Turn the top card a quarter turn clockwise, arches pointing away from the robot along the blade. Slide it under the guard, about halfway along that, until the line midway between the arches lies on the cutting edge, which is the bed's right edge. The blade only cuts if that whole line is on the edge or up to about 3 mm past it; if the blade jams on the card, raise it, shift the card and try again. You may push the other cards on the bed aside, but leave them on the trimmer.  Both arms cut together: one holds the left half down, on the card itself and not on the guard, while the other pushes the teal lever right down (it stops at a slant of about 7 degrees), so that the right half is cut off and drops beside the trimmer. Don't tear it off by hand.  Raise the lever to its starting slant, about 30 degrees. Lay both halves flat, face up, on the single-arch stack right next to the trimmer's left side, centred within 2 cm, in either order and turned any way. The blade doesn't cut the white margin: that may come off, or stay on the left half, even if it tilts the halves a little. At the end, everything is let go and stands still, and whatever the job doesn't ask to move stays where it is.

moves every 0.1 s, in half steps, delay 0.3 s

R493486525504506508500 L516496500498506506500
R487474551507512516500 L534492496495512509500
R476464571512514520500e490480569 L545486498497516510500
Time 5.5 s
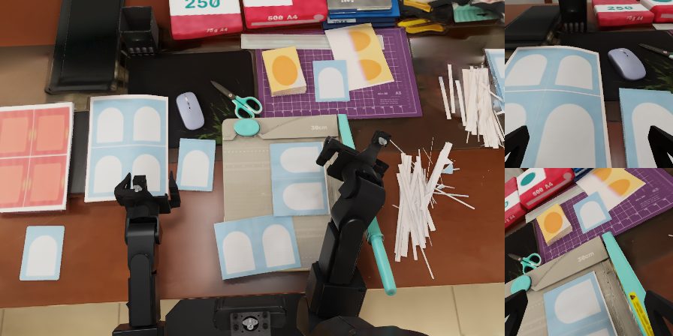C570 R555746351498561579589538473099e550771258 L439773344495536593600502505099e436772223

R475470570509514520500e501478565 L543478501500516513491
R476478565506508515500 L543476501501516511491
R480472569507512516500 L543474504501516511495
R473472568508512522500e491472562 L543472504500516513495
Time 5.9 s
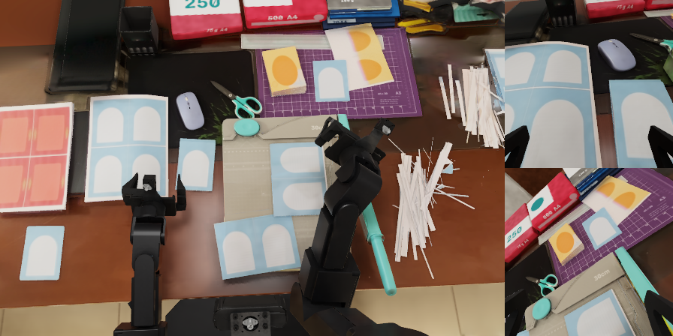C570 R553740360499555584580550468099e546769266 L445775343498540592600508498097e435772224

R469476567507512523500e498470560 L542472503501516511495
R480476566507510513500 L542472503501516511500
R483472566507512516500 L541476500498516512495
R476474565505512519500e489462555 L542474503500516510495
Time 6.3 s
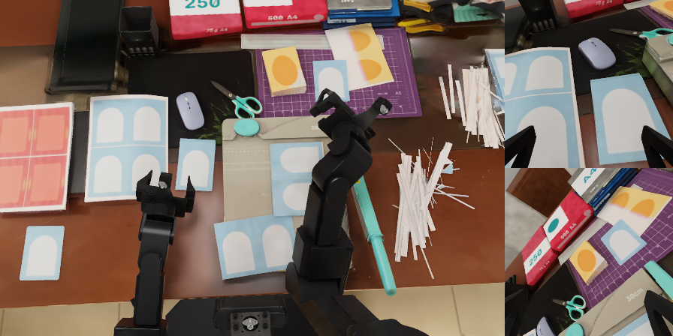C570 R549733373501548588569563465099e544763278 L452773343504543590598516488086e433772226

R467474566505508522500e493460556 L540474504501514511500
R485482544503504505500 L529478503502510507500
R492482542501506508500 L530480501502512507495
R487476551502508514500e506462546 L534480499500514510494
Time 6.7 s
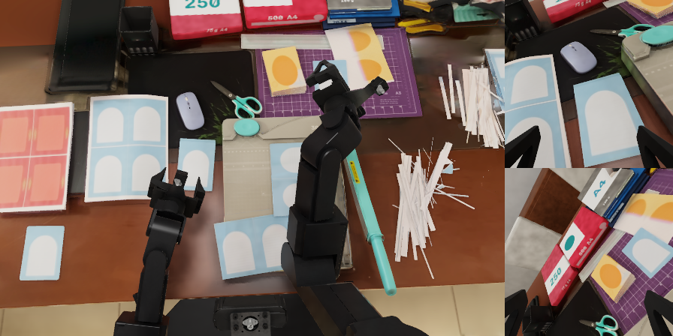C570 R545726386503542591556574463099e541757289 L460771343509547588595524478080e432771230

R475464562503506518500e505450558 L543476501500516510500
R486468543 L529476503502510507500
R497474539496498505500 L529478503502510507495
R495474545494496508500 L534482499500514510495
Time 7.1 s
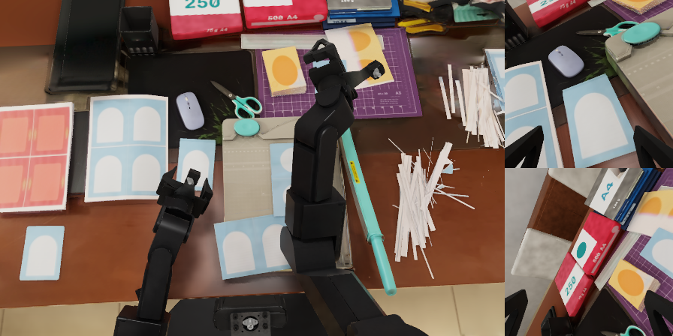C570 R542721395504540592547580463099e541750297 L466769343513550586591529469075e431771233

R496452556495498509500e531436561 L543476501501516511500
R504462537498500506500e537452543 L526478503502510507500
R512462523489488491500 L536478500501514508495
R503460518479474494500 L551478497496520515495
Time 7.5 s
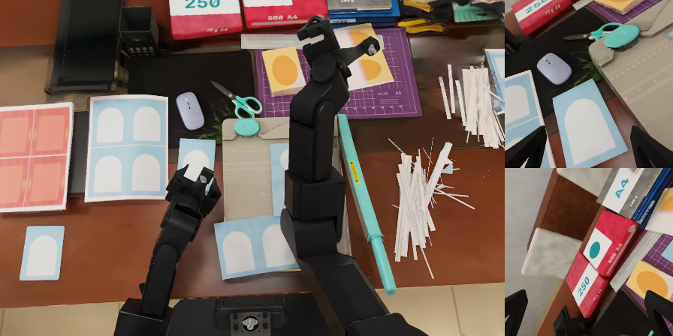C570 R538713404500540592543583464099e542742305 L472768343516553583586534462070e431771237

R515456520490486490500 L543474501501514508500
R523452506493488489500 L542474505504514508495
R504480488482474488500 L552488496497520513495
R523484480482474481500e594452517 L567488500496524515492
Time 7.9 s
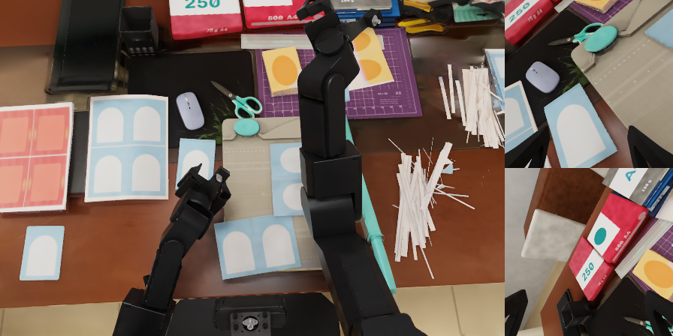C570 R537705408489547588548580463099e551731314 L478766342519557580579539453065e431771243

R534472474487476482500e599448511 L567492503497522513494
R527486457487474482500 L572504499494524513492
R517498444488472483500 L571512498493524515495
R515510437491472482500 L566510501494522513492
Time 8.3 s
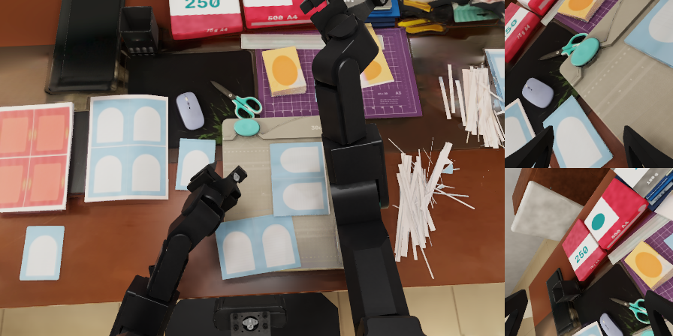C570 R538700405477558578561571465099e564721318 L487763342522561576568546443056e431769251

R518518433490474484500e604472473 L562510499494520513495
R516524449492482488500e591470476 L548508498495514509500
R532522451498488480500 L544506499495514506495
R512516438496480489500 L544506499495514509495
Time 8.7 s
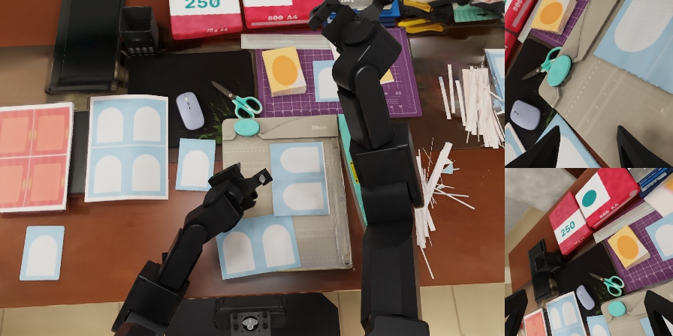C570 R539699394467568566574561473099e580716317 L498766342525567570553551432046e435768259

R506528428493478487500e575474468 L548504500495516509500
R518532433494482485500 L551504497495516509495
R518534433496482486500 L548506498495516509495
R508538429493480489500 L548508498494516511500
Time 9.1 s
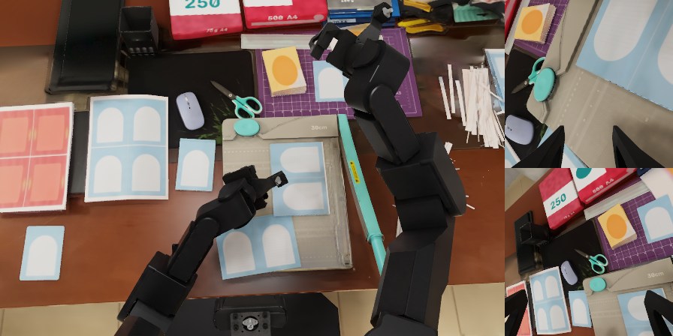C570 R541705382465574557582554481099e595712312 L505768342526571565543552426039e438766265

R509536451495488491500 L537504499496510505500
R510532452495490491500 L537502499496510505494
R508538439493484492500e543486468 L539506496495514509494
R515548427492482488500e552486457 L550504499495516509500e519480541
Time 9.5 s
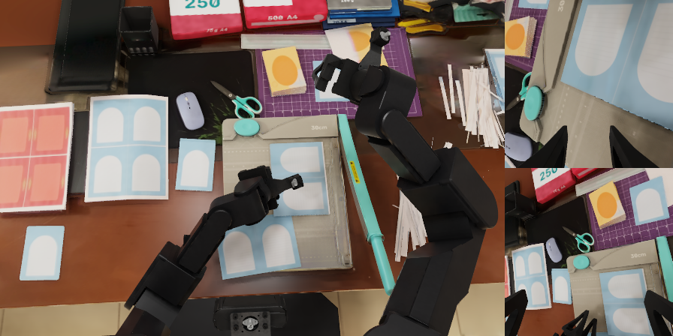C570 R543710370464579550588546489099e606709306 L512769341526575560532553421035e442765271

R520532452496492489500 L538500500498512506500e511482534
R506530451495490493500 L533504501499512507495
R503538438493484492500 L537510496495512509495
R512548425490482490500e543484460 L548508495494516511500
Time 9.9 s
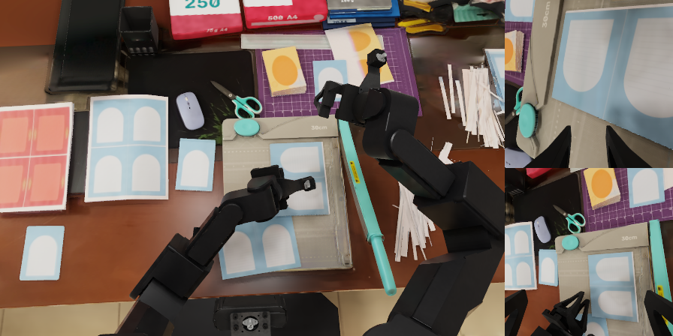C570 R545716360465582544591541496099e613707300 L518770341526579556522552418029e445762276

R513534449492490494500e537472470 L541500497496512505500
R518526453496490489500 L531508499497508503500e507482529
R508524445496486492500 L529520495495510506500e503480528
R510534433495484491500 L527522499497512510500
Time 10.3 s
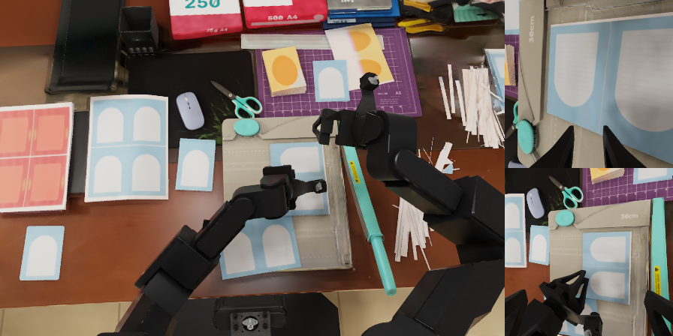C570 R545723349464586536593537504099e618707295 L524772341524581553512551415024e448760281

R510534446493488492500e527476473 L517516501498506506500
R506530454492490494500e525468479 L514516496
R514516463498492490500 L514512496
R510514465498492493500 L511512496e494490513
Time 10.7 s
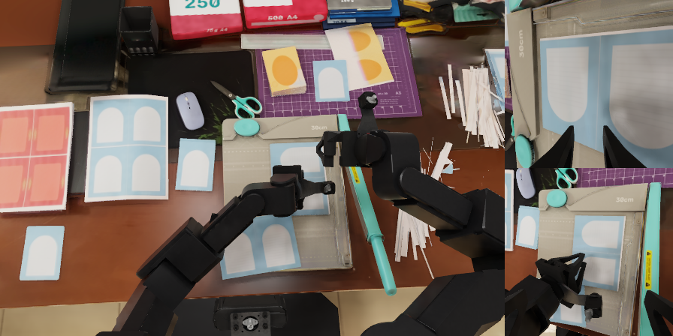C570 R546728339465588532594533512099e623705290 L528775341523584550506550414024e449757285

R507516469497492495500 L509512495e492490514
R507514475497496497500e513476487 L503510500
R508516478497498497500e514474488 L495512503
R514508483498496493500 L497510500
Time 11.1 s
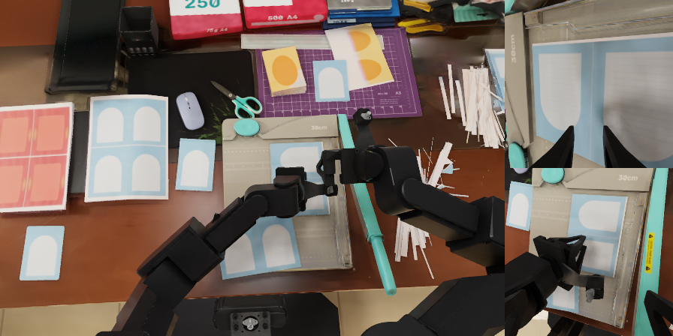C570 R547731333467590528594529517099e626701287 L530777340524584549505549413024e449756286

R508504486 L498508499
R508508483500498497500 L498510499e490492510
R508508481498498496500 L498512499e488490511
R507508485 L496510502
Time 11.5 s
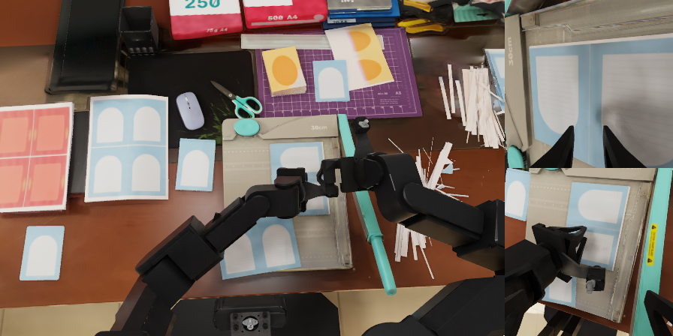C570 R547733329468591525594528520099e628698286 L530778341524584549505550413024e449755287

R505506494e507484495
R507504498e507486495
R510500498
R508500499
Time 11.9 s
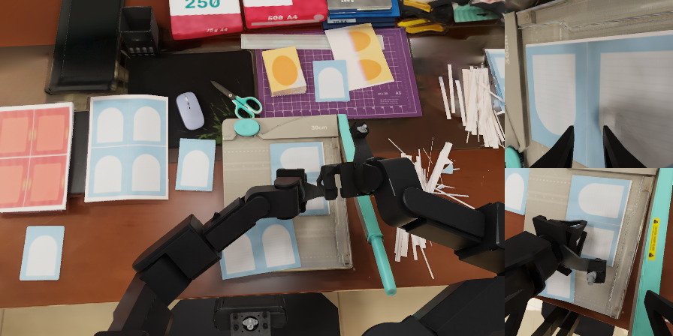C570 R547734327468592524594527521099e628697285 L530780341524584549505550413024e448755288

R508500499
R506500499
hold
hold
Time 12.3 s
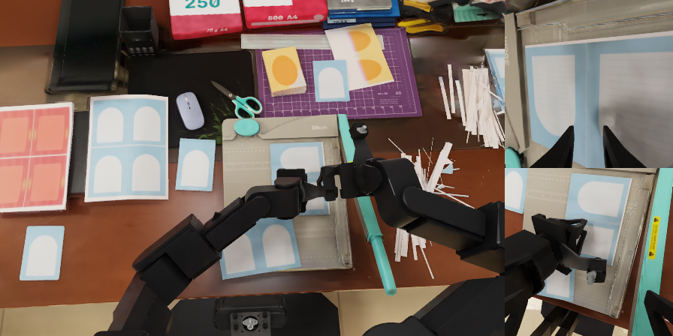C570 R548735327469592523594527521099e629696285 L530780341524584549504550413024e448754288

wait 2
L502516494
L506534489502502501500
L502536488
L499530489
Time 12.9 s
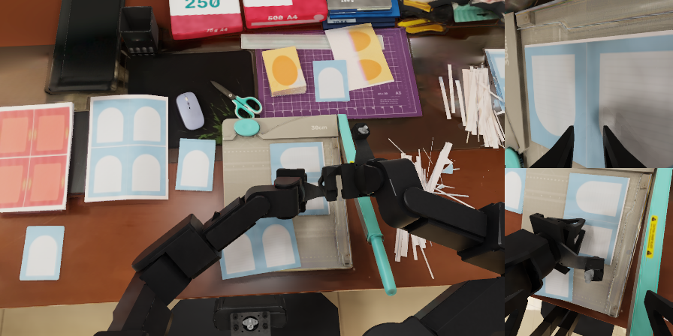C570 R548735327469592524594526521099e629696285 L531780341525583550505550414024e447754288

L498520496
L499518502
L498514509e494490511
L497508513e496488515
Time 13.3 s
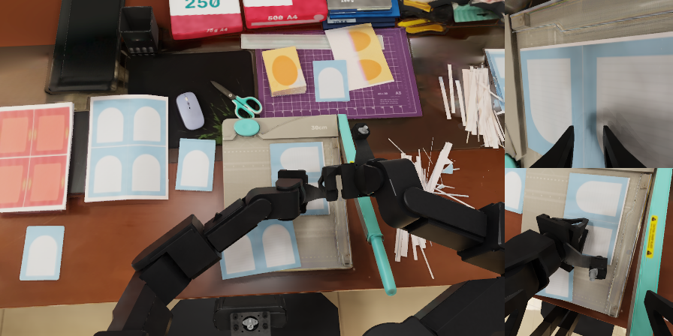C570 R548735327469592524594526521099e629696285 L531783341524583551503551414024e447754289

L494500511
L493492502
L497476500
L500462500
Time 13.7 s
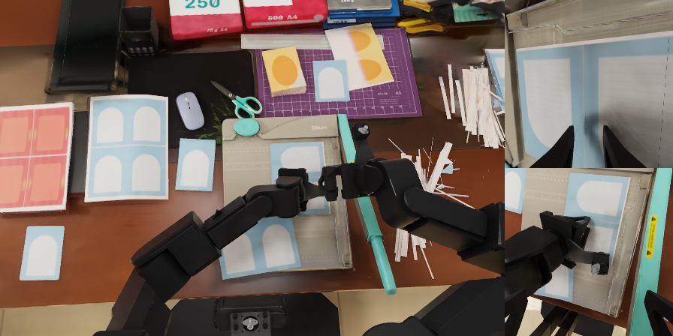C570 R548735327469592524594526521099e629696285 L531784343525583550503551414024e447753290

L507460475495500496514
L514464454492500494514
L517474447491502492509e500508490
L518486445488502493500e499508492
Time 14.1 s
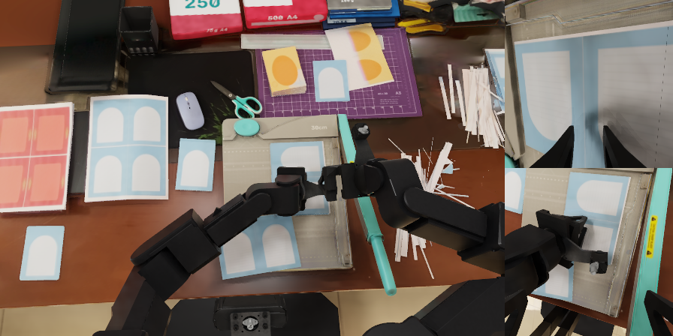C570 R548735327469592524594526521099e629696285 L530782342521585548503548412026e447752291

L512490456494504498500
L507494472
L507506472495502496507
L505516471494500498507e494502498
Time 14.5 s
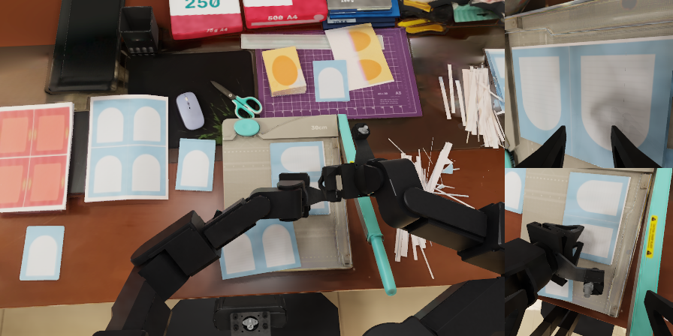C570 R548735327469592524594526521099e629696285 L531777335523588542504543410037e447752291

L505518471e492498501
L502514478499504502500
L505504484
L507504482497502497500
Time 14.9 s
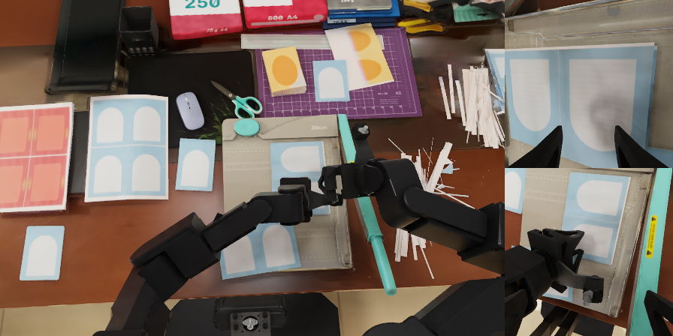C570 R548735327469592524594526521099e629696285 L532780330523589539504539408043e447753290

L506506479
L505504484e496496505
L504502485e496496505
L500500490
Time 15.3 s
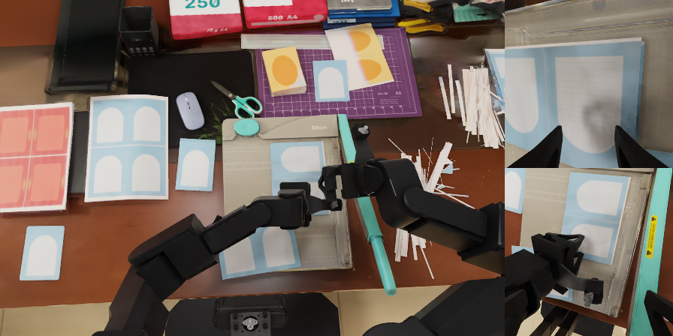C570 R548735327469592524594526521099e629696285 L532780330524589539504539408043e446752290

L503490500
L506490499
L506490499
L504492498
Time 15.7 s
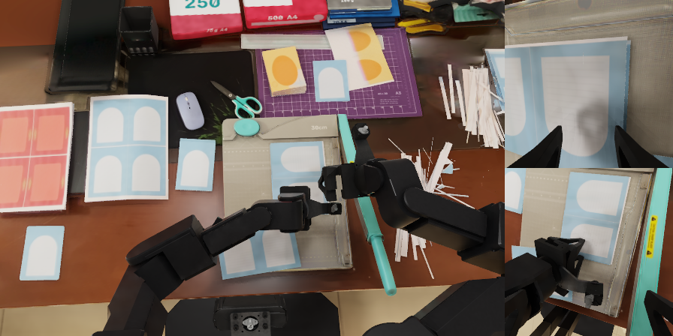C570 R548735327469592524594526521099e629696285 L532782327523590537504537407043e445752290

L503494500
L503496500
hold
hold
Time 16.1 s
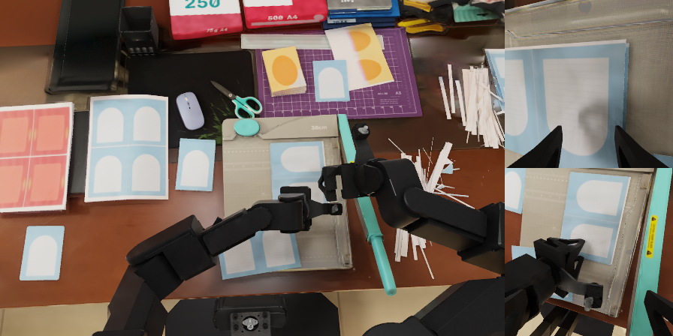C570 R548735327469592524594526521099e629696285 L532781327524590537503537407043e445752291

L502496522503500500500
L506494543507500501500
L500500554506498502500
L499510546
L497512526e501480521
L499514514e499484517
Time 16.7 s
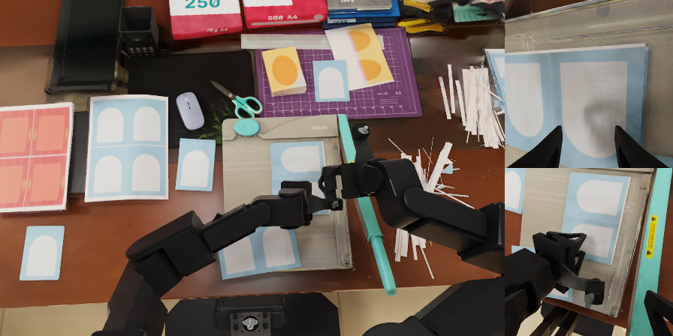C570 R548735327469592524594526521099e629696285 L533780332526588541503541409043e445750293

L498520506
L496530499
L491530498
L493524502
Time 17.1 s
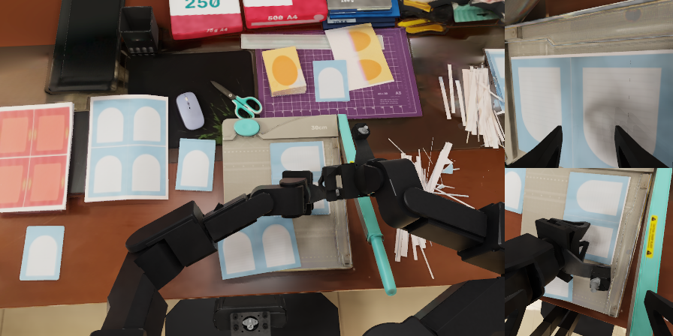C570 R548735327469592524594526521099e629696285 L534779337526587541504542409043e446747297

L494520508
L492518507
L492512509e497486513
L497508513e496480517
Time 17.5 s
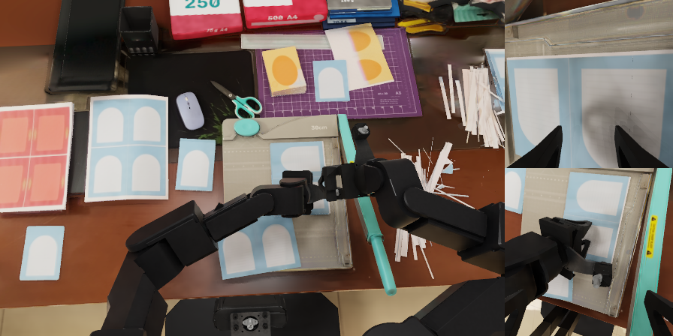C570 R548735327469592524594526521099e629696285 L534781338526587541504542409043e446746297

L490508515
L487514513
L490516510
L489514507
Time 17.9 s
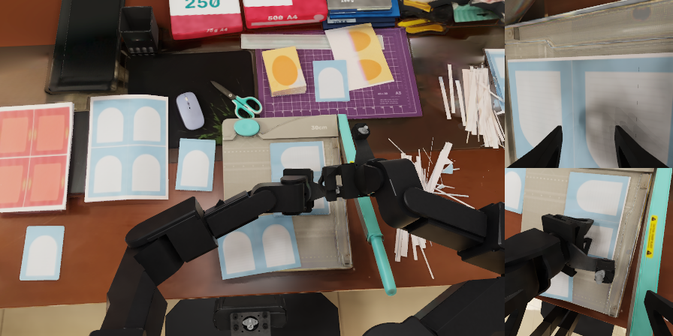C570 R548735327469592524594526521099e629696285 L534781339526587541503542409043e446744299

L491510505
L493510502
L493510502
L493510502
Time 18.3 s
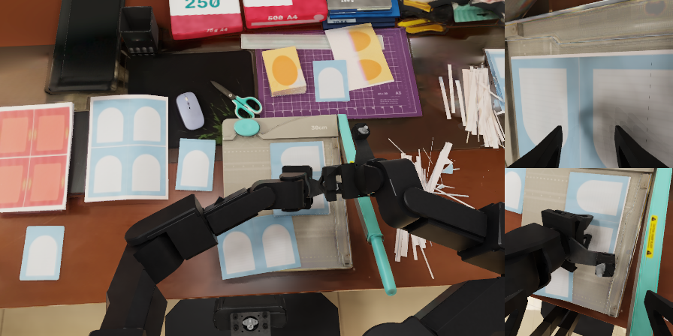C570 R548735327469592524594526521099e629696285 L534782341526587541504542409043e446743300

L492510501
L494508501
L494506501
L497504500
hold
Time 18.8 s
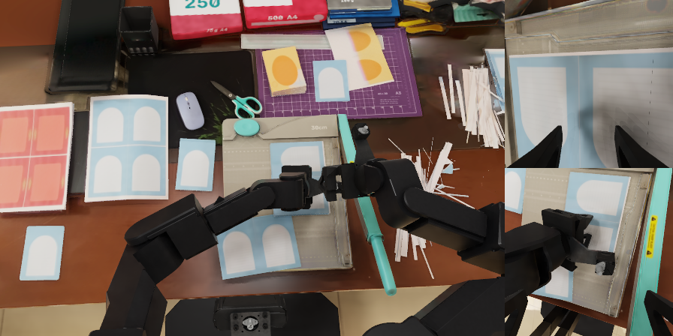C570 R548735327469592524594526521099e629696285 L533783341525588541504541409043e446743300

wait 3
L500506500
L500512500
L499510502
L497508500
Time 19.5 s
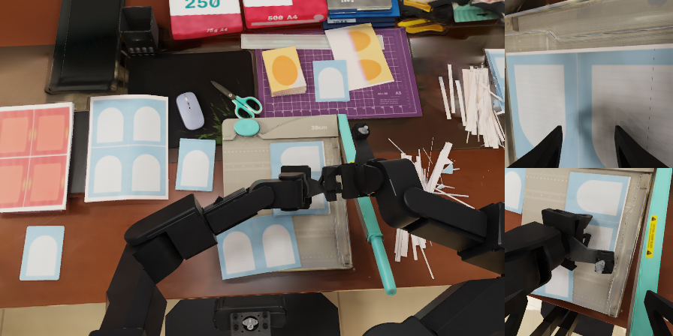C570 R548735327469592524594526521099e629696285 L533783341525588541504541409043e445743300

L497508507
L496508512
L494508513
L494506513
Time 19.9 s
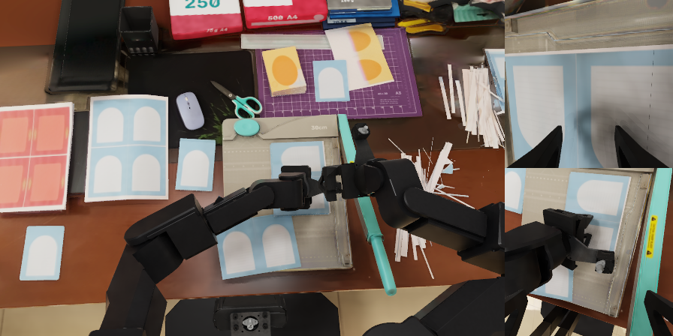C570 R548735327469592524594526521099e629696285 L533783341526588540504541409043e445743300

L496506515
L497506510e500488510
L497506503e501490508
L497506500
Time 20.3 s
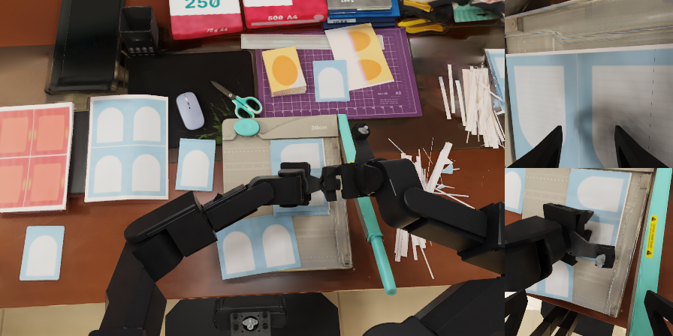C570 R548735327469592524594526521099e629696285 L533783344526588541503541409043e445742301

L496508499
L496506499
L496506499
L496506499
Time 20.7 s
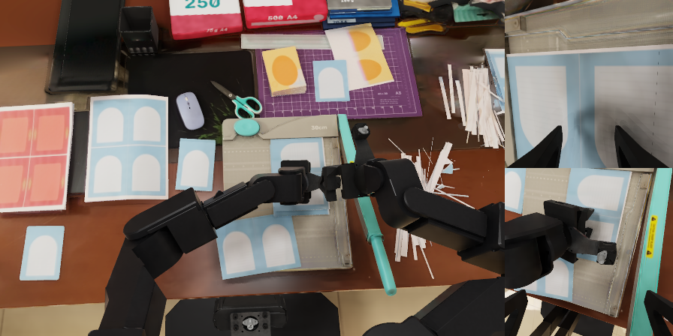C570 R548735327469592524594526521099e629696285 L533783345525588541503541409043e446740302

L496506499
L497506500
L497506500
L496506499
L497506500
L497504500
L497504500
L497504500
L497502500
L497502500
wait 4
L499502502
L499494502
L497484500
L497474500
L502462501
L508460473
L516462451502502494500
L527464437500506490500
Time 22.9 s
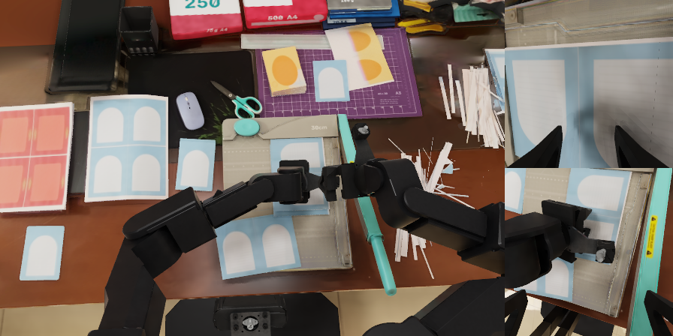C570 R548735327469592524594526521099e629696285 L531783344522589539504540408043e445740302

L530478434496506489500e500512490
L522480451498504490500e497502497
L515486466503506497500
L517488470501504496500
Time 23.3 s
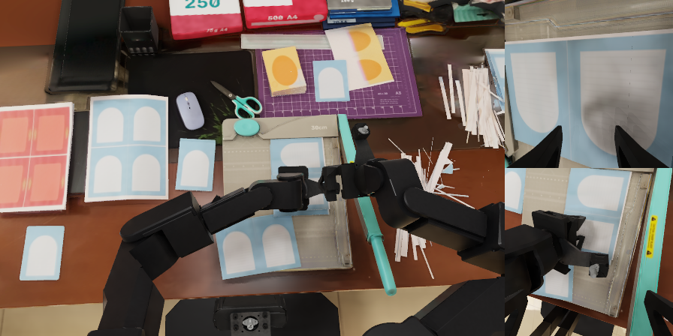C570 R548735327469592524594526521099e629696285 L531780338521589539505539408043e444741301

L520488472502504494500
L519492469501506493500
L518496468499506494500e502498501
L515494471499504494500e501494506
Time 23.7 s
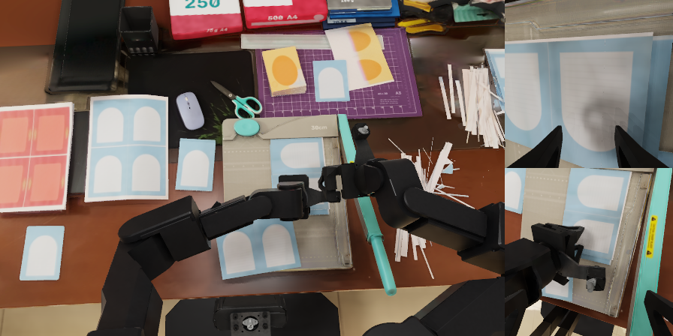C570 R548735327469592524594526521099e629696285 L531780334521590539505539408043e443742301

L514490476501506496500
L517484483502504494500
L516484487502504494500
L517482488501504496500
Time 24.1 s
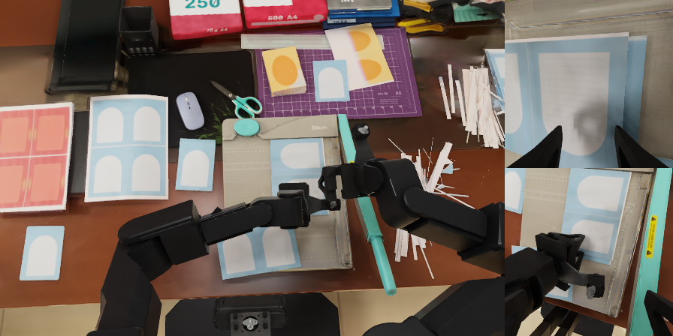C570 R548735327469592524594526521099e629696285 L531783329522590537505537407043e442743300

L518480491503504497500
L518482491502504494500
L519482489502506494500
L513484493501504496500
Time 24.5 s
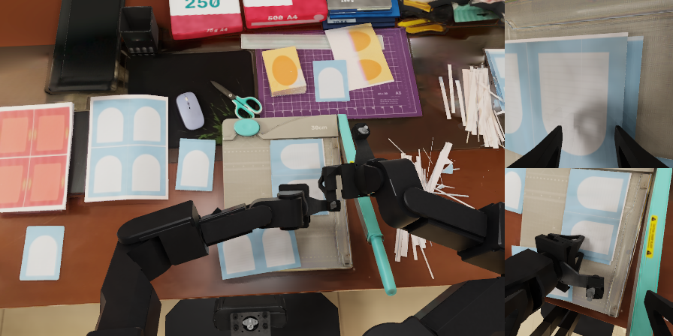C570 R548735327469592524594526521099e629696285 L531783329522590537505537407043e442743300

L511488496
L507492498
L507494498
L506496499
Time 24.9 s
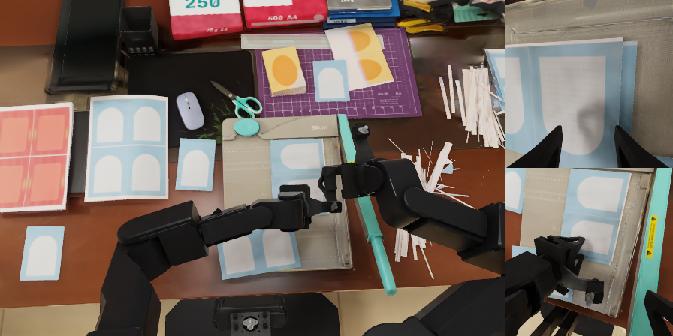C570 R548735327469592524594526521099e629696285 L532782328523590537504537407043e442743300

L504496498
L503498500
hold
hold
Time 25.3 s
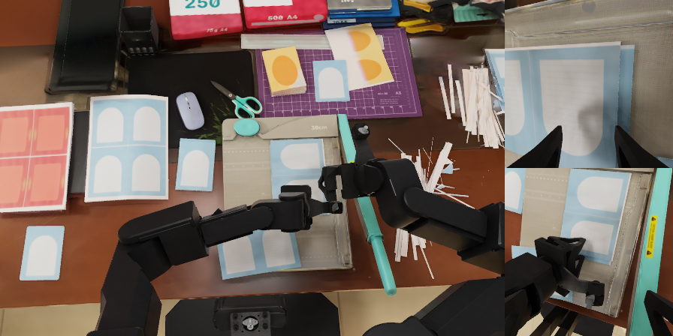C570 R548735327469592524594526521099e629696285 L533782328524590537504538407043e442743300

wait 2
L500504497
L502506494500502500500
L501510496
L500516497
L498520499e498494506
L497522495e499492507
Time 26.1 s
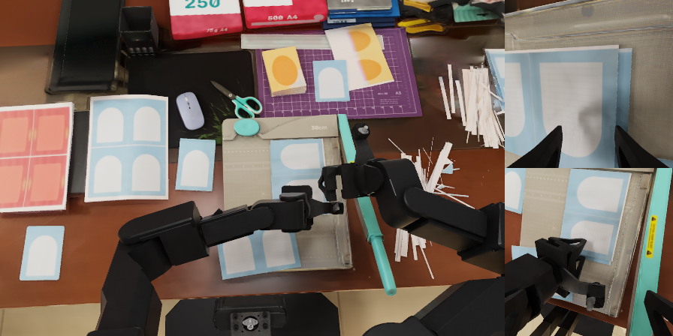C570 R548735327469592524594526521099e629696285 L533781328525589537504538407043e443743300

L491522498
L490510510
L490508510
L490506510
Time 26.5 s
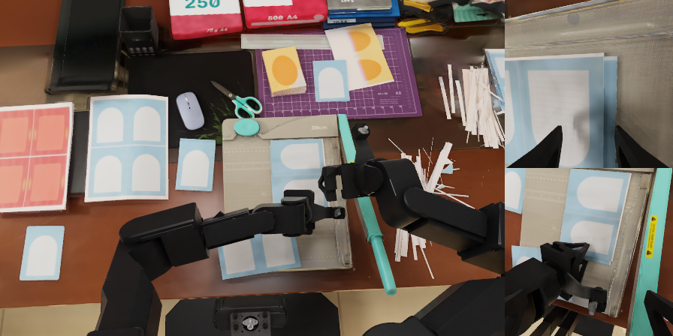C570 R548735327469592524594526521099e629696285 L535783325527589536503537407043e443743300

L490506510
L490506510
L490506510
L492504509
L492504507
L495504503
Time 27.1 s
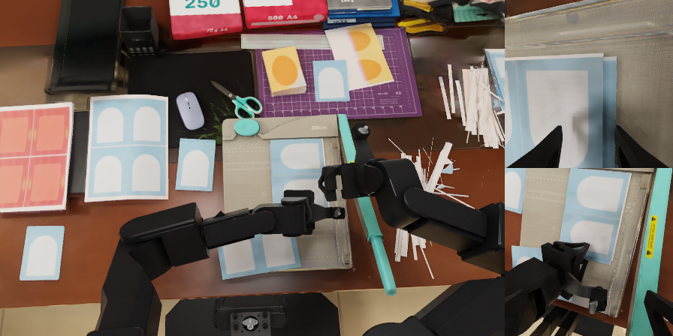C570 R548735327469592524594526521099e629696285 L535784325526589536503537407043e443742300

L496504502
L496502502
hold
hold
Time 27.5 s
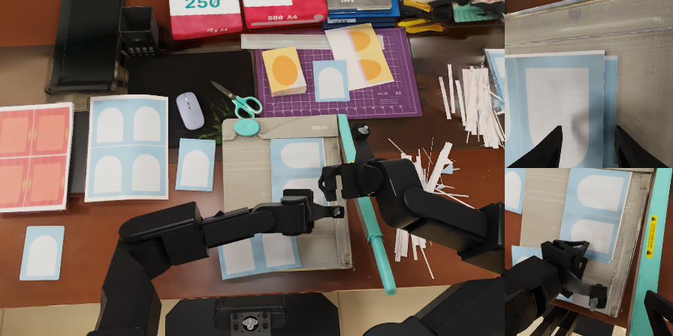C570 R548735327469592524594526521099e629696285 L534784326526589537503537407043e443742301

hold
hold
hold
hold
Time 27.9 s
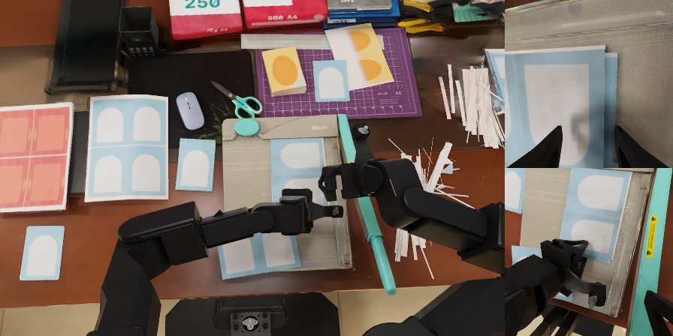C570 R548735327469592524594526521099e629696285 L533785326525590537503537407043e443742301

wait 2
L503496497
L502492494
L502478494
L504464495
L518466525505504491500
L527474555511506483500e503466528
L519486566510504488500e503468525
L512494568509504492500
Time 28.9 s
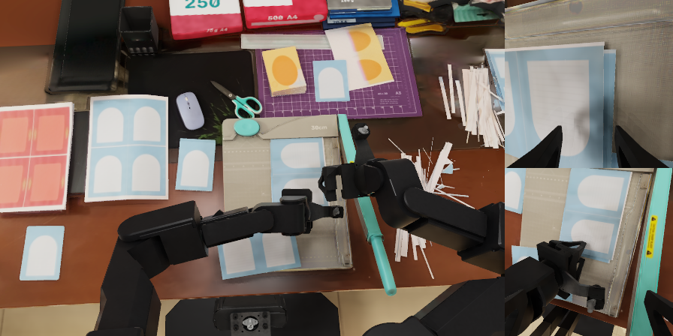C570 R548735327469592524594526521099e629696285 L534782326525589537502538407043e443741302

L519502566507504488500
L518498561508502491500
L513508544505498494500
L514526521
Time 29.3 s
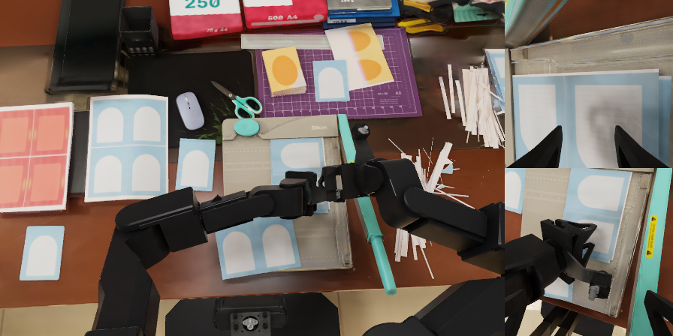C570 R548735327469592524594526521099e629696285 L538779338537583542501544410043e443735306

L507536503
L505532497
L490524487
L474520482
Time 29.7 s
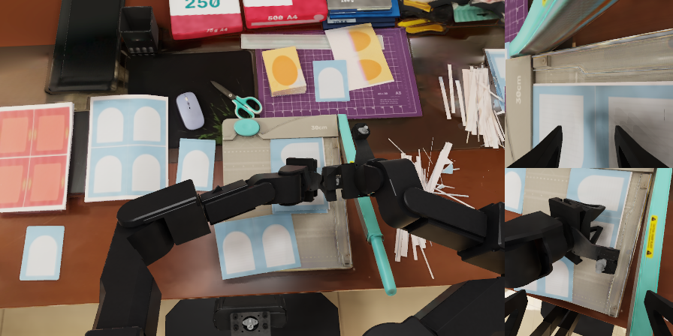C570 R548735327469592524594526521099e629696285 L539780347541579546503549413043e444733307

L461516481
L453514485
L460510483
L462508480
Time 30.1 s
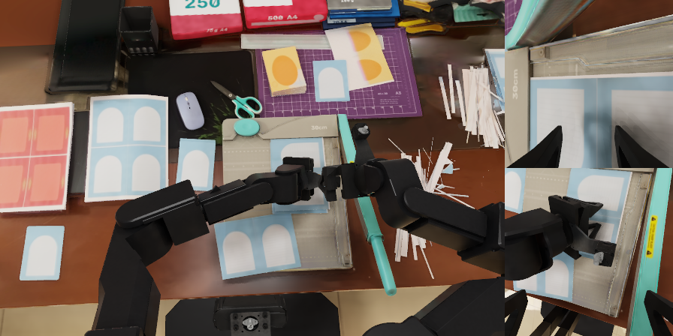C570 R548735327469592524594526521099e629696285 L536782348540579546504549413043e442733307

L459510480
L458510482
L457510483
L457510483
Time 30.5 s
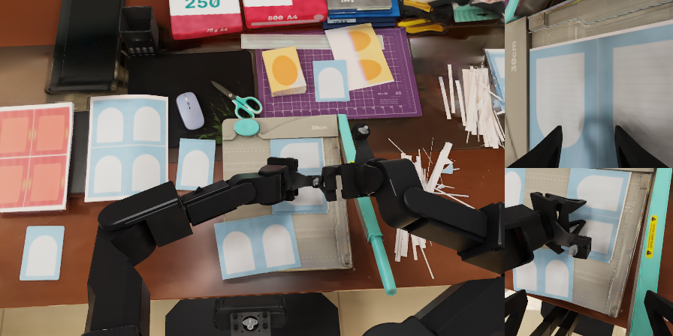C570 R548735327469592524594526521099e629696285 L527783348540579546503549413043e433733306

L474506484
L493504487
L506494487
L507484485
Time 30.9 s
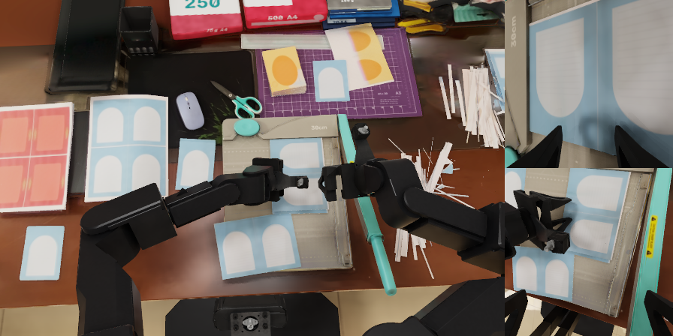C570 R548735327469592524594526521099e629696285 L519783348540579546503549413043e426732304

L507470488e495508493
L506462489e494504495
L498472465494498501500
L487490433490496510500
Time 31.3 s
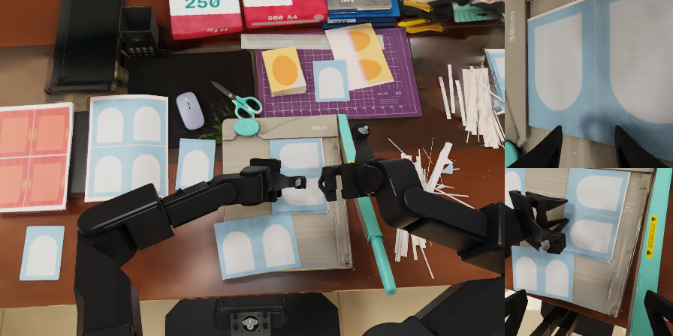C570 R548735327469592524594526521099e629696285 L518781347539580545503548412043e425732303

L489496434489498507500
L494506431489500504500
L490506438491496505500
L492506443491498505500
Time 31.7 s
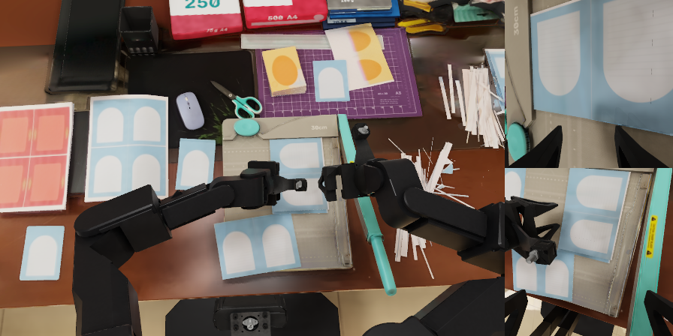C570 R548735327469592524594526521099e629696285 L516776341533584544503546411043e423732303

L496506448489500504500
L497506456492500504500
L499516466
L500524472
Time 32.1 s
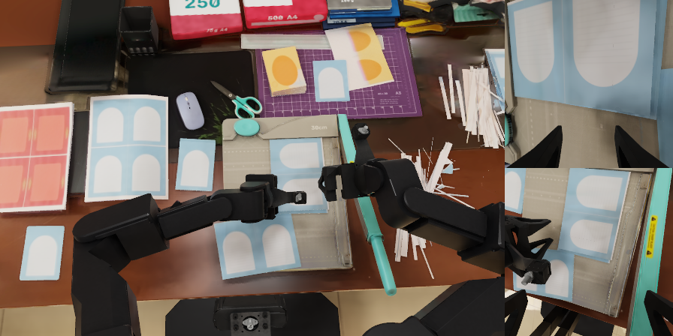C570 R548735327469592524594526521099e629696285 L513776333527587541503542409043e422735300

L497526475
L496524479494500501500
L498524478494500501500e498500499
L500526477494500501500e499498502
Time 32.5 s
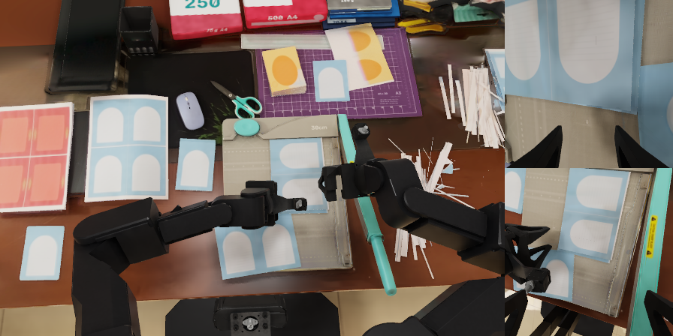C570 R548735327469592524594526521099e629696285 L513777330526588540503541409043e422736299

L497520482
L497504495
L498502496
hold
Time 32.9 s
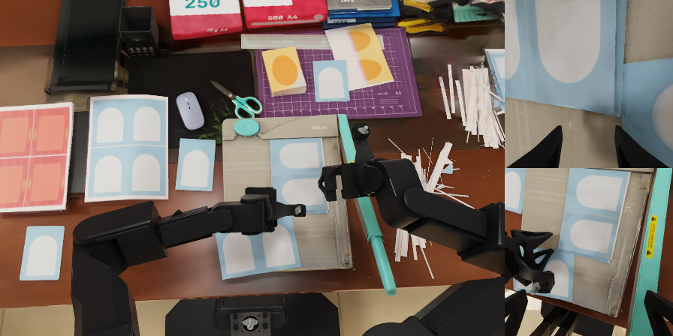C570 R548735327469592524594526521099e629696285 L512781326525589538503539408043e422736299

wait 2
L522492515
L544482535502500501500
L553476545
L560484546505500497500
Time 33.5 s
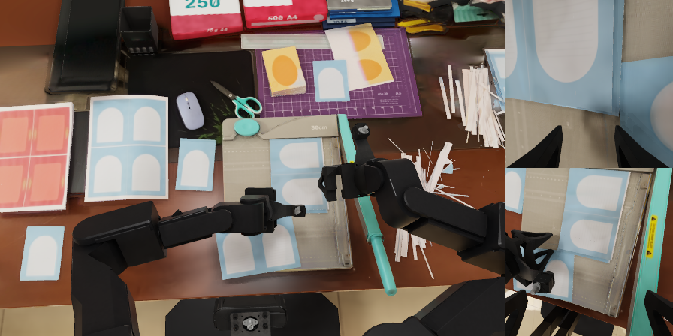C570 R548735327469592524594526521099e629696285 L512781326525589537503538407043e422736299

L554500551
L547504553504498501500
L553498555507498501500
L554500554506500499500
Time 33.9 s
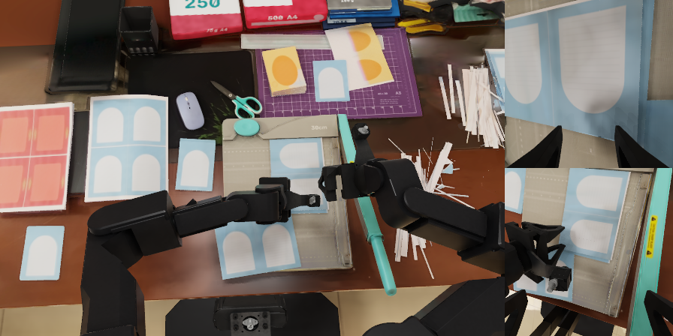C570 R548735327469592524594526521099e629696285 L521779333526588539502539408043e431734304

L551502549506500499500
L528500533
L515518517
L512532510
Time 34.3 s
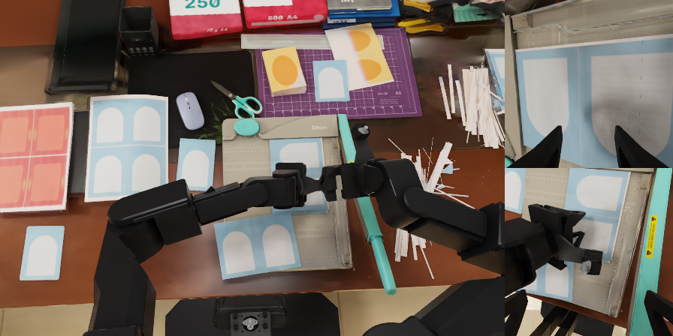C570 R548735327469592524594526521099e629696285 L531779343527587542503543410043e440731308

L513532506
L513528497
L509526495
L506522492
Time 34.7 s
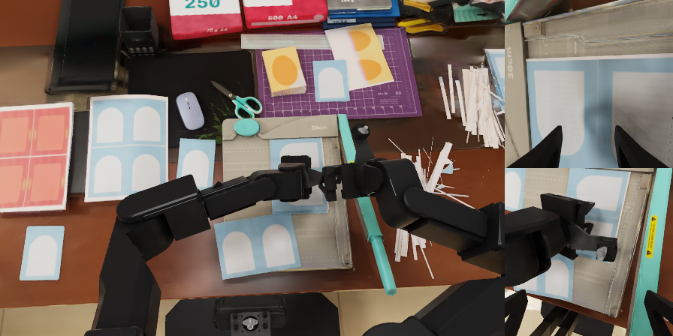C570 R548735327469592524594526521099e629696285 L534781348527586544504545411043e444730309

L502518488
L498514486
L493514484
L490514484
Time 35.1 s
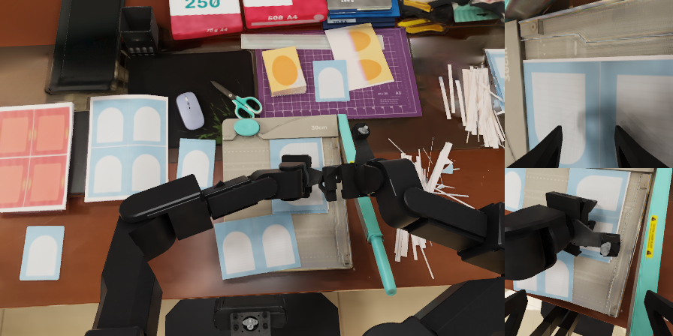C570 R548735327469592524594526521099e629696285 L534783349526585545504546411043e445730309

L484514485
L487516484
L494514485
L498516486
L498514486
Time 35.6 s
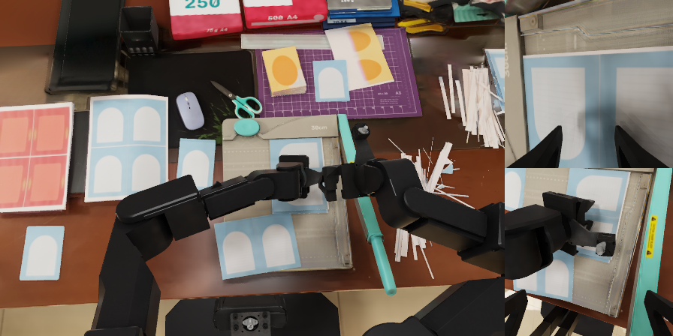C570 R548735327469592524594526521099e629696285 L532783349527585545504546411043e444730309

L498514486
L498514486
L499514489
L499514489
L499514489
L499512489
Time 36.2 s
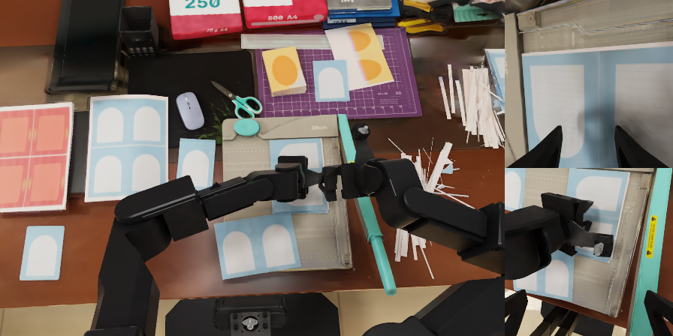C570 R548735327469592524594526521099e629696285 L532783348527585545504546411043e443731309

L499514489
L498512490
L499512492
L499512492
L499512492
L500512490
L500512490
L500510490
L500510490
L490512490
L482512491
L477512494
L476510498
L473510499
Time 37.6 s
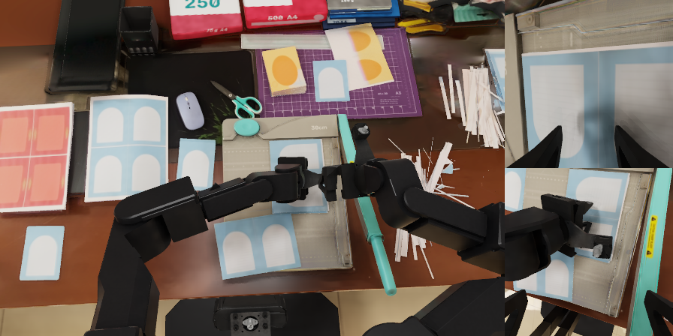C570 R548735327469592524594526521099e629696285 L532783347528585545503545411043e443731308

L470510502
L469510503
L472510506
L477510507
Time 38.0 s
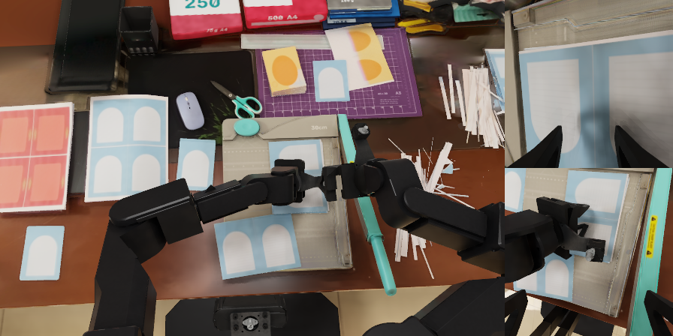C570 R548735327469592524594526521099e629696285 L530783346529585544503545411043e440732308

L481510508
L481510508
L481510508
L482510506
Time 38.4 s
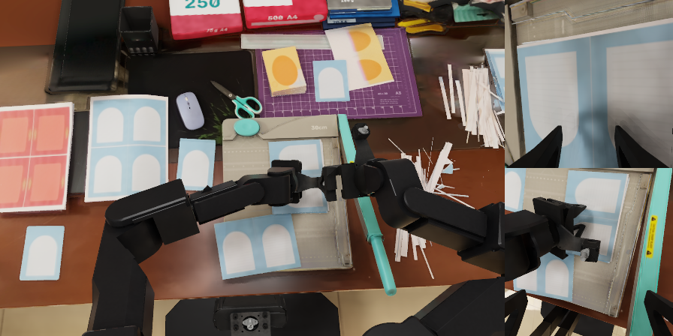C570 R548735327469592524594526521099e629696285 L528783346529585544502545411043e438732308

L481510508
L481510508
L484510507
L484510507
L484510507
L484510507
L484510507
L484510507
L491504505
L497496503
L499480504
L502462504
L484464487493500499500
L464468471486500499500
L453470470486498499500
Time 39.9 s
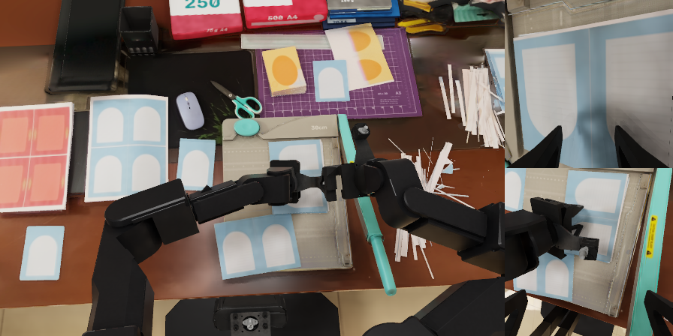C570 R548735327469592524594526521099e629696285 L527783345526587542503543410043e437732307

L477474481493500497500
L484474475491502495500
L475474464484500497500
L460474460486500499500
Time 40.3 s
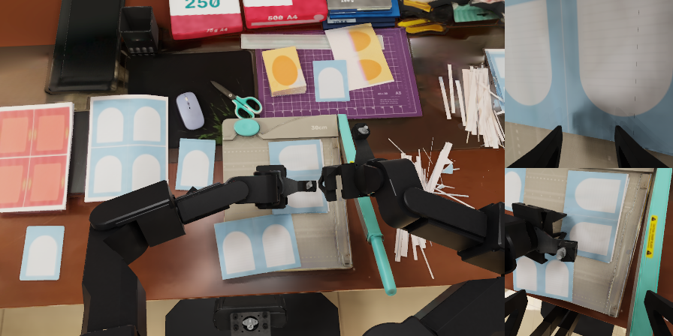C570 R548735327469592524594526521099e629696285 L517783338522592532504532405043e430731306

L474480482493498497500
L495498493494500495500e487482507
L504516495491502495500e498482512
L499518504
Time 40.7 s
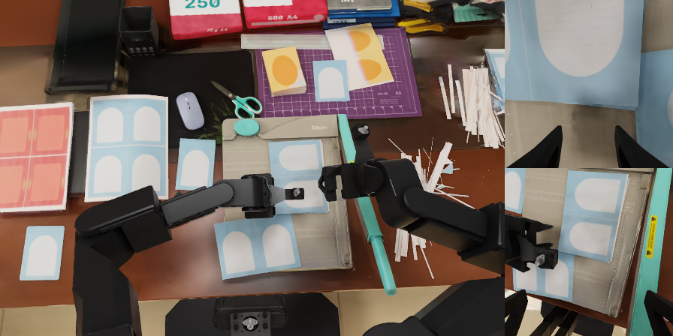C570 R548735327469592524594526521099e629696285 L509783330520596520504519402043e423732303

L498504522
L499500507
L499498494
L501498483
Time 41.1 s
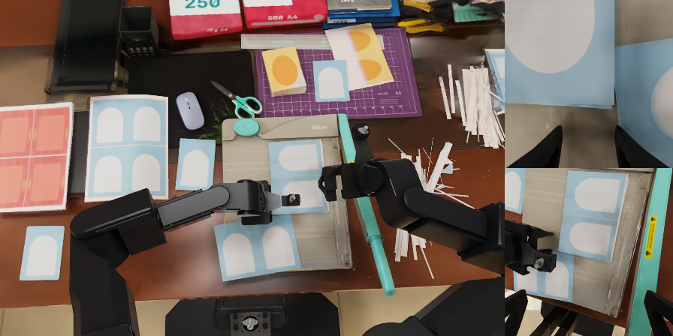C570 R548735327469592524594526521099e629696285 L509786325523596513503513401043e421732302

L502498468e495492503
L503492471503502500500e495484509
L505486478503508503500
L513468493509506502500
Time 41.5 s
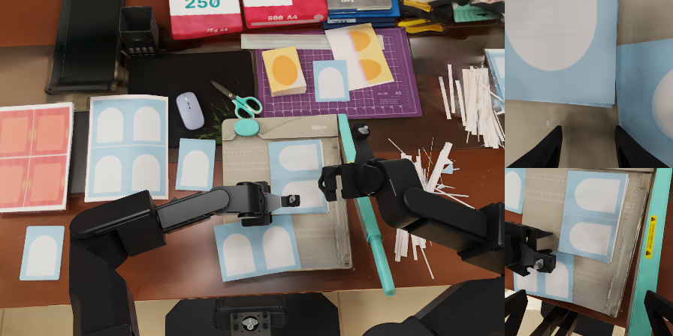C570 R548735327469592524594526521099e629696285 L509786325523596516506515401043e421732302

L518448507516504500500
L551448520521506493500
L579456533523508488500e552476537
L581464530518508487500e557476538
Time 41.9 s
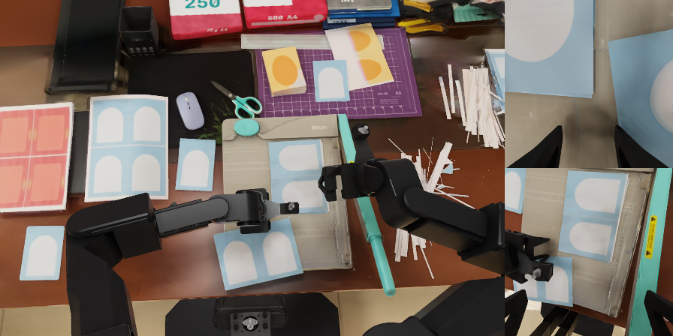C570 R548735327469592524594526521099e629696285 L507786321520597517505516401043e421731302

L574468536519506492500
L574474542522502492500
L570476538519502492500
L570472528515504491500
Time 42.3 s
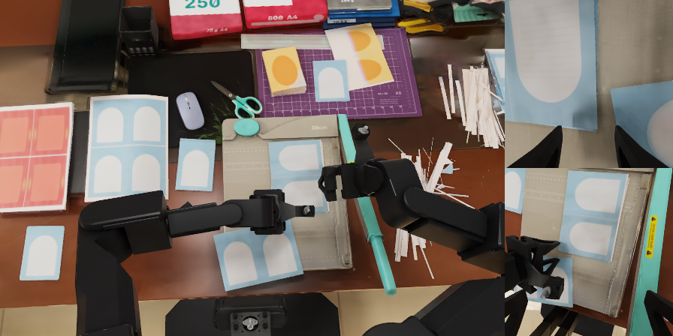C570 R548735327469592524594526521099e629696285 L518782322526593526503526403043e427730306

L558474534516502493500
L553476533515502494500
L550474527514502496500
L541472525513502497500
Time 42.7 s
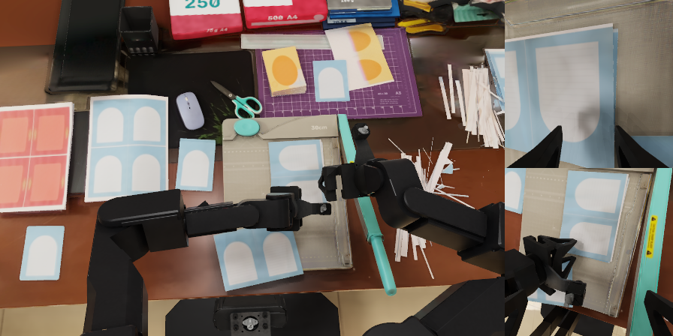C570 R548735327469592524594526521099e629696285 L529781327530589534503534406043e435731307

L534478525511502496500
L528482525511502496500
L525484523510502498500
L528484520508502496500
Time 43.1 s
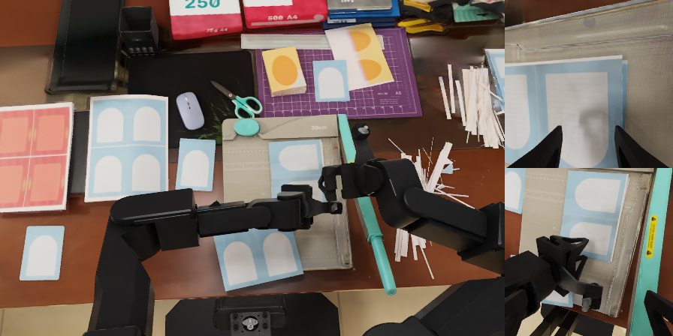C570 R548735327469592524594526521099e629696285 L535781328532587537503539408043e441732308

L529484518509502495500
L529486518509502495500
L524484514507502498500
L520480513507500498500
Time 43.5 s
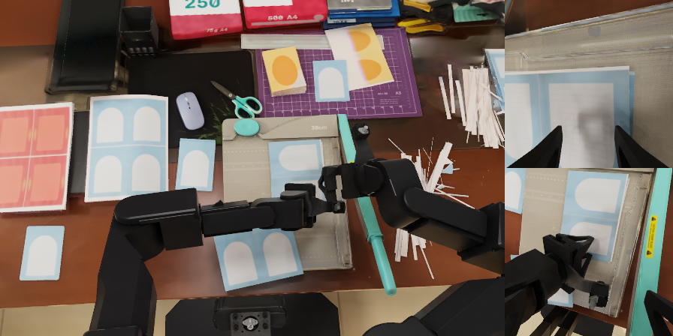C570 R548735327469592524594526521099e629696285 L537782331533585540503542409043e443732308

L520478511505502497500
L518480509
L517478511
L517478511
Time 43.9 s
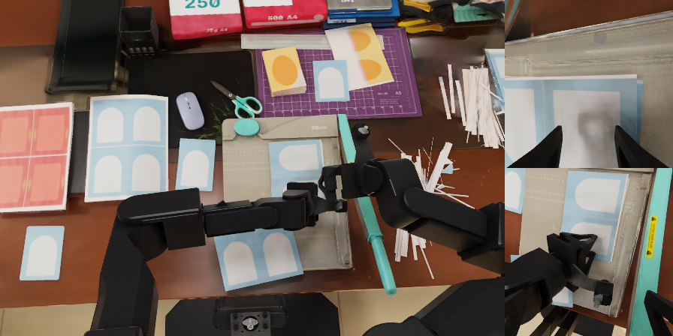C570 R548735327469592524594526521099e629696285 L538783331534585541503543410043e444732308

L514482508
L507484511
L501490508
L502496504
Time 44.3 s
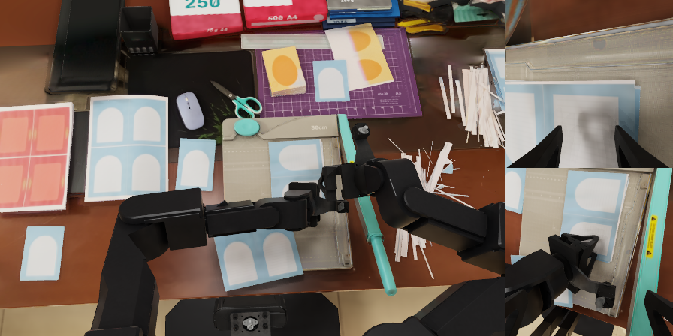C570 R548735327469592524594526521099e629696285 L540782331535584541503543410043e445732309

hold
hold
hold
hold
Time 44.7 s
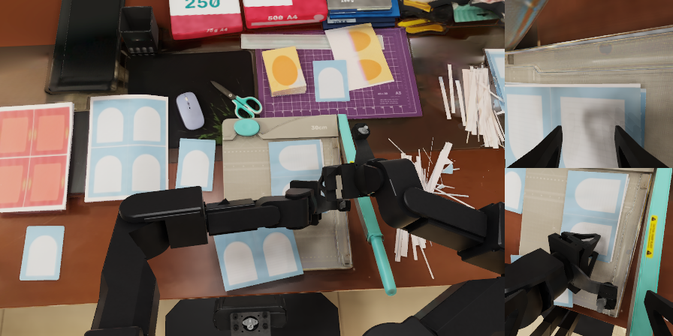C570 R548735327469592524594526521099e629696285 L540781332535584542503544410043e445731309

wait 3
L503508493
L505516484500500497500
L505524484
L500530484
L491530485
L486522486
L480516487
L477516487
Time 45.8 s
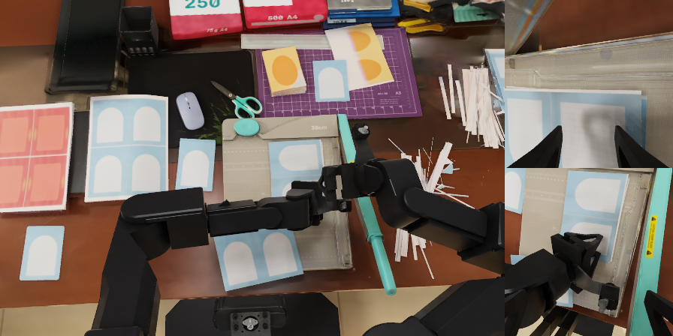C570 R548735327469592524594526521099e629696285 L542782332537582543504545411043e446731309

L472516487
L476514486
L480512484
L485512483
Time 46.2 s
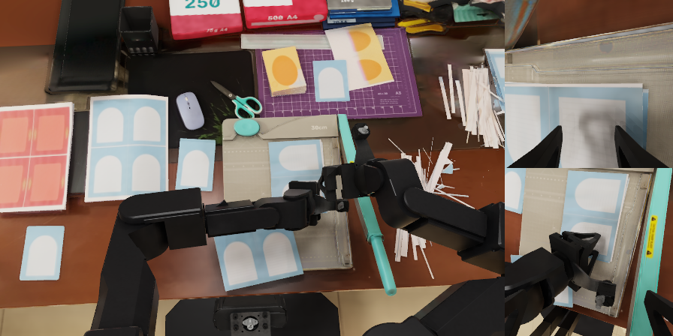C570 R548735327469592524594526521099e629696285 L539783332536583543504545411043e445731309

L490512484
L494514485
L494514485
L494514485
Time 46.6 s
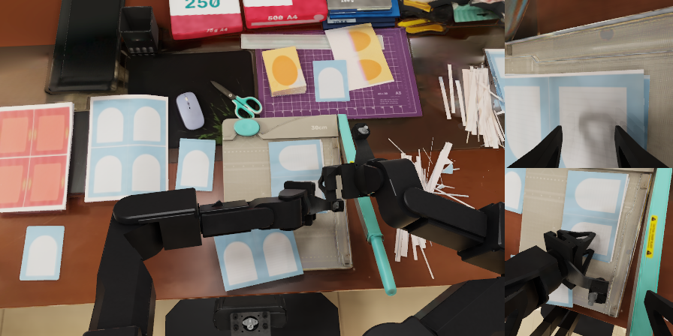C570 R548735327469592524594526521099e629696285 L537783332536583544504545411043e442731308

L493512487
L493508492
L494508495
L495508496
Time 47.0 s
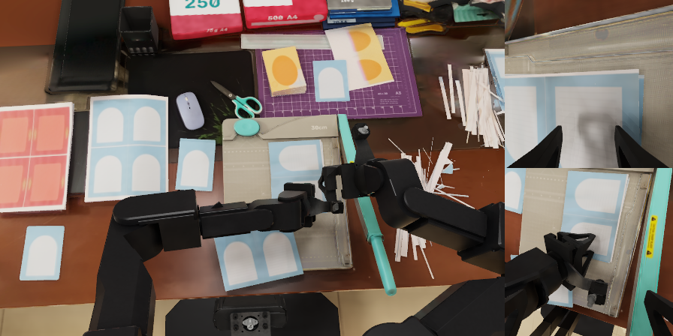C570 R548735327469592524594526521099e629696285 L537783331536583543504545411043e442732308

L497508497
L497508497
L497506497
L498506496
L498506496
L498506496
L498506496
L500504497
L500504497
L500504497
L500504497
L500504497
L500504497
L500504497
L500504497
L500504497
L498496499
L499488502
L499474504
L501462508
L505464545507498501495
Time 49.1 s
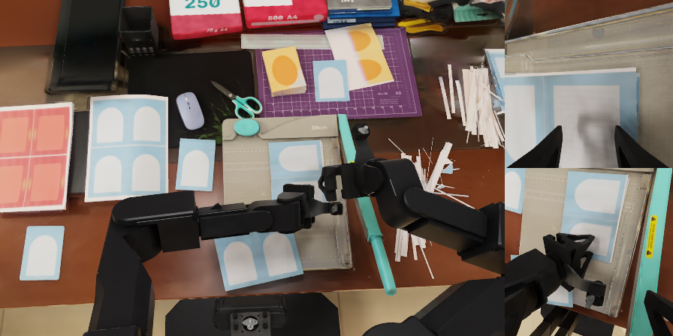C570 R548735327469592524594526521099e629696285 L537783330537583543504545411043e441732308

L512466581513498500495
L513466608516494503500
L509468587513492503500
L514470581512492502495
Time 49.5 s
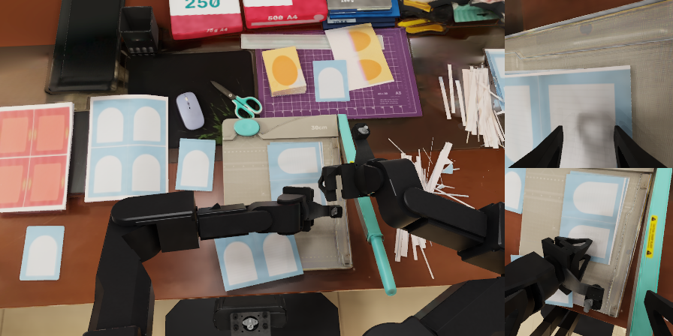C570 R548735327469592524594526521099e629696285 L536783330535585540501543410040e441732308

L519470588513494503495
L518470609515492504495
L508468586514492501500e524474514
L504482565512494502500e518490507
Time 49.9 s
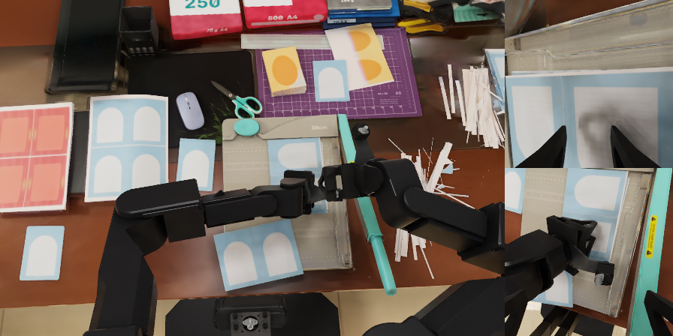C570 R548735327469592524594526521099e629696285 L537783341531584545501547412035e445727311

L514498547507496498500
L515496535505496497500
L507502523
L505506517
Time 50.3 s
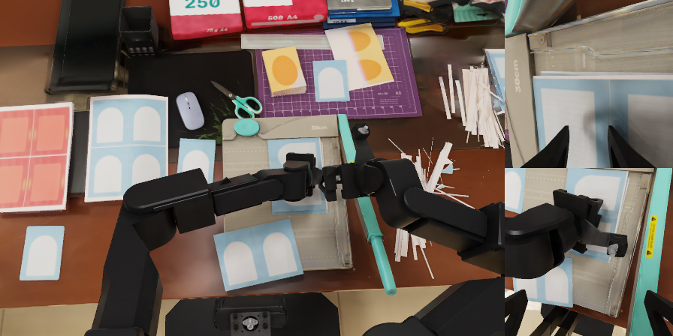C570 R548735327469592524594526521099e629696285 L537783353528582550500552415032e449725313

L500508510
L495508503
L496506492
L494506485
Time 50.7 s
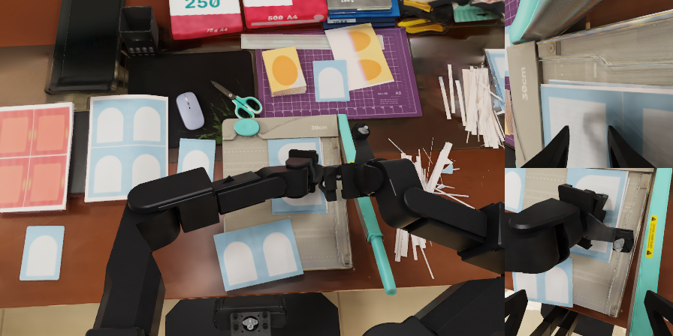C570 R548735327469592524594526521099e629696285 L539784355529580552501554416031e451725313

L492506481
L494506485
L496506486
L494506485
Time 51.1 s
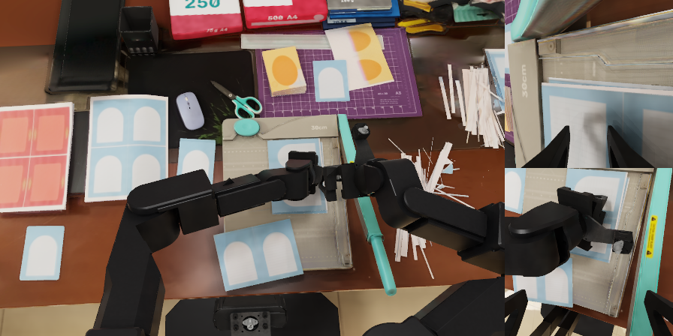C570 R548735327469592524594526521099e629696285 L538784353529580553503555416031e450726312

L492506481
L494506482
L497506487
L498506493
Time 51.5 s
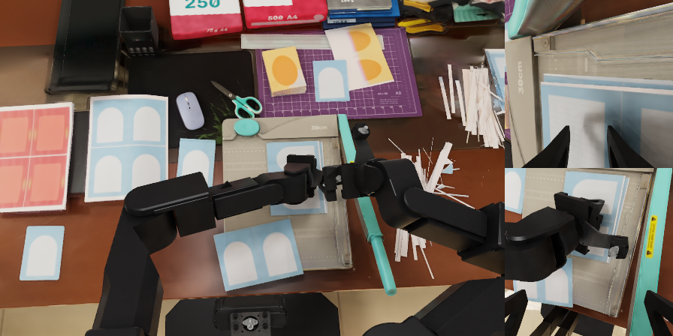C570 R548735327469592524594526521099e629696285 L537784351529580553503554416030e449727312

L498506496
L498506496
L498506496
L499506494
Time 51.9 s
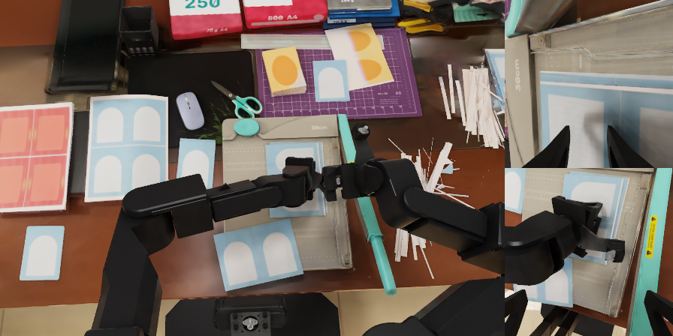C570 R548735327469592524594526521099e629696285 L537784350529580553503554416030e447727311

L498506496
L498506496
L498506496
L498506496
L498506496
L498506496
L498506496
L484506497
L469506501
L455506505
L447506511
L445506515
L441506519499494504500
L437506521499494504500
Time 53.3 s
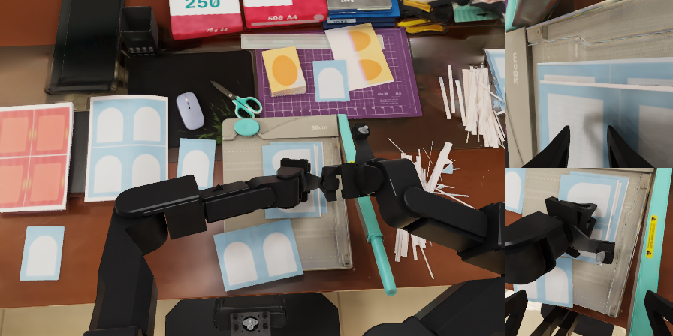C570 R548735327469592524594526521099e629696285 L533784349531580552502554416030e443727311

L434506524499494504500
L430504526501492506500
L428506529501492506500
L443502529501492506500
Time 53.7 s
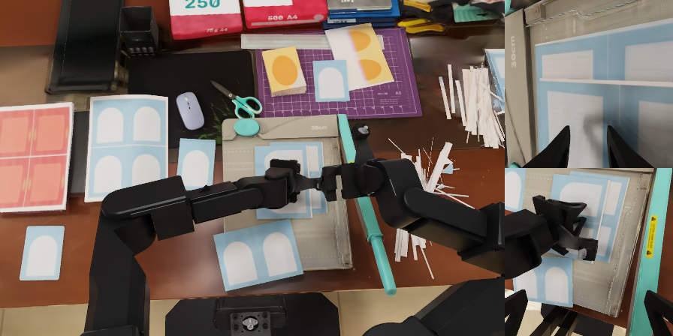C570 R548735327469592524594526521099e629696285 L527784348532580551501554416030e437727310

L458498530502492507500
L469490529502492507500
L469480529502494507500
L473466527502494504500
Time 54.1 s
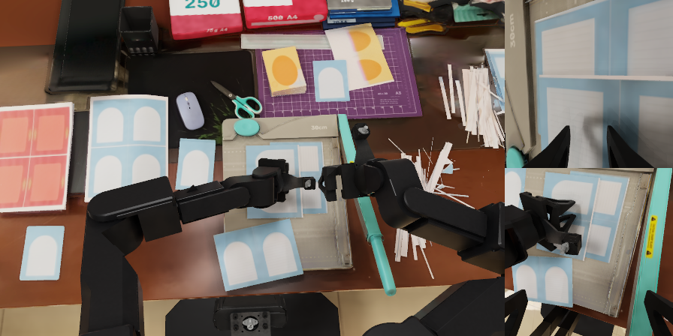C570 R548735327469592524594526521099e629696285 L521784349532580551502553415030e431726309

L482452526504494501500e483484505
L488452496501496498506e478496495
L494456467495496496506
L502464440491500492500
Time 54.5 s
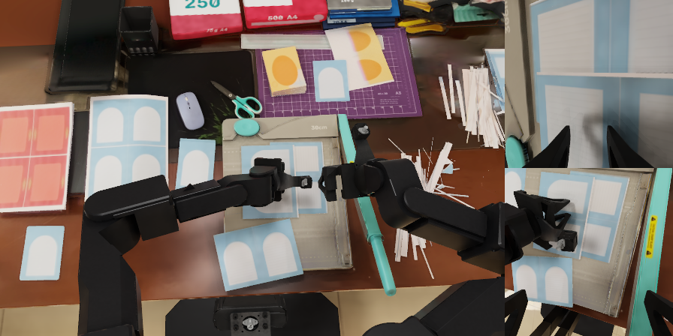C570 R548735327469592524594526521099e629696285 L517784349527582550501551414030e429726309

L512464466498502490500
L510460472499500492506
L503460471497498495506
L504464463495500493500
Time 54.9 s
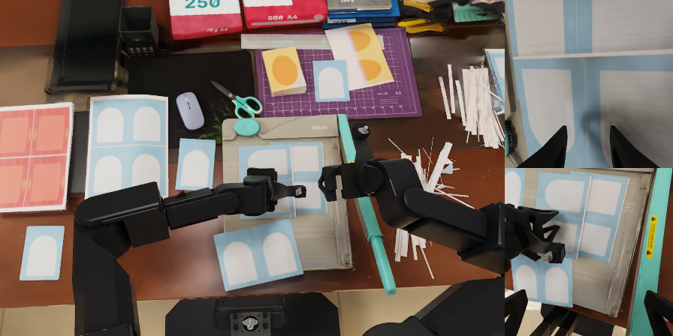C570 R548735327469592524594526521099e629696285 L513783339524586545501546411035e425727306

L505466471498498493500
L508466486501498493500
L509474495501500493500
L509480502501498493500
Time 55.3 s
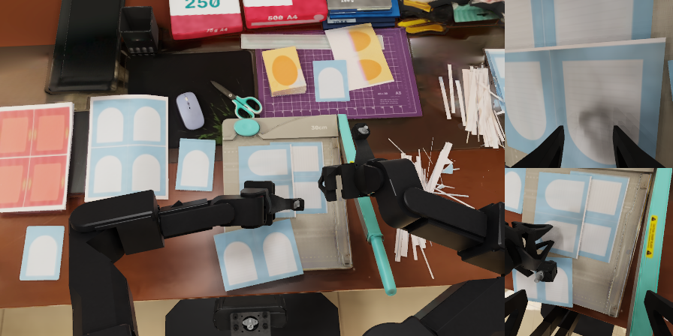C570 R548735327469592524594526521099e629696285 L511782330522589540501541409040e422729304

L506484502502498494500
L507484503502498494500
L509482505502498494500
L508482506504498495500
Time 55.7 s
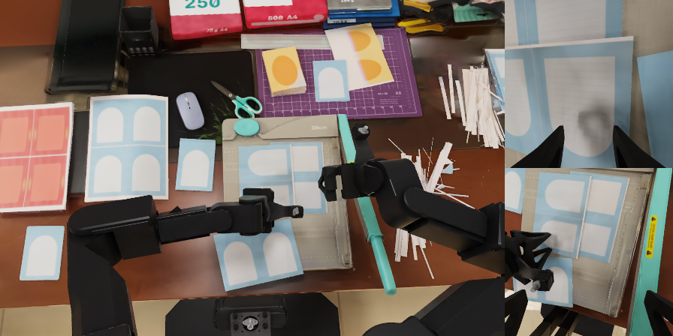C570 R548735327469592524594526521099e629696285 L510783325523590537502538407040e421731302

L506484505504500495500
L507482508504500495500
L507480513504498495500
L509478515505498497500e503484513
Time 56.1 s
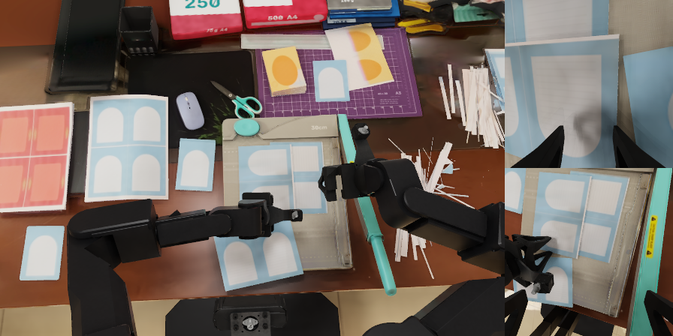C570 R548735327469592524594526521099e629696285 L510784323523590536502536407040e420732301

L510476516505500497500e504482514
L512474517505502497500
L512474517507502495500
L511474519507500495500
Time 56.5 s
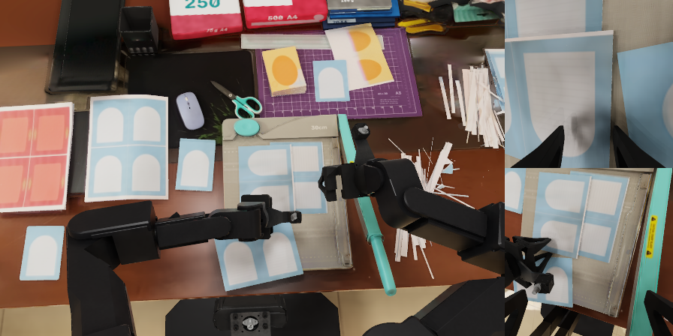C570 R548735327469592524594526521099e629696285 L509785322523591536503536407040e420732301

L506480515
L504486511
L503494505
L502496504
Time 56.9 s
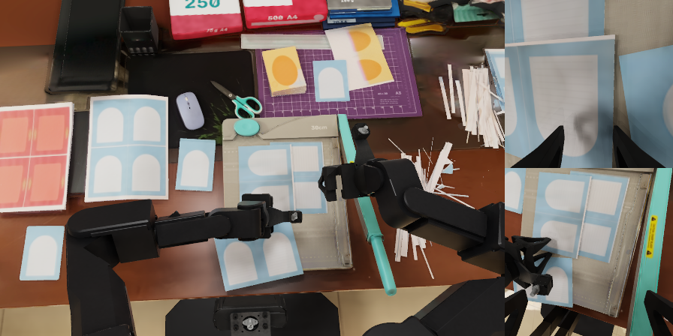C570 R548735327469592524594526521099e629696285 L510783323524590536503537407040e420731302

L502496504
L502496504
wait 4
L506498489
L509498479
L512512476
L508530481
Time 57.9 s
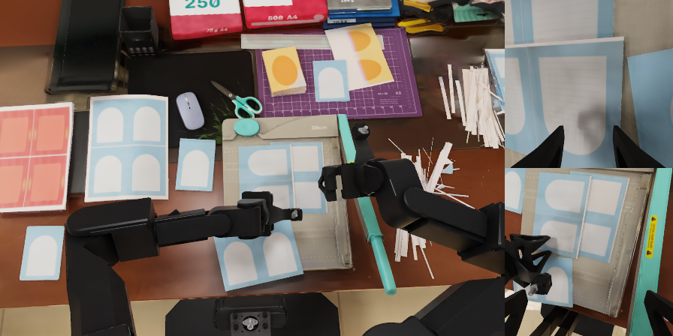C570 R548735327469592524594526521099e629696285 L510782324524589538503538408040e420731302

L500536484
L495538481492500504500
L494532498495498503500
L495526509495498503500
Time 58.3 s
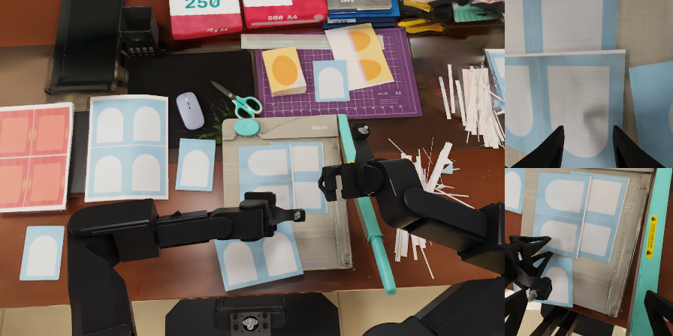C570 R548735327469592524594526521099e629696285 L512781324526588540504541409040e421731302

L496522512495500503500e505490509
L497516507e504490508
L492514509
L492516509
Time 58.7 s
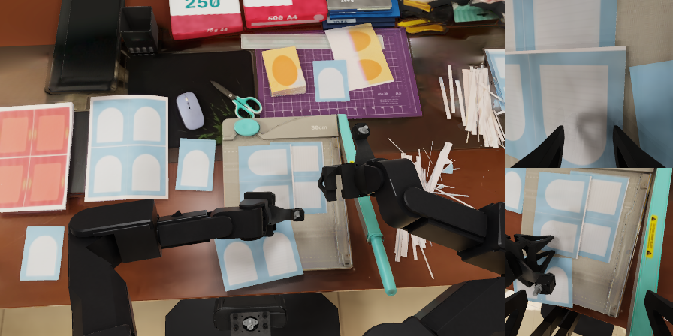C570 R548735327469592524594526521099e629696285 L512784325527588538504538408040e421732302

L493516512
L492514517
L491514518
L490514512499496504500
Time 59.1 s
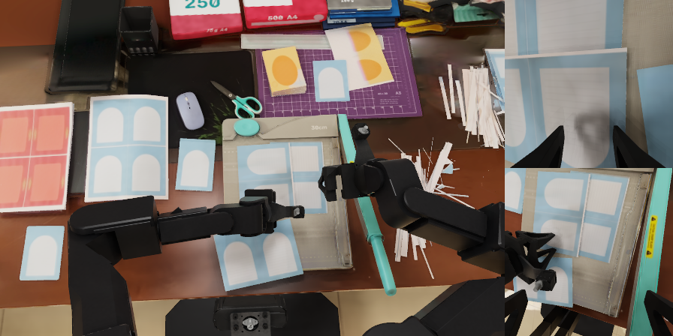C570 R548735327469592524594526521099e629696285 L513784327527588538503539408040e421730303

L489516507499496504500
L492516501
L490516502
L490516502
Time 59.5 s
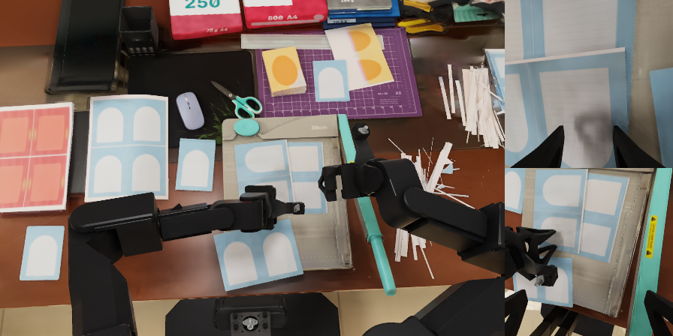C570 R548735327469592524594526521099e629696285 L513784329527588538503539408040e422729304

L492516501
L493514502
L493512502
L493510502
L493510502
L493510502
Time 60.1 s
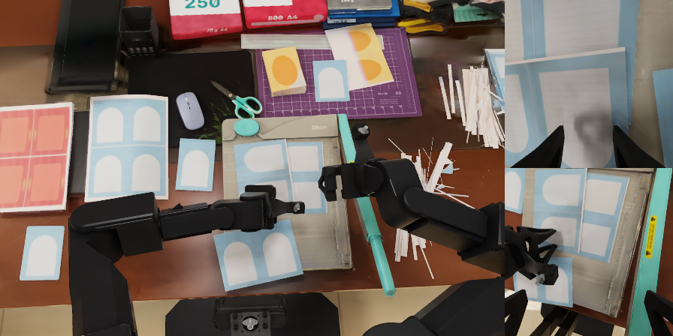C570 R548735327469592524594526521099e629696285 L513784329527588538503539408040e422729304

L493510502
L492510501
L493510502
L492510501
L492510501
L492510501
L489510501497502503500
L485508503497506503500
L482508501497508503500
L476508501497506503500
L476504501
L480502502
L487492497
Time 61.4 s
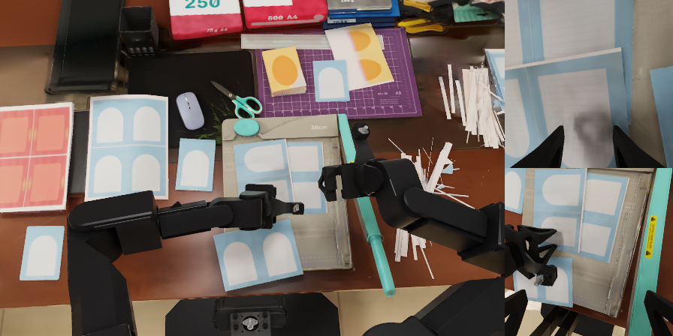C570 R548735327469592524594526521099e629696285 L513784329529589537499538408040e421728305

L490484497
L492472494
L496466492
L506476474503498497500
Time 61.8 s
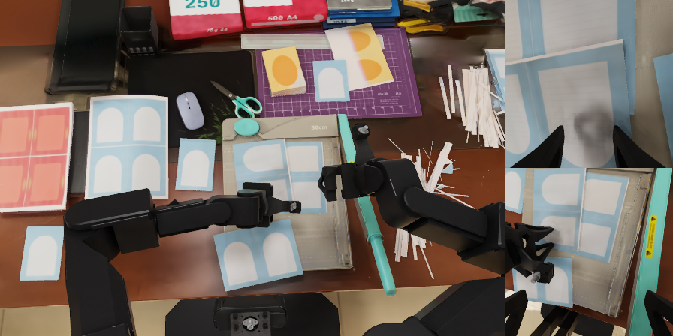C570 R548735327469592524594526521099e629696285 L510784330527589536499538407040e420727305

L508488465501494496500
L512498453498496496500
L511506455
L509512466497502495500
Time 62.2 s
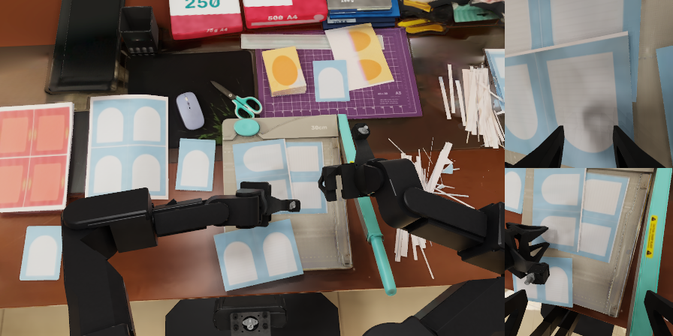C570 R548735327469592524594526521099e629696285 L509780329524589538501539408040e420726305

L508512481
L505518478
L502516481
L501518483
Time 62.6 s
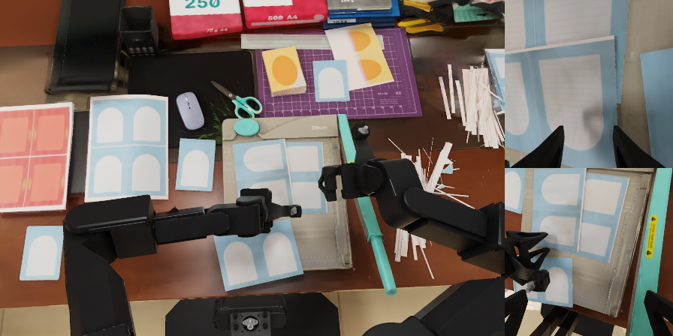C570 R548735327469592524594526521099e629696285 L510781326524589540505540408040e420729303

L501520486
L500524484e503504500
L500518484e503502500
L500510487
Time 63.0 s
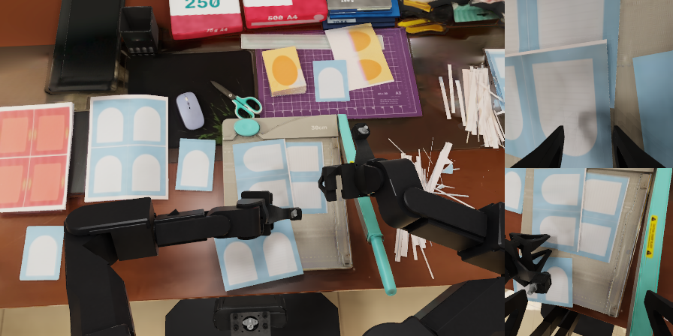C570 R548735327469592524594526521099e629696285 L510783325525588539504540408040e420730303

L500504490
L500504490
L500504490
L500504490
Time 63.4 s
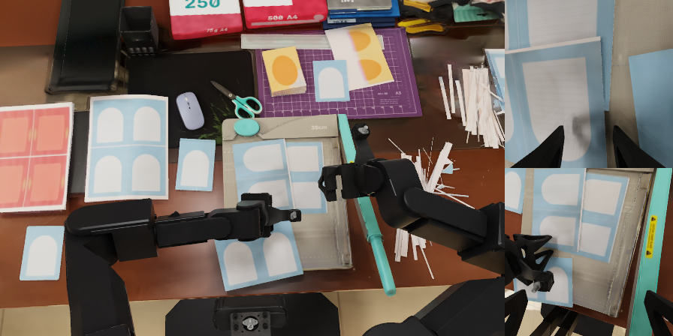C570 R548735327469592524594526521099e629696285 L510785324525589539505539408040e420730303

L500504490
L502504491
L502502491
L501502493
L501504493
L502504494
L502504494
L499504494
L499504494
L499504494
L501504496
L501504496
L501504496
L499504494
L499504504
L498504512
L497504516
L496504517
L495504522
L493504528
L491504534
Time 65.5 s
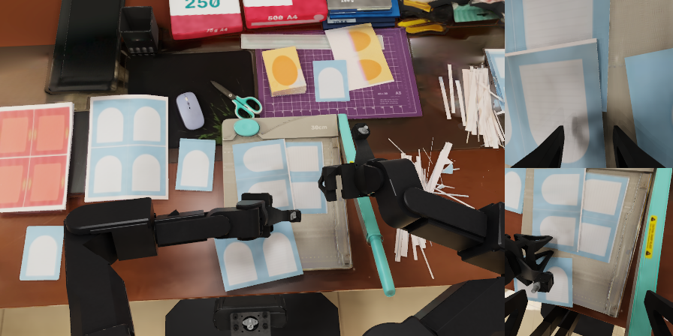C570 R548735327469592524594526521099e629696285 L510785324526589537503538407040e420730303

L490504538503494503500
L490504535503494503500
L489506532503492503500
L489506532503492503500
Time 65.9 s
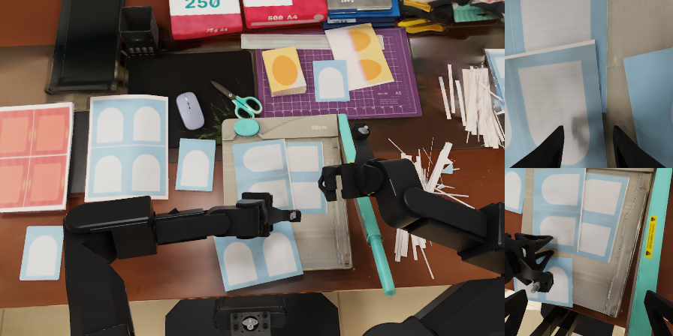C570 R548735327469592524594526521099e629696285 L511785324527589536501537407040e420729303

L489506532503492503500
L489506532503492503500
L489506532503492503500
L489506532503492503500
L489506532503492503500
L489506532503492503500
L489506532503492503500
L489506532503492503500
L489506532503492503500
L489506532503490503500
L489504532505490504500
L491502534505492504500
L492500532503492503500
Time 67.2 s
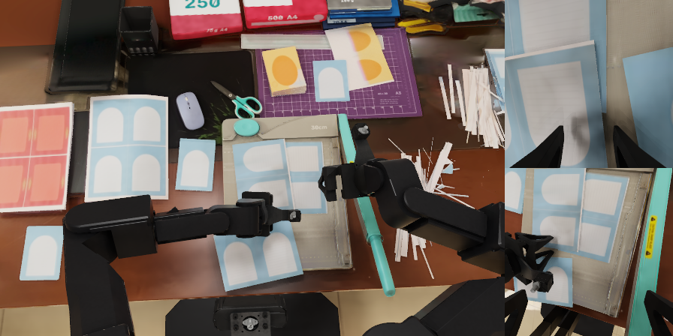C570 R548735327469592524594526521099e629696285 L511785324527590535500536407041e420729304

L491502531503492503500
L492500532504492501500
L491500531506492502500
L491500531503492503500
L491498531503492503500
L491500531506492502500
L492498532506492502500
L491498531506492502500
L493500531504492501500
L491500531504492501500
L491498531506492502500
L492498532506492502500
L491498531504492501500
L491500531504492501500
L491500531506492502500
L492498532506492502500
L491498531506492502500
L491498531504492501500
L493498531504492501500
L493496531506492502500
L493496531504492501500
L493496531504494501500
L493496531503494503500
L493494531504492501500
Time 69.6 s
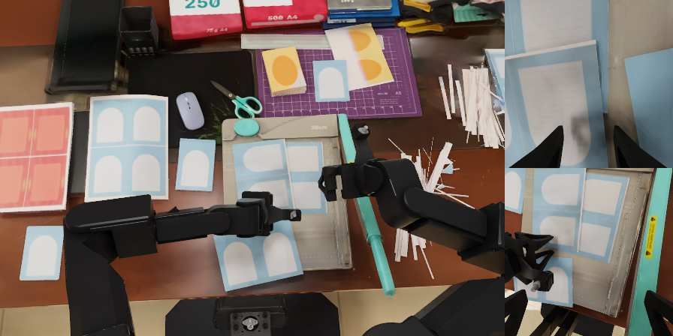C570 R548735327469592524594526521099e629696285 L511785324527590535501536407041e420729304

L493494531506492502500
L493494531504494501500
L495494529504494501500
L493494528504494501500
L493496528504494501500
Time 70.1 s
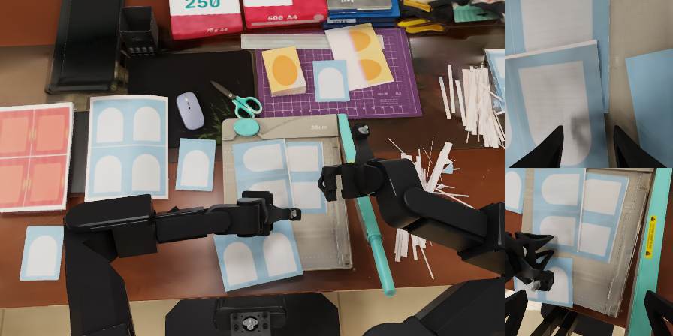C570 R548735327469592524594526521099e629696285 L511785325527590535501536407041e420728304

L493496528504494501500
L493494528504494501500
L493496528504492501500
L493496528504492501500
L494496526504494501500
L493496525504494501500
L493494525504494501500
L493494525504494501500
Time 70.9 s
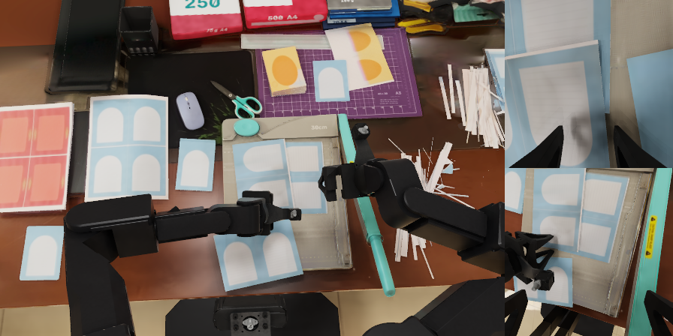C570 R548735327469592524594526521099e629696285 L511785325526590535501536407041e420728304

L493496525504494501500
L493496525504494501500
L493494528504494501500
L493494528504494501500
L493494528504494501500
L492492529504494501500
L492492529504494501500
L493492531504494501500
L492490532504494501500
L492490532504494501500
L492490532504492501500
L493490531504492501500
L493490531504494501500
L493490531504494501500
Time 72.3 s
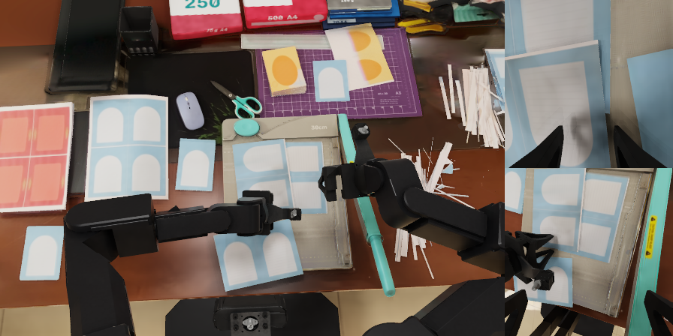C570 R548735327469592524594526521099e629696285 L511785325526590535500536407041e420728304

L493490531504494501500
L493490531504494501500
L493490531504494501500
L493490531504492501500
L495490529506492499500
L493490528506494499500
L494490521
L499492514
L503492503
L504494495
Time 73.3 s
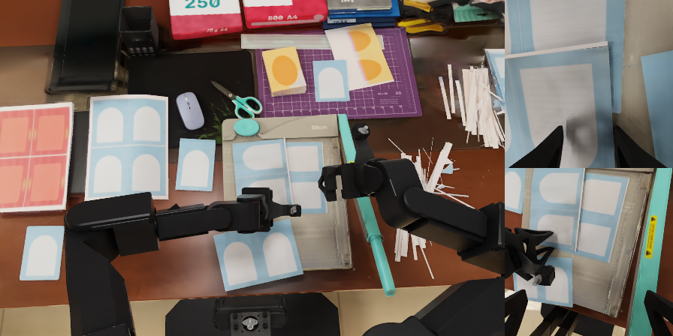C570 R548735327469592524594526521099e629696285 L510785328525590536502537407042e421728304

L505496494
L505496494
L504498495
L504498495
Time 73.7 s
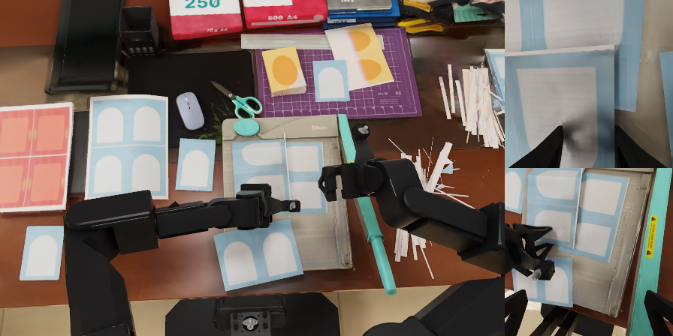C570 R548735327469592524594526521099e629696285 L510784330524589538503538408042e420727305

L503498497
L501498496
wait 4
L498498499507498501500
L498494499514496501500
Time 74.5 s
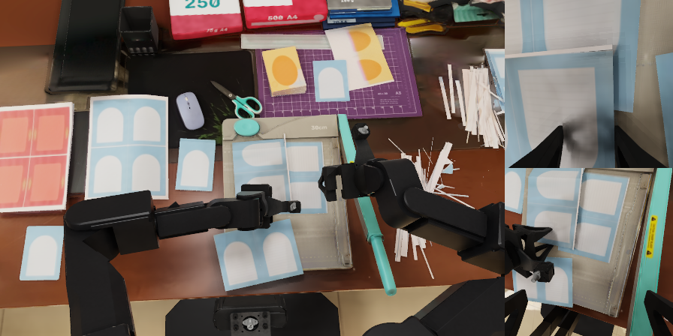C570 R548735327469592524594526521099e629696285 L510784329525589538503538408042e420727305

L500496490517498501500
L501500483519502502500
L500506472520504503500
L499502476525502504500
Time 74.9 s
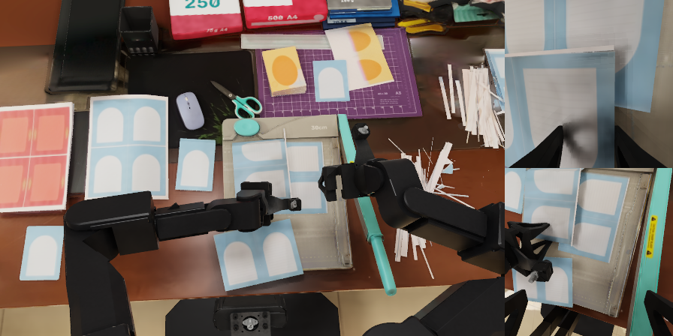C570 R548735327469592524594526521099e629696285 L510779333524583550506550414042e421728304

L497506472525502504495
L499510469527504504495
L499516466525504504490
L499518469520502503491
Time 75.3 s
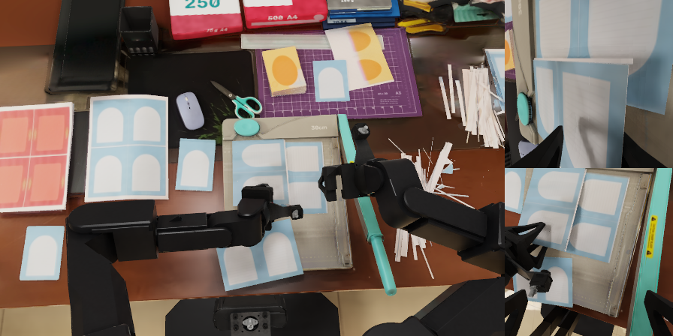C570 R548735327469592524594526521099e629696285 L510777333523572565505566425040e421730303

L499514473520502503490
L502514476522502505492
L502520476509502505490e502528478
L499526479497502503490e498524480
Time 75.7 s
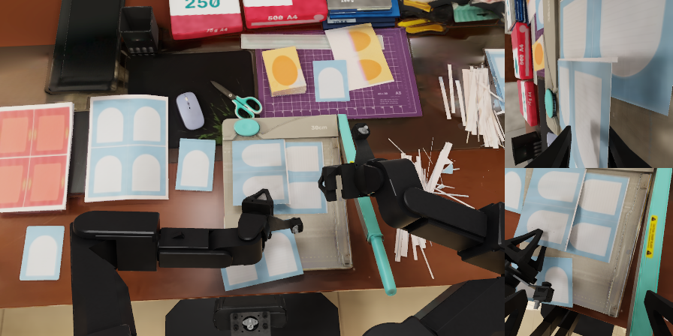C570 R548735327469592524594526521099e629696285 L510775331522554582504583444025e422735300

L499516489496500499491
L500508497497500500493
L497508497499500502495
L498510496499500502495
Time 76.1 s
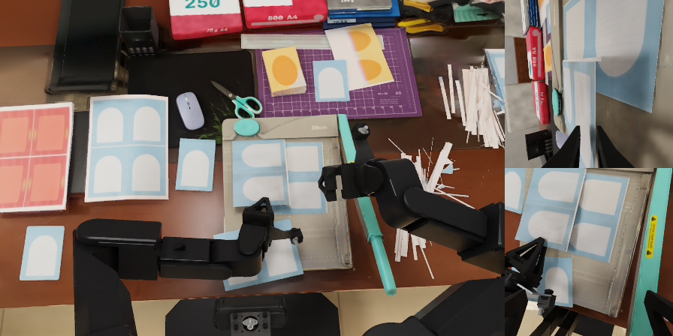C570 R548735327469592524594526521099e629696285 L510776327523550584502586449011e422738298

L498508496
L498508496
L498508496
L498506499499500502505
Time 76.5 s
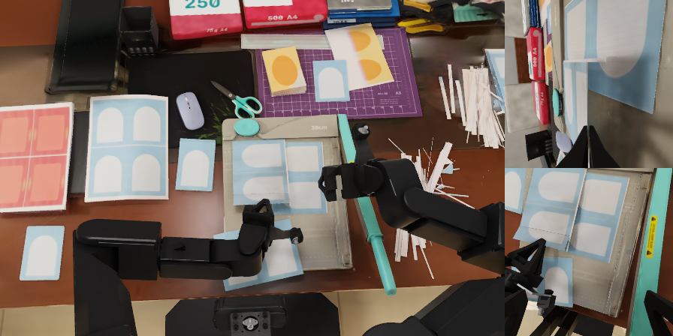C570 R548735327469592524594526521099e629696285 L510776328523550584503586449001e422738298

L498504499
hold
hold
L496500486497514500500
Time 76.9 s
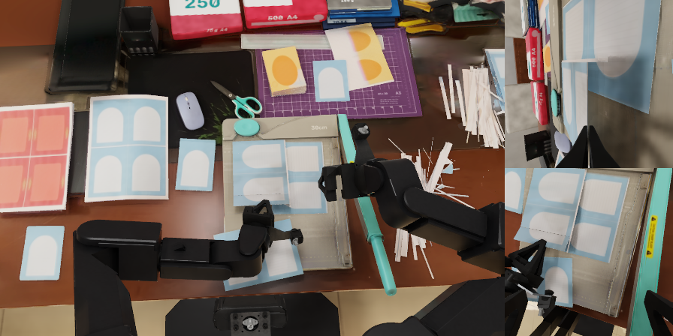C570 R548735327469592524594526521099e629696285 L510776327523550584503586448001e422738298

L494500472494530501500
L483494473496536502500
L488480486499538502500
L493474499500538500500
L494478501500538500500
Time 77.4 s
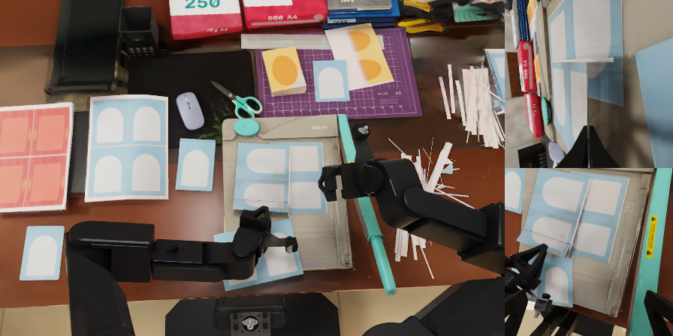C570 R548735327469592524594526521099e629696285 L510780323533554577494583444001e418736297

L489482504500536503500
L489484504500536503500
L491482508500536503500e471448510
L488486511499536504500e475450508
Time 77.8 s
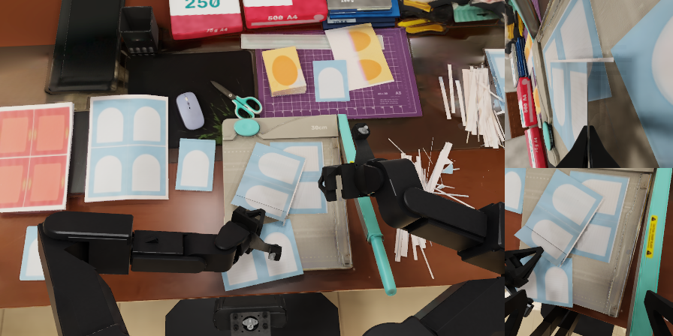C570 R548735327469592524594526521099e629696285 L508779321553556563479581446001e409726299

L489486517500534503500
L487484528505532504500
L486488530503532505500
L487494523501534506500
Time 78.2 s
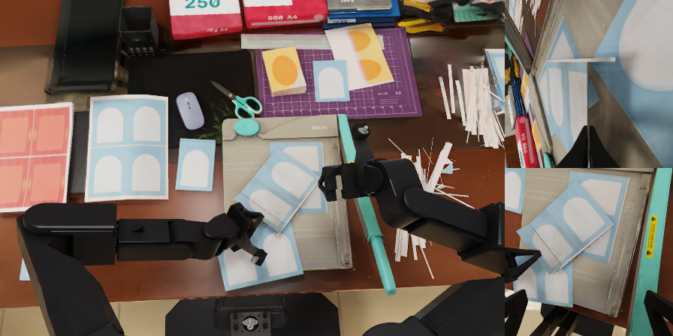C570 R548735327469592524594526521099e629696285 L508778319568559543463579451001e404717301

L487494528503534505500
L488494531505534507500
L493494531505534507500
L501494531503534505500
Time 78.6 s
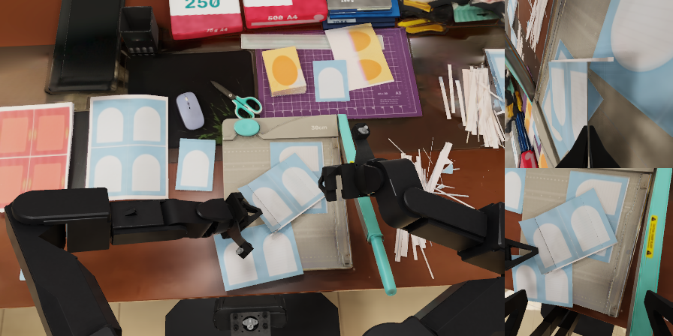C570 R548735327469592524594526521099e629696285 L507776320577560522450578462001e404708304

L509492530503536505500
L508494535505536507500
L506492538505536507500e540476527
L507494539503534505500e541480525
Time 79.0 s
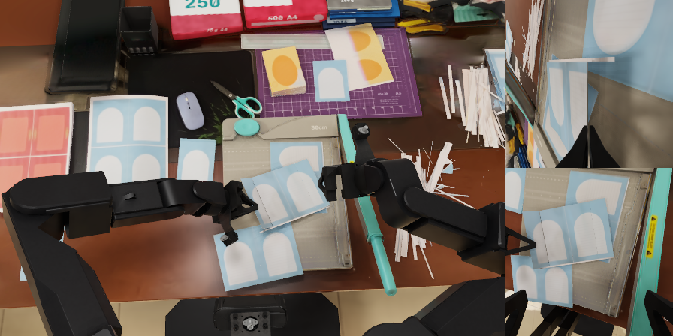C570 R548735327469592524594526521099e629696285 L505776323578562501440576475001e406701308

L522496533503522505500
L532494534508512509500
L532494518505510509500
L521496512504508508500
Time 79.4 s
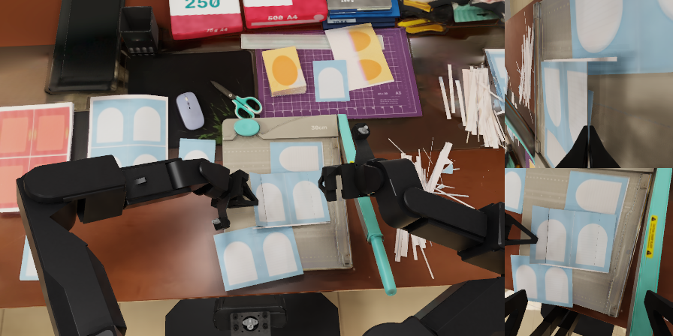C570 R548735327469592524594526521099e629696285 L506777327574564480433574490001e413698313

L517500508503504503500
L521498506
L525500504
L527500504
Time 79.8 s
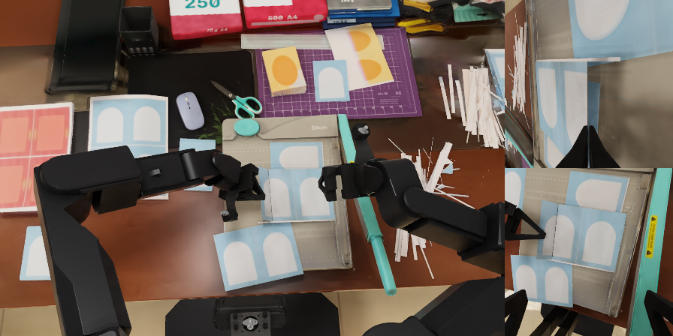C570 R548735327469592524594526521099e629696285 L509778329569569477429570494001e420697316

L527502501
L520504501
L514504498
L511500499
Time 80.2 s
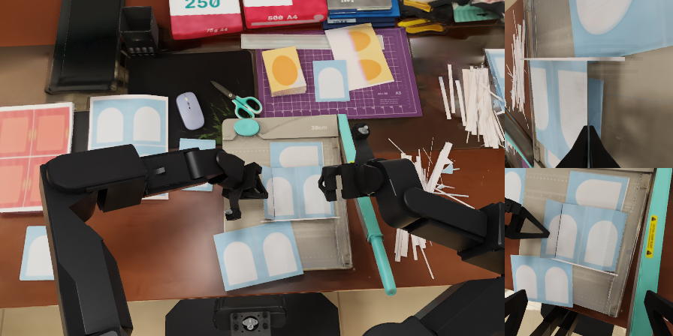C570 R548735327469592524594526521099e629696285 L511779330569569478428570495001e422697317

L511498499
L510498498
L511498499
L510498498
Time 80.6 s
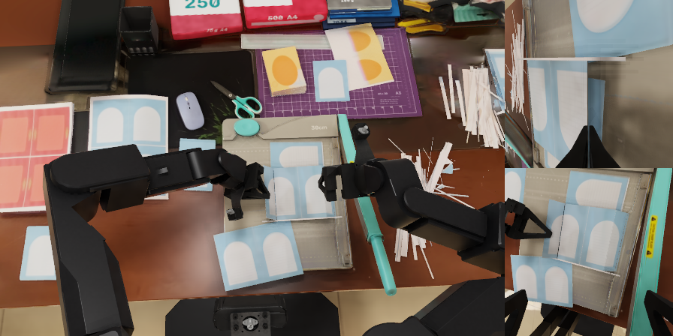C570 R548735327469592524594526521099e629696285 L512779331569569478428570495001e423698317

L510498498
L505498497
L504498498
L504498498
L504498498
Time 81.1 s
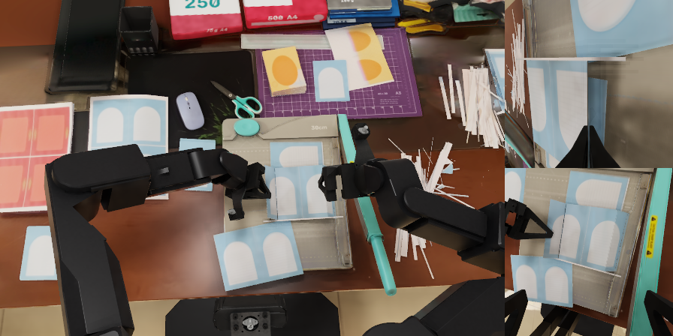C570 R548735327469592524594526521099e629696285 L513779331569569478429570496001e424698317

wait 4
L487490494
L472482490
L466476488
L466474488
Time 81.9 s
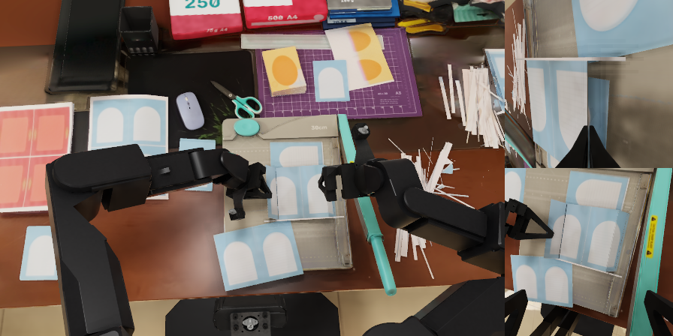C570 R548735327469592524594526521099e629696285 L513779331569569478429570496001e424698317

L479478501
L484484507
L488492508
L488492508
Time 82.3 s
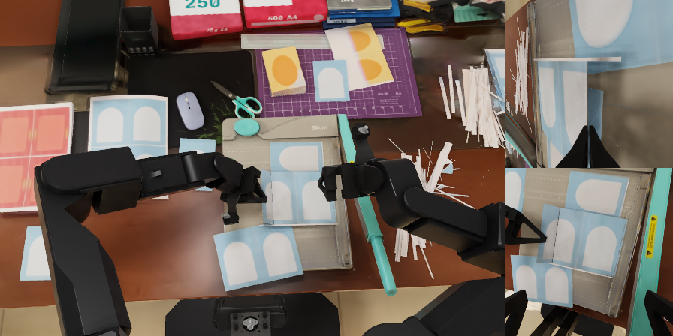C570 R548735327469592524594526521099e629696285 L510777327570568477429571496001e420697316

L487492510
L487492510
L488494508
L493496505
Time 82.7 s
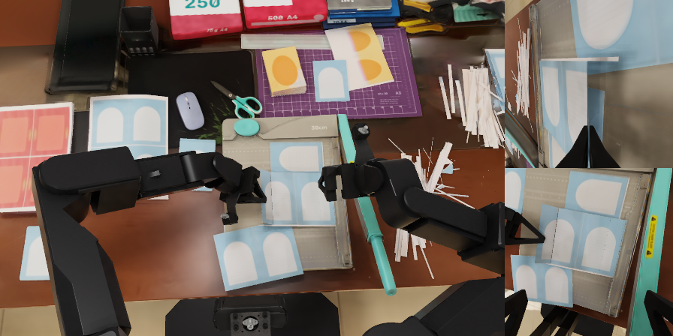C570 R548735327469592524594526521099e629696285 L510776327570568477429571496001e419696316

hold
hold
hold
hold
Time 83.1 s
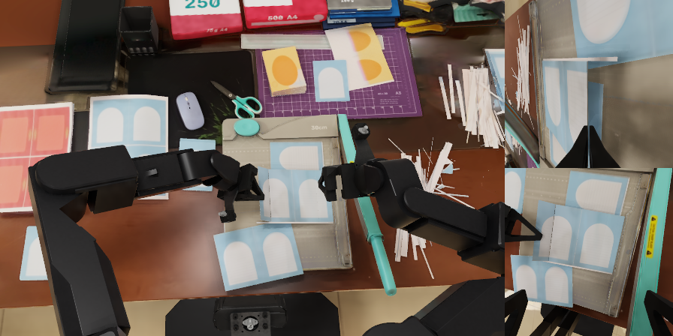C570 R548735327469592524594526521099e629696285 L509775328569568478429571496001e418695316

hold
L502502501
L504504501
L510506500
L514510501
L517512501
L521514499
L520516501
L518518499
L518520497
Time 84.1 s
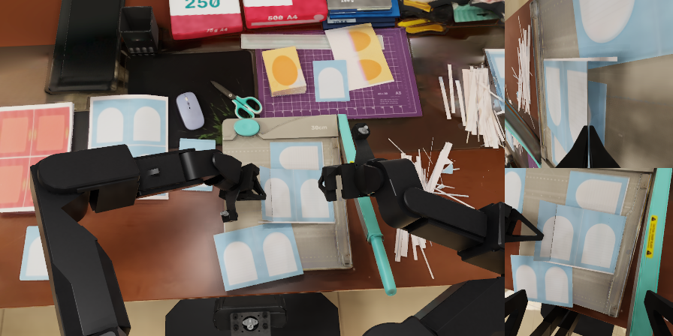C570 R548735327469592524594526521099e629696285 L510775329569569478429571497001e419695316

L513518493
L509516492
L507512495
L507512495
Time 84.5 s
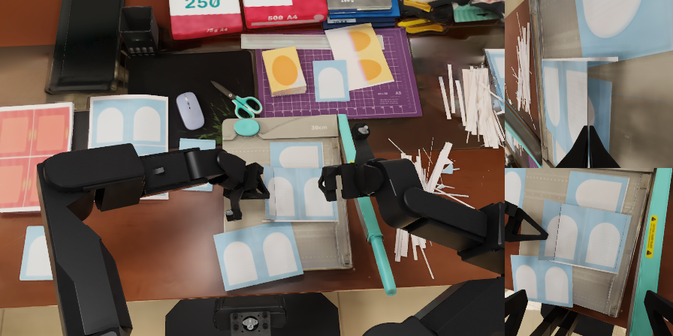C570 R548735327469592524594526521099e629696285 L512776330569569478429570497001e421695317

L507512495
L507510495
L505504497
hold
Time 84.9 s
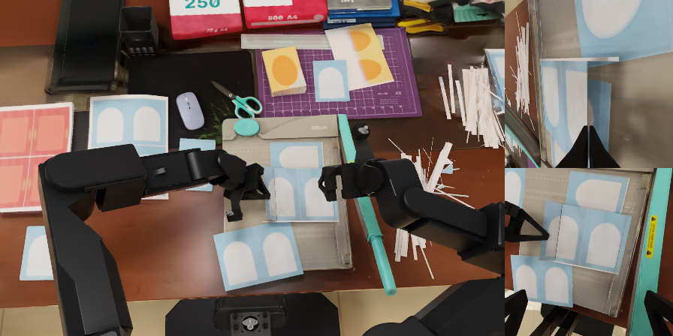C570 R548735327469592524594526521099e629696285 L512777329569569478429570497001e422696317

hold
hold
L510510500
L520518503
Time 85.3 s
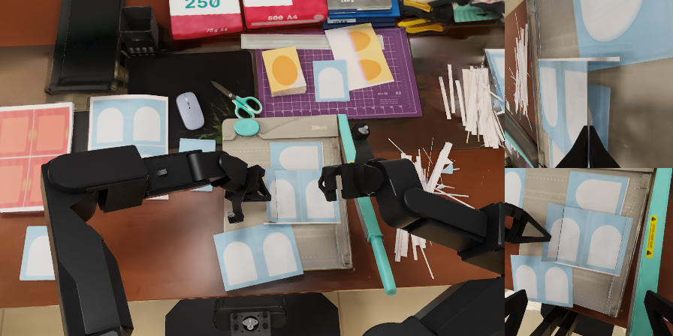C570 R548735327469592524594526521099e629696285 L513778329569569478429570496001e423697317

L538520500
L550516502
L564508503
L570504505
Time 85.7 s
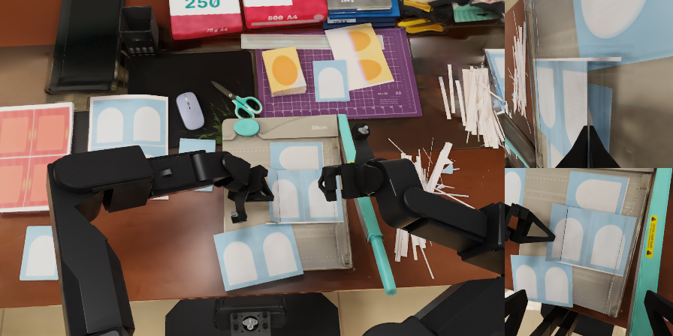C570 R548735327469592524594526521099e629696285 L515780329569569478429570496001e426699318

L552500506
L540500504
L536502506
L535502508
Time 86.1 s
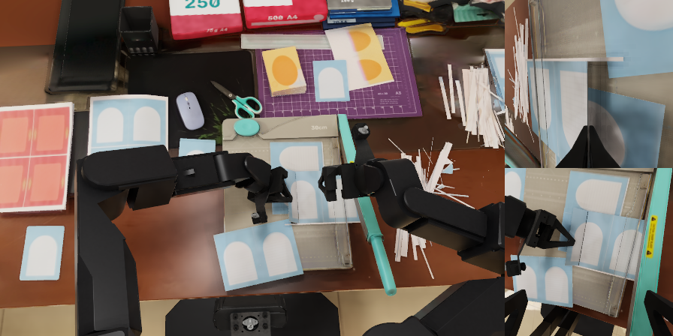C570 R548735327469592524594526521099e629696285 L528782329569569477429570497001e436702320

L536500500
L520502501
L513500503
L513500503
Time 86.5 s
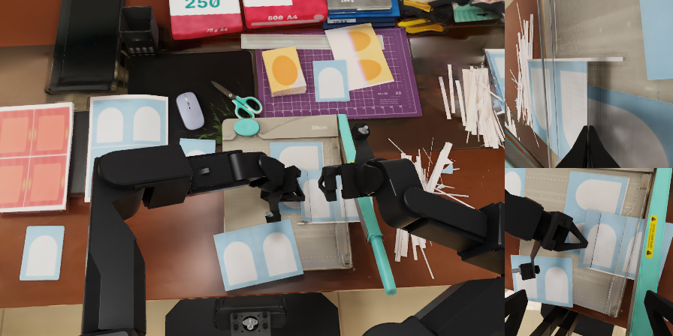C570 R548735327469592524594526521099e629696285 L535782330569569478429570497001e442703320

L517500501
L518500499
L516500500
L516500500
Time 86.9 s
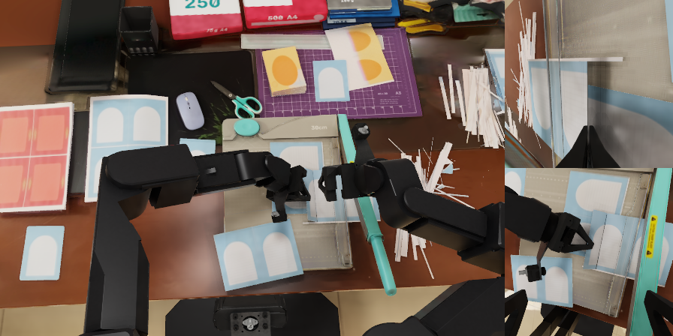C570 R548735327469592524594526521099e629696285 L538782330569569478429570497001e445703320

L510500500
L506500499
hold
hold
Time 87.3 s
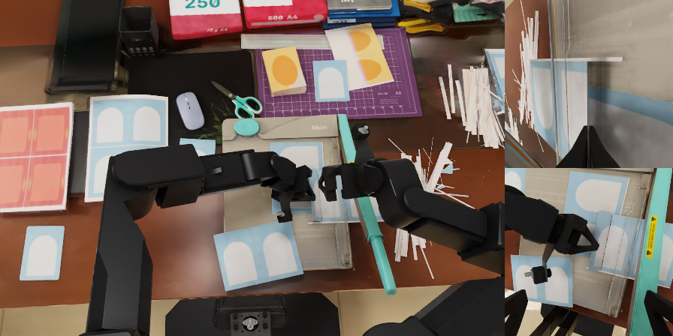C570 R548735327469592524594526521099e629696285 L541782330569569478429570497001e448704321

hold
hold
hold
hold
L502500501
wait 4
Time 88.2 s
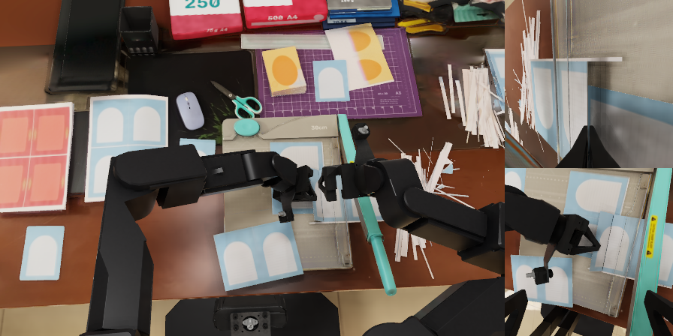C570 R548735327469592524594526521099e629696285 L541782330569569478429570496001e448704321

L500500500500502500500
L500500500
hold
hold
hold
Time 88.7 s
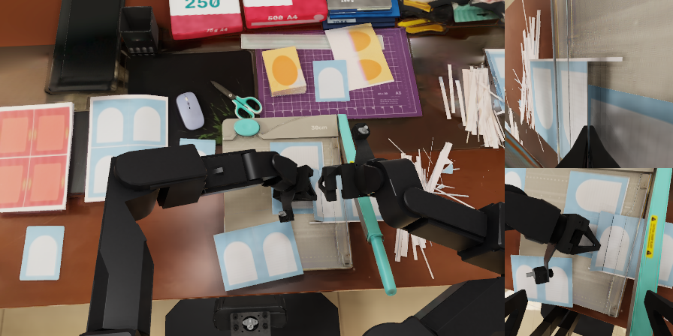C570 R548735327469592524594526521099e629696285 L542782330569569478429570496001e449704321

hold
L500500500502502501519
L500500500502502501519
L502498501500502500513
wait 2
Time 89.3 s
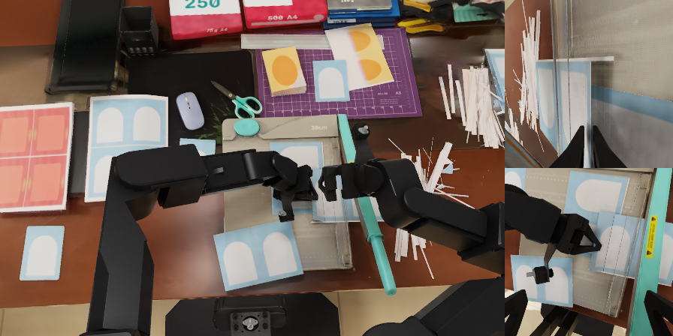C570 R548735327469592524594526521099e629696285 L542782330569569477429570497012e449704321

hold
hold
L490502500
L480504499
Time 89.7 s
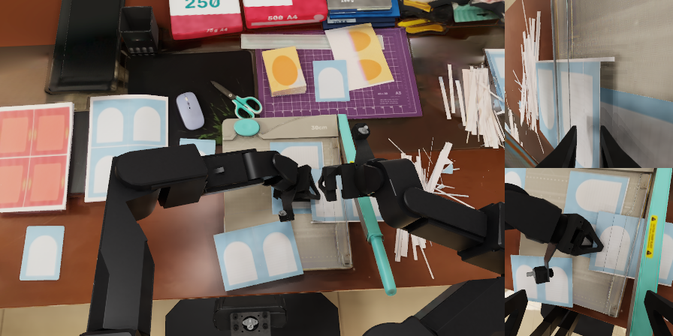C570 R548735327469592524594526521099e629696285 L542782330569569477429570497019e449704321

L473504499
L464506500
L468490498
L477472497
L508458506501500511500
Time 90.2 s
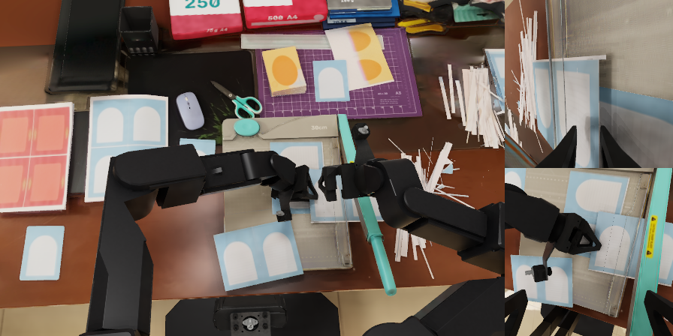C570 R548735327469592524594526521099e629696285 L540783331569569477429570497019e448704321

L533450526505498522500
L562460522511498522500
L568482508513496518500
L539496503507496511500
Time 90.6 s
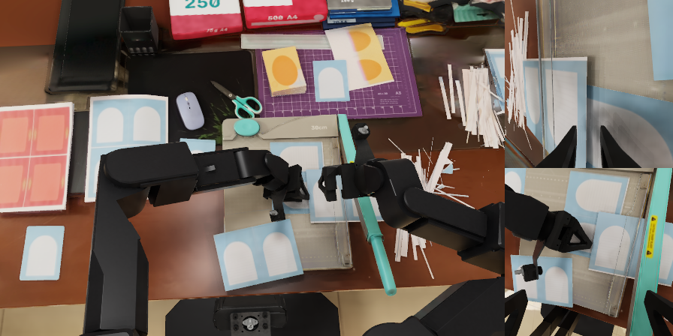C570 R548735327469592524594526521099e629696285 L536781331563574477423564495019e447701321

L525500507505494507495
L517508514505492509495e524510496
L523506506505494509500
L534500496502496504500
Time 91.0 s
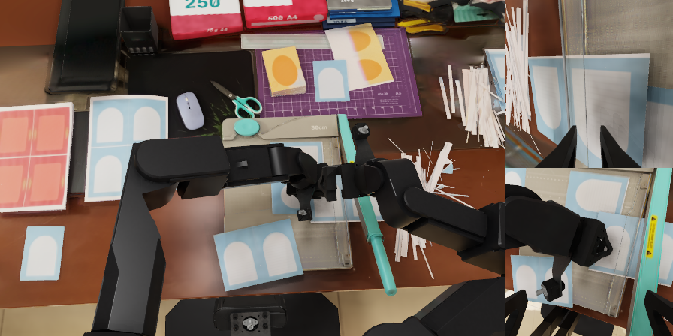C570 R548735327469592524594526521099e629696285 L547779331554583484416555499018e460695322

L520502488
L505508497
L498514499
L497520500
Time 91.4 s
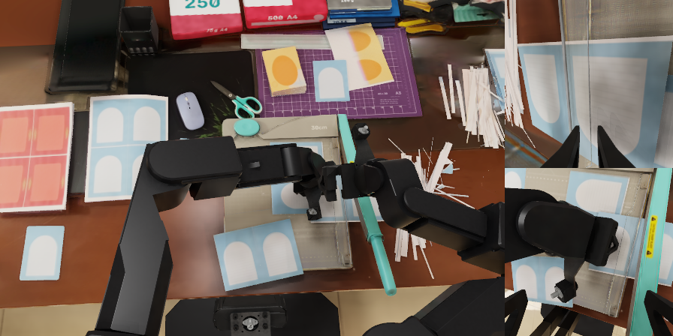C570 R548735327469592524594526521099e629696285 L550779333549587489413549499014e465695322

L498520499e491530495
L496518499e491528495
L503508493494496495500
hold
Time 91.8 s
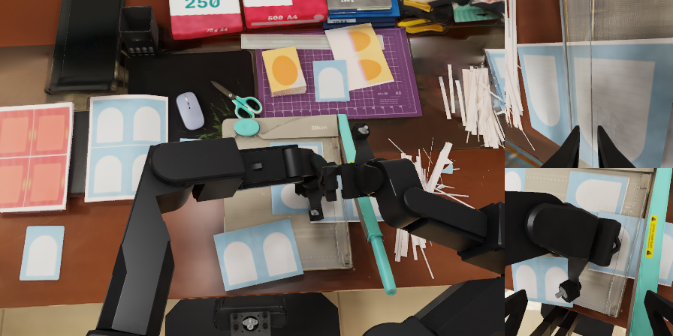C570 R548735327469592524594526521099e629696285 L550781334548587490412548499014e466697321

hold
hold
hold
hold
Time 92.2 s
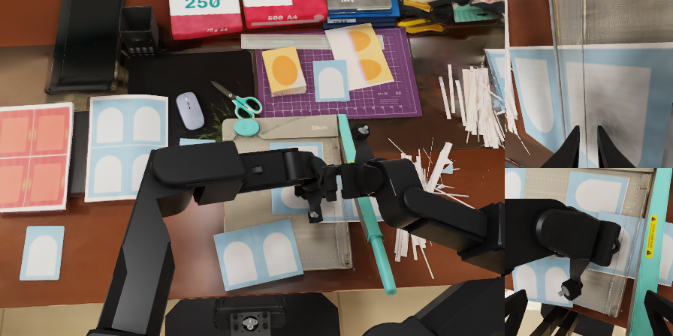C570 R548735327469592524594526521099e629696285 L550783333548587489412548498014e466699321

L496502502
hold
hold
hold
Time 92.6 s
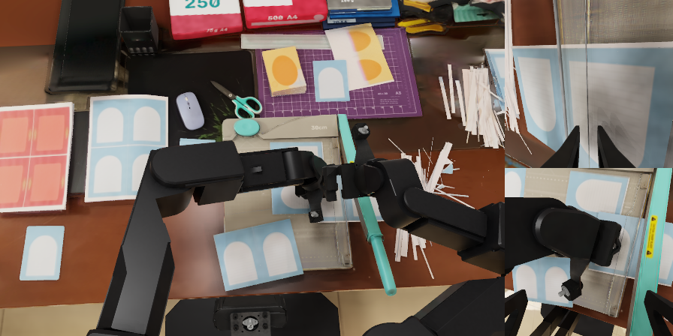C570 R548735327469592524594526521099e629696285 L551783333549586489413549498014e466700321

hold
L500506500
L498510499
L498514499
L498514499
L497512500
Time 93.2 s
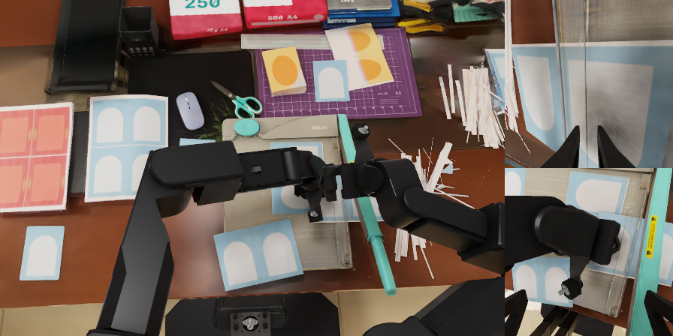C570 R548735327469592524594526521099e629696285 L551783333550586489413550497014e465700321

L498510499
L498508499
L498508499
L500506497
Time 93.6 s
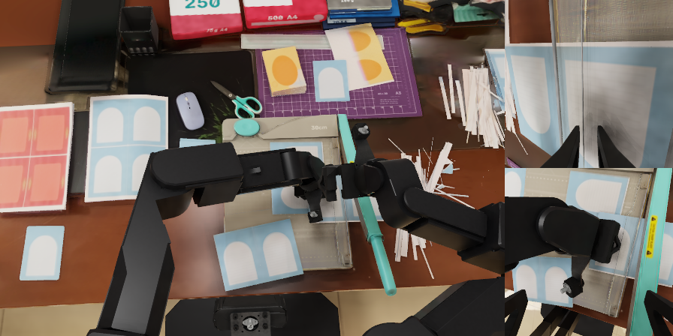C570 R548735327469592524594526521099e629696285 L551785333550586489414550496014e465701320

L500506497
L498506496
L498506496
L498506496
L500504497
L497504497
L498504499
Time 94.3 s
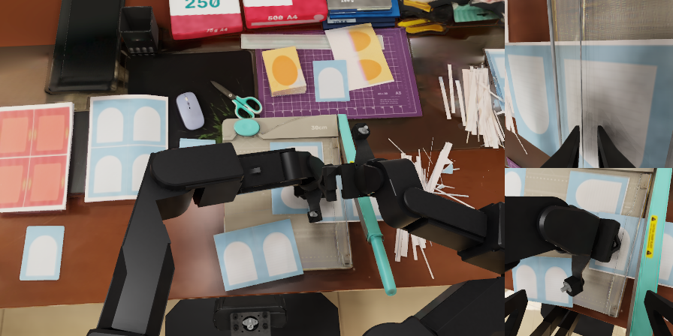C570 R548735327469592524594526521099e629696285 L551785334551586489414550496014e465702320

L498504499
L498504499
L498504499
L498504499
L498504499
L498504499
L498504499
L498506499
L498508499
L498508499
L498508499
L498508499
L498506499
L498508499
L498508499
L498506499
L498506499
L498508499
L498506499
L498508499
L498508499
L498508499
R519498477486502502492 L498508499
R537498450473506501492 L498508499
R538494472484510500500 L498508499
R533500465482508501492 L498506499
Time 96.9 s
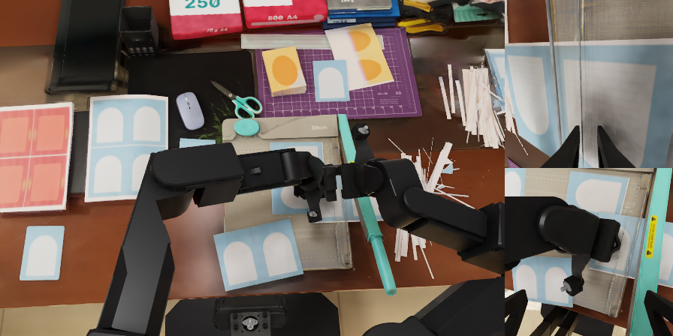C570 R548735325469593521594527520098e629696284 L551785334551586489414551497014e465702320

R534502445470506502492e523470462 L498508499
R533500465481508498500e520466465 L498506499
R541494471485508496492 L498506499
R536496452473506501492 L498508499
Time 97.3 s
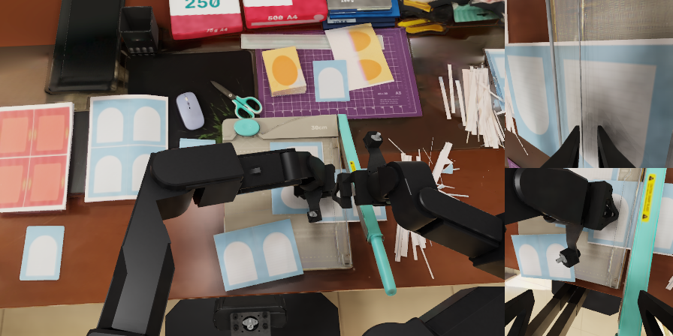C570 R554735317468594506594531511086e633693278 L551785334551586489414551497014e465702320

R535498466482508501500 L498508499
R536500468483510499492 L498506499
R536500449472508500492e515466458 L498508499
R535502466480508499495e514466463 L498508499
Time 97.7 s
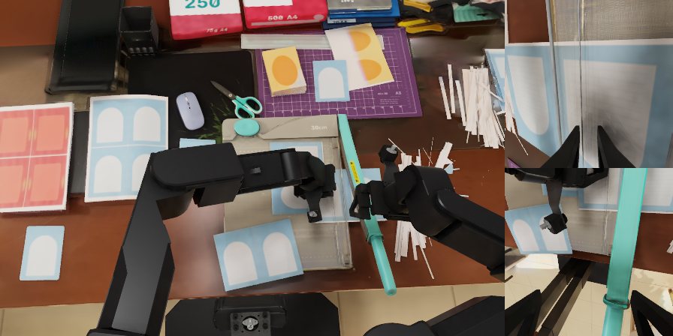C570 R563734308469595492595531500075e637686270 L551785334551586489414551497014e465702320

R526514474488508498492 L498506499
R510528465487506500492 L498508499
R512534453483506499500 L498508499
R503532461488502498500 L498506499
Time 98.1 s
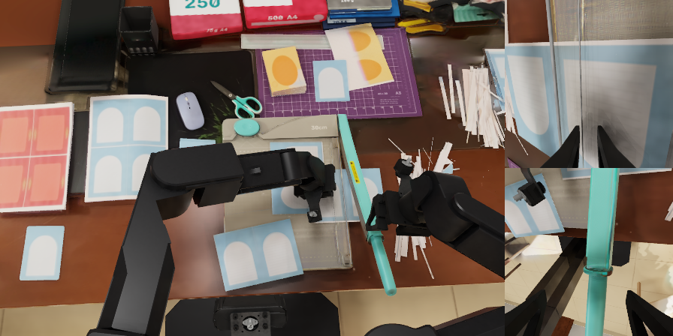C570 R567734301467593481595532493065e640682263 L551785334551586489414551497014e465702320

R494528475 L498508499
R489526476 L498506499
R489522478 L498506499
R491518480 L498506499
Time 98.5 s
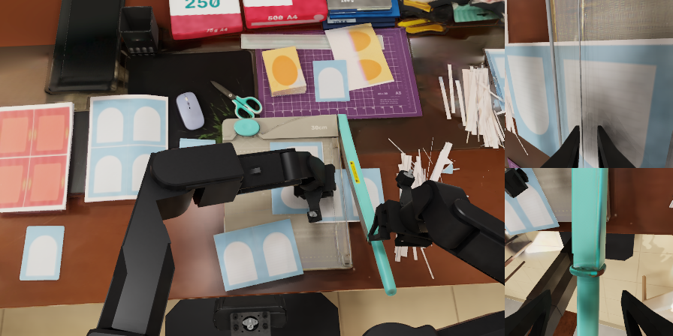C570 R568739296467591477594531488059e640683261 L551785334551586489414551497014e465702320

R491516482 L498508499
R488518483 L498506499
R488518483 L498508499
R488516483496498502500 L498506499
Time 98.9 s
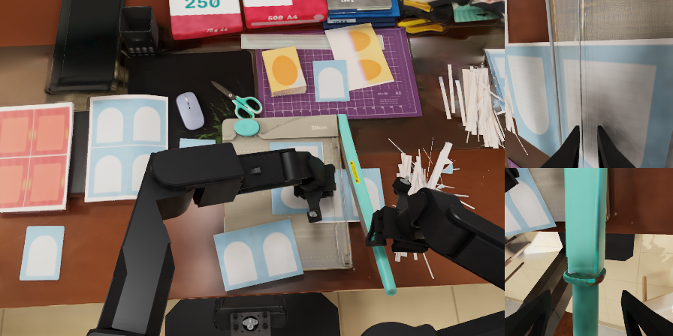C570 R567743294467592477594531488059e640684261 L551785334551586489414551497014e465702320

R488510486 L498508499
R492506488 L498508499
R491504492 L498508499
R491504492 L498506499
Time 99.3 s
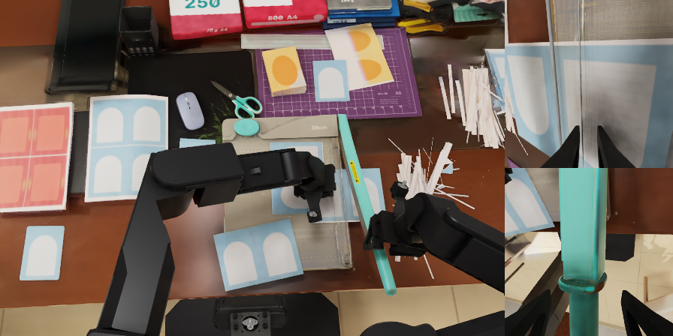C570 R567745292467592477594531487059e640684261 L551785334551586489414551497014e465702320

R492504494 L498506499
R493504492 L498506499
R495502493 L498508499
R497502495 L498506499
L498506499
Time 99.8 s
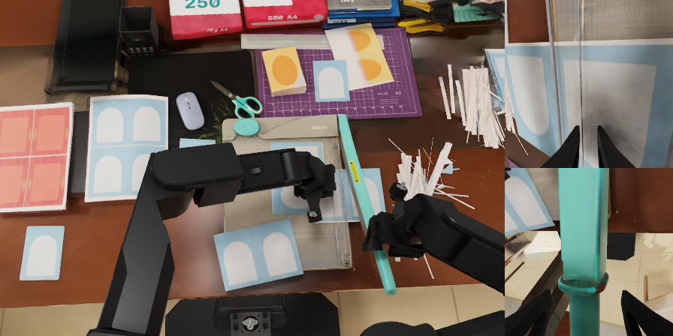C570 R566746292467591476594531487059e640685262 L551785334551586489414551497014e465702320

L498508499
L498508499
L498506499
L498508499
R500502500500500500481 L498506499
R498504499499500502481 L498506499
R498502499499500502467 L498506499
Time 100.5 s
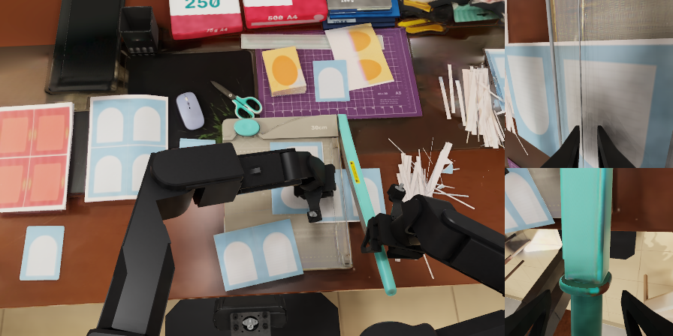C570 R566746291467591475594531488059e640685262 L551785334551586489414551497014e466702320

R502500501500500500478 L498508499
R502500504501500498489 L498506499
R501500506501500498494 L498508499
R499500504500500500494 L498508499
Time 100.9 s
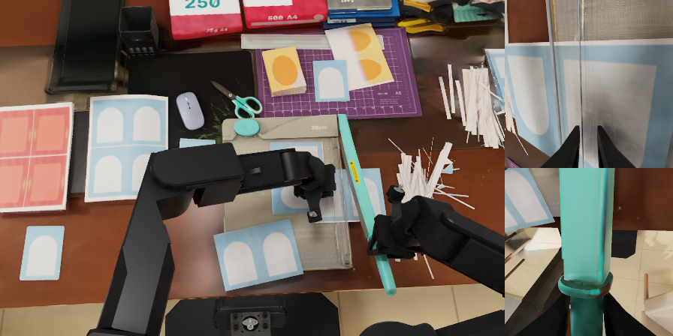C570 R566746291467591474594531487025e640685262 L551785334551586489414551497014e466702320

R499500504502500501494 L498508499
R499528492510500500504 L498508499
R501554480517500501500 L498508499
R500566472519500502500 L498508499
R500538484513500500500 L498508499
R500538487513500500500e503516487 L498508499
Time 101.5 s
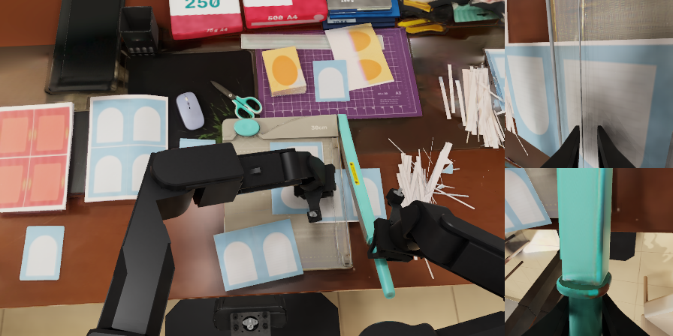C570 R566750289467592478594531488023e640685261 L551785334551586489414551497014e466702320

R500554484517500501500e503518484 L498506499
R499566482519500502500 L498508499
R500562484517500501500 L498508499
R498566486519500502500 L498506499
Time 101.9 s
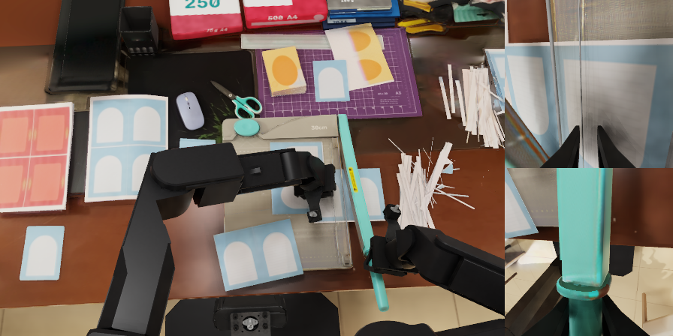C570 R566762285467594488594532492023e641687257 L551785334551586489414551497014e466702320

R499564489516500503500 L498508499
R499556492512500502500 L498506499
R499538494507500501500 L498508499
R500532497507500501500 L498508499
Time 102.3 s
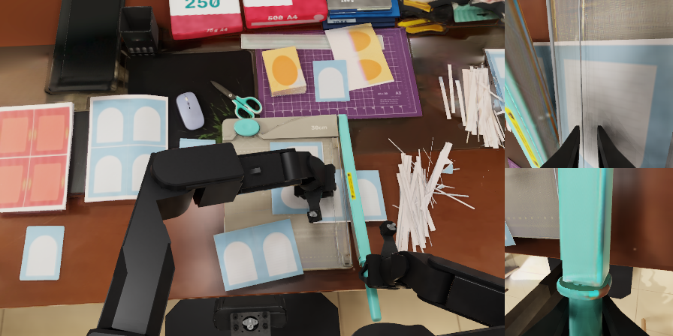C570 R566775282466594502594534497022e641691256 L551785334551586489414551497014e466702320

R497530500507500501500 L498506499
R497530500507500501500 L498508499
R499526502507502501500 L498506499
R499524502 L498506499
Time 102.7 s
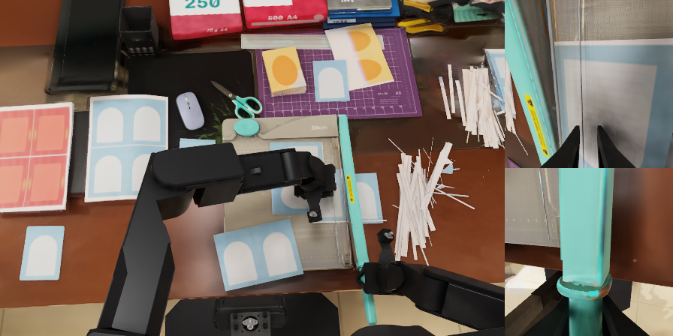C570 R566782281465593508594535500023e641694256 L551785334551586489414551497014e466702320

R499522502503500500500 L498506499
R499524502503500500500 L498506499
R499526502504500501500 L498506499
R499524502 L498506499
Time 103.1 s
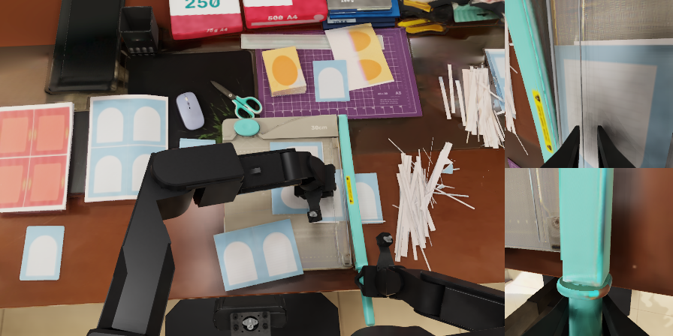C570 R566786281465593512594535501022e641696257 L551785334551586489414551497014e466702320

R499520502 L498506499
R499514502 L498506499
R499512502 L497508497
R499510502 L497508497
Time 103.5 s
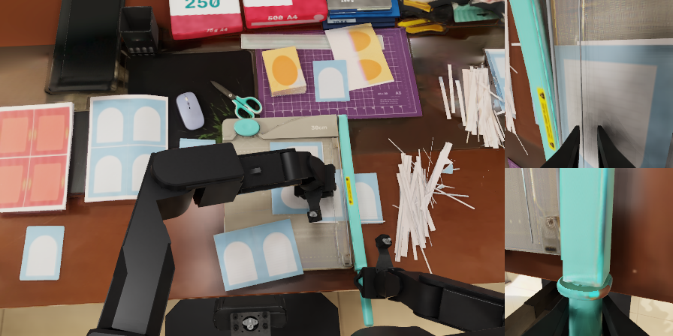C570 R566788281465593514594535502022e640698257 L551785334551586489414551497014e466702320

R499508502 L498506499
R499508502 L497506497
R499508502 L498508499
R499508502 L498508499
R499508502 L498506499
R499508502 L497506497
R499508502 L498506499
R499508502 L498506499
R499508502 L498508499
R499478504493500499500 L498504499
R499448507486500499500 L498502499
R498424512483502499500 L498500499
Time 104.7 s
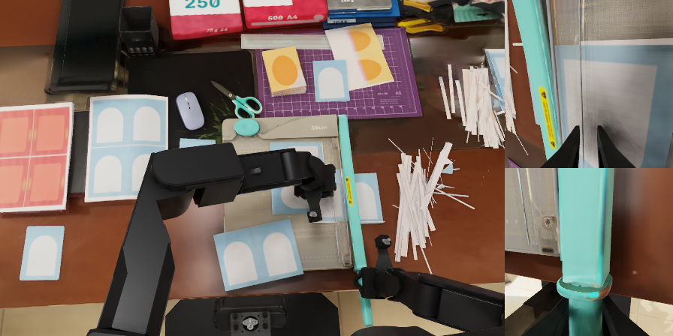C570 R566789281465593514594535502022e640698257 L551785334551586489414551497014e466702320

R500432510492500501500
R498456509 L498488496
R499474507 L500476497
R498482506 L500460500
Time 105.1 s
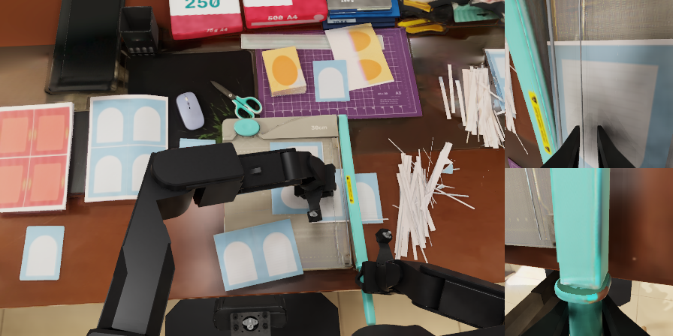C570 R566782281467594503594533497023e640696257 L551785334550586489414550497014e466701320

R498482506 L504448498
R498482506 L478452505501502511500e478472508
R498482506 L454460512501500521500e480466509
R501486506 L471466510501498508500
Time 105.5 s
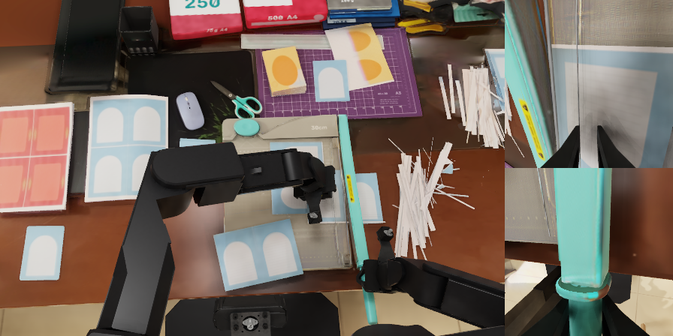C570 R566780281467594502594534497023e641694257 L550784332548587488412547496014e465700321

R499492504 L475472508502500510506
R500496503 L471480505500500516506
R500498503 L472480506502502514500
L481480505502502510500
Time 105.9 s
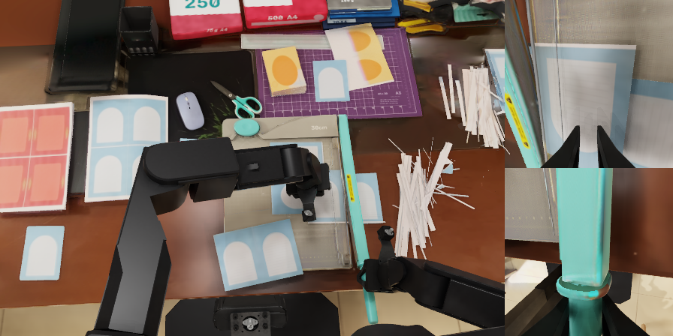C570 R566778281466594503594534497023e641693257 L542781332536592488407536495015e463697322

L493488502
L503496503502502501500
L505500504
L507502503502500501500
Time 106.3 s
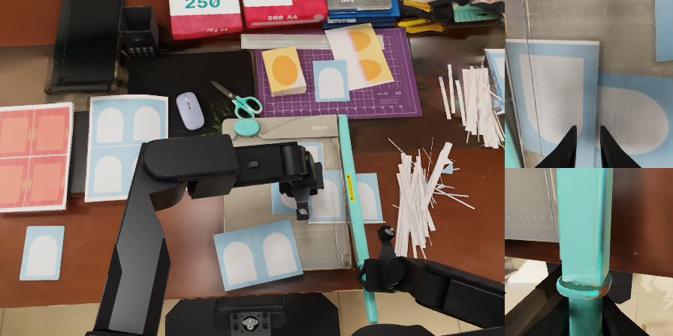C570 R566778281466594503594534498023e641693256 L536781333527596488404526495019e464694322

L509502505
L509506502500500503500e508516496
L507504501e503518497
L518496491497498495500
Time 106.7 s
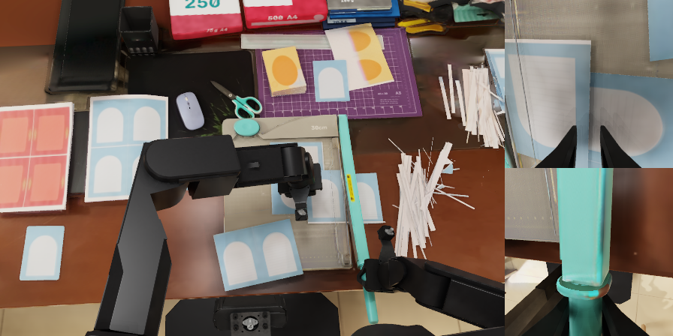C570 R566778281466594503594534498023e641693256 L535782333525596488403524495019e464694322

L518486499499500494500
L516484500
L514486501
L514486501
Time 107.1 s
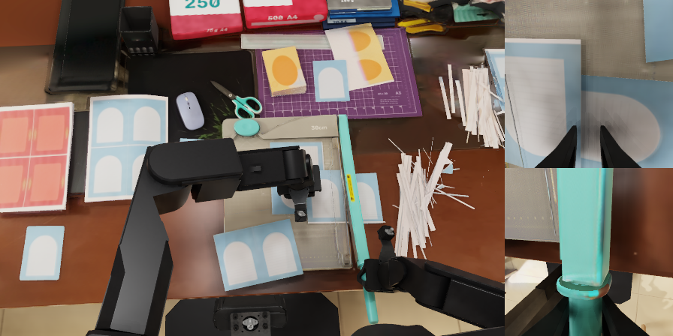C570 R566778281466594503594534498023e641693256 L534785333522597488402521495019e465697321

L512488502
L506492502
L504494501
L503496500
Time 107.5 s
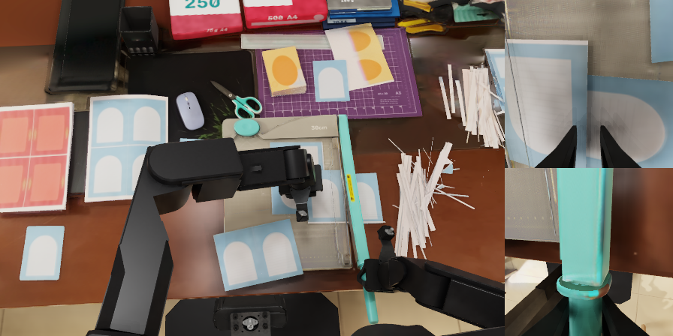C570 R566778281466594503594534498023e641693256 L535784333523597488403522495019e465697321

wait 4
L500504500
L500512500
L500516500
L499518502500502500500
L496520499
L490524497
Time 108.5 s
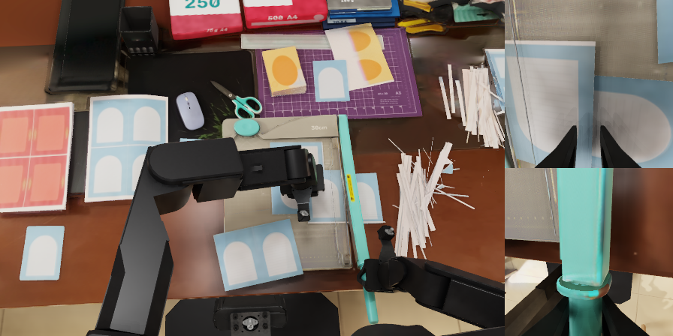C570 R566778281466594503594534498023e641693256 L537784333524596489403524496019e465697321

L491520495
L491518495
L493516497
L493516497
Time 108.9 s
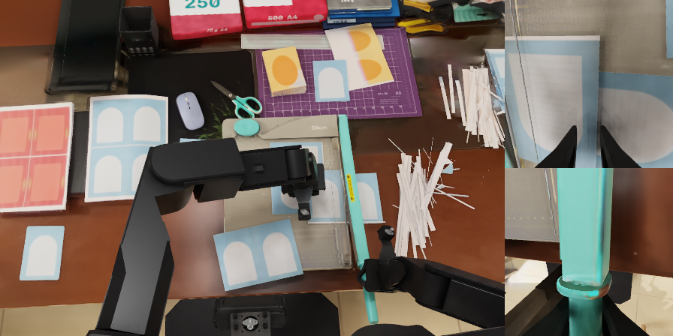C570 R566778281466594503594534498023e641693256 L537784334525596489403525497019e466697321

L493516497
L494510495
L497504497
L498504499
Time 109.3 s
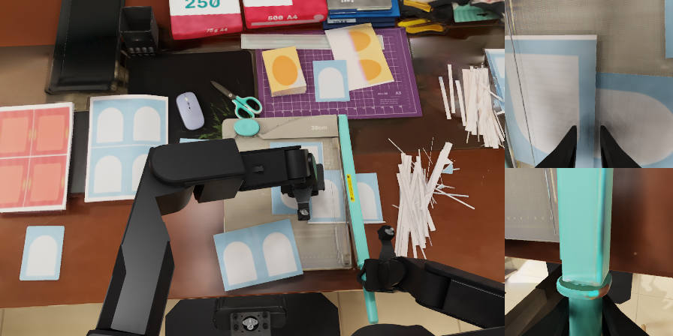C570 R566778281466594503594534498023e641693256 L537785333524596488403524496019e466697321

L498504499
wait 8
L506502499
L514500498
L520500498
L524498499
L527498499
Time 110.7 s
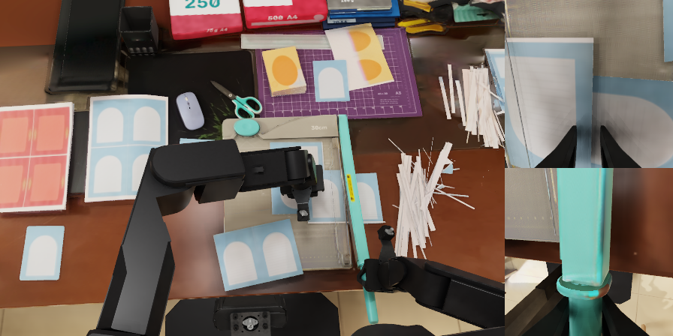C570 R566778281466594503594534498023e641693256 L537786333523596487403523496020e467698321

L528498497502502494500
L519494495502502481500e472522500
L511490493500500472500e441532504
L506484492499498460500
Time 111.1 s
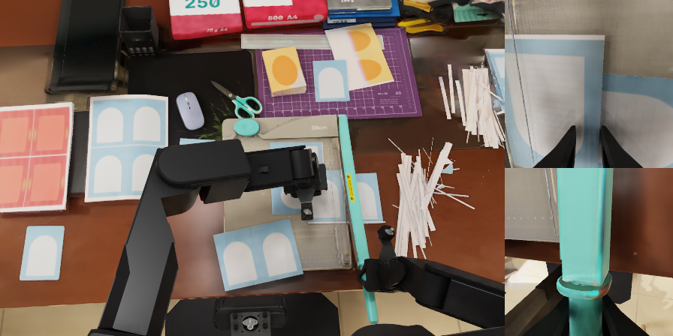C570 R566778281466594503594534498023e641693256 L539786334523596488403523495021e468698321

L508476491500502459500
L506470492501502457500
L506462492499500456500
L509458492501502457500
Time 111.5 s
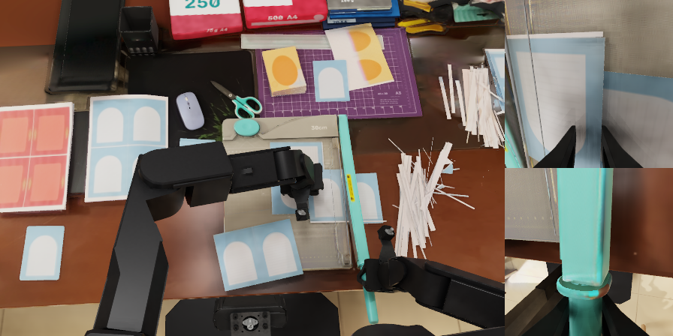C570 R566778281466594503594534498023e641693256 L540786334541591489409540496021e458703321

L508456499501500460500
L509464502500500477500
L510472503502500491500
L518476507502500494500
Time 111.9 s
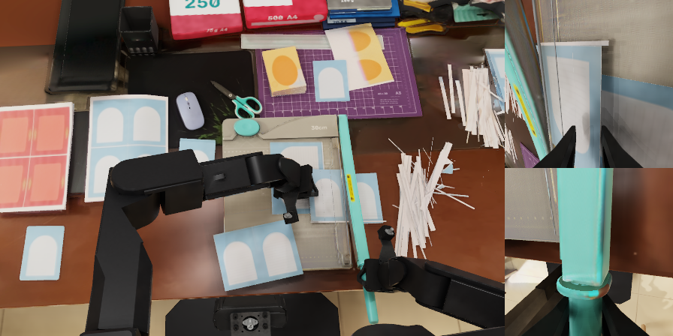C570 R566778281466594503594534498023e641693256 L541782333564576489424564497021e445710319

L521482506502502494500
L519482505
L511488506503500497495
L504494508503498497495
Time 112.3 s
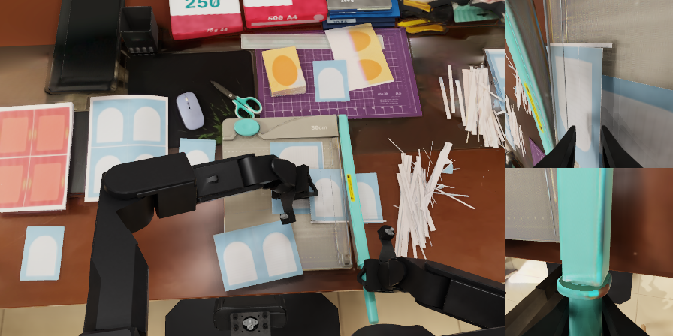C570 R566778281466594503594534498023e641693256 L541782332568572489427568497021e442712318

L502496510501498496491
L501496508501498496492
L501490511503500497494
L501486511501500498495
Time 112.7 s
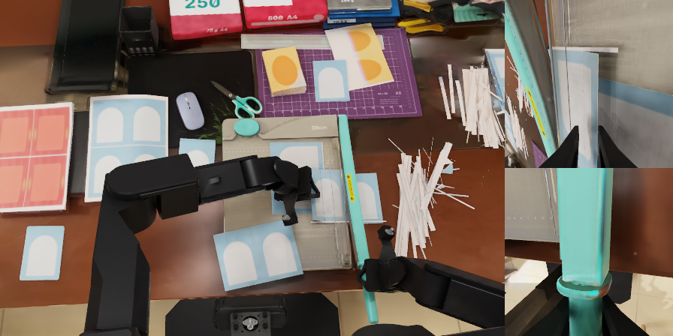C570 R566778281466594503594534498023e641693256 L542783332569572489428569497014e443713317

L500486513
L500486513
L500486513
L500486513
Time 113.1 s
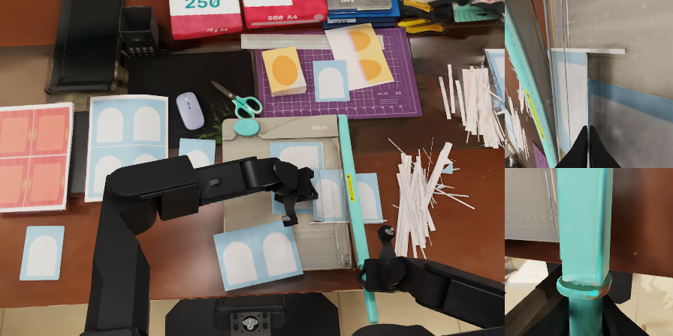C570 R566778281466594503594534498023e641693256 L542783332570571489429570498002e443714317

L500488513503498500505
L500490510
L498492509
L499492507
L501494506
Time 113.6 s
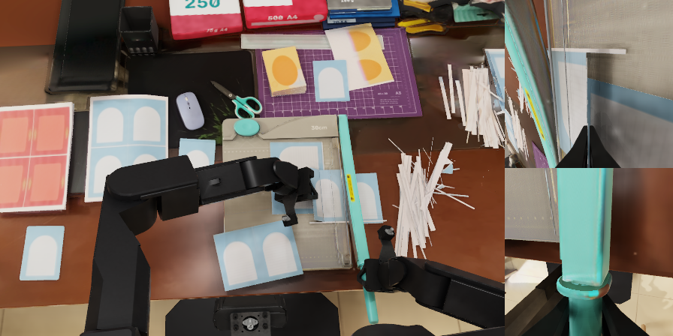C570 R566778281466594503594534498023e641693256 L542783332570571488429570497001e443714317

L502494504
L502496501
hold
hold
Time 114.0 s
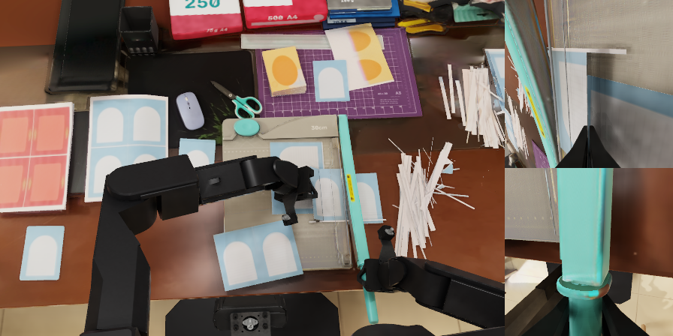C570 R566778281466594503594534498023e641693256 L542783332569571489428570498001e443714317

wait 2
R499470507492500501500 L494498498
R500442516484500500500 L487498497
R499448517491500498500 L484500500
R499450520491500498500 L459496500
R501438521486500499500 L438492497
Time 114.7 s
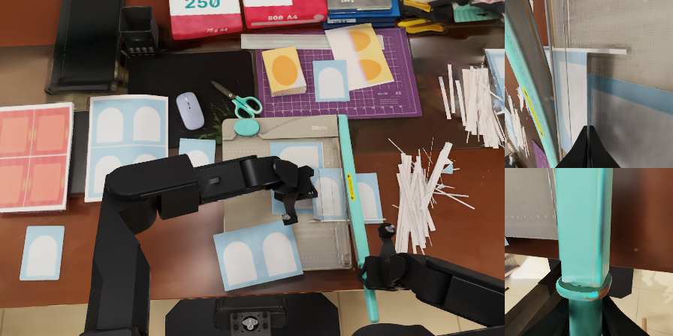C570 R566774282466594497594534496023e641692256 L542783333569571489428570498001e443713317

R499456520493502499500 L443494498
R498466519493502499500 L438496497
R499460517487500500500 L438494488
R499460520490500500500 L437492485
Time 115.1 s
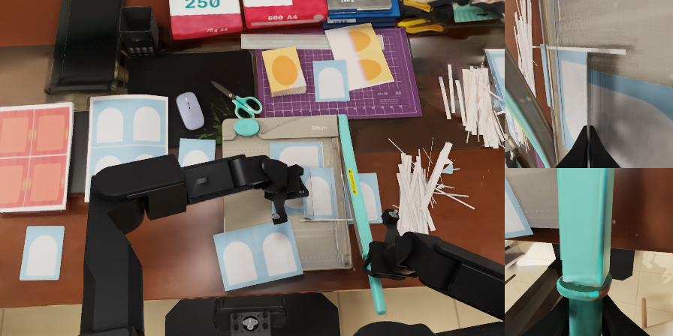C570 R566762285466593488594533493023e641688257 L534782333570571490429570497001e436712317

R501466518488502498500 L427500492
R499468517487502500500e495518516 L432502489
R499474517490502500500e496518515 L439502487
R500492510493502499500 L459504487
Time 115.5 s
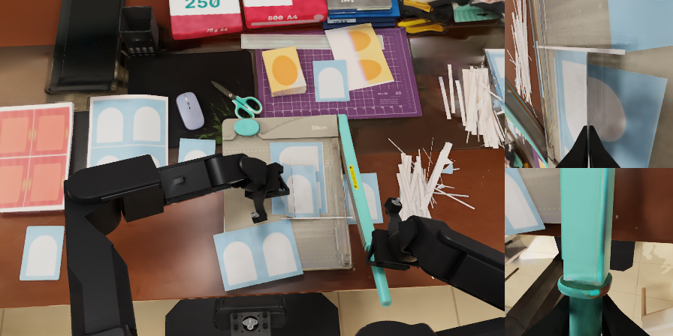C570 R566754288467593482594532491023e641687258 L523780334570570491429570497001e425710314

R499498504493502499500 L469502488
R499498507493502499500 L472502487
R499498507493502499500 L469504491
R499502504493502499500 L471506492
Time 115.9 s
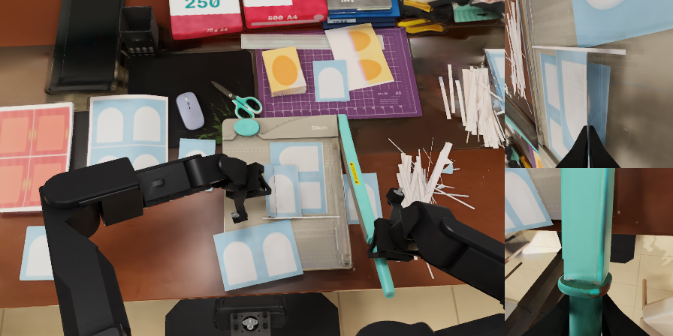C570 R566747290467592477594532489023e641689260 L513779333570570491429570497001e416708312

R500504503 L478504490
R499504502 L480504489
R500504503 L479504491
R500504503 L479504491
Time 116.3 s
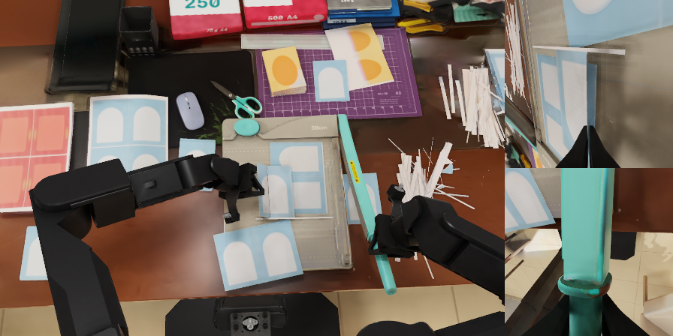C570 R566746291467591476594532489023e640689261 L508779333570570491429570497001e413707310

R500504503494500498500 L481504492
R499506502 L486506492
R500510500 L492506491
R500510497 L495506491
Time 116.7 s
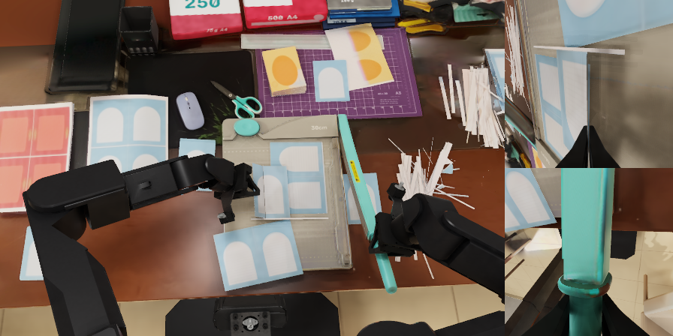C570 R566745292467591475594531488023e640689261 L506778333570570491429570497001e411706310

R500510497 L495506491
R500510497 L495506491
R498510499 L495506491
R500510500 L495504493
R500508500 L497504495
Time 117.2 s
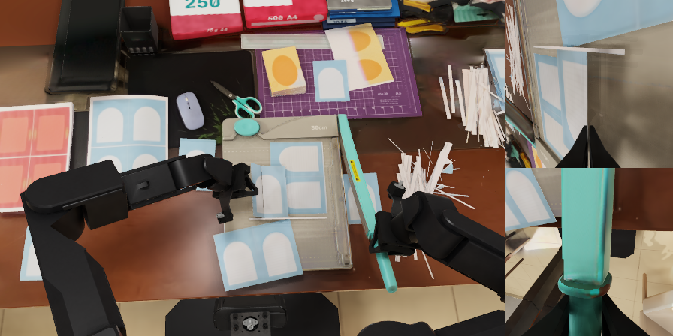C570 R565744292467591474594531488023e640689262 L505779333570571491429570497001e410706309

R499506502
R500506500
R500506500
R499506502
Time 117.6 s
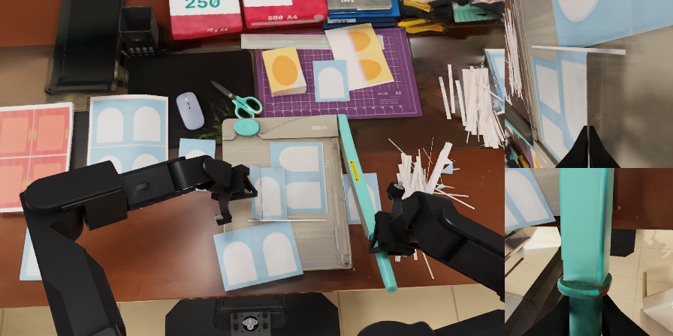C570 R566745292467591473594531488023e640689262 L504779332570571490429570497001e410706309

R499506502
R499506502
R499506502
R499506502
R500506500
R499502504499502502528 L479482501500492490500
R501500508497502500527 L455462502502482478500
R503498503494500501518 L447462506501480480500
R523466516500500500508 L449464500499478482500
R541438528501502498507 L460450496503474477500
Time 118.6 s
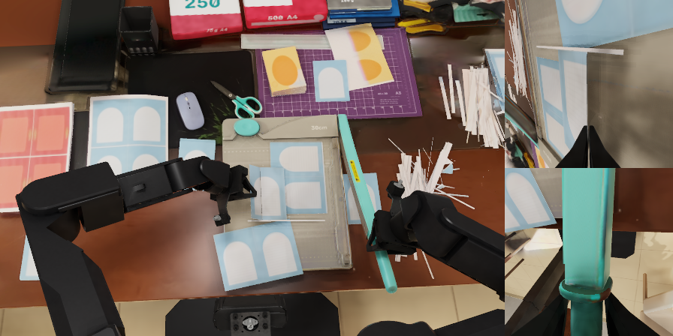C570 R565745293467591474594531488039e640689262 L502776332573568493432573497001e407705307

R562466545508506496500 L462450500504472483500
R569508545510506498500 L458464505500470490500
R566530530500506497500e508472468 L480468499500476490500
R562540525498506496496e505476478 L488470493502478491500
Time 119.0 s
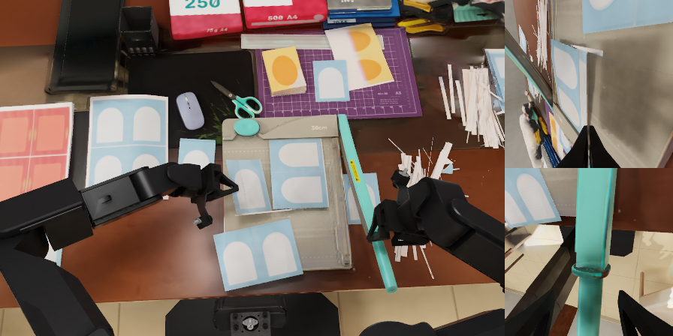C570 R568737298466591475594533492054e640686262 L491768333582557508444582488001e393705297

R562540532501506498500 L481472498499476494500
R559542529501506498500 L478474498499476494500
R553554527500506497500 L480472502502476494500
R541566525500504497500 L483476499499476494500
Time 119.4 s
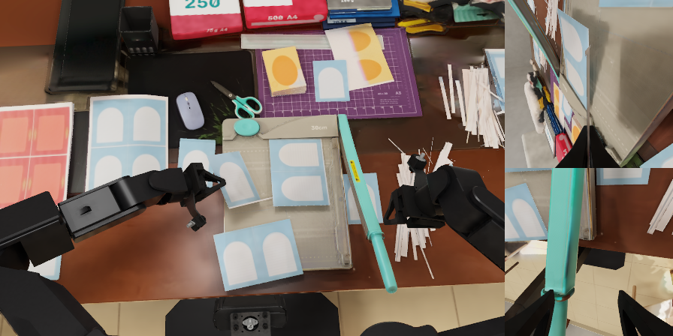C570 R577741307466592481594534497052e641682258 L485762335581553526451585479001e385703289

R532564524497504497500 L483478499501476496500
R514568524497502500500 L483478502501476496500
R506574525500502500500 L484480500499476494500
R505574517498500499500 L485482503501476496500e489514476
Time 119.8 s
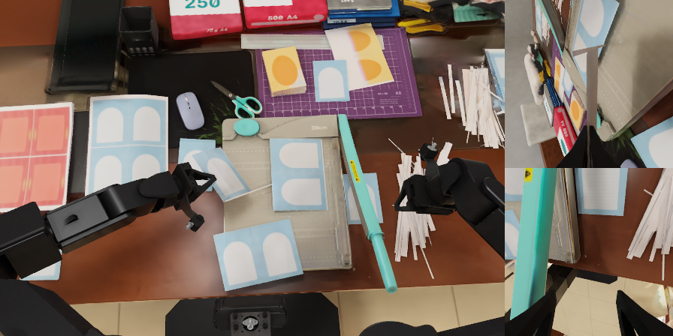C570 R585749316466593488594534499051e641683258 L480757336575551542458586472001e380702284

R500574516 L485488503500476497500e492518478
R498576519498502499500 L485492506498474496500
R493576518500500500500 L487490507501476496500
R496578512 L485494509501476496500
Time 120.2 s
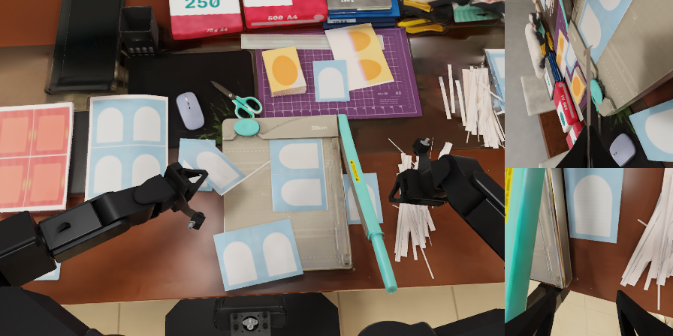C570 R585760324465594492594535501051e639689264 L475754338567549556465587466001e378703280

R497578516496500499500 L485498509498476496500
R496576515498500499500 L487500510500476497500
R503582500 L490502515500476497500
R507588488494502498500 L494508513498476496500
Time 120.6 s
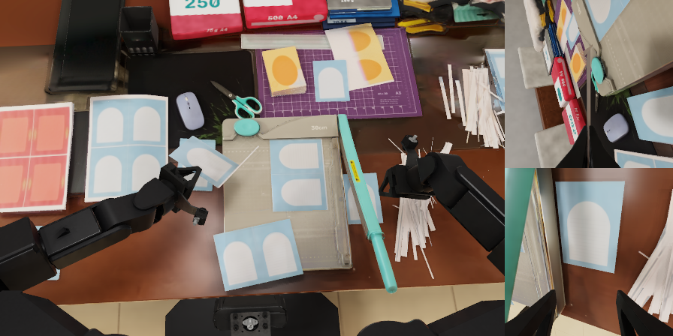C570 R583772331465593496593535504051e636696271 L471753340556548568473588460001e377705278

R508588483491502498500 L499508514501476496500
R508558481491502498500 L499516520498472496500
R511528483494502498500 L494522526498466496500
R512514482 L493522531498466496500
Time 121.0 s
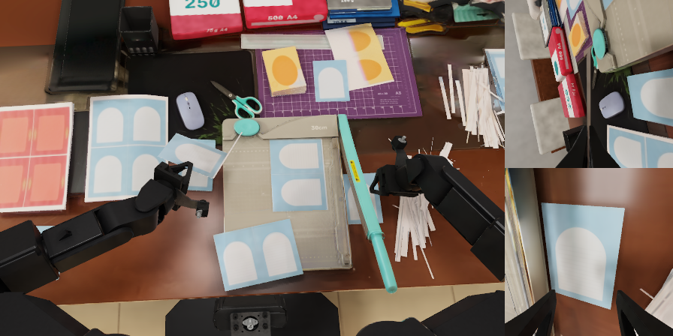C570 R581784336464593498593536506051e632703276 L466753343541547578481588457001e378708277

R512514482494502498500 L493526528497472497500
R512514482494502498500 L493522525500476497500
R512514482494502498500 L497516516500486497500e516530500
R510510485 L498516512498488499500
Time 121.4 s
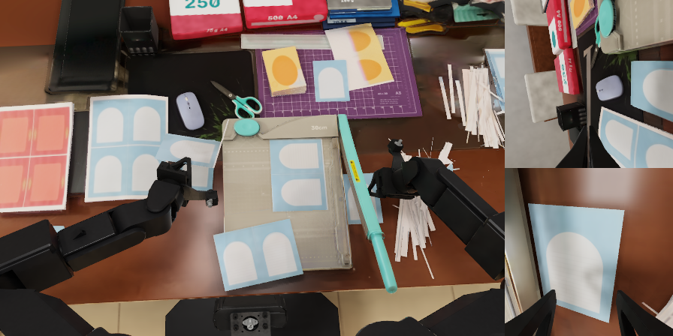C570 R581788336464593498593536505051e631705277 L464755347523546586492589455001e382714279

R506506489 L495514516498484499500
R505502494 L499514517498486499500
R505502494 L497514516498486499500
R505500497 L496516515497484497500
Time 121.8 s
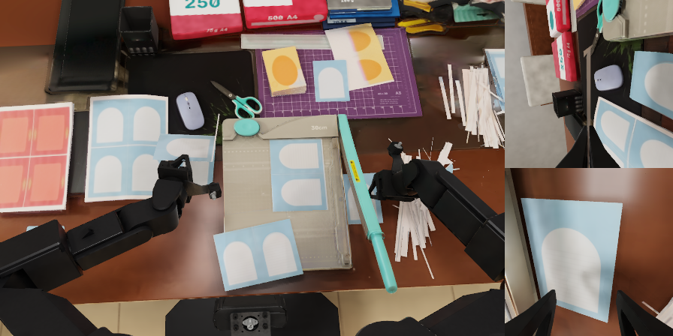C570 R581790334464593496593536505051e631706277 L463757350513546588498589454001e384719280

R504500498 L497514513498486496500
L504512508498494496500
L502510504
L499508504
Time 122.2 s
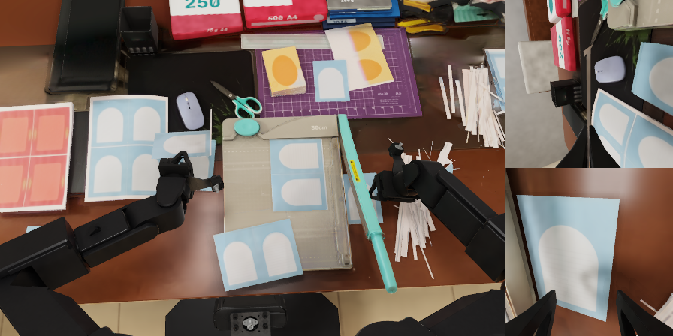C570 R582790334465593496593536504051e631706277 L461759352505545589502589455001e387721282

L499508504
L499508504
L503506503
L504504501
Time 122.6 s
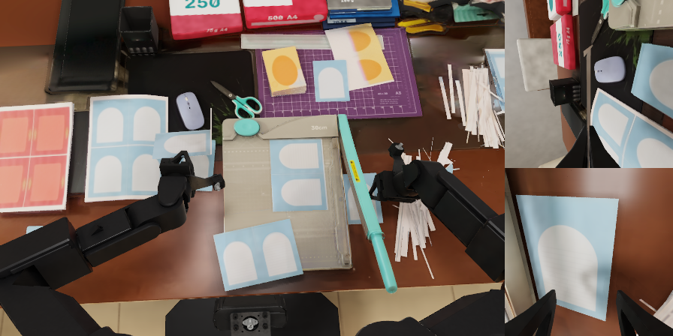C570 R582790334465593496593536504051e631706277 L461759353504545589503589455001e387722282

hold
hold
hold
hold
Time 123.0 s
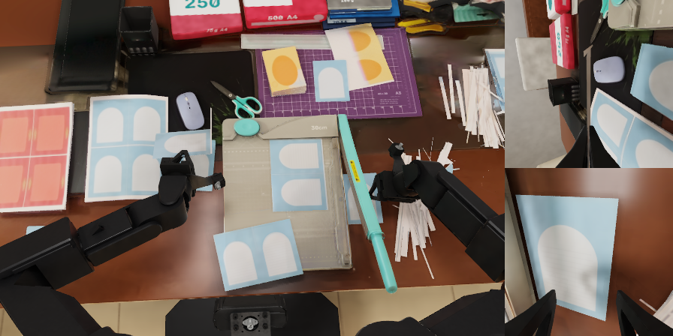C570 R582790334465593496593536504051e631706277 L462760353504546589504589454001e388723282

hold
L503526493483500499500
L508554483468500498500
L509558489468500498500
L507560488466498498500
L502558491467498499500
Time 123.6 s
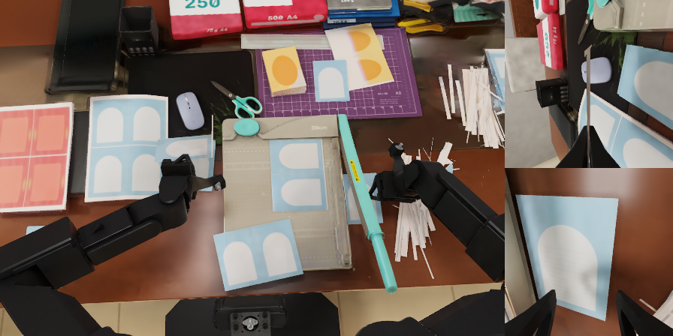C570 R582790334465593496593535504051e631706277 L462764351505554584506584445001e388723282

L501556496470498499500
L497552500476498498500
L495550503480500499500
L494534508484500500519
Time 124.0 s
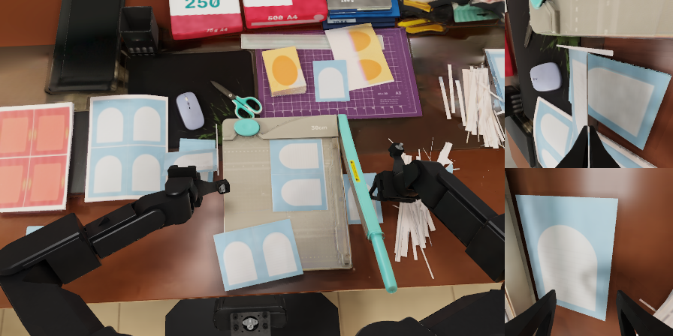C570 R582790334465593496593535504051e631706277 L464779346506575566508566425001e391725284

L492520514487498503519e511504509
L496508512495498503513
L500500510
L499496492
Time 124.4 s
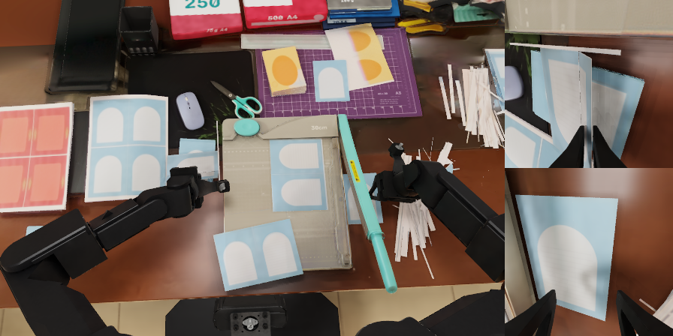C570 R582790334465593496593535504051e631706277 L464789345507585552508552415018e393727285

L501490480
L501470473
L505448471
L480434477508504499506
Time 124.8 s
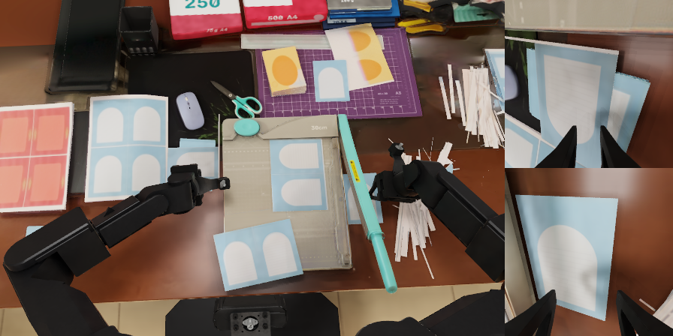C570 R582790334465593496593535504051e631706277 L464789346506585552510552415019e394727286

L465428477514504498506
L454434478514500501500
L455438479516500503500
L456442475516504503500
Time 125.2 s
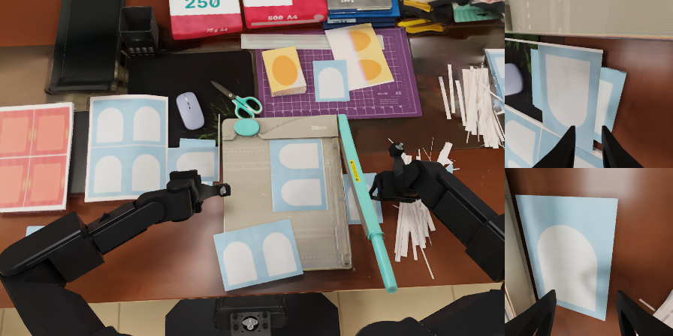C570 R582790334465593496593535504051e631706277 L463782340507585553509552415023e390725283

L454448471513502503500
L443458469512500502506
L443462469513502500506
L436468471512500504500
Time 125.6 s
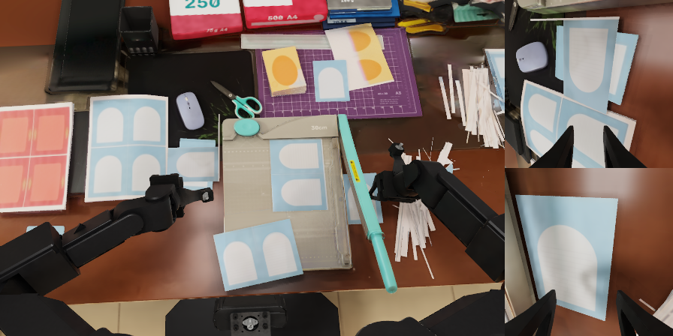C570 R582790334465593496593535504051e631706277 L454771337506579561509560421024e381718275

R497510497 L436474474512500504500
R494518495500502500500 L440476475512502502500
R492522491 L437480473510500503500
R488516493 L457484483507500503500e479474455
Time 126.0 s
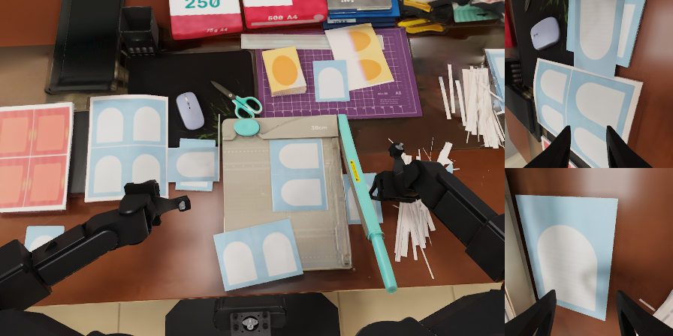C570 R582790334465593496593535504051e631706277 L443765333505574567508566426029e372710265

R488512498 L473488483
R487512503 L477486487506502499500
R487514503 L467486486507500503500
R483514502 L467488486505500504500
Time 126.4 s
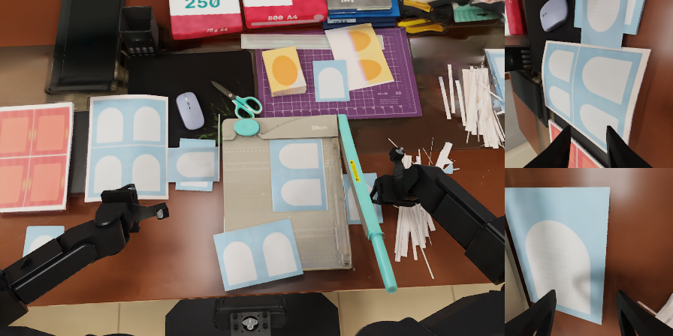C570 R583793332465594496594535502051e631706276 L433762329505570571508570429029e367703255

R480512502 L482490488
R483510502 L483488492505500504500
R482508503 L483490492506500502500
R483510502 L486492489
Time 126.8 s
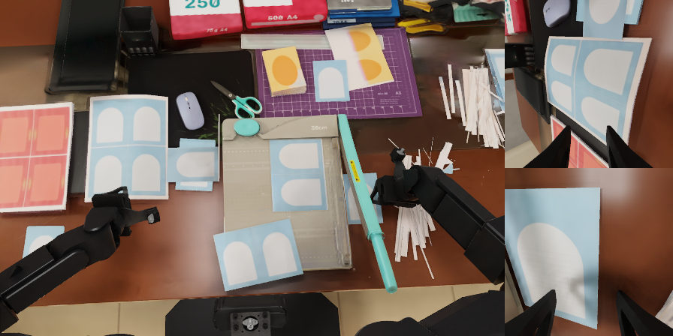C570 R584795332466594496594534501051e631707276 L428761328505569573508572431029e365700251

R483512502 L483490489
R483512502 L488488493503502503500
R483512502 L495492493
R483512502 L498494493
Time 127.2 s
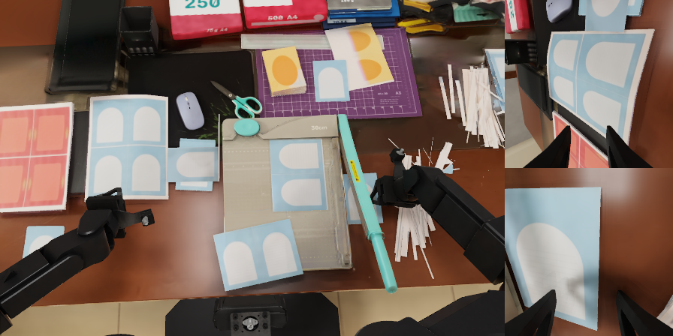C570 R583795332465594496594535502051e631707276 L425761327505567574508574433029e364698249

R483512502 L499494494
R483512502 L499494494
R483512502 L499494494
R483512502 L499494494
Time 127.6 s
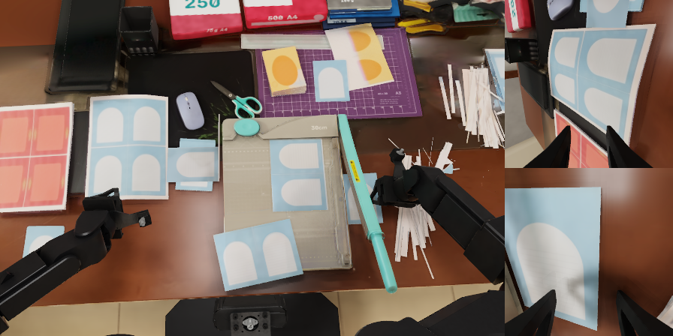C570 R583795332465594496594535502051e631707276 L424760326505567574507574433029e364696248

R483512502 L498496496
R483512502
R483512502
R483512502
R483512502
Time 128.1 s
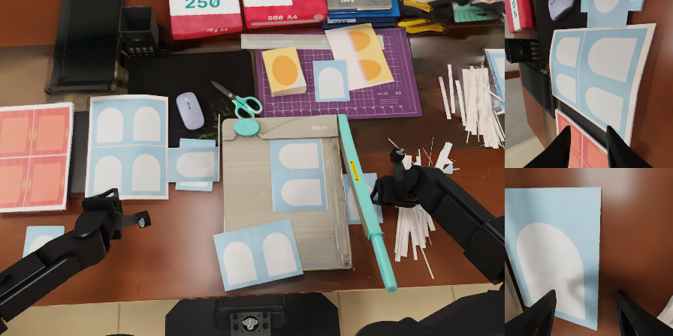C570 R583795332465594496594535502051e631707276 L424759326505566575507575434029e364696248

R483512502
R483512502
R475506503
R465500502
R458500502
R455498502502496504500
R453498501502494504500
R453498501502492504500
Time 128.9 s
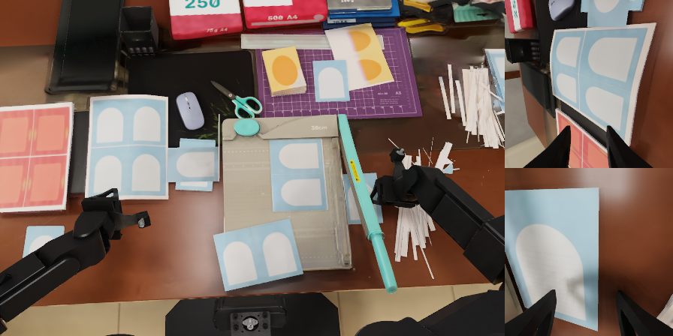C570 R583795332466594496594534500051e631707277 L424759326505566575506575434029e364696247

R468496502502494504500
R472496503502496504500
R473496504
R473494504
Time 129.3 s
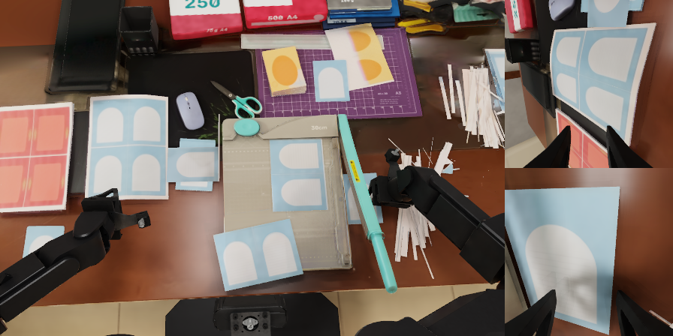C570 R580795332466594496594534501051e630708277 L424759326505566575506575434029e364696247

R476490504502496514500
R476488504501496524500
R495490503500500528500
R513492506497504529500
R522488508497506529500
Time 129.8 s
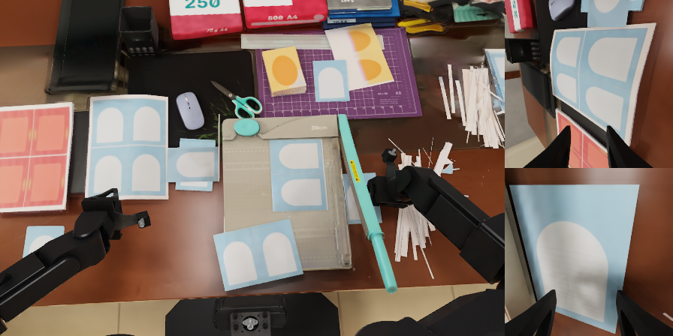C570 R577794332460592495592540504051e630708277 L424759326505566575506575434029e364696247

R527486508500506528500
R528490507500506528495
R526496506497506529495
R527502508497506526490
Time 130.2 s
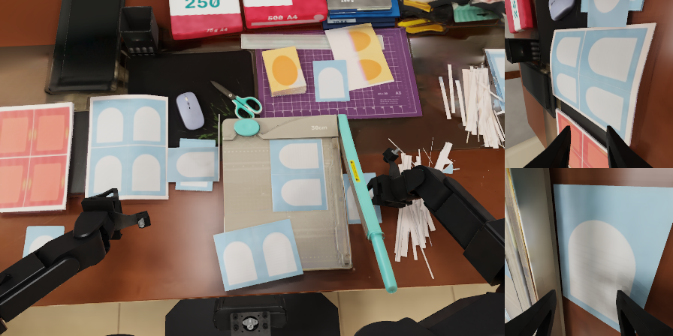C570 R575790332437577494577563505051e631710275 L424759326505566575506575434029e364696247

R520504511498506524490e488544486
R504506508500504516490e490540487
R495504509502506507490
R499498507502502501490
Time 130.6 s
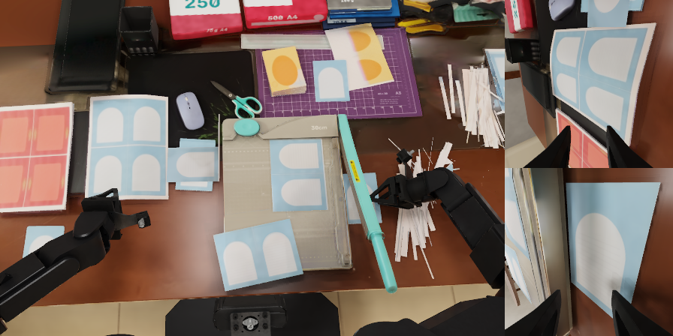C570 R579788331424565493565576503040e631712273 L424759326505566575506575434029e364696247

R499496507502500501490
R501496508502502501490
R501496508502502501490e498510496
R499494507502502501491e498510496
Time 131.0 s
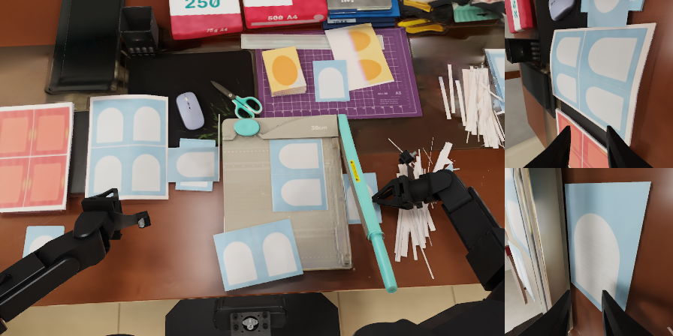C570 R580790331422562494562579502024e630716271 L424759326505566575506575434029e364696247

R495500506502502501493
R490502502500498503495
R492502501499498502495
R497500503
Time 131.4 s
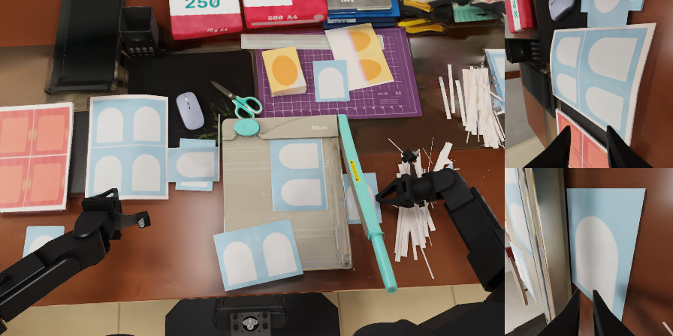C570 R581788332421561495561579502008e630717270 L424759326505566575506575434029e364696247

hold
hold
hold
hold
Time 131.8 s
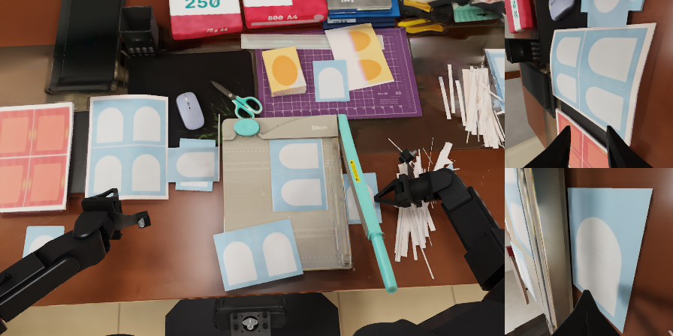C570 R579789332421561494561579502000e630718271 L424759326505566575506575434029e364696247

hold
R502500501501500486511
R502500501501500470511
R494482498502496468520
R499474502505496468513
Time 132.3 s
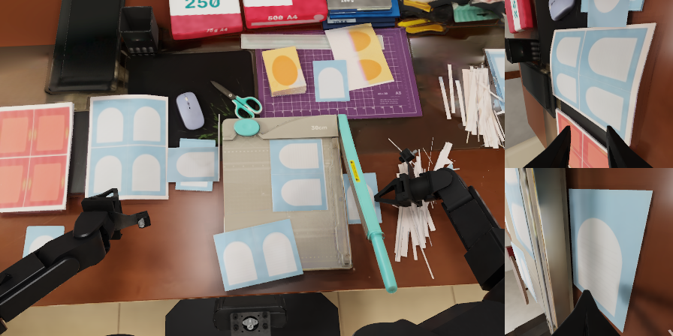C570 R580790332422563495563578501001e630717271 L424759326505566575506575434029e364696247

R497480500505496468518
R495486496504494467513
R493488497502494468518
R494488501502496468513
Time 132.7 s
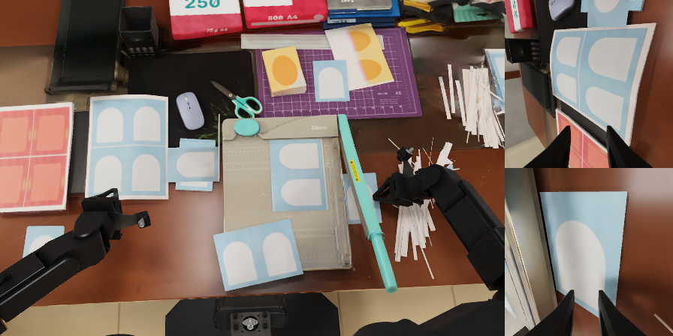C570 R581791333440580495580560500023e632713271 L424759326505566575506575434029e364696247

R496496499502496481511e497502503
R488502498502494494505e497510500
R491512498
R488518496500498497500
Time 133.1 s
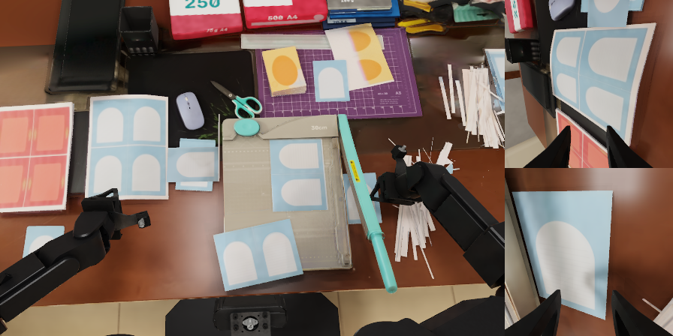C570 R582790333461592495592539501044e632710273 L424759326505566575506575434029e364696247

R492520494
R492514494
R495512491
R499510492
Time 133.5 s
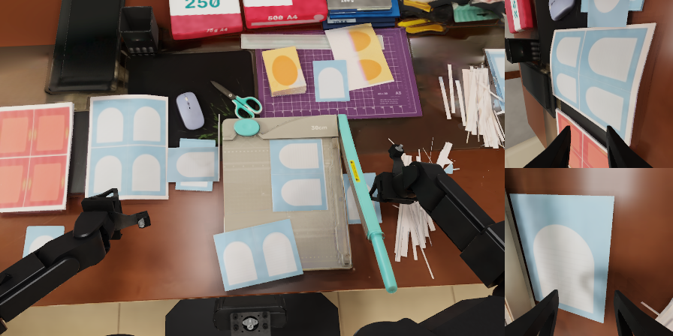C570 R581791334464593497593536503047e631711273 L424759326505566575506575434029e364696247

R498508493
R498508493
R498508493
R498508496
R498504499
hold
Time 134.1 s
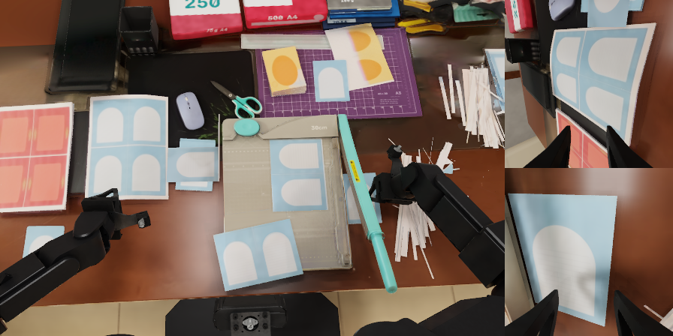C570 R581792333464593496593536503047e631712273 L424759326505566575506575434029e364696247

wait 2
R497506500
R494512501501498498500
R496514499
R497512497
R500508500
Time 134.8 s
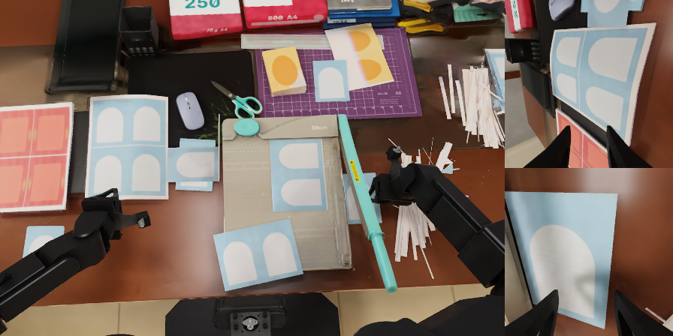C570 R581794333465594496594535503047e630712274 L424759326505566575506575434029e364696247

R496504502
R492504501
R484504500
R484504500
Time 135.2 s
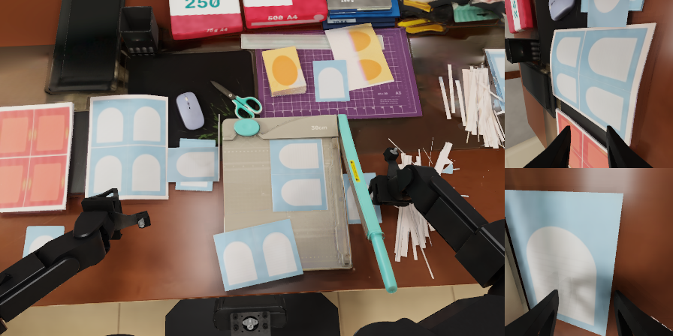C570 R580795333465594496594535504047e630713274 L424759326505566575506575434029e364696247

R484504500
R484504500
R484504500
R484504500
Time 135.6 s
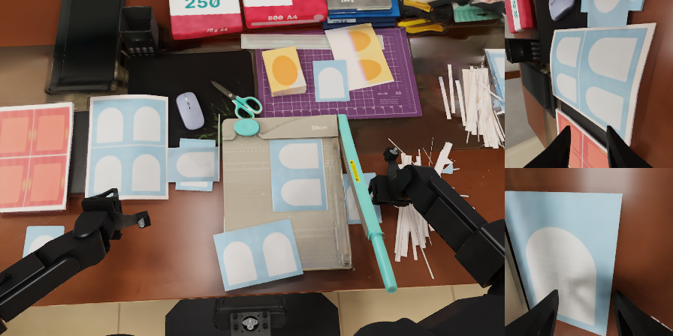C570 R580795333466594496594534503047e630714274 L424759326505566575506575434029e364696247

R484504500
R484504500
R484504500
R484504500
R484504500
R484504500
R484504500
R484504500
R480502499
R477502500
R473502499
R472502500
R472502500
R473502499
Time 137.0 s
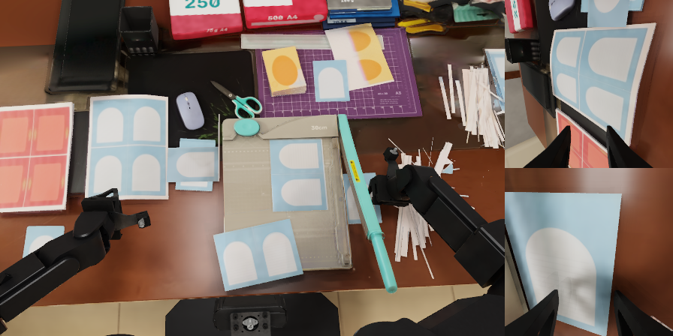C570 R580795333466594496594534502047e630714274 L424759326505566575506575434029e364696247

R473502499
R473502499
R474502500
R473502499
R474502500
R473502499
R473502499
R474502500
R474502500
R473502499
R473502499
R474502500
R476500498
R476500498
R474500500
R474498500
R474498500
R474498500
R474496500
R474496500
R476498498
R480498499
R481498498
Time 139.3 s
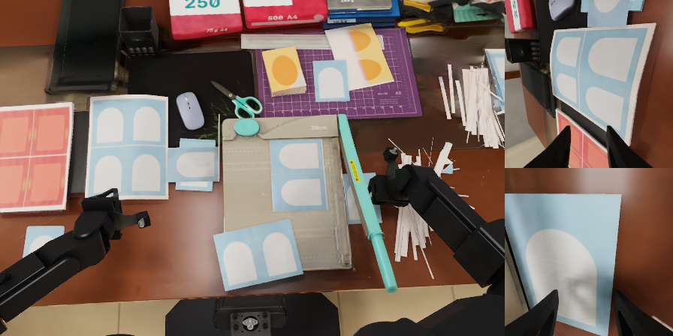C570 R579795333467594496594533502047e630714274 L424759326505566575506575434029e364696247

R483498499
R483498499
R483498499
R483498499
R484498500
R483498499
R483498499
R483498499
R483498499
R483498499
R484498500
R484496500
R484496500
R484496497
R484496497499496504500
R484494497499496507500
R487490500499498514500
R486486502500498523500
R492484501500500528500
R520488503497506529500
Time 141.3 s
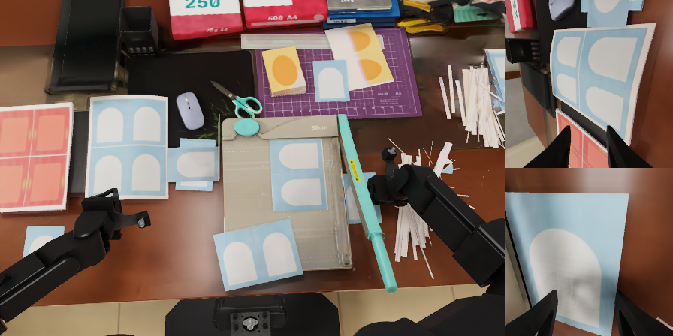C570 R579795333465594496594535503049e629714274 L424759326505566575506575434029e364696247

R541488507497508526500
R547488509498510524500
R545490511497510526495
R548494510497510526495
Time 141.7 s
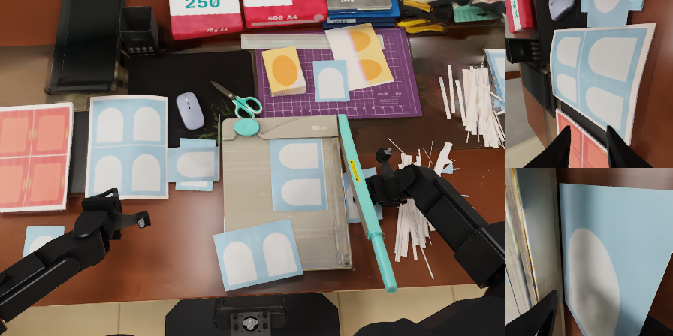C570 R571792331443582492582557507048e630715273 L424759326505566575506575434029e364696247

R547500512497512523490
R538504507497510523490
R532504508498508512490
R534504509498508499490e502508488
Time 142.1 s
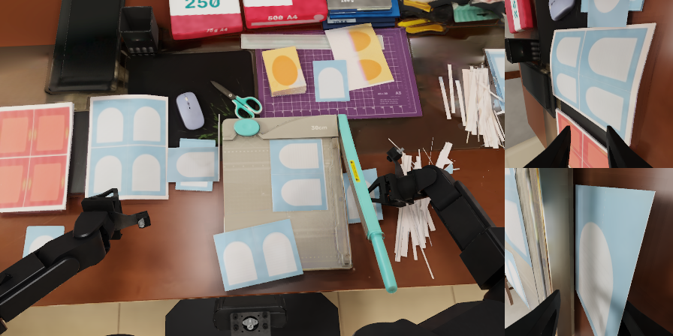C570 R574789332426567492567574506042e630717271 L424759326505566575506575434029e364696247

R529496508500506497490e504502488
R525498507501506498490
R523500503500506497490
R523498503500506497490
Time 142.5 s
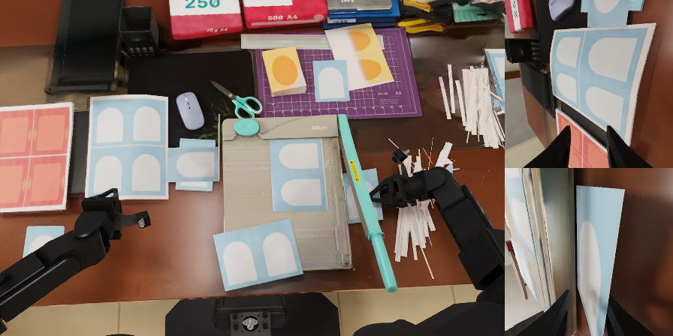C570 R576789332420560492560580505025e628720270 L424759326505566575506575434029e364696247

R522496505500504497492
R523496506500504497494
R522498505500504497495
R516498503
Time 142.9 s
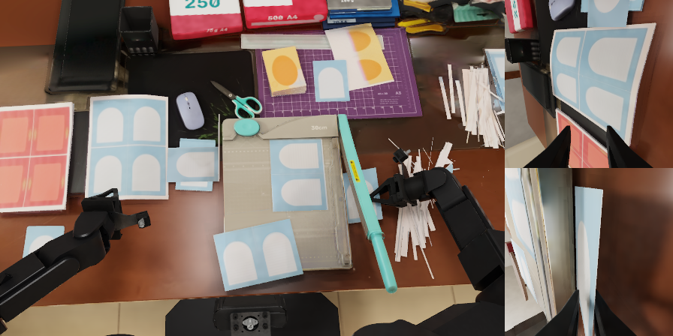C570 R576789332420560492560580504010e628721270 L424759326505566575506575434029e364696247

R512498502
R510498500
R507498501
R504498501
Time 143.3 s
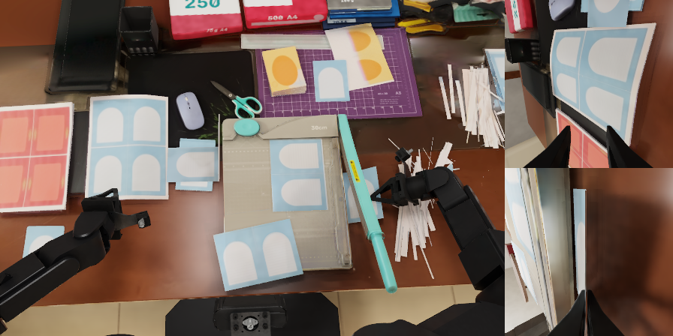C570 R578789333420560493560580503001e628721270 L424759326505566575506575434029e364696247

hold
hold
R534470509501500486500
R566440517501500473500
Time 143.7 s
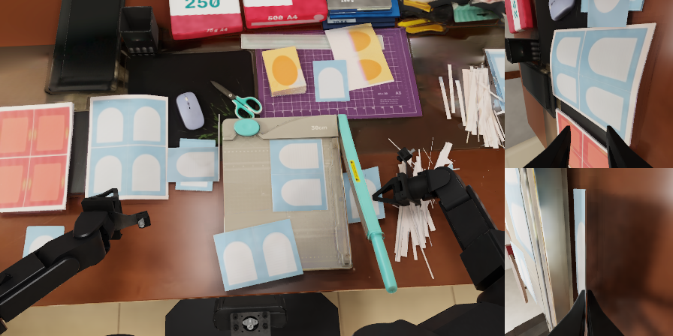C570 R579789333421561493561579503001e629720269 L424759326505566575506575434029e364696247

R564404539507498472500
R534394553508496478500
R492400558506492487500
R475402562506490492500
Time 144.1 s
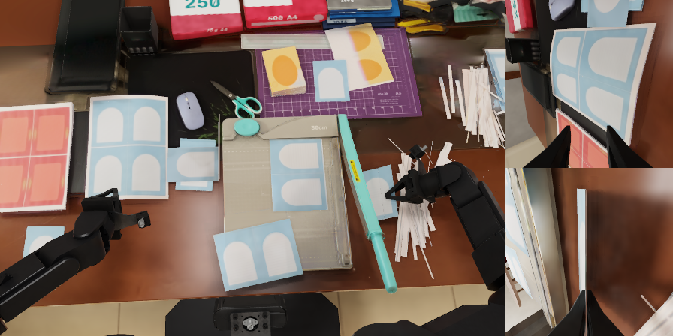C570 R589783334429570494571571500001e632714269 L424759326505566575506575434029e364696247

R475402567506492492500
R470404569506494492500
R451410564505490494500e478462559
R440416562503490493500e473458566
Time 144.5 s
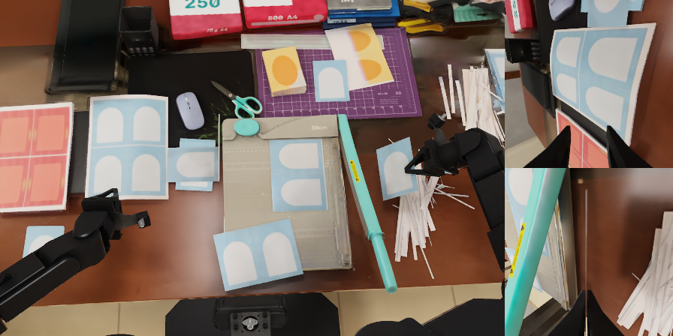C570 R593763345438578494579562501001e633704273 L424759326505566575506575434029e364696247

R425444542501492496500
R412474527503492500500
R410494507498488499500
R405494506501488498500e476482540
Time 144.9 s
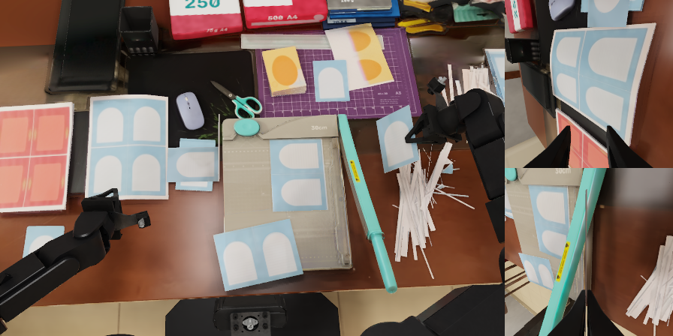C570 R588745357443582494582557504001e630698282 L424759326505566575506575434029e364696247

R401488508504490501500e475476541
R406490499501488498500
R402496498500488500500
R396498498502488501500
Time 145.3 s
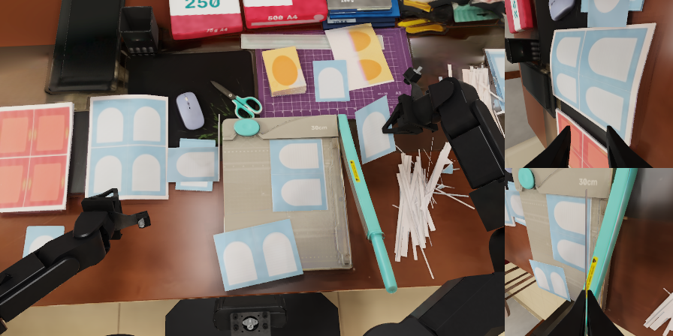C570 R574743360444582493582556505001e626696288 L424759326505566575506575434029e364696247

R399494501503490503500
R404498498502490501500e463490542
R404502495502490501500e462488544
R405504493501490498500
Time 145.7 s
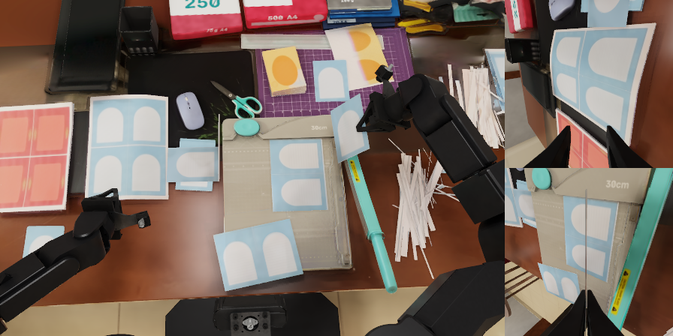C570 R559743360444582492582557506001e622696295 L424759326505566575506575434029e364696247

R404510492502490501500
R404516489500490503500
R406518486499492502500
R409526483499492502500
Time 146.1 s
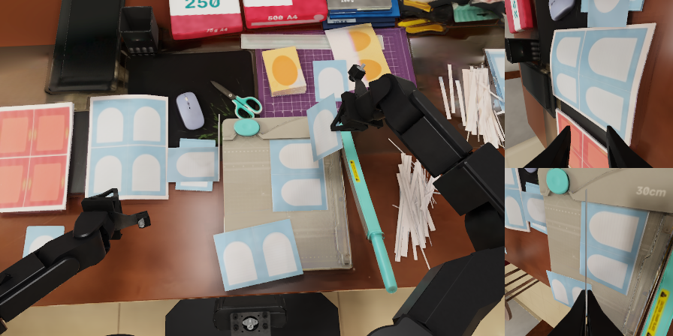C570 R545744361444583492582556507001e616696301 L424759326505566575506575434029e364696247

R407532479499492502500
R409536479496492502500
R409534479497492503500
R411534483499494502500
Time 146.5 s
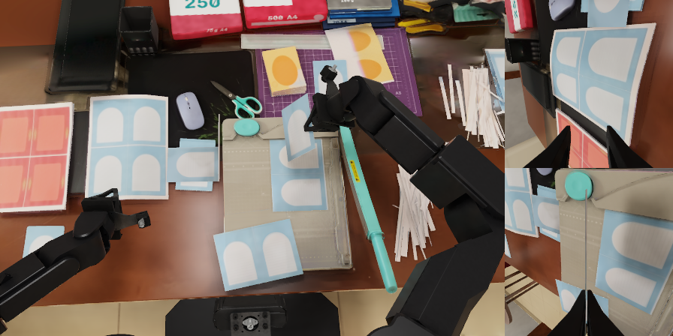C570 R530747361444582493582557509001e608699307 L424759326505566575506575434029e364696247

R415536481497494500500
R416534484
R416534486e437542521
R416536486e435546517
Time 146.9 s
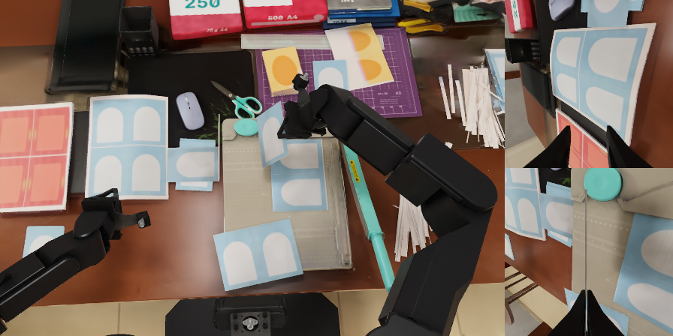C570 R515752359443581491581558510001e599704312 L424759326505566575506575434029e364696247

R411534483496498505500
R415528488
R418526490
R416528489
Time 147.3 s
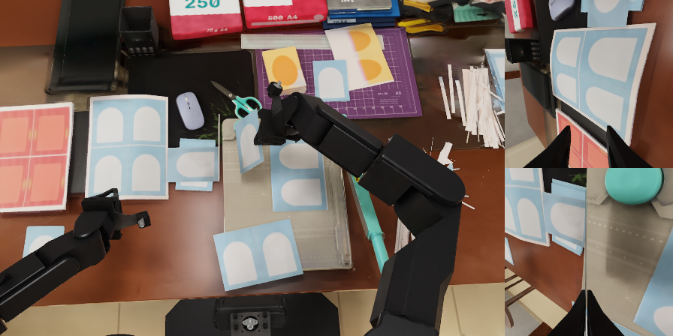C570 R501759358443582490581558510001e588710316 L424759326505566575506575434029e364696247

R417532485
R423532484499496502500
R447524486e453526501
R456522488
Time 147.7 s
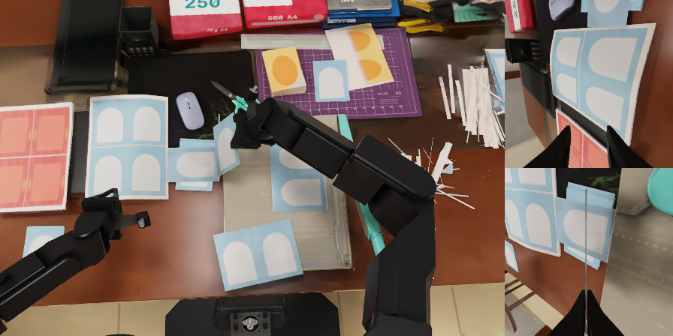C570 R487763358442581491580559510001e577715318 L424759326505566575506575434029e364696247

R455518489
R450512488
R456510488
R465512490
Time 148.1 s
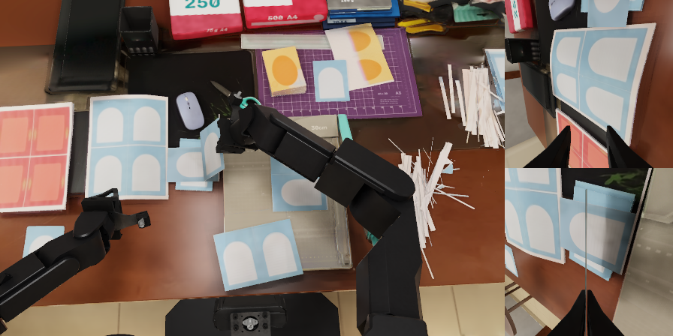C570 R479768357442581490581558509001e569718319 L424759326505566575506575434029e364696247

R470510489
R469508488
R469508488
R469510488
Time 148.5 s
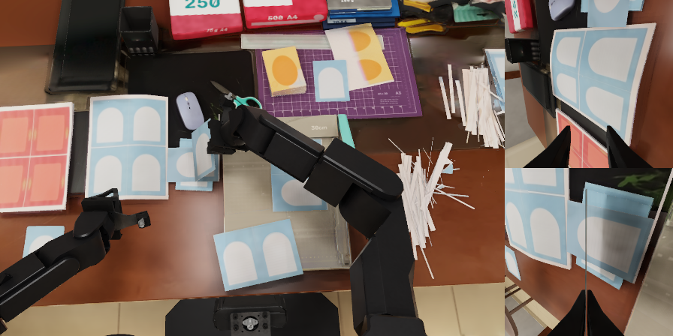C570 R474769357442581490580559509001e564719319 L424759326505566575506575434029e364696247

R470510486
R476508486
R480506487
R483504489
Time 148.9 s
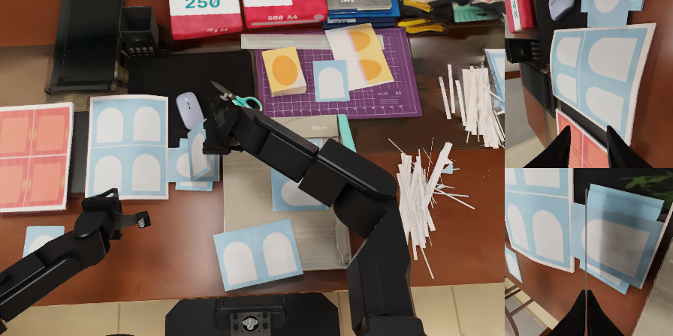C570 R471770357442581491580559509001e562719320 L424759326505566575506575434029e364696247

R484504487
R483504486
R483504486
R486502489
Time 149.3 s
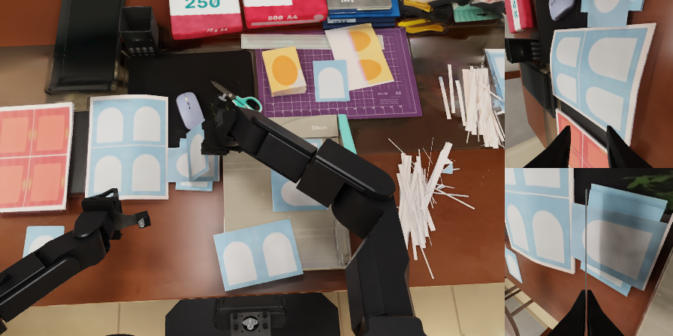C570 R470771357442581490580559509001e561720319 L424759326505566575506575434029e364696247

R492500494
hold
hold
R510524500
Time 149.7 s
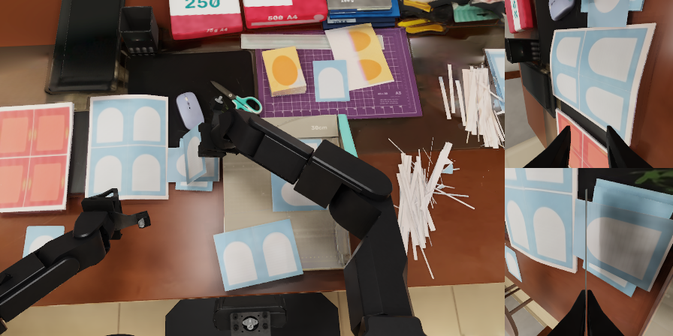C570 R468771355442581490580559510001e560720319 L424759326505566575506575434029e364696247

R519546502
R529564503
R532562505497504495500
R531552509498504493500
R528546513501504493500
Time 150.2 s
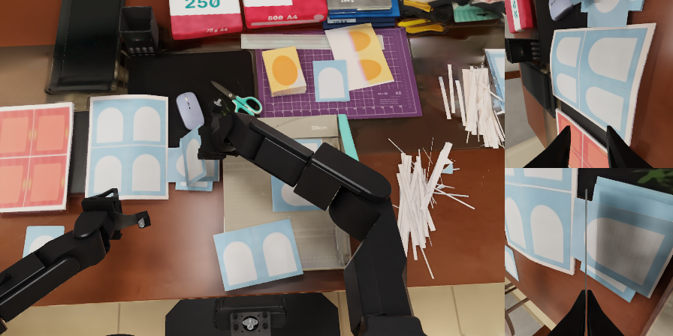C570 R468775354441580489579560513001e560722319 L424759326505566575506575434029e364696247

R518540509500504490519
R509532505499504489519
R503518503501502493512
R500510500
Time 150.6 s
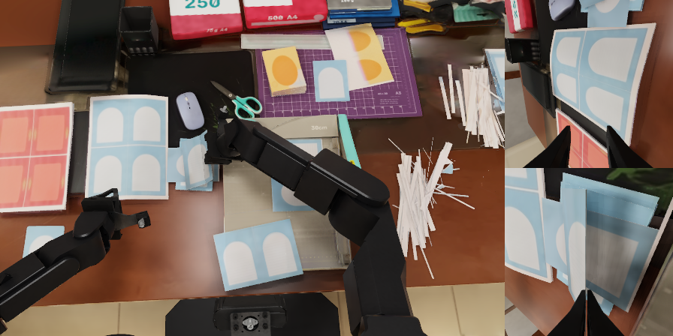C570 R472785355444582490581557512004e559725317 L424759326505566575506575434029e364696247

R515502504
R526496506
R533474506e534500496
R541454510e544492499
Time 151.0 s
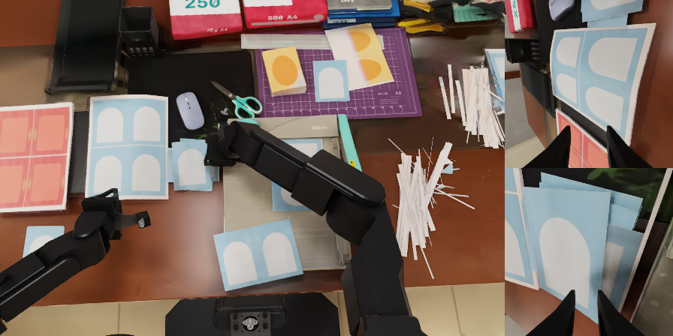C570 R472788355447584490583554511019e558725317 L424759326505566575506575434029e364696247

R534426512499502504511
R531412512500500503511
R532398524505502504516
R528394523506502505511
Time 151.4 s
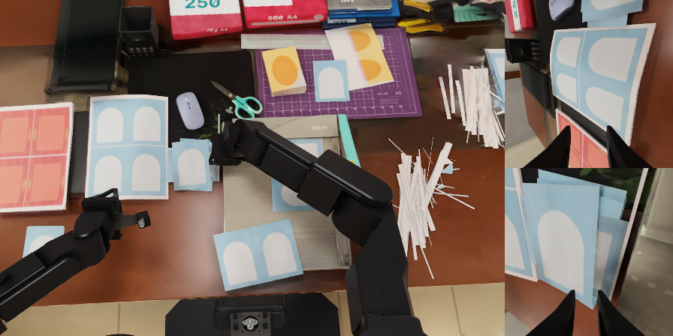C570 R476784354448585489584553511021e562725317 L424759326505566575506575434029e364696247

R526400513503500503516
R528402510503500503512
R520432513505500504507e523480503
R514464511e514498498
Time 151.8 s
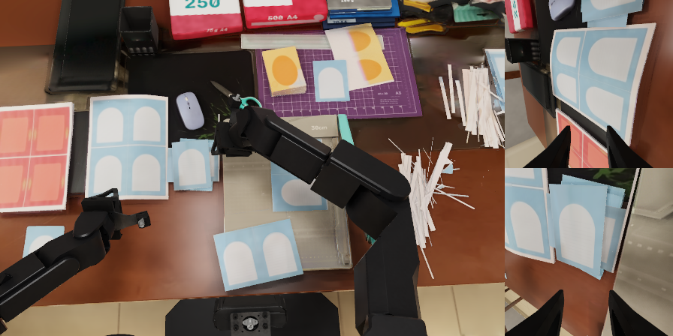C570 R481769355448585489584553510040e569719319 L424759326505566575506575434029e364696247

R508492506
R506502499
R507498501
R506496502
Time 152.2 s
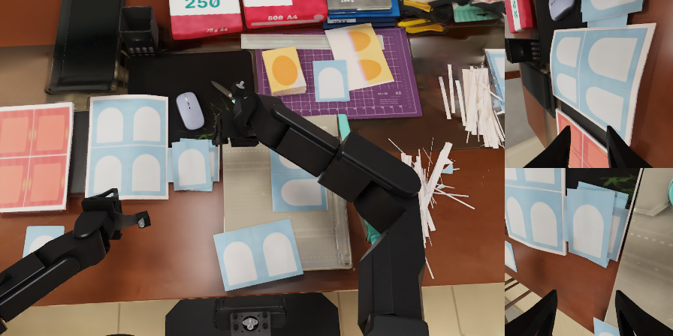C570 R484758357447584491584553512049e572714320 L424759326505566575506575434029e364696247

R506496502
R507498503
R507498503
R503500503
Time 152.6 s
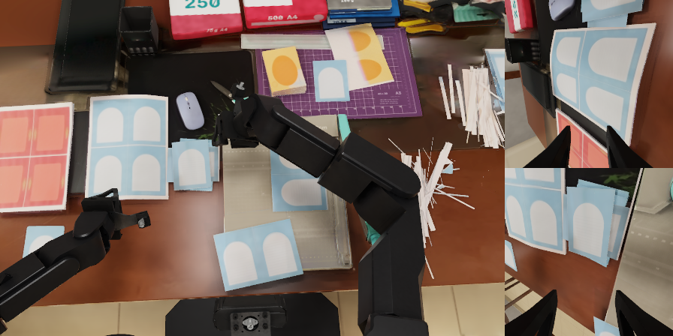C570 R483758357447584490583554512049e572715320 L424759326505566575506575434029e364696247

hold
hold
hold
hold
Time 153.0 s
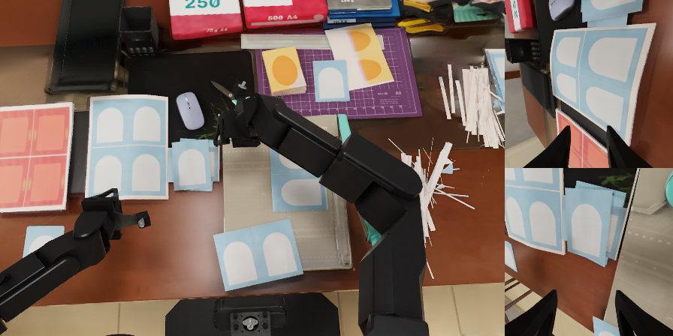C570 R484758357447584490584554511049e572715320 L424759326505566575506575434029e364696247

hold
hold
hold
hold
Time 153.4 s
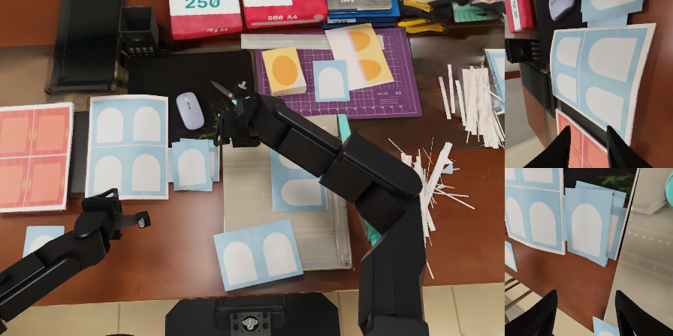C570 R484758357447584490584554511049e572715320 L424759326505566575506575434029e364696247

hold
hold
hold
hold
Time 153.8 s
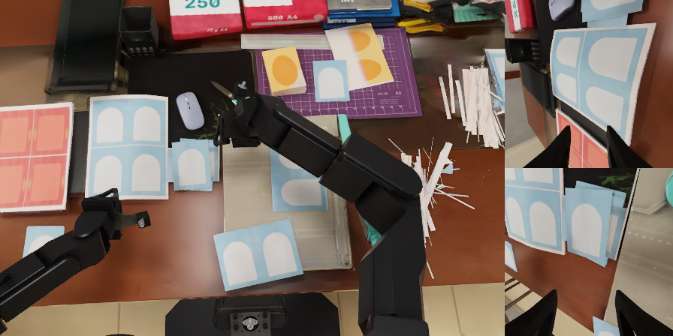C570 R484758357447584490584554511049e572715320 L424759326505566575506575434029e364696247

hold
hold
hold
hold
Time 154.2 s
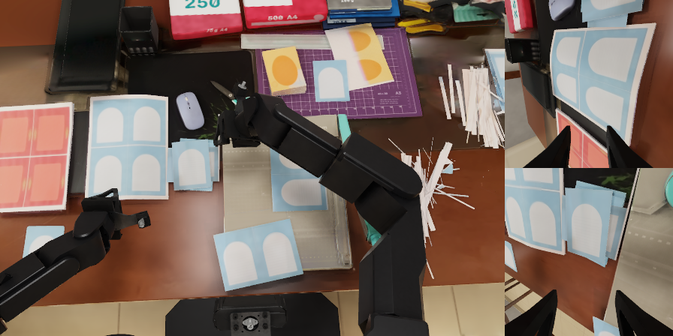C570 R484758357447584490584554511049e572715320 L424759326505566575506575434029e364696247

done
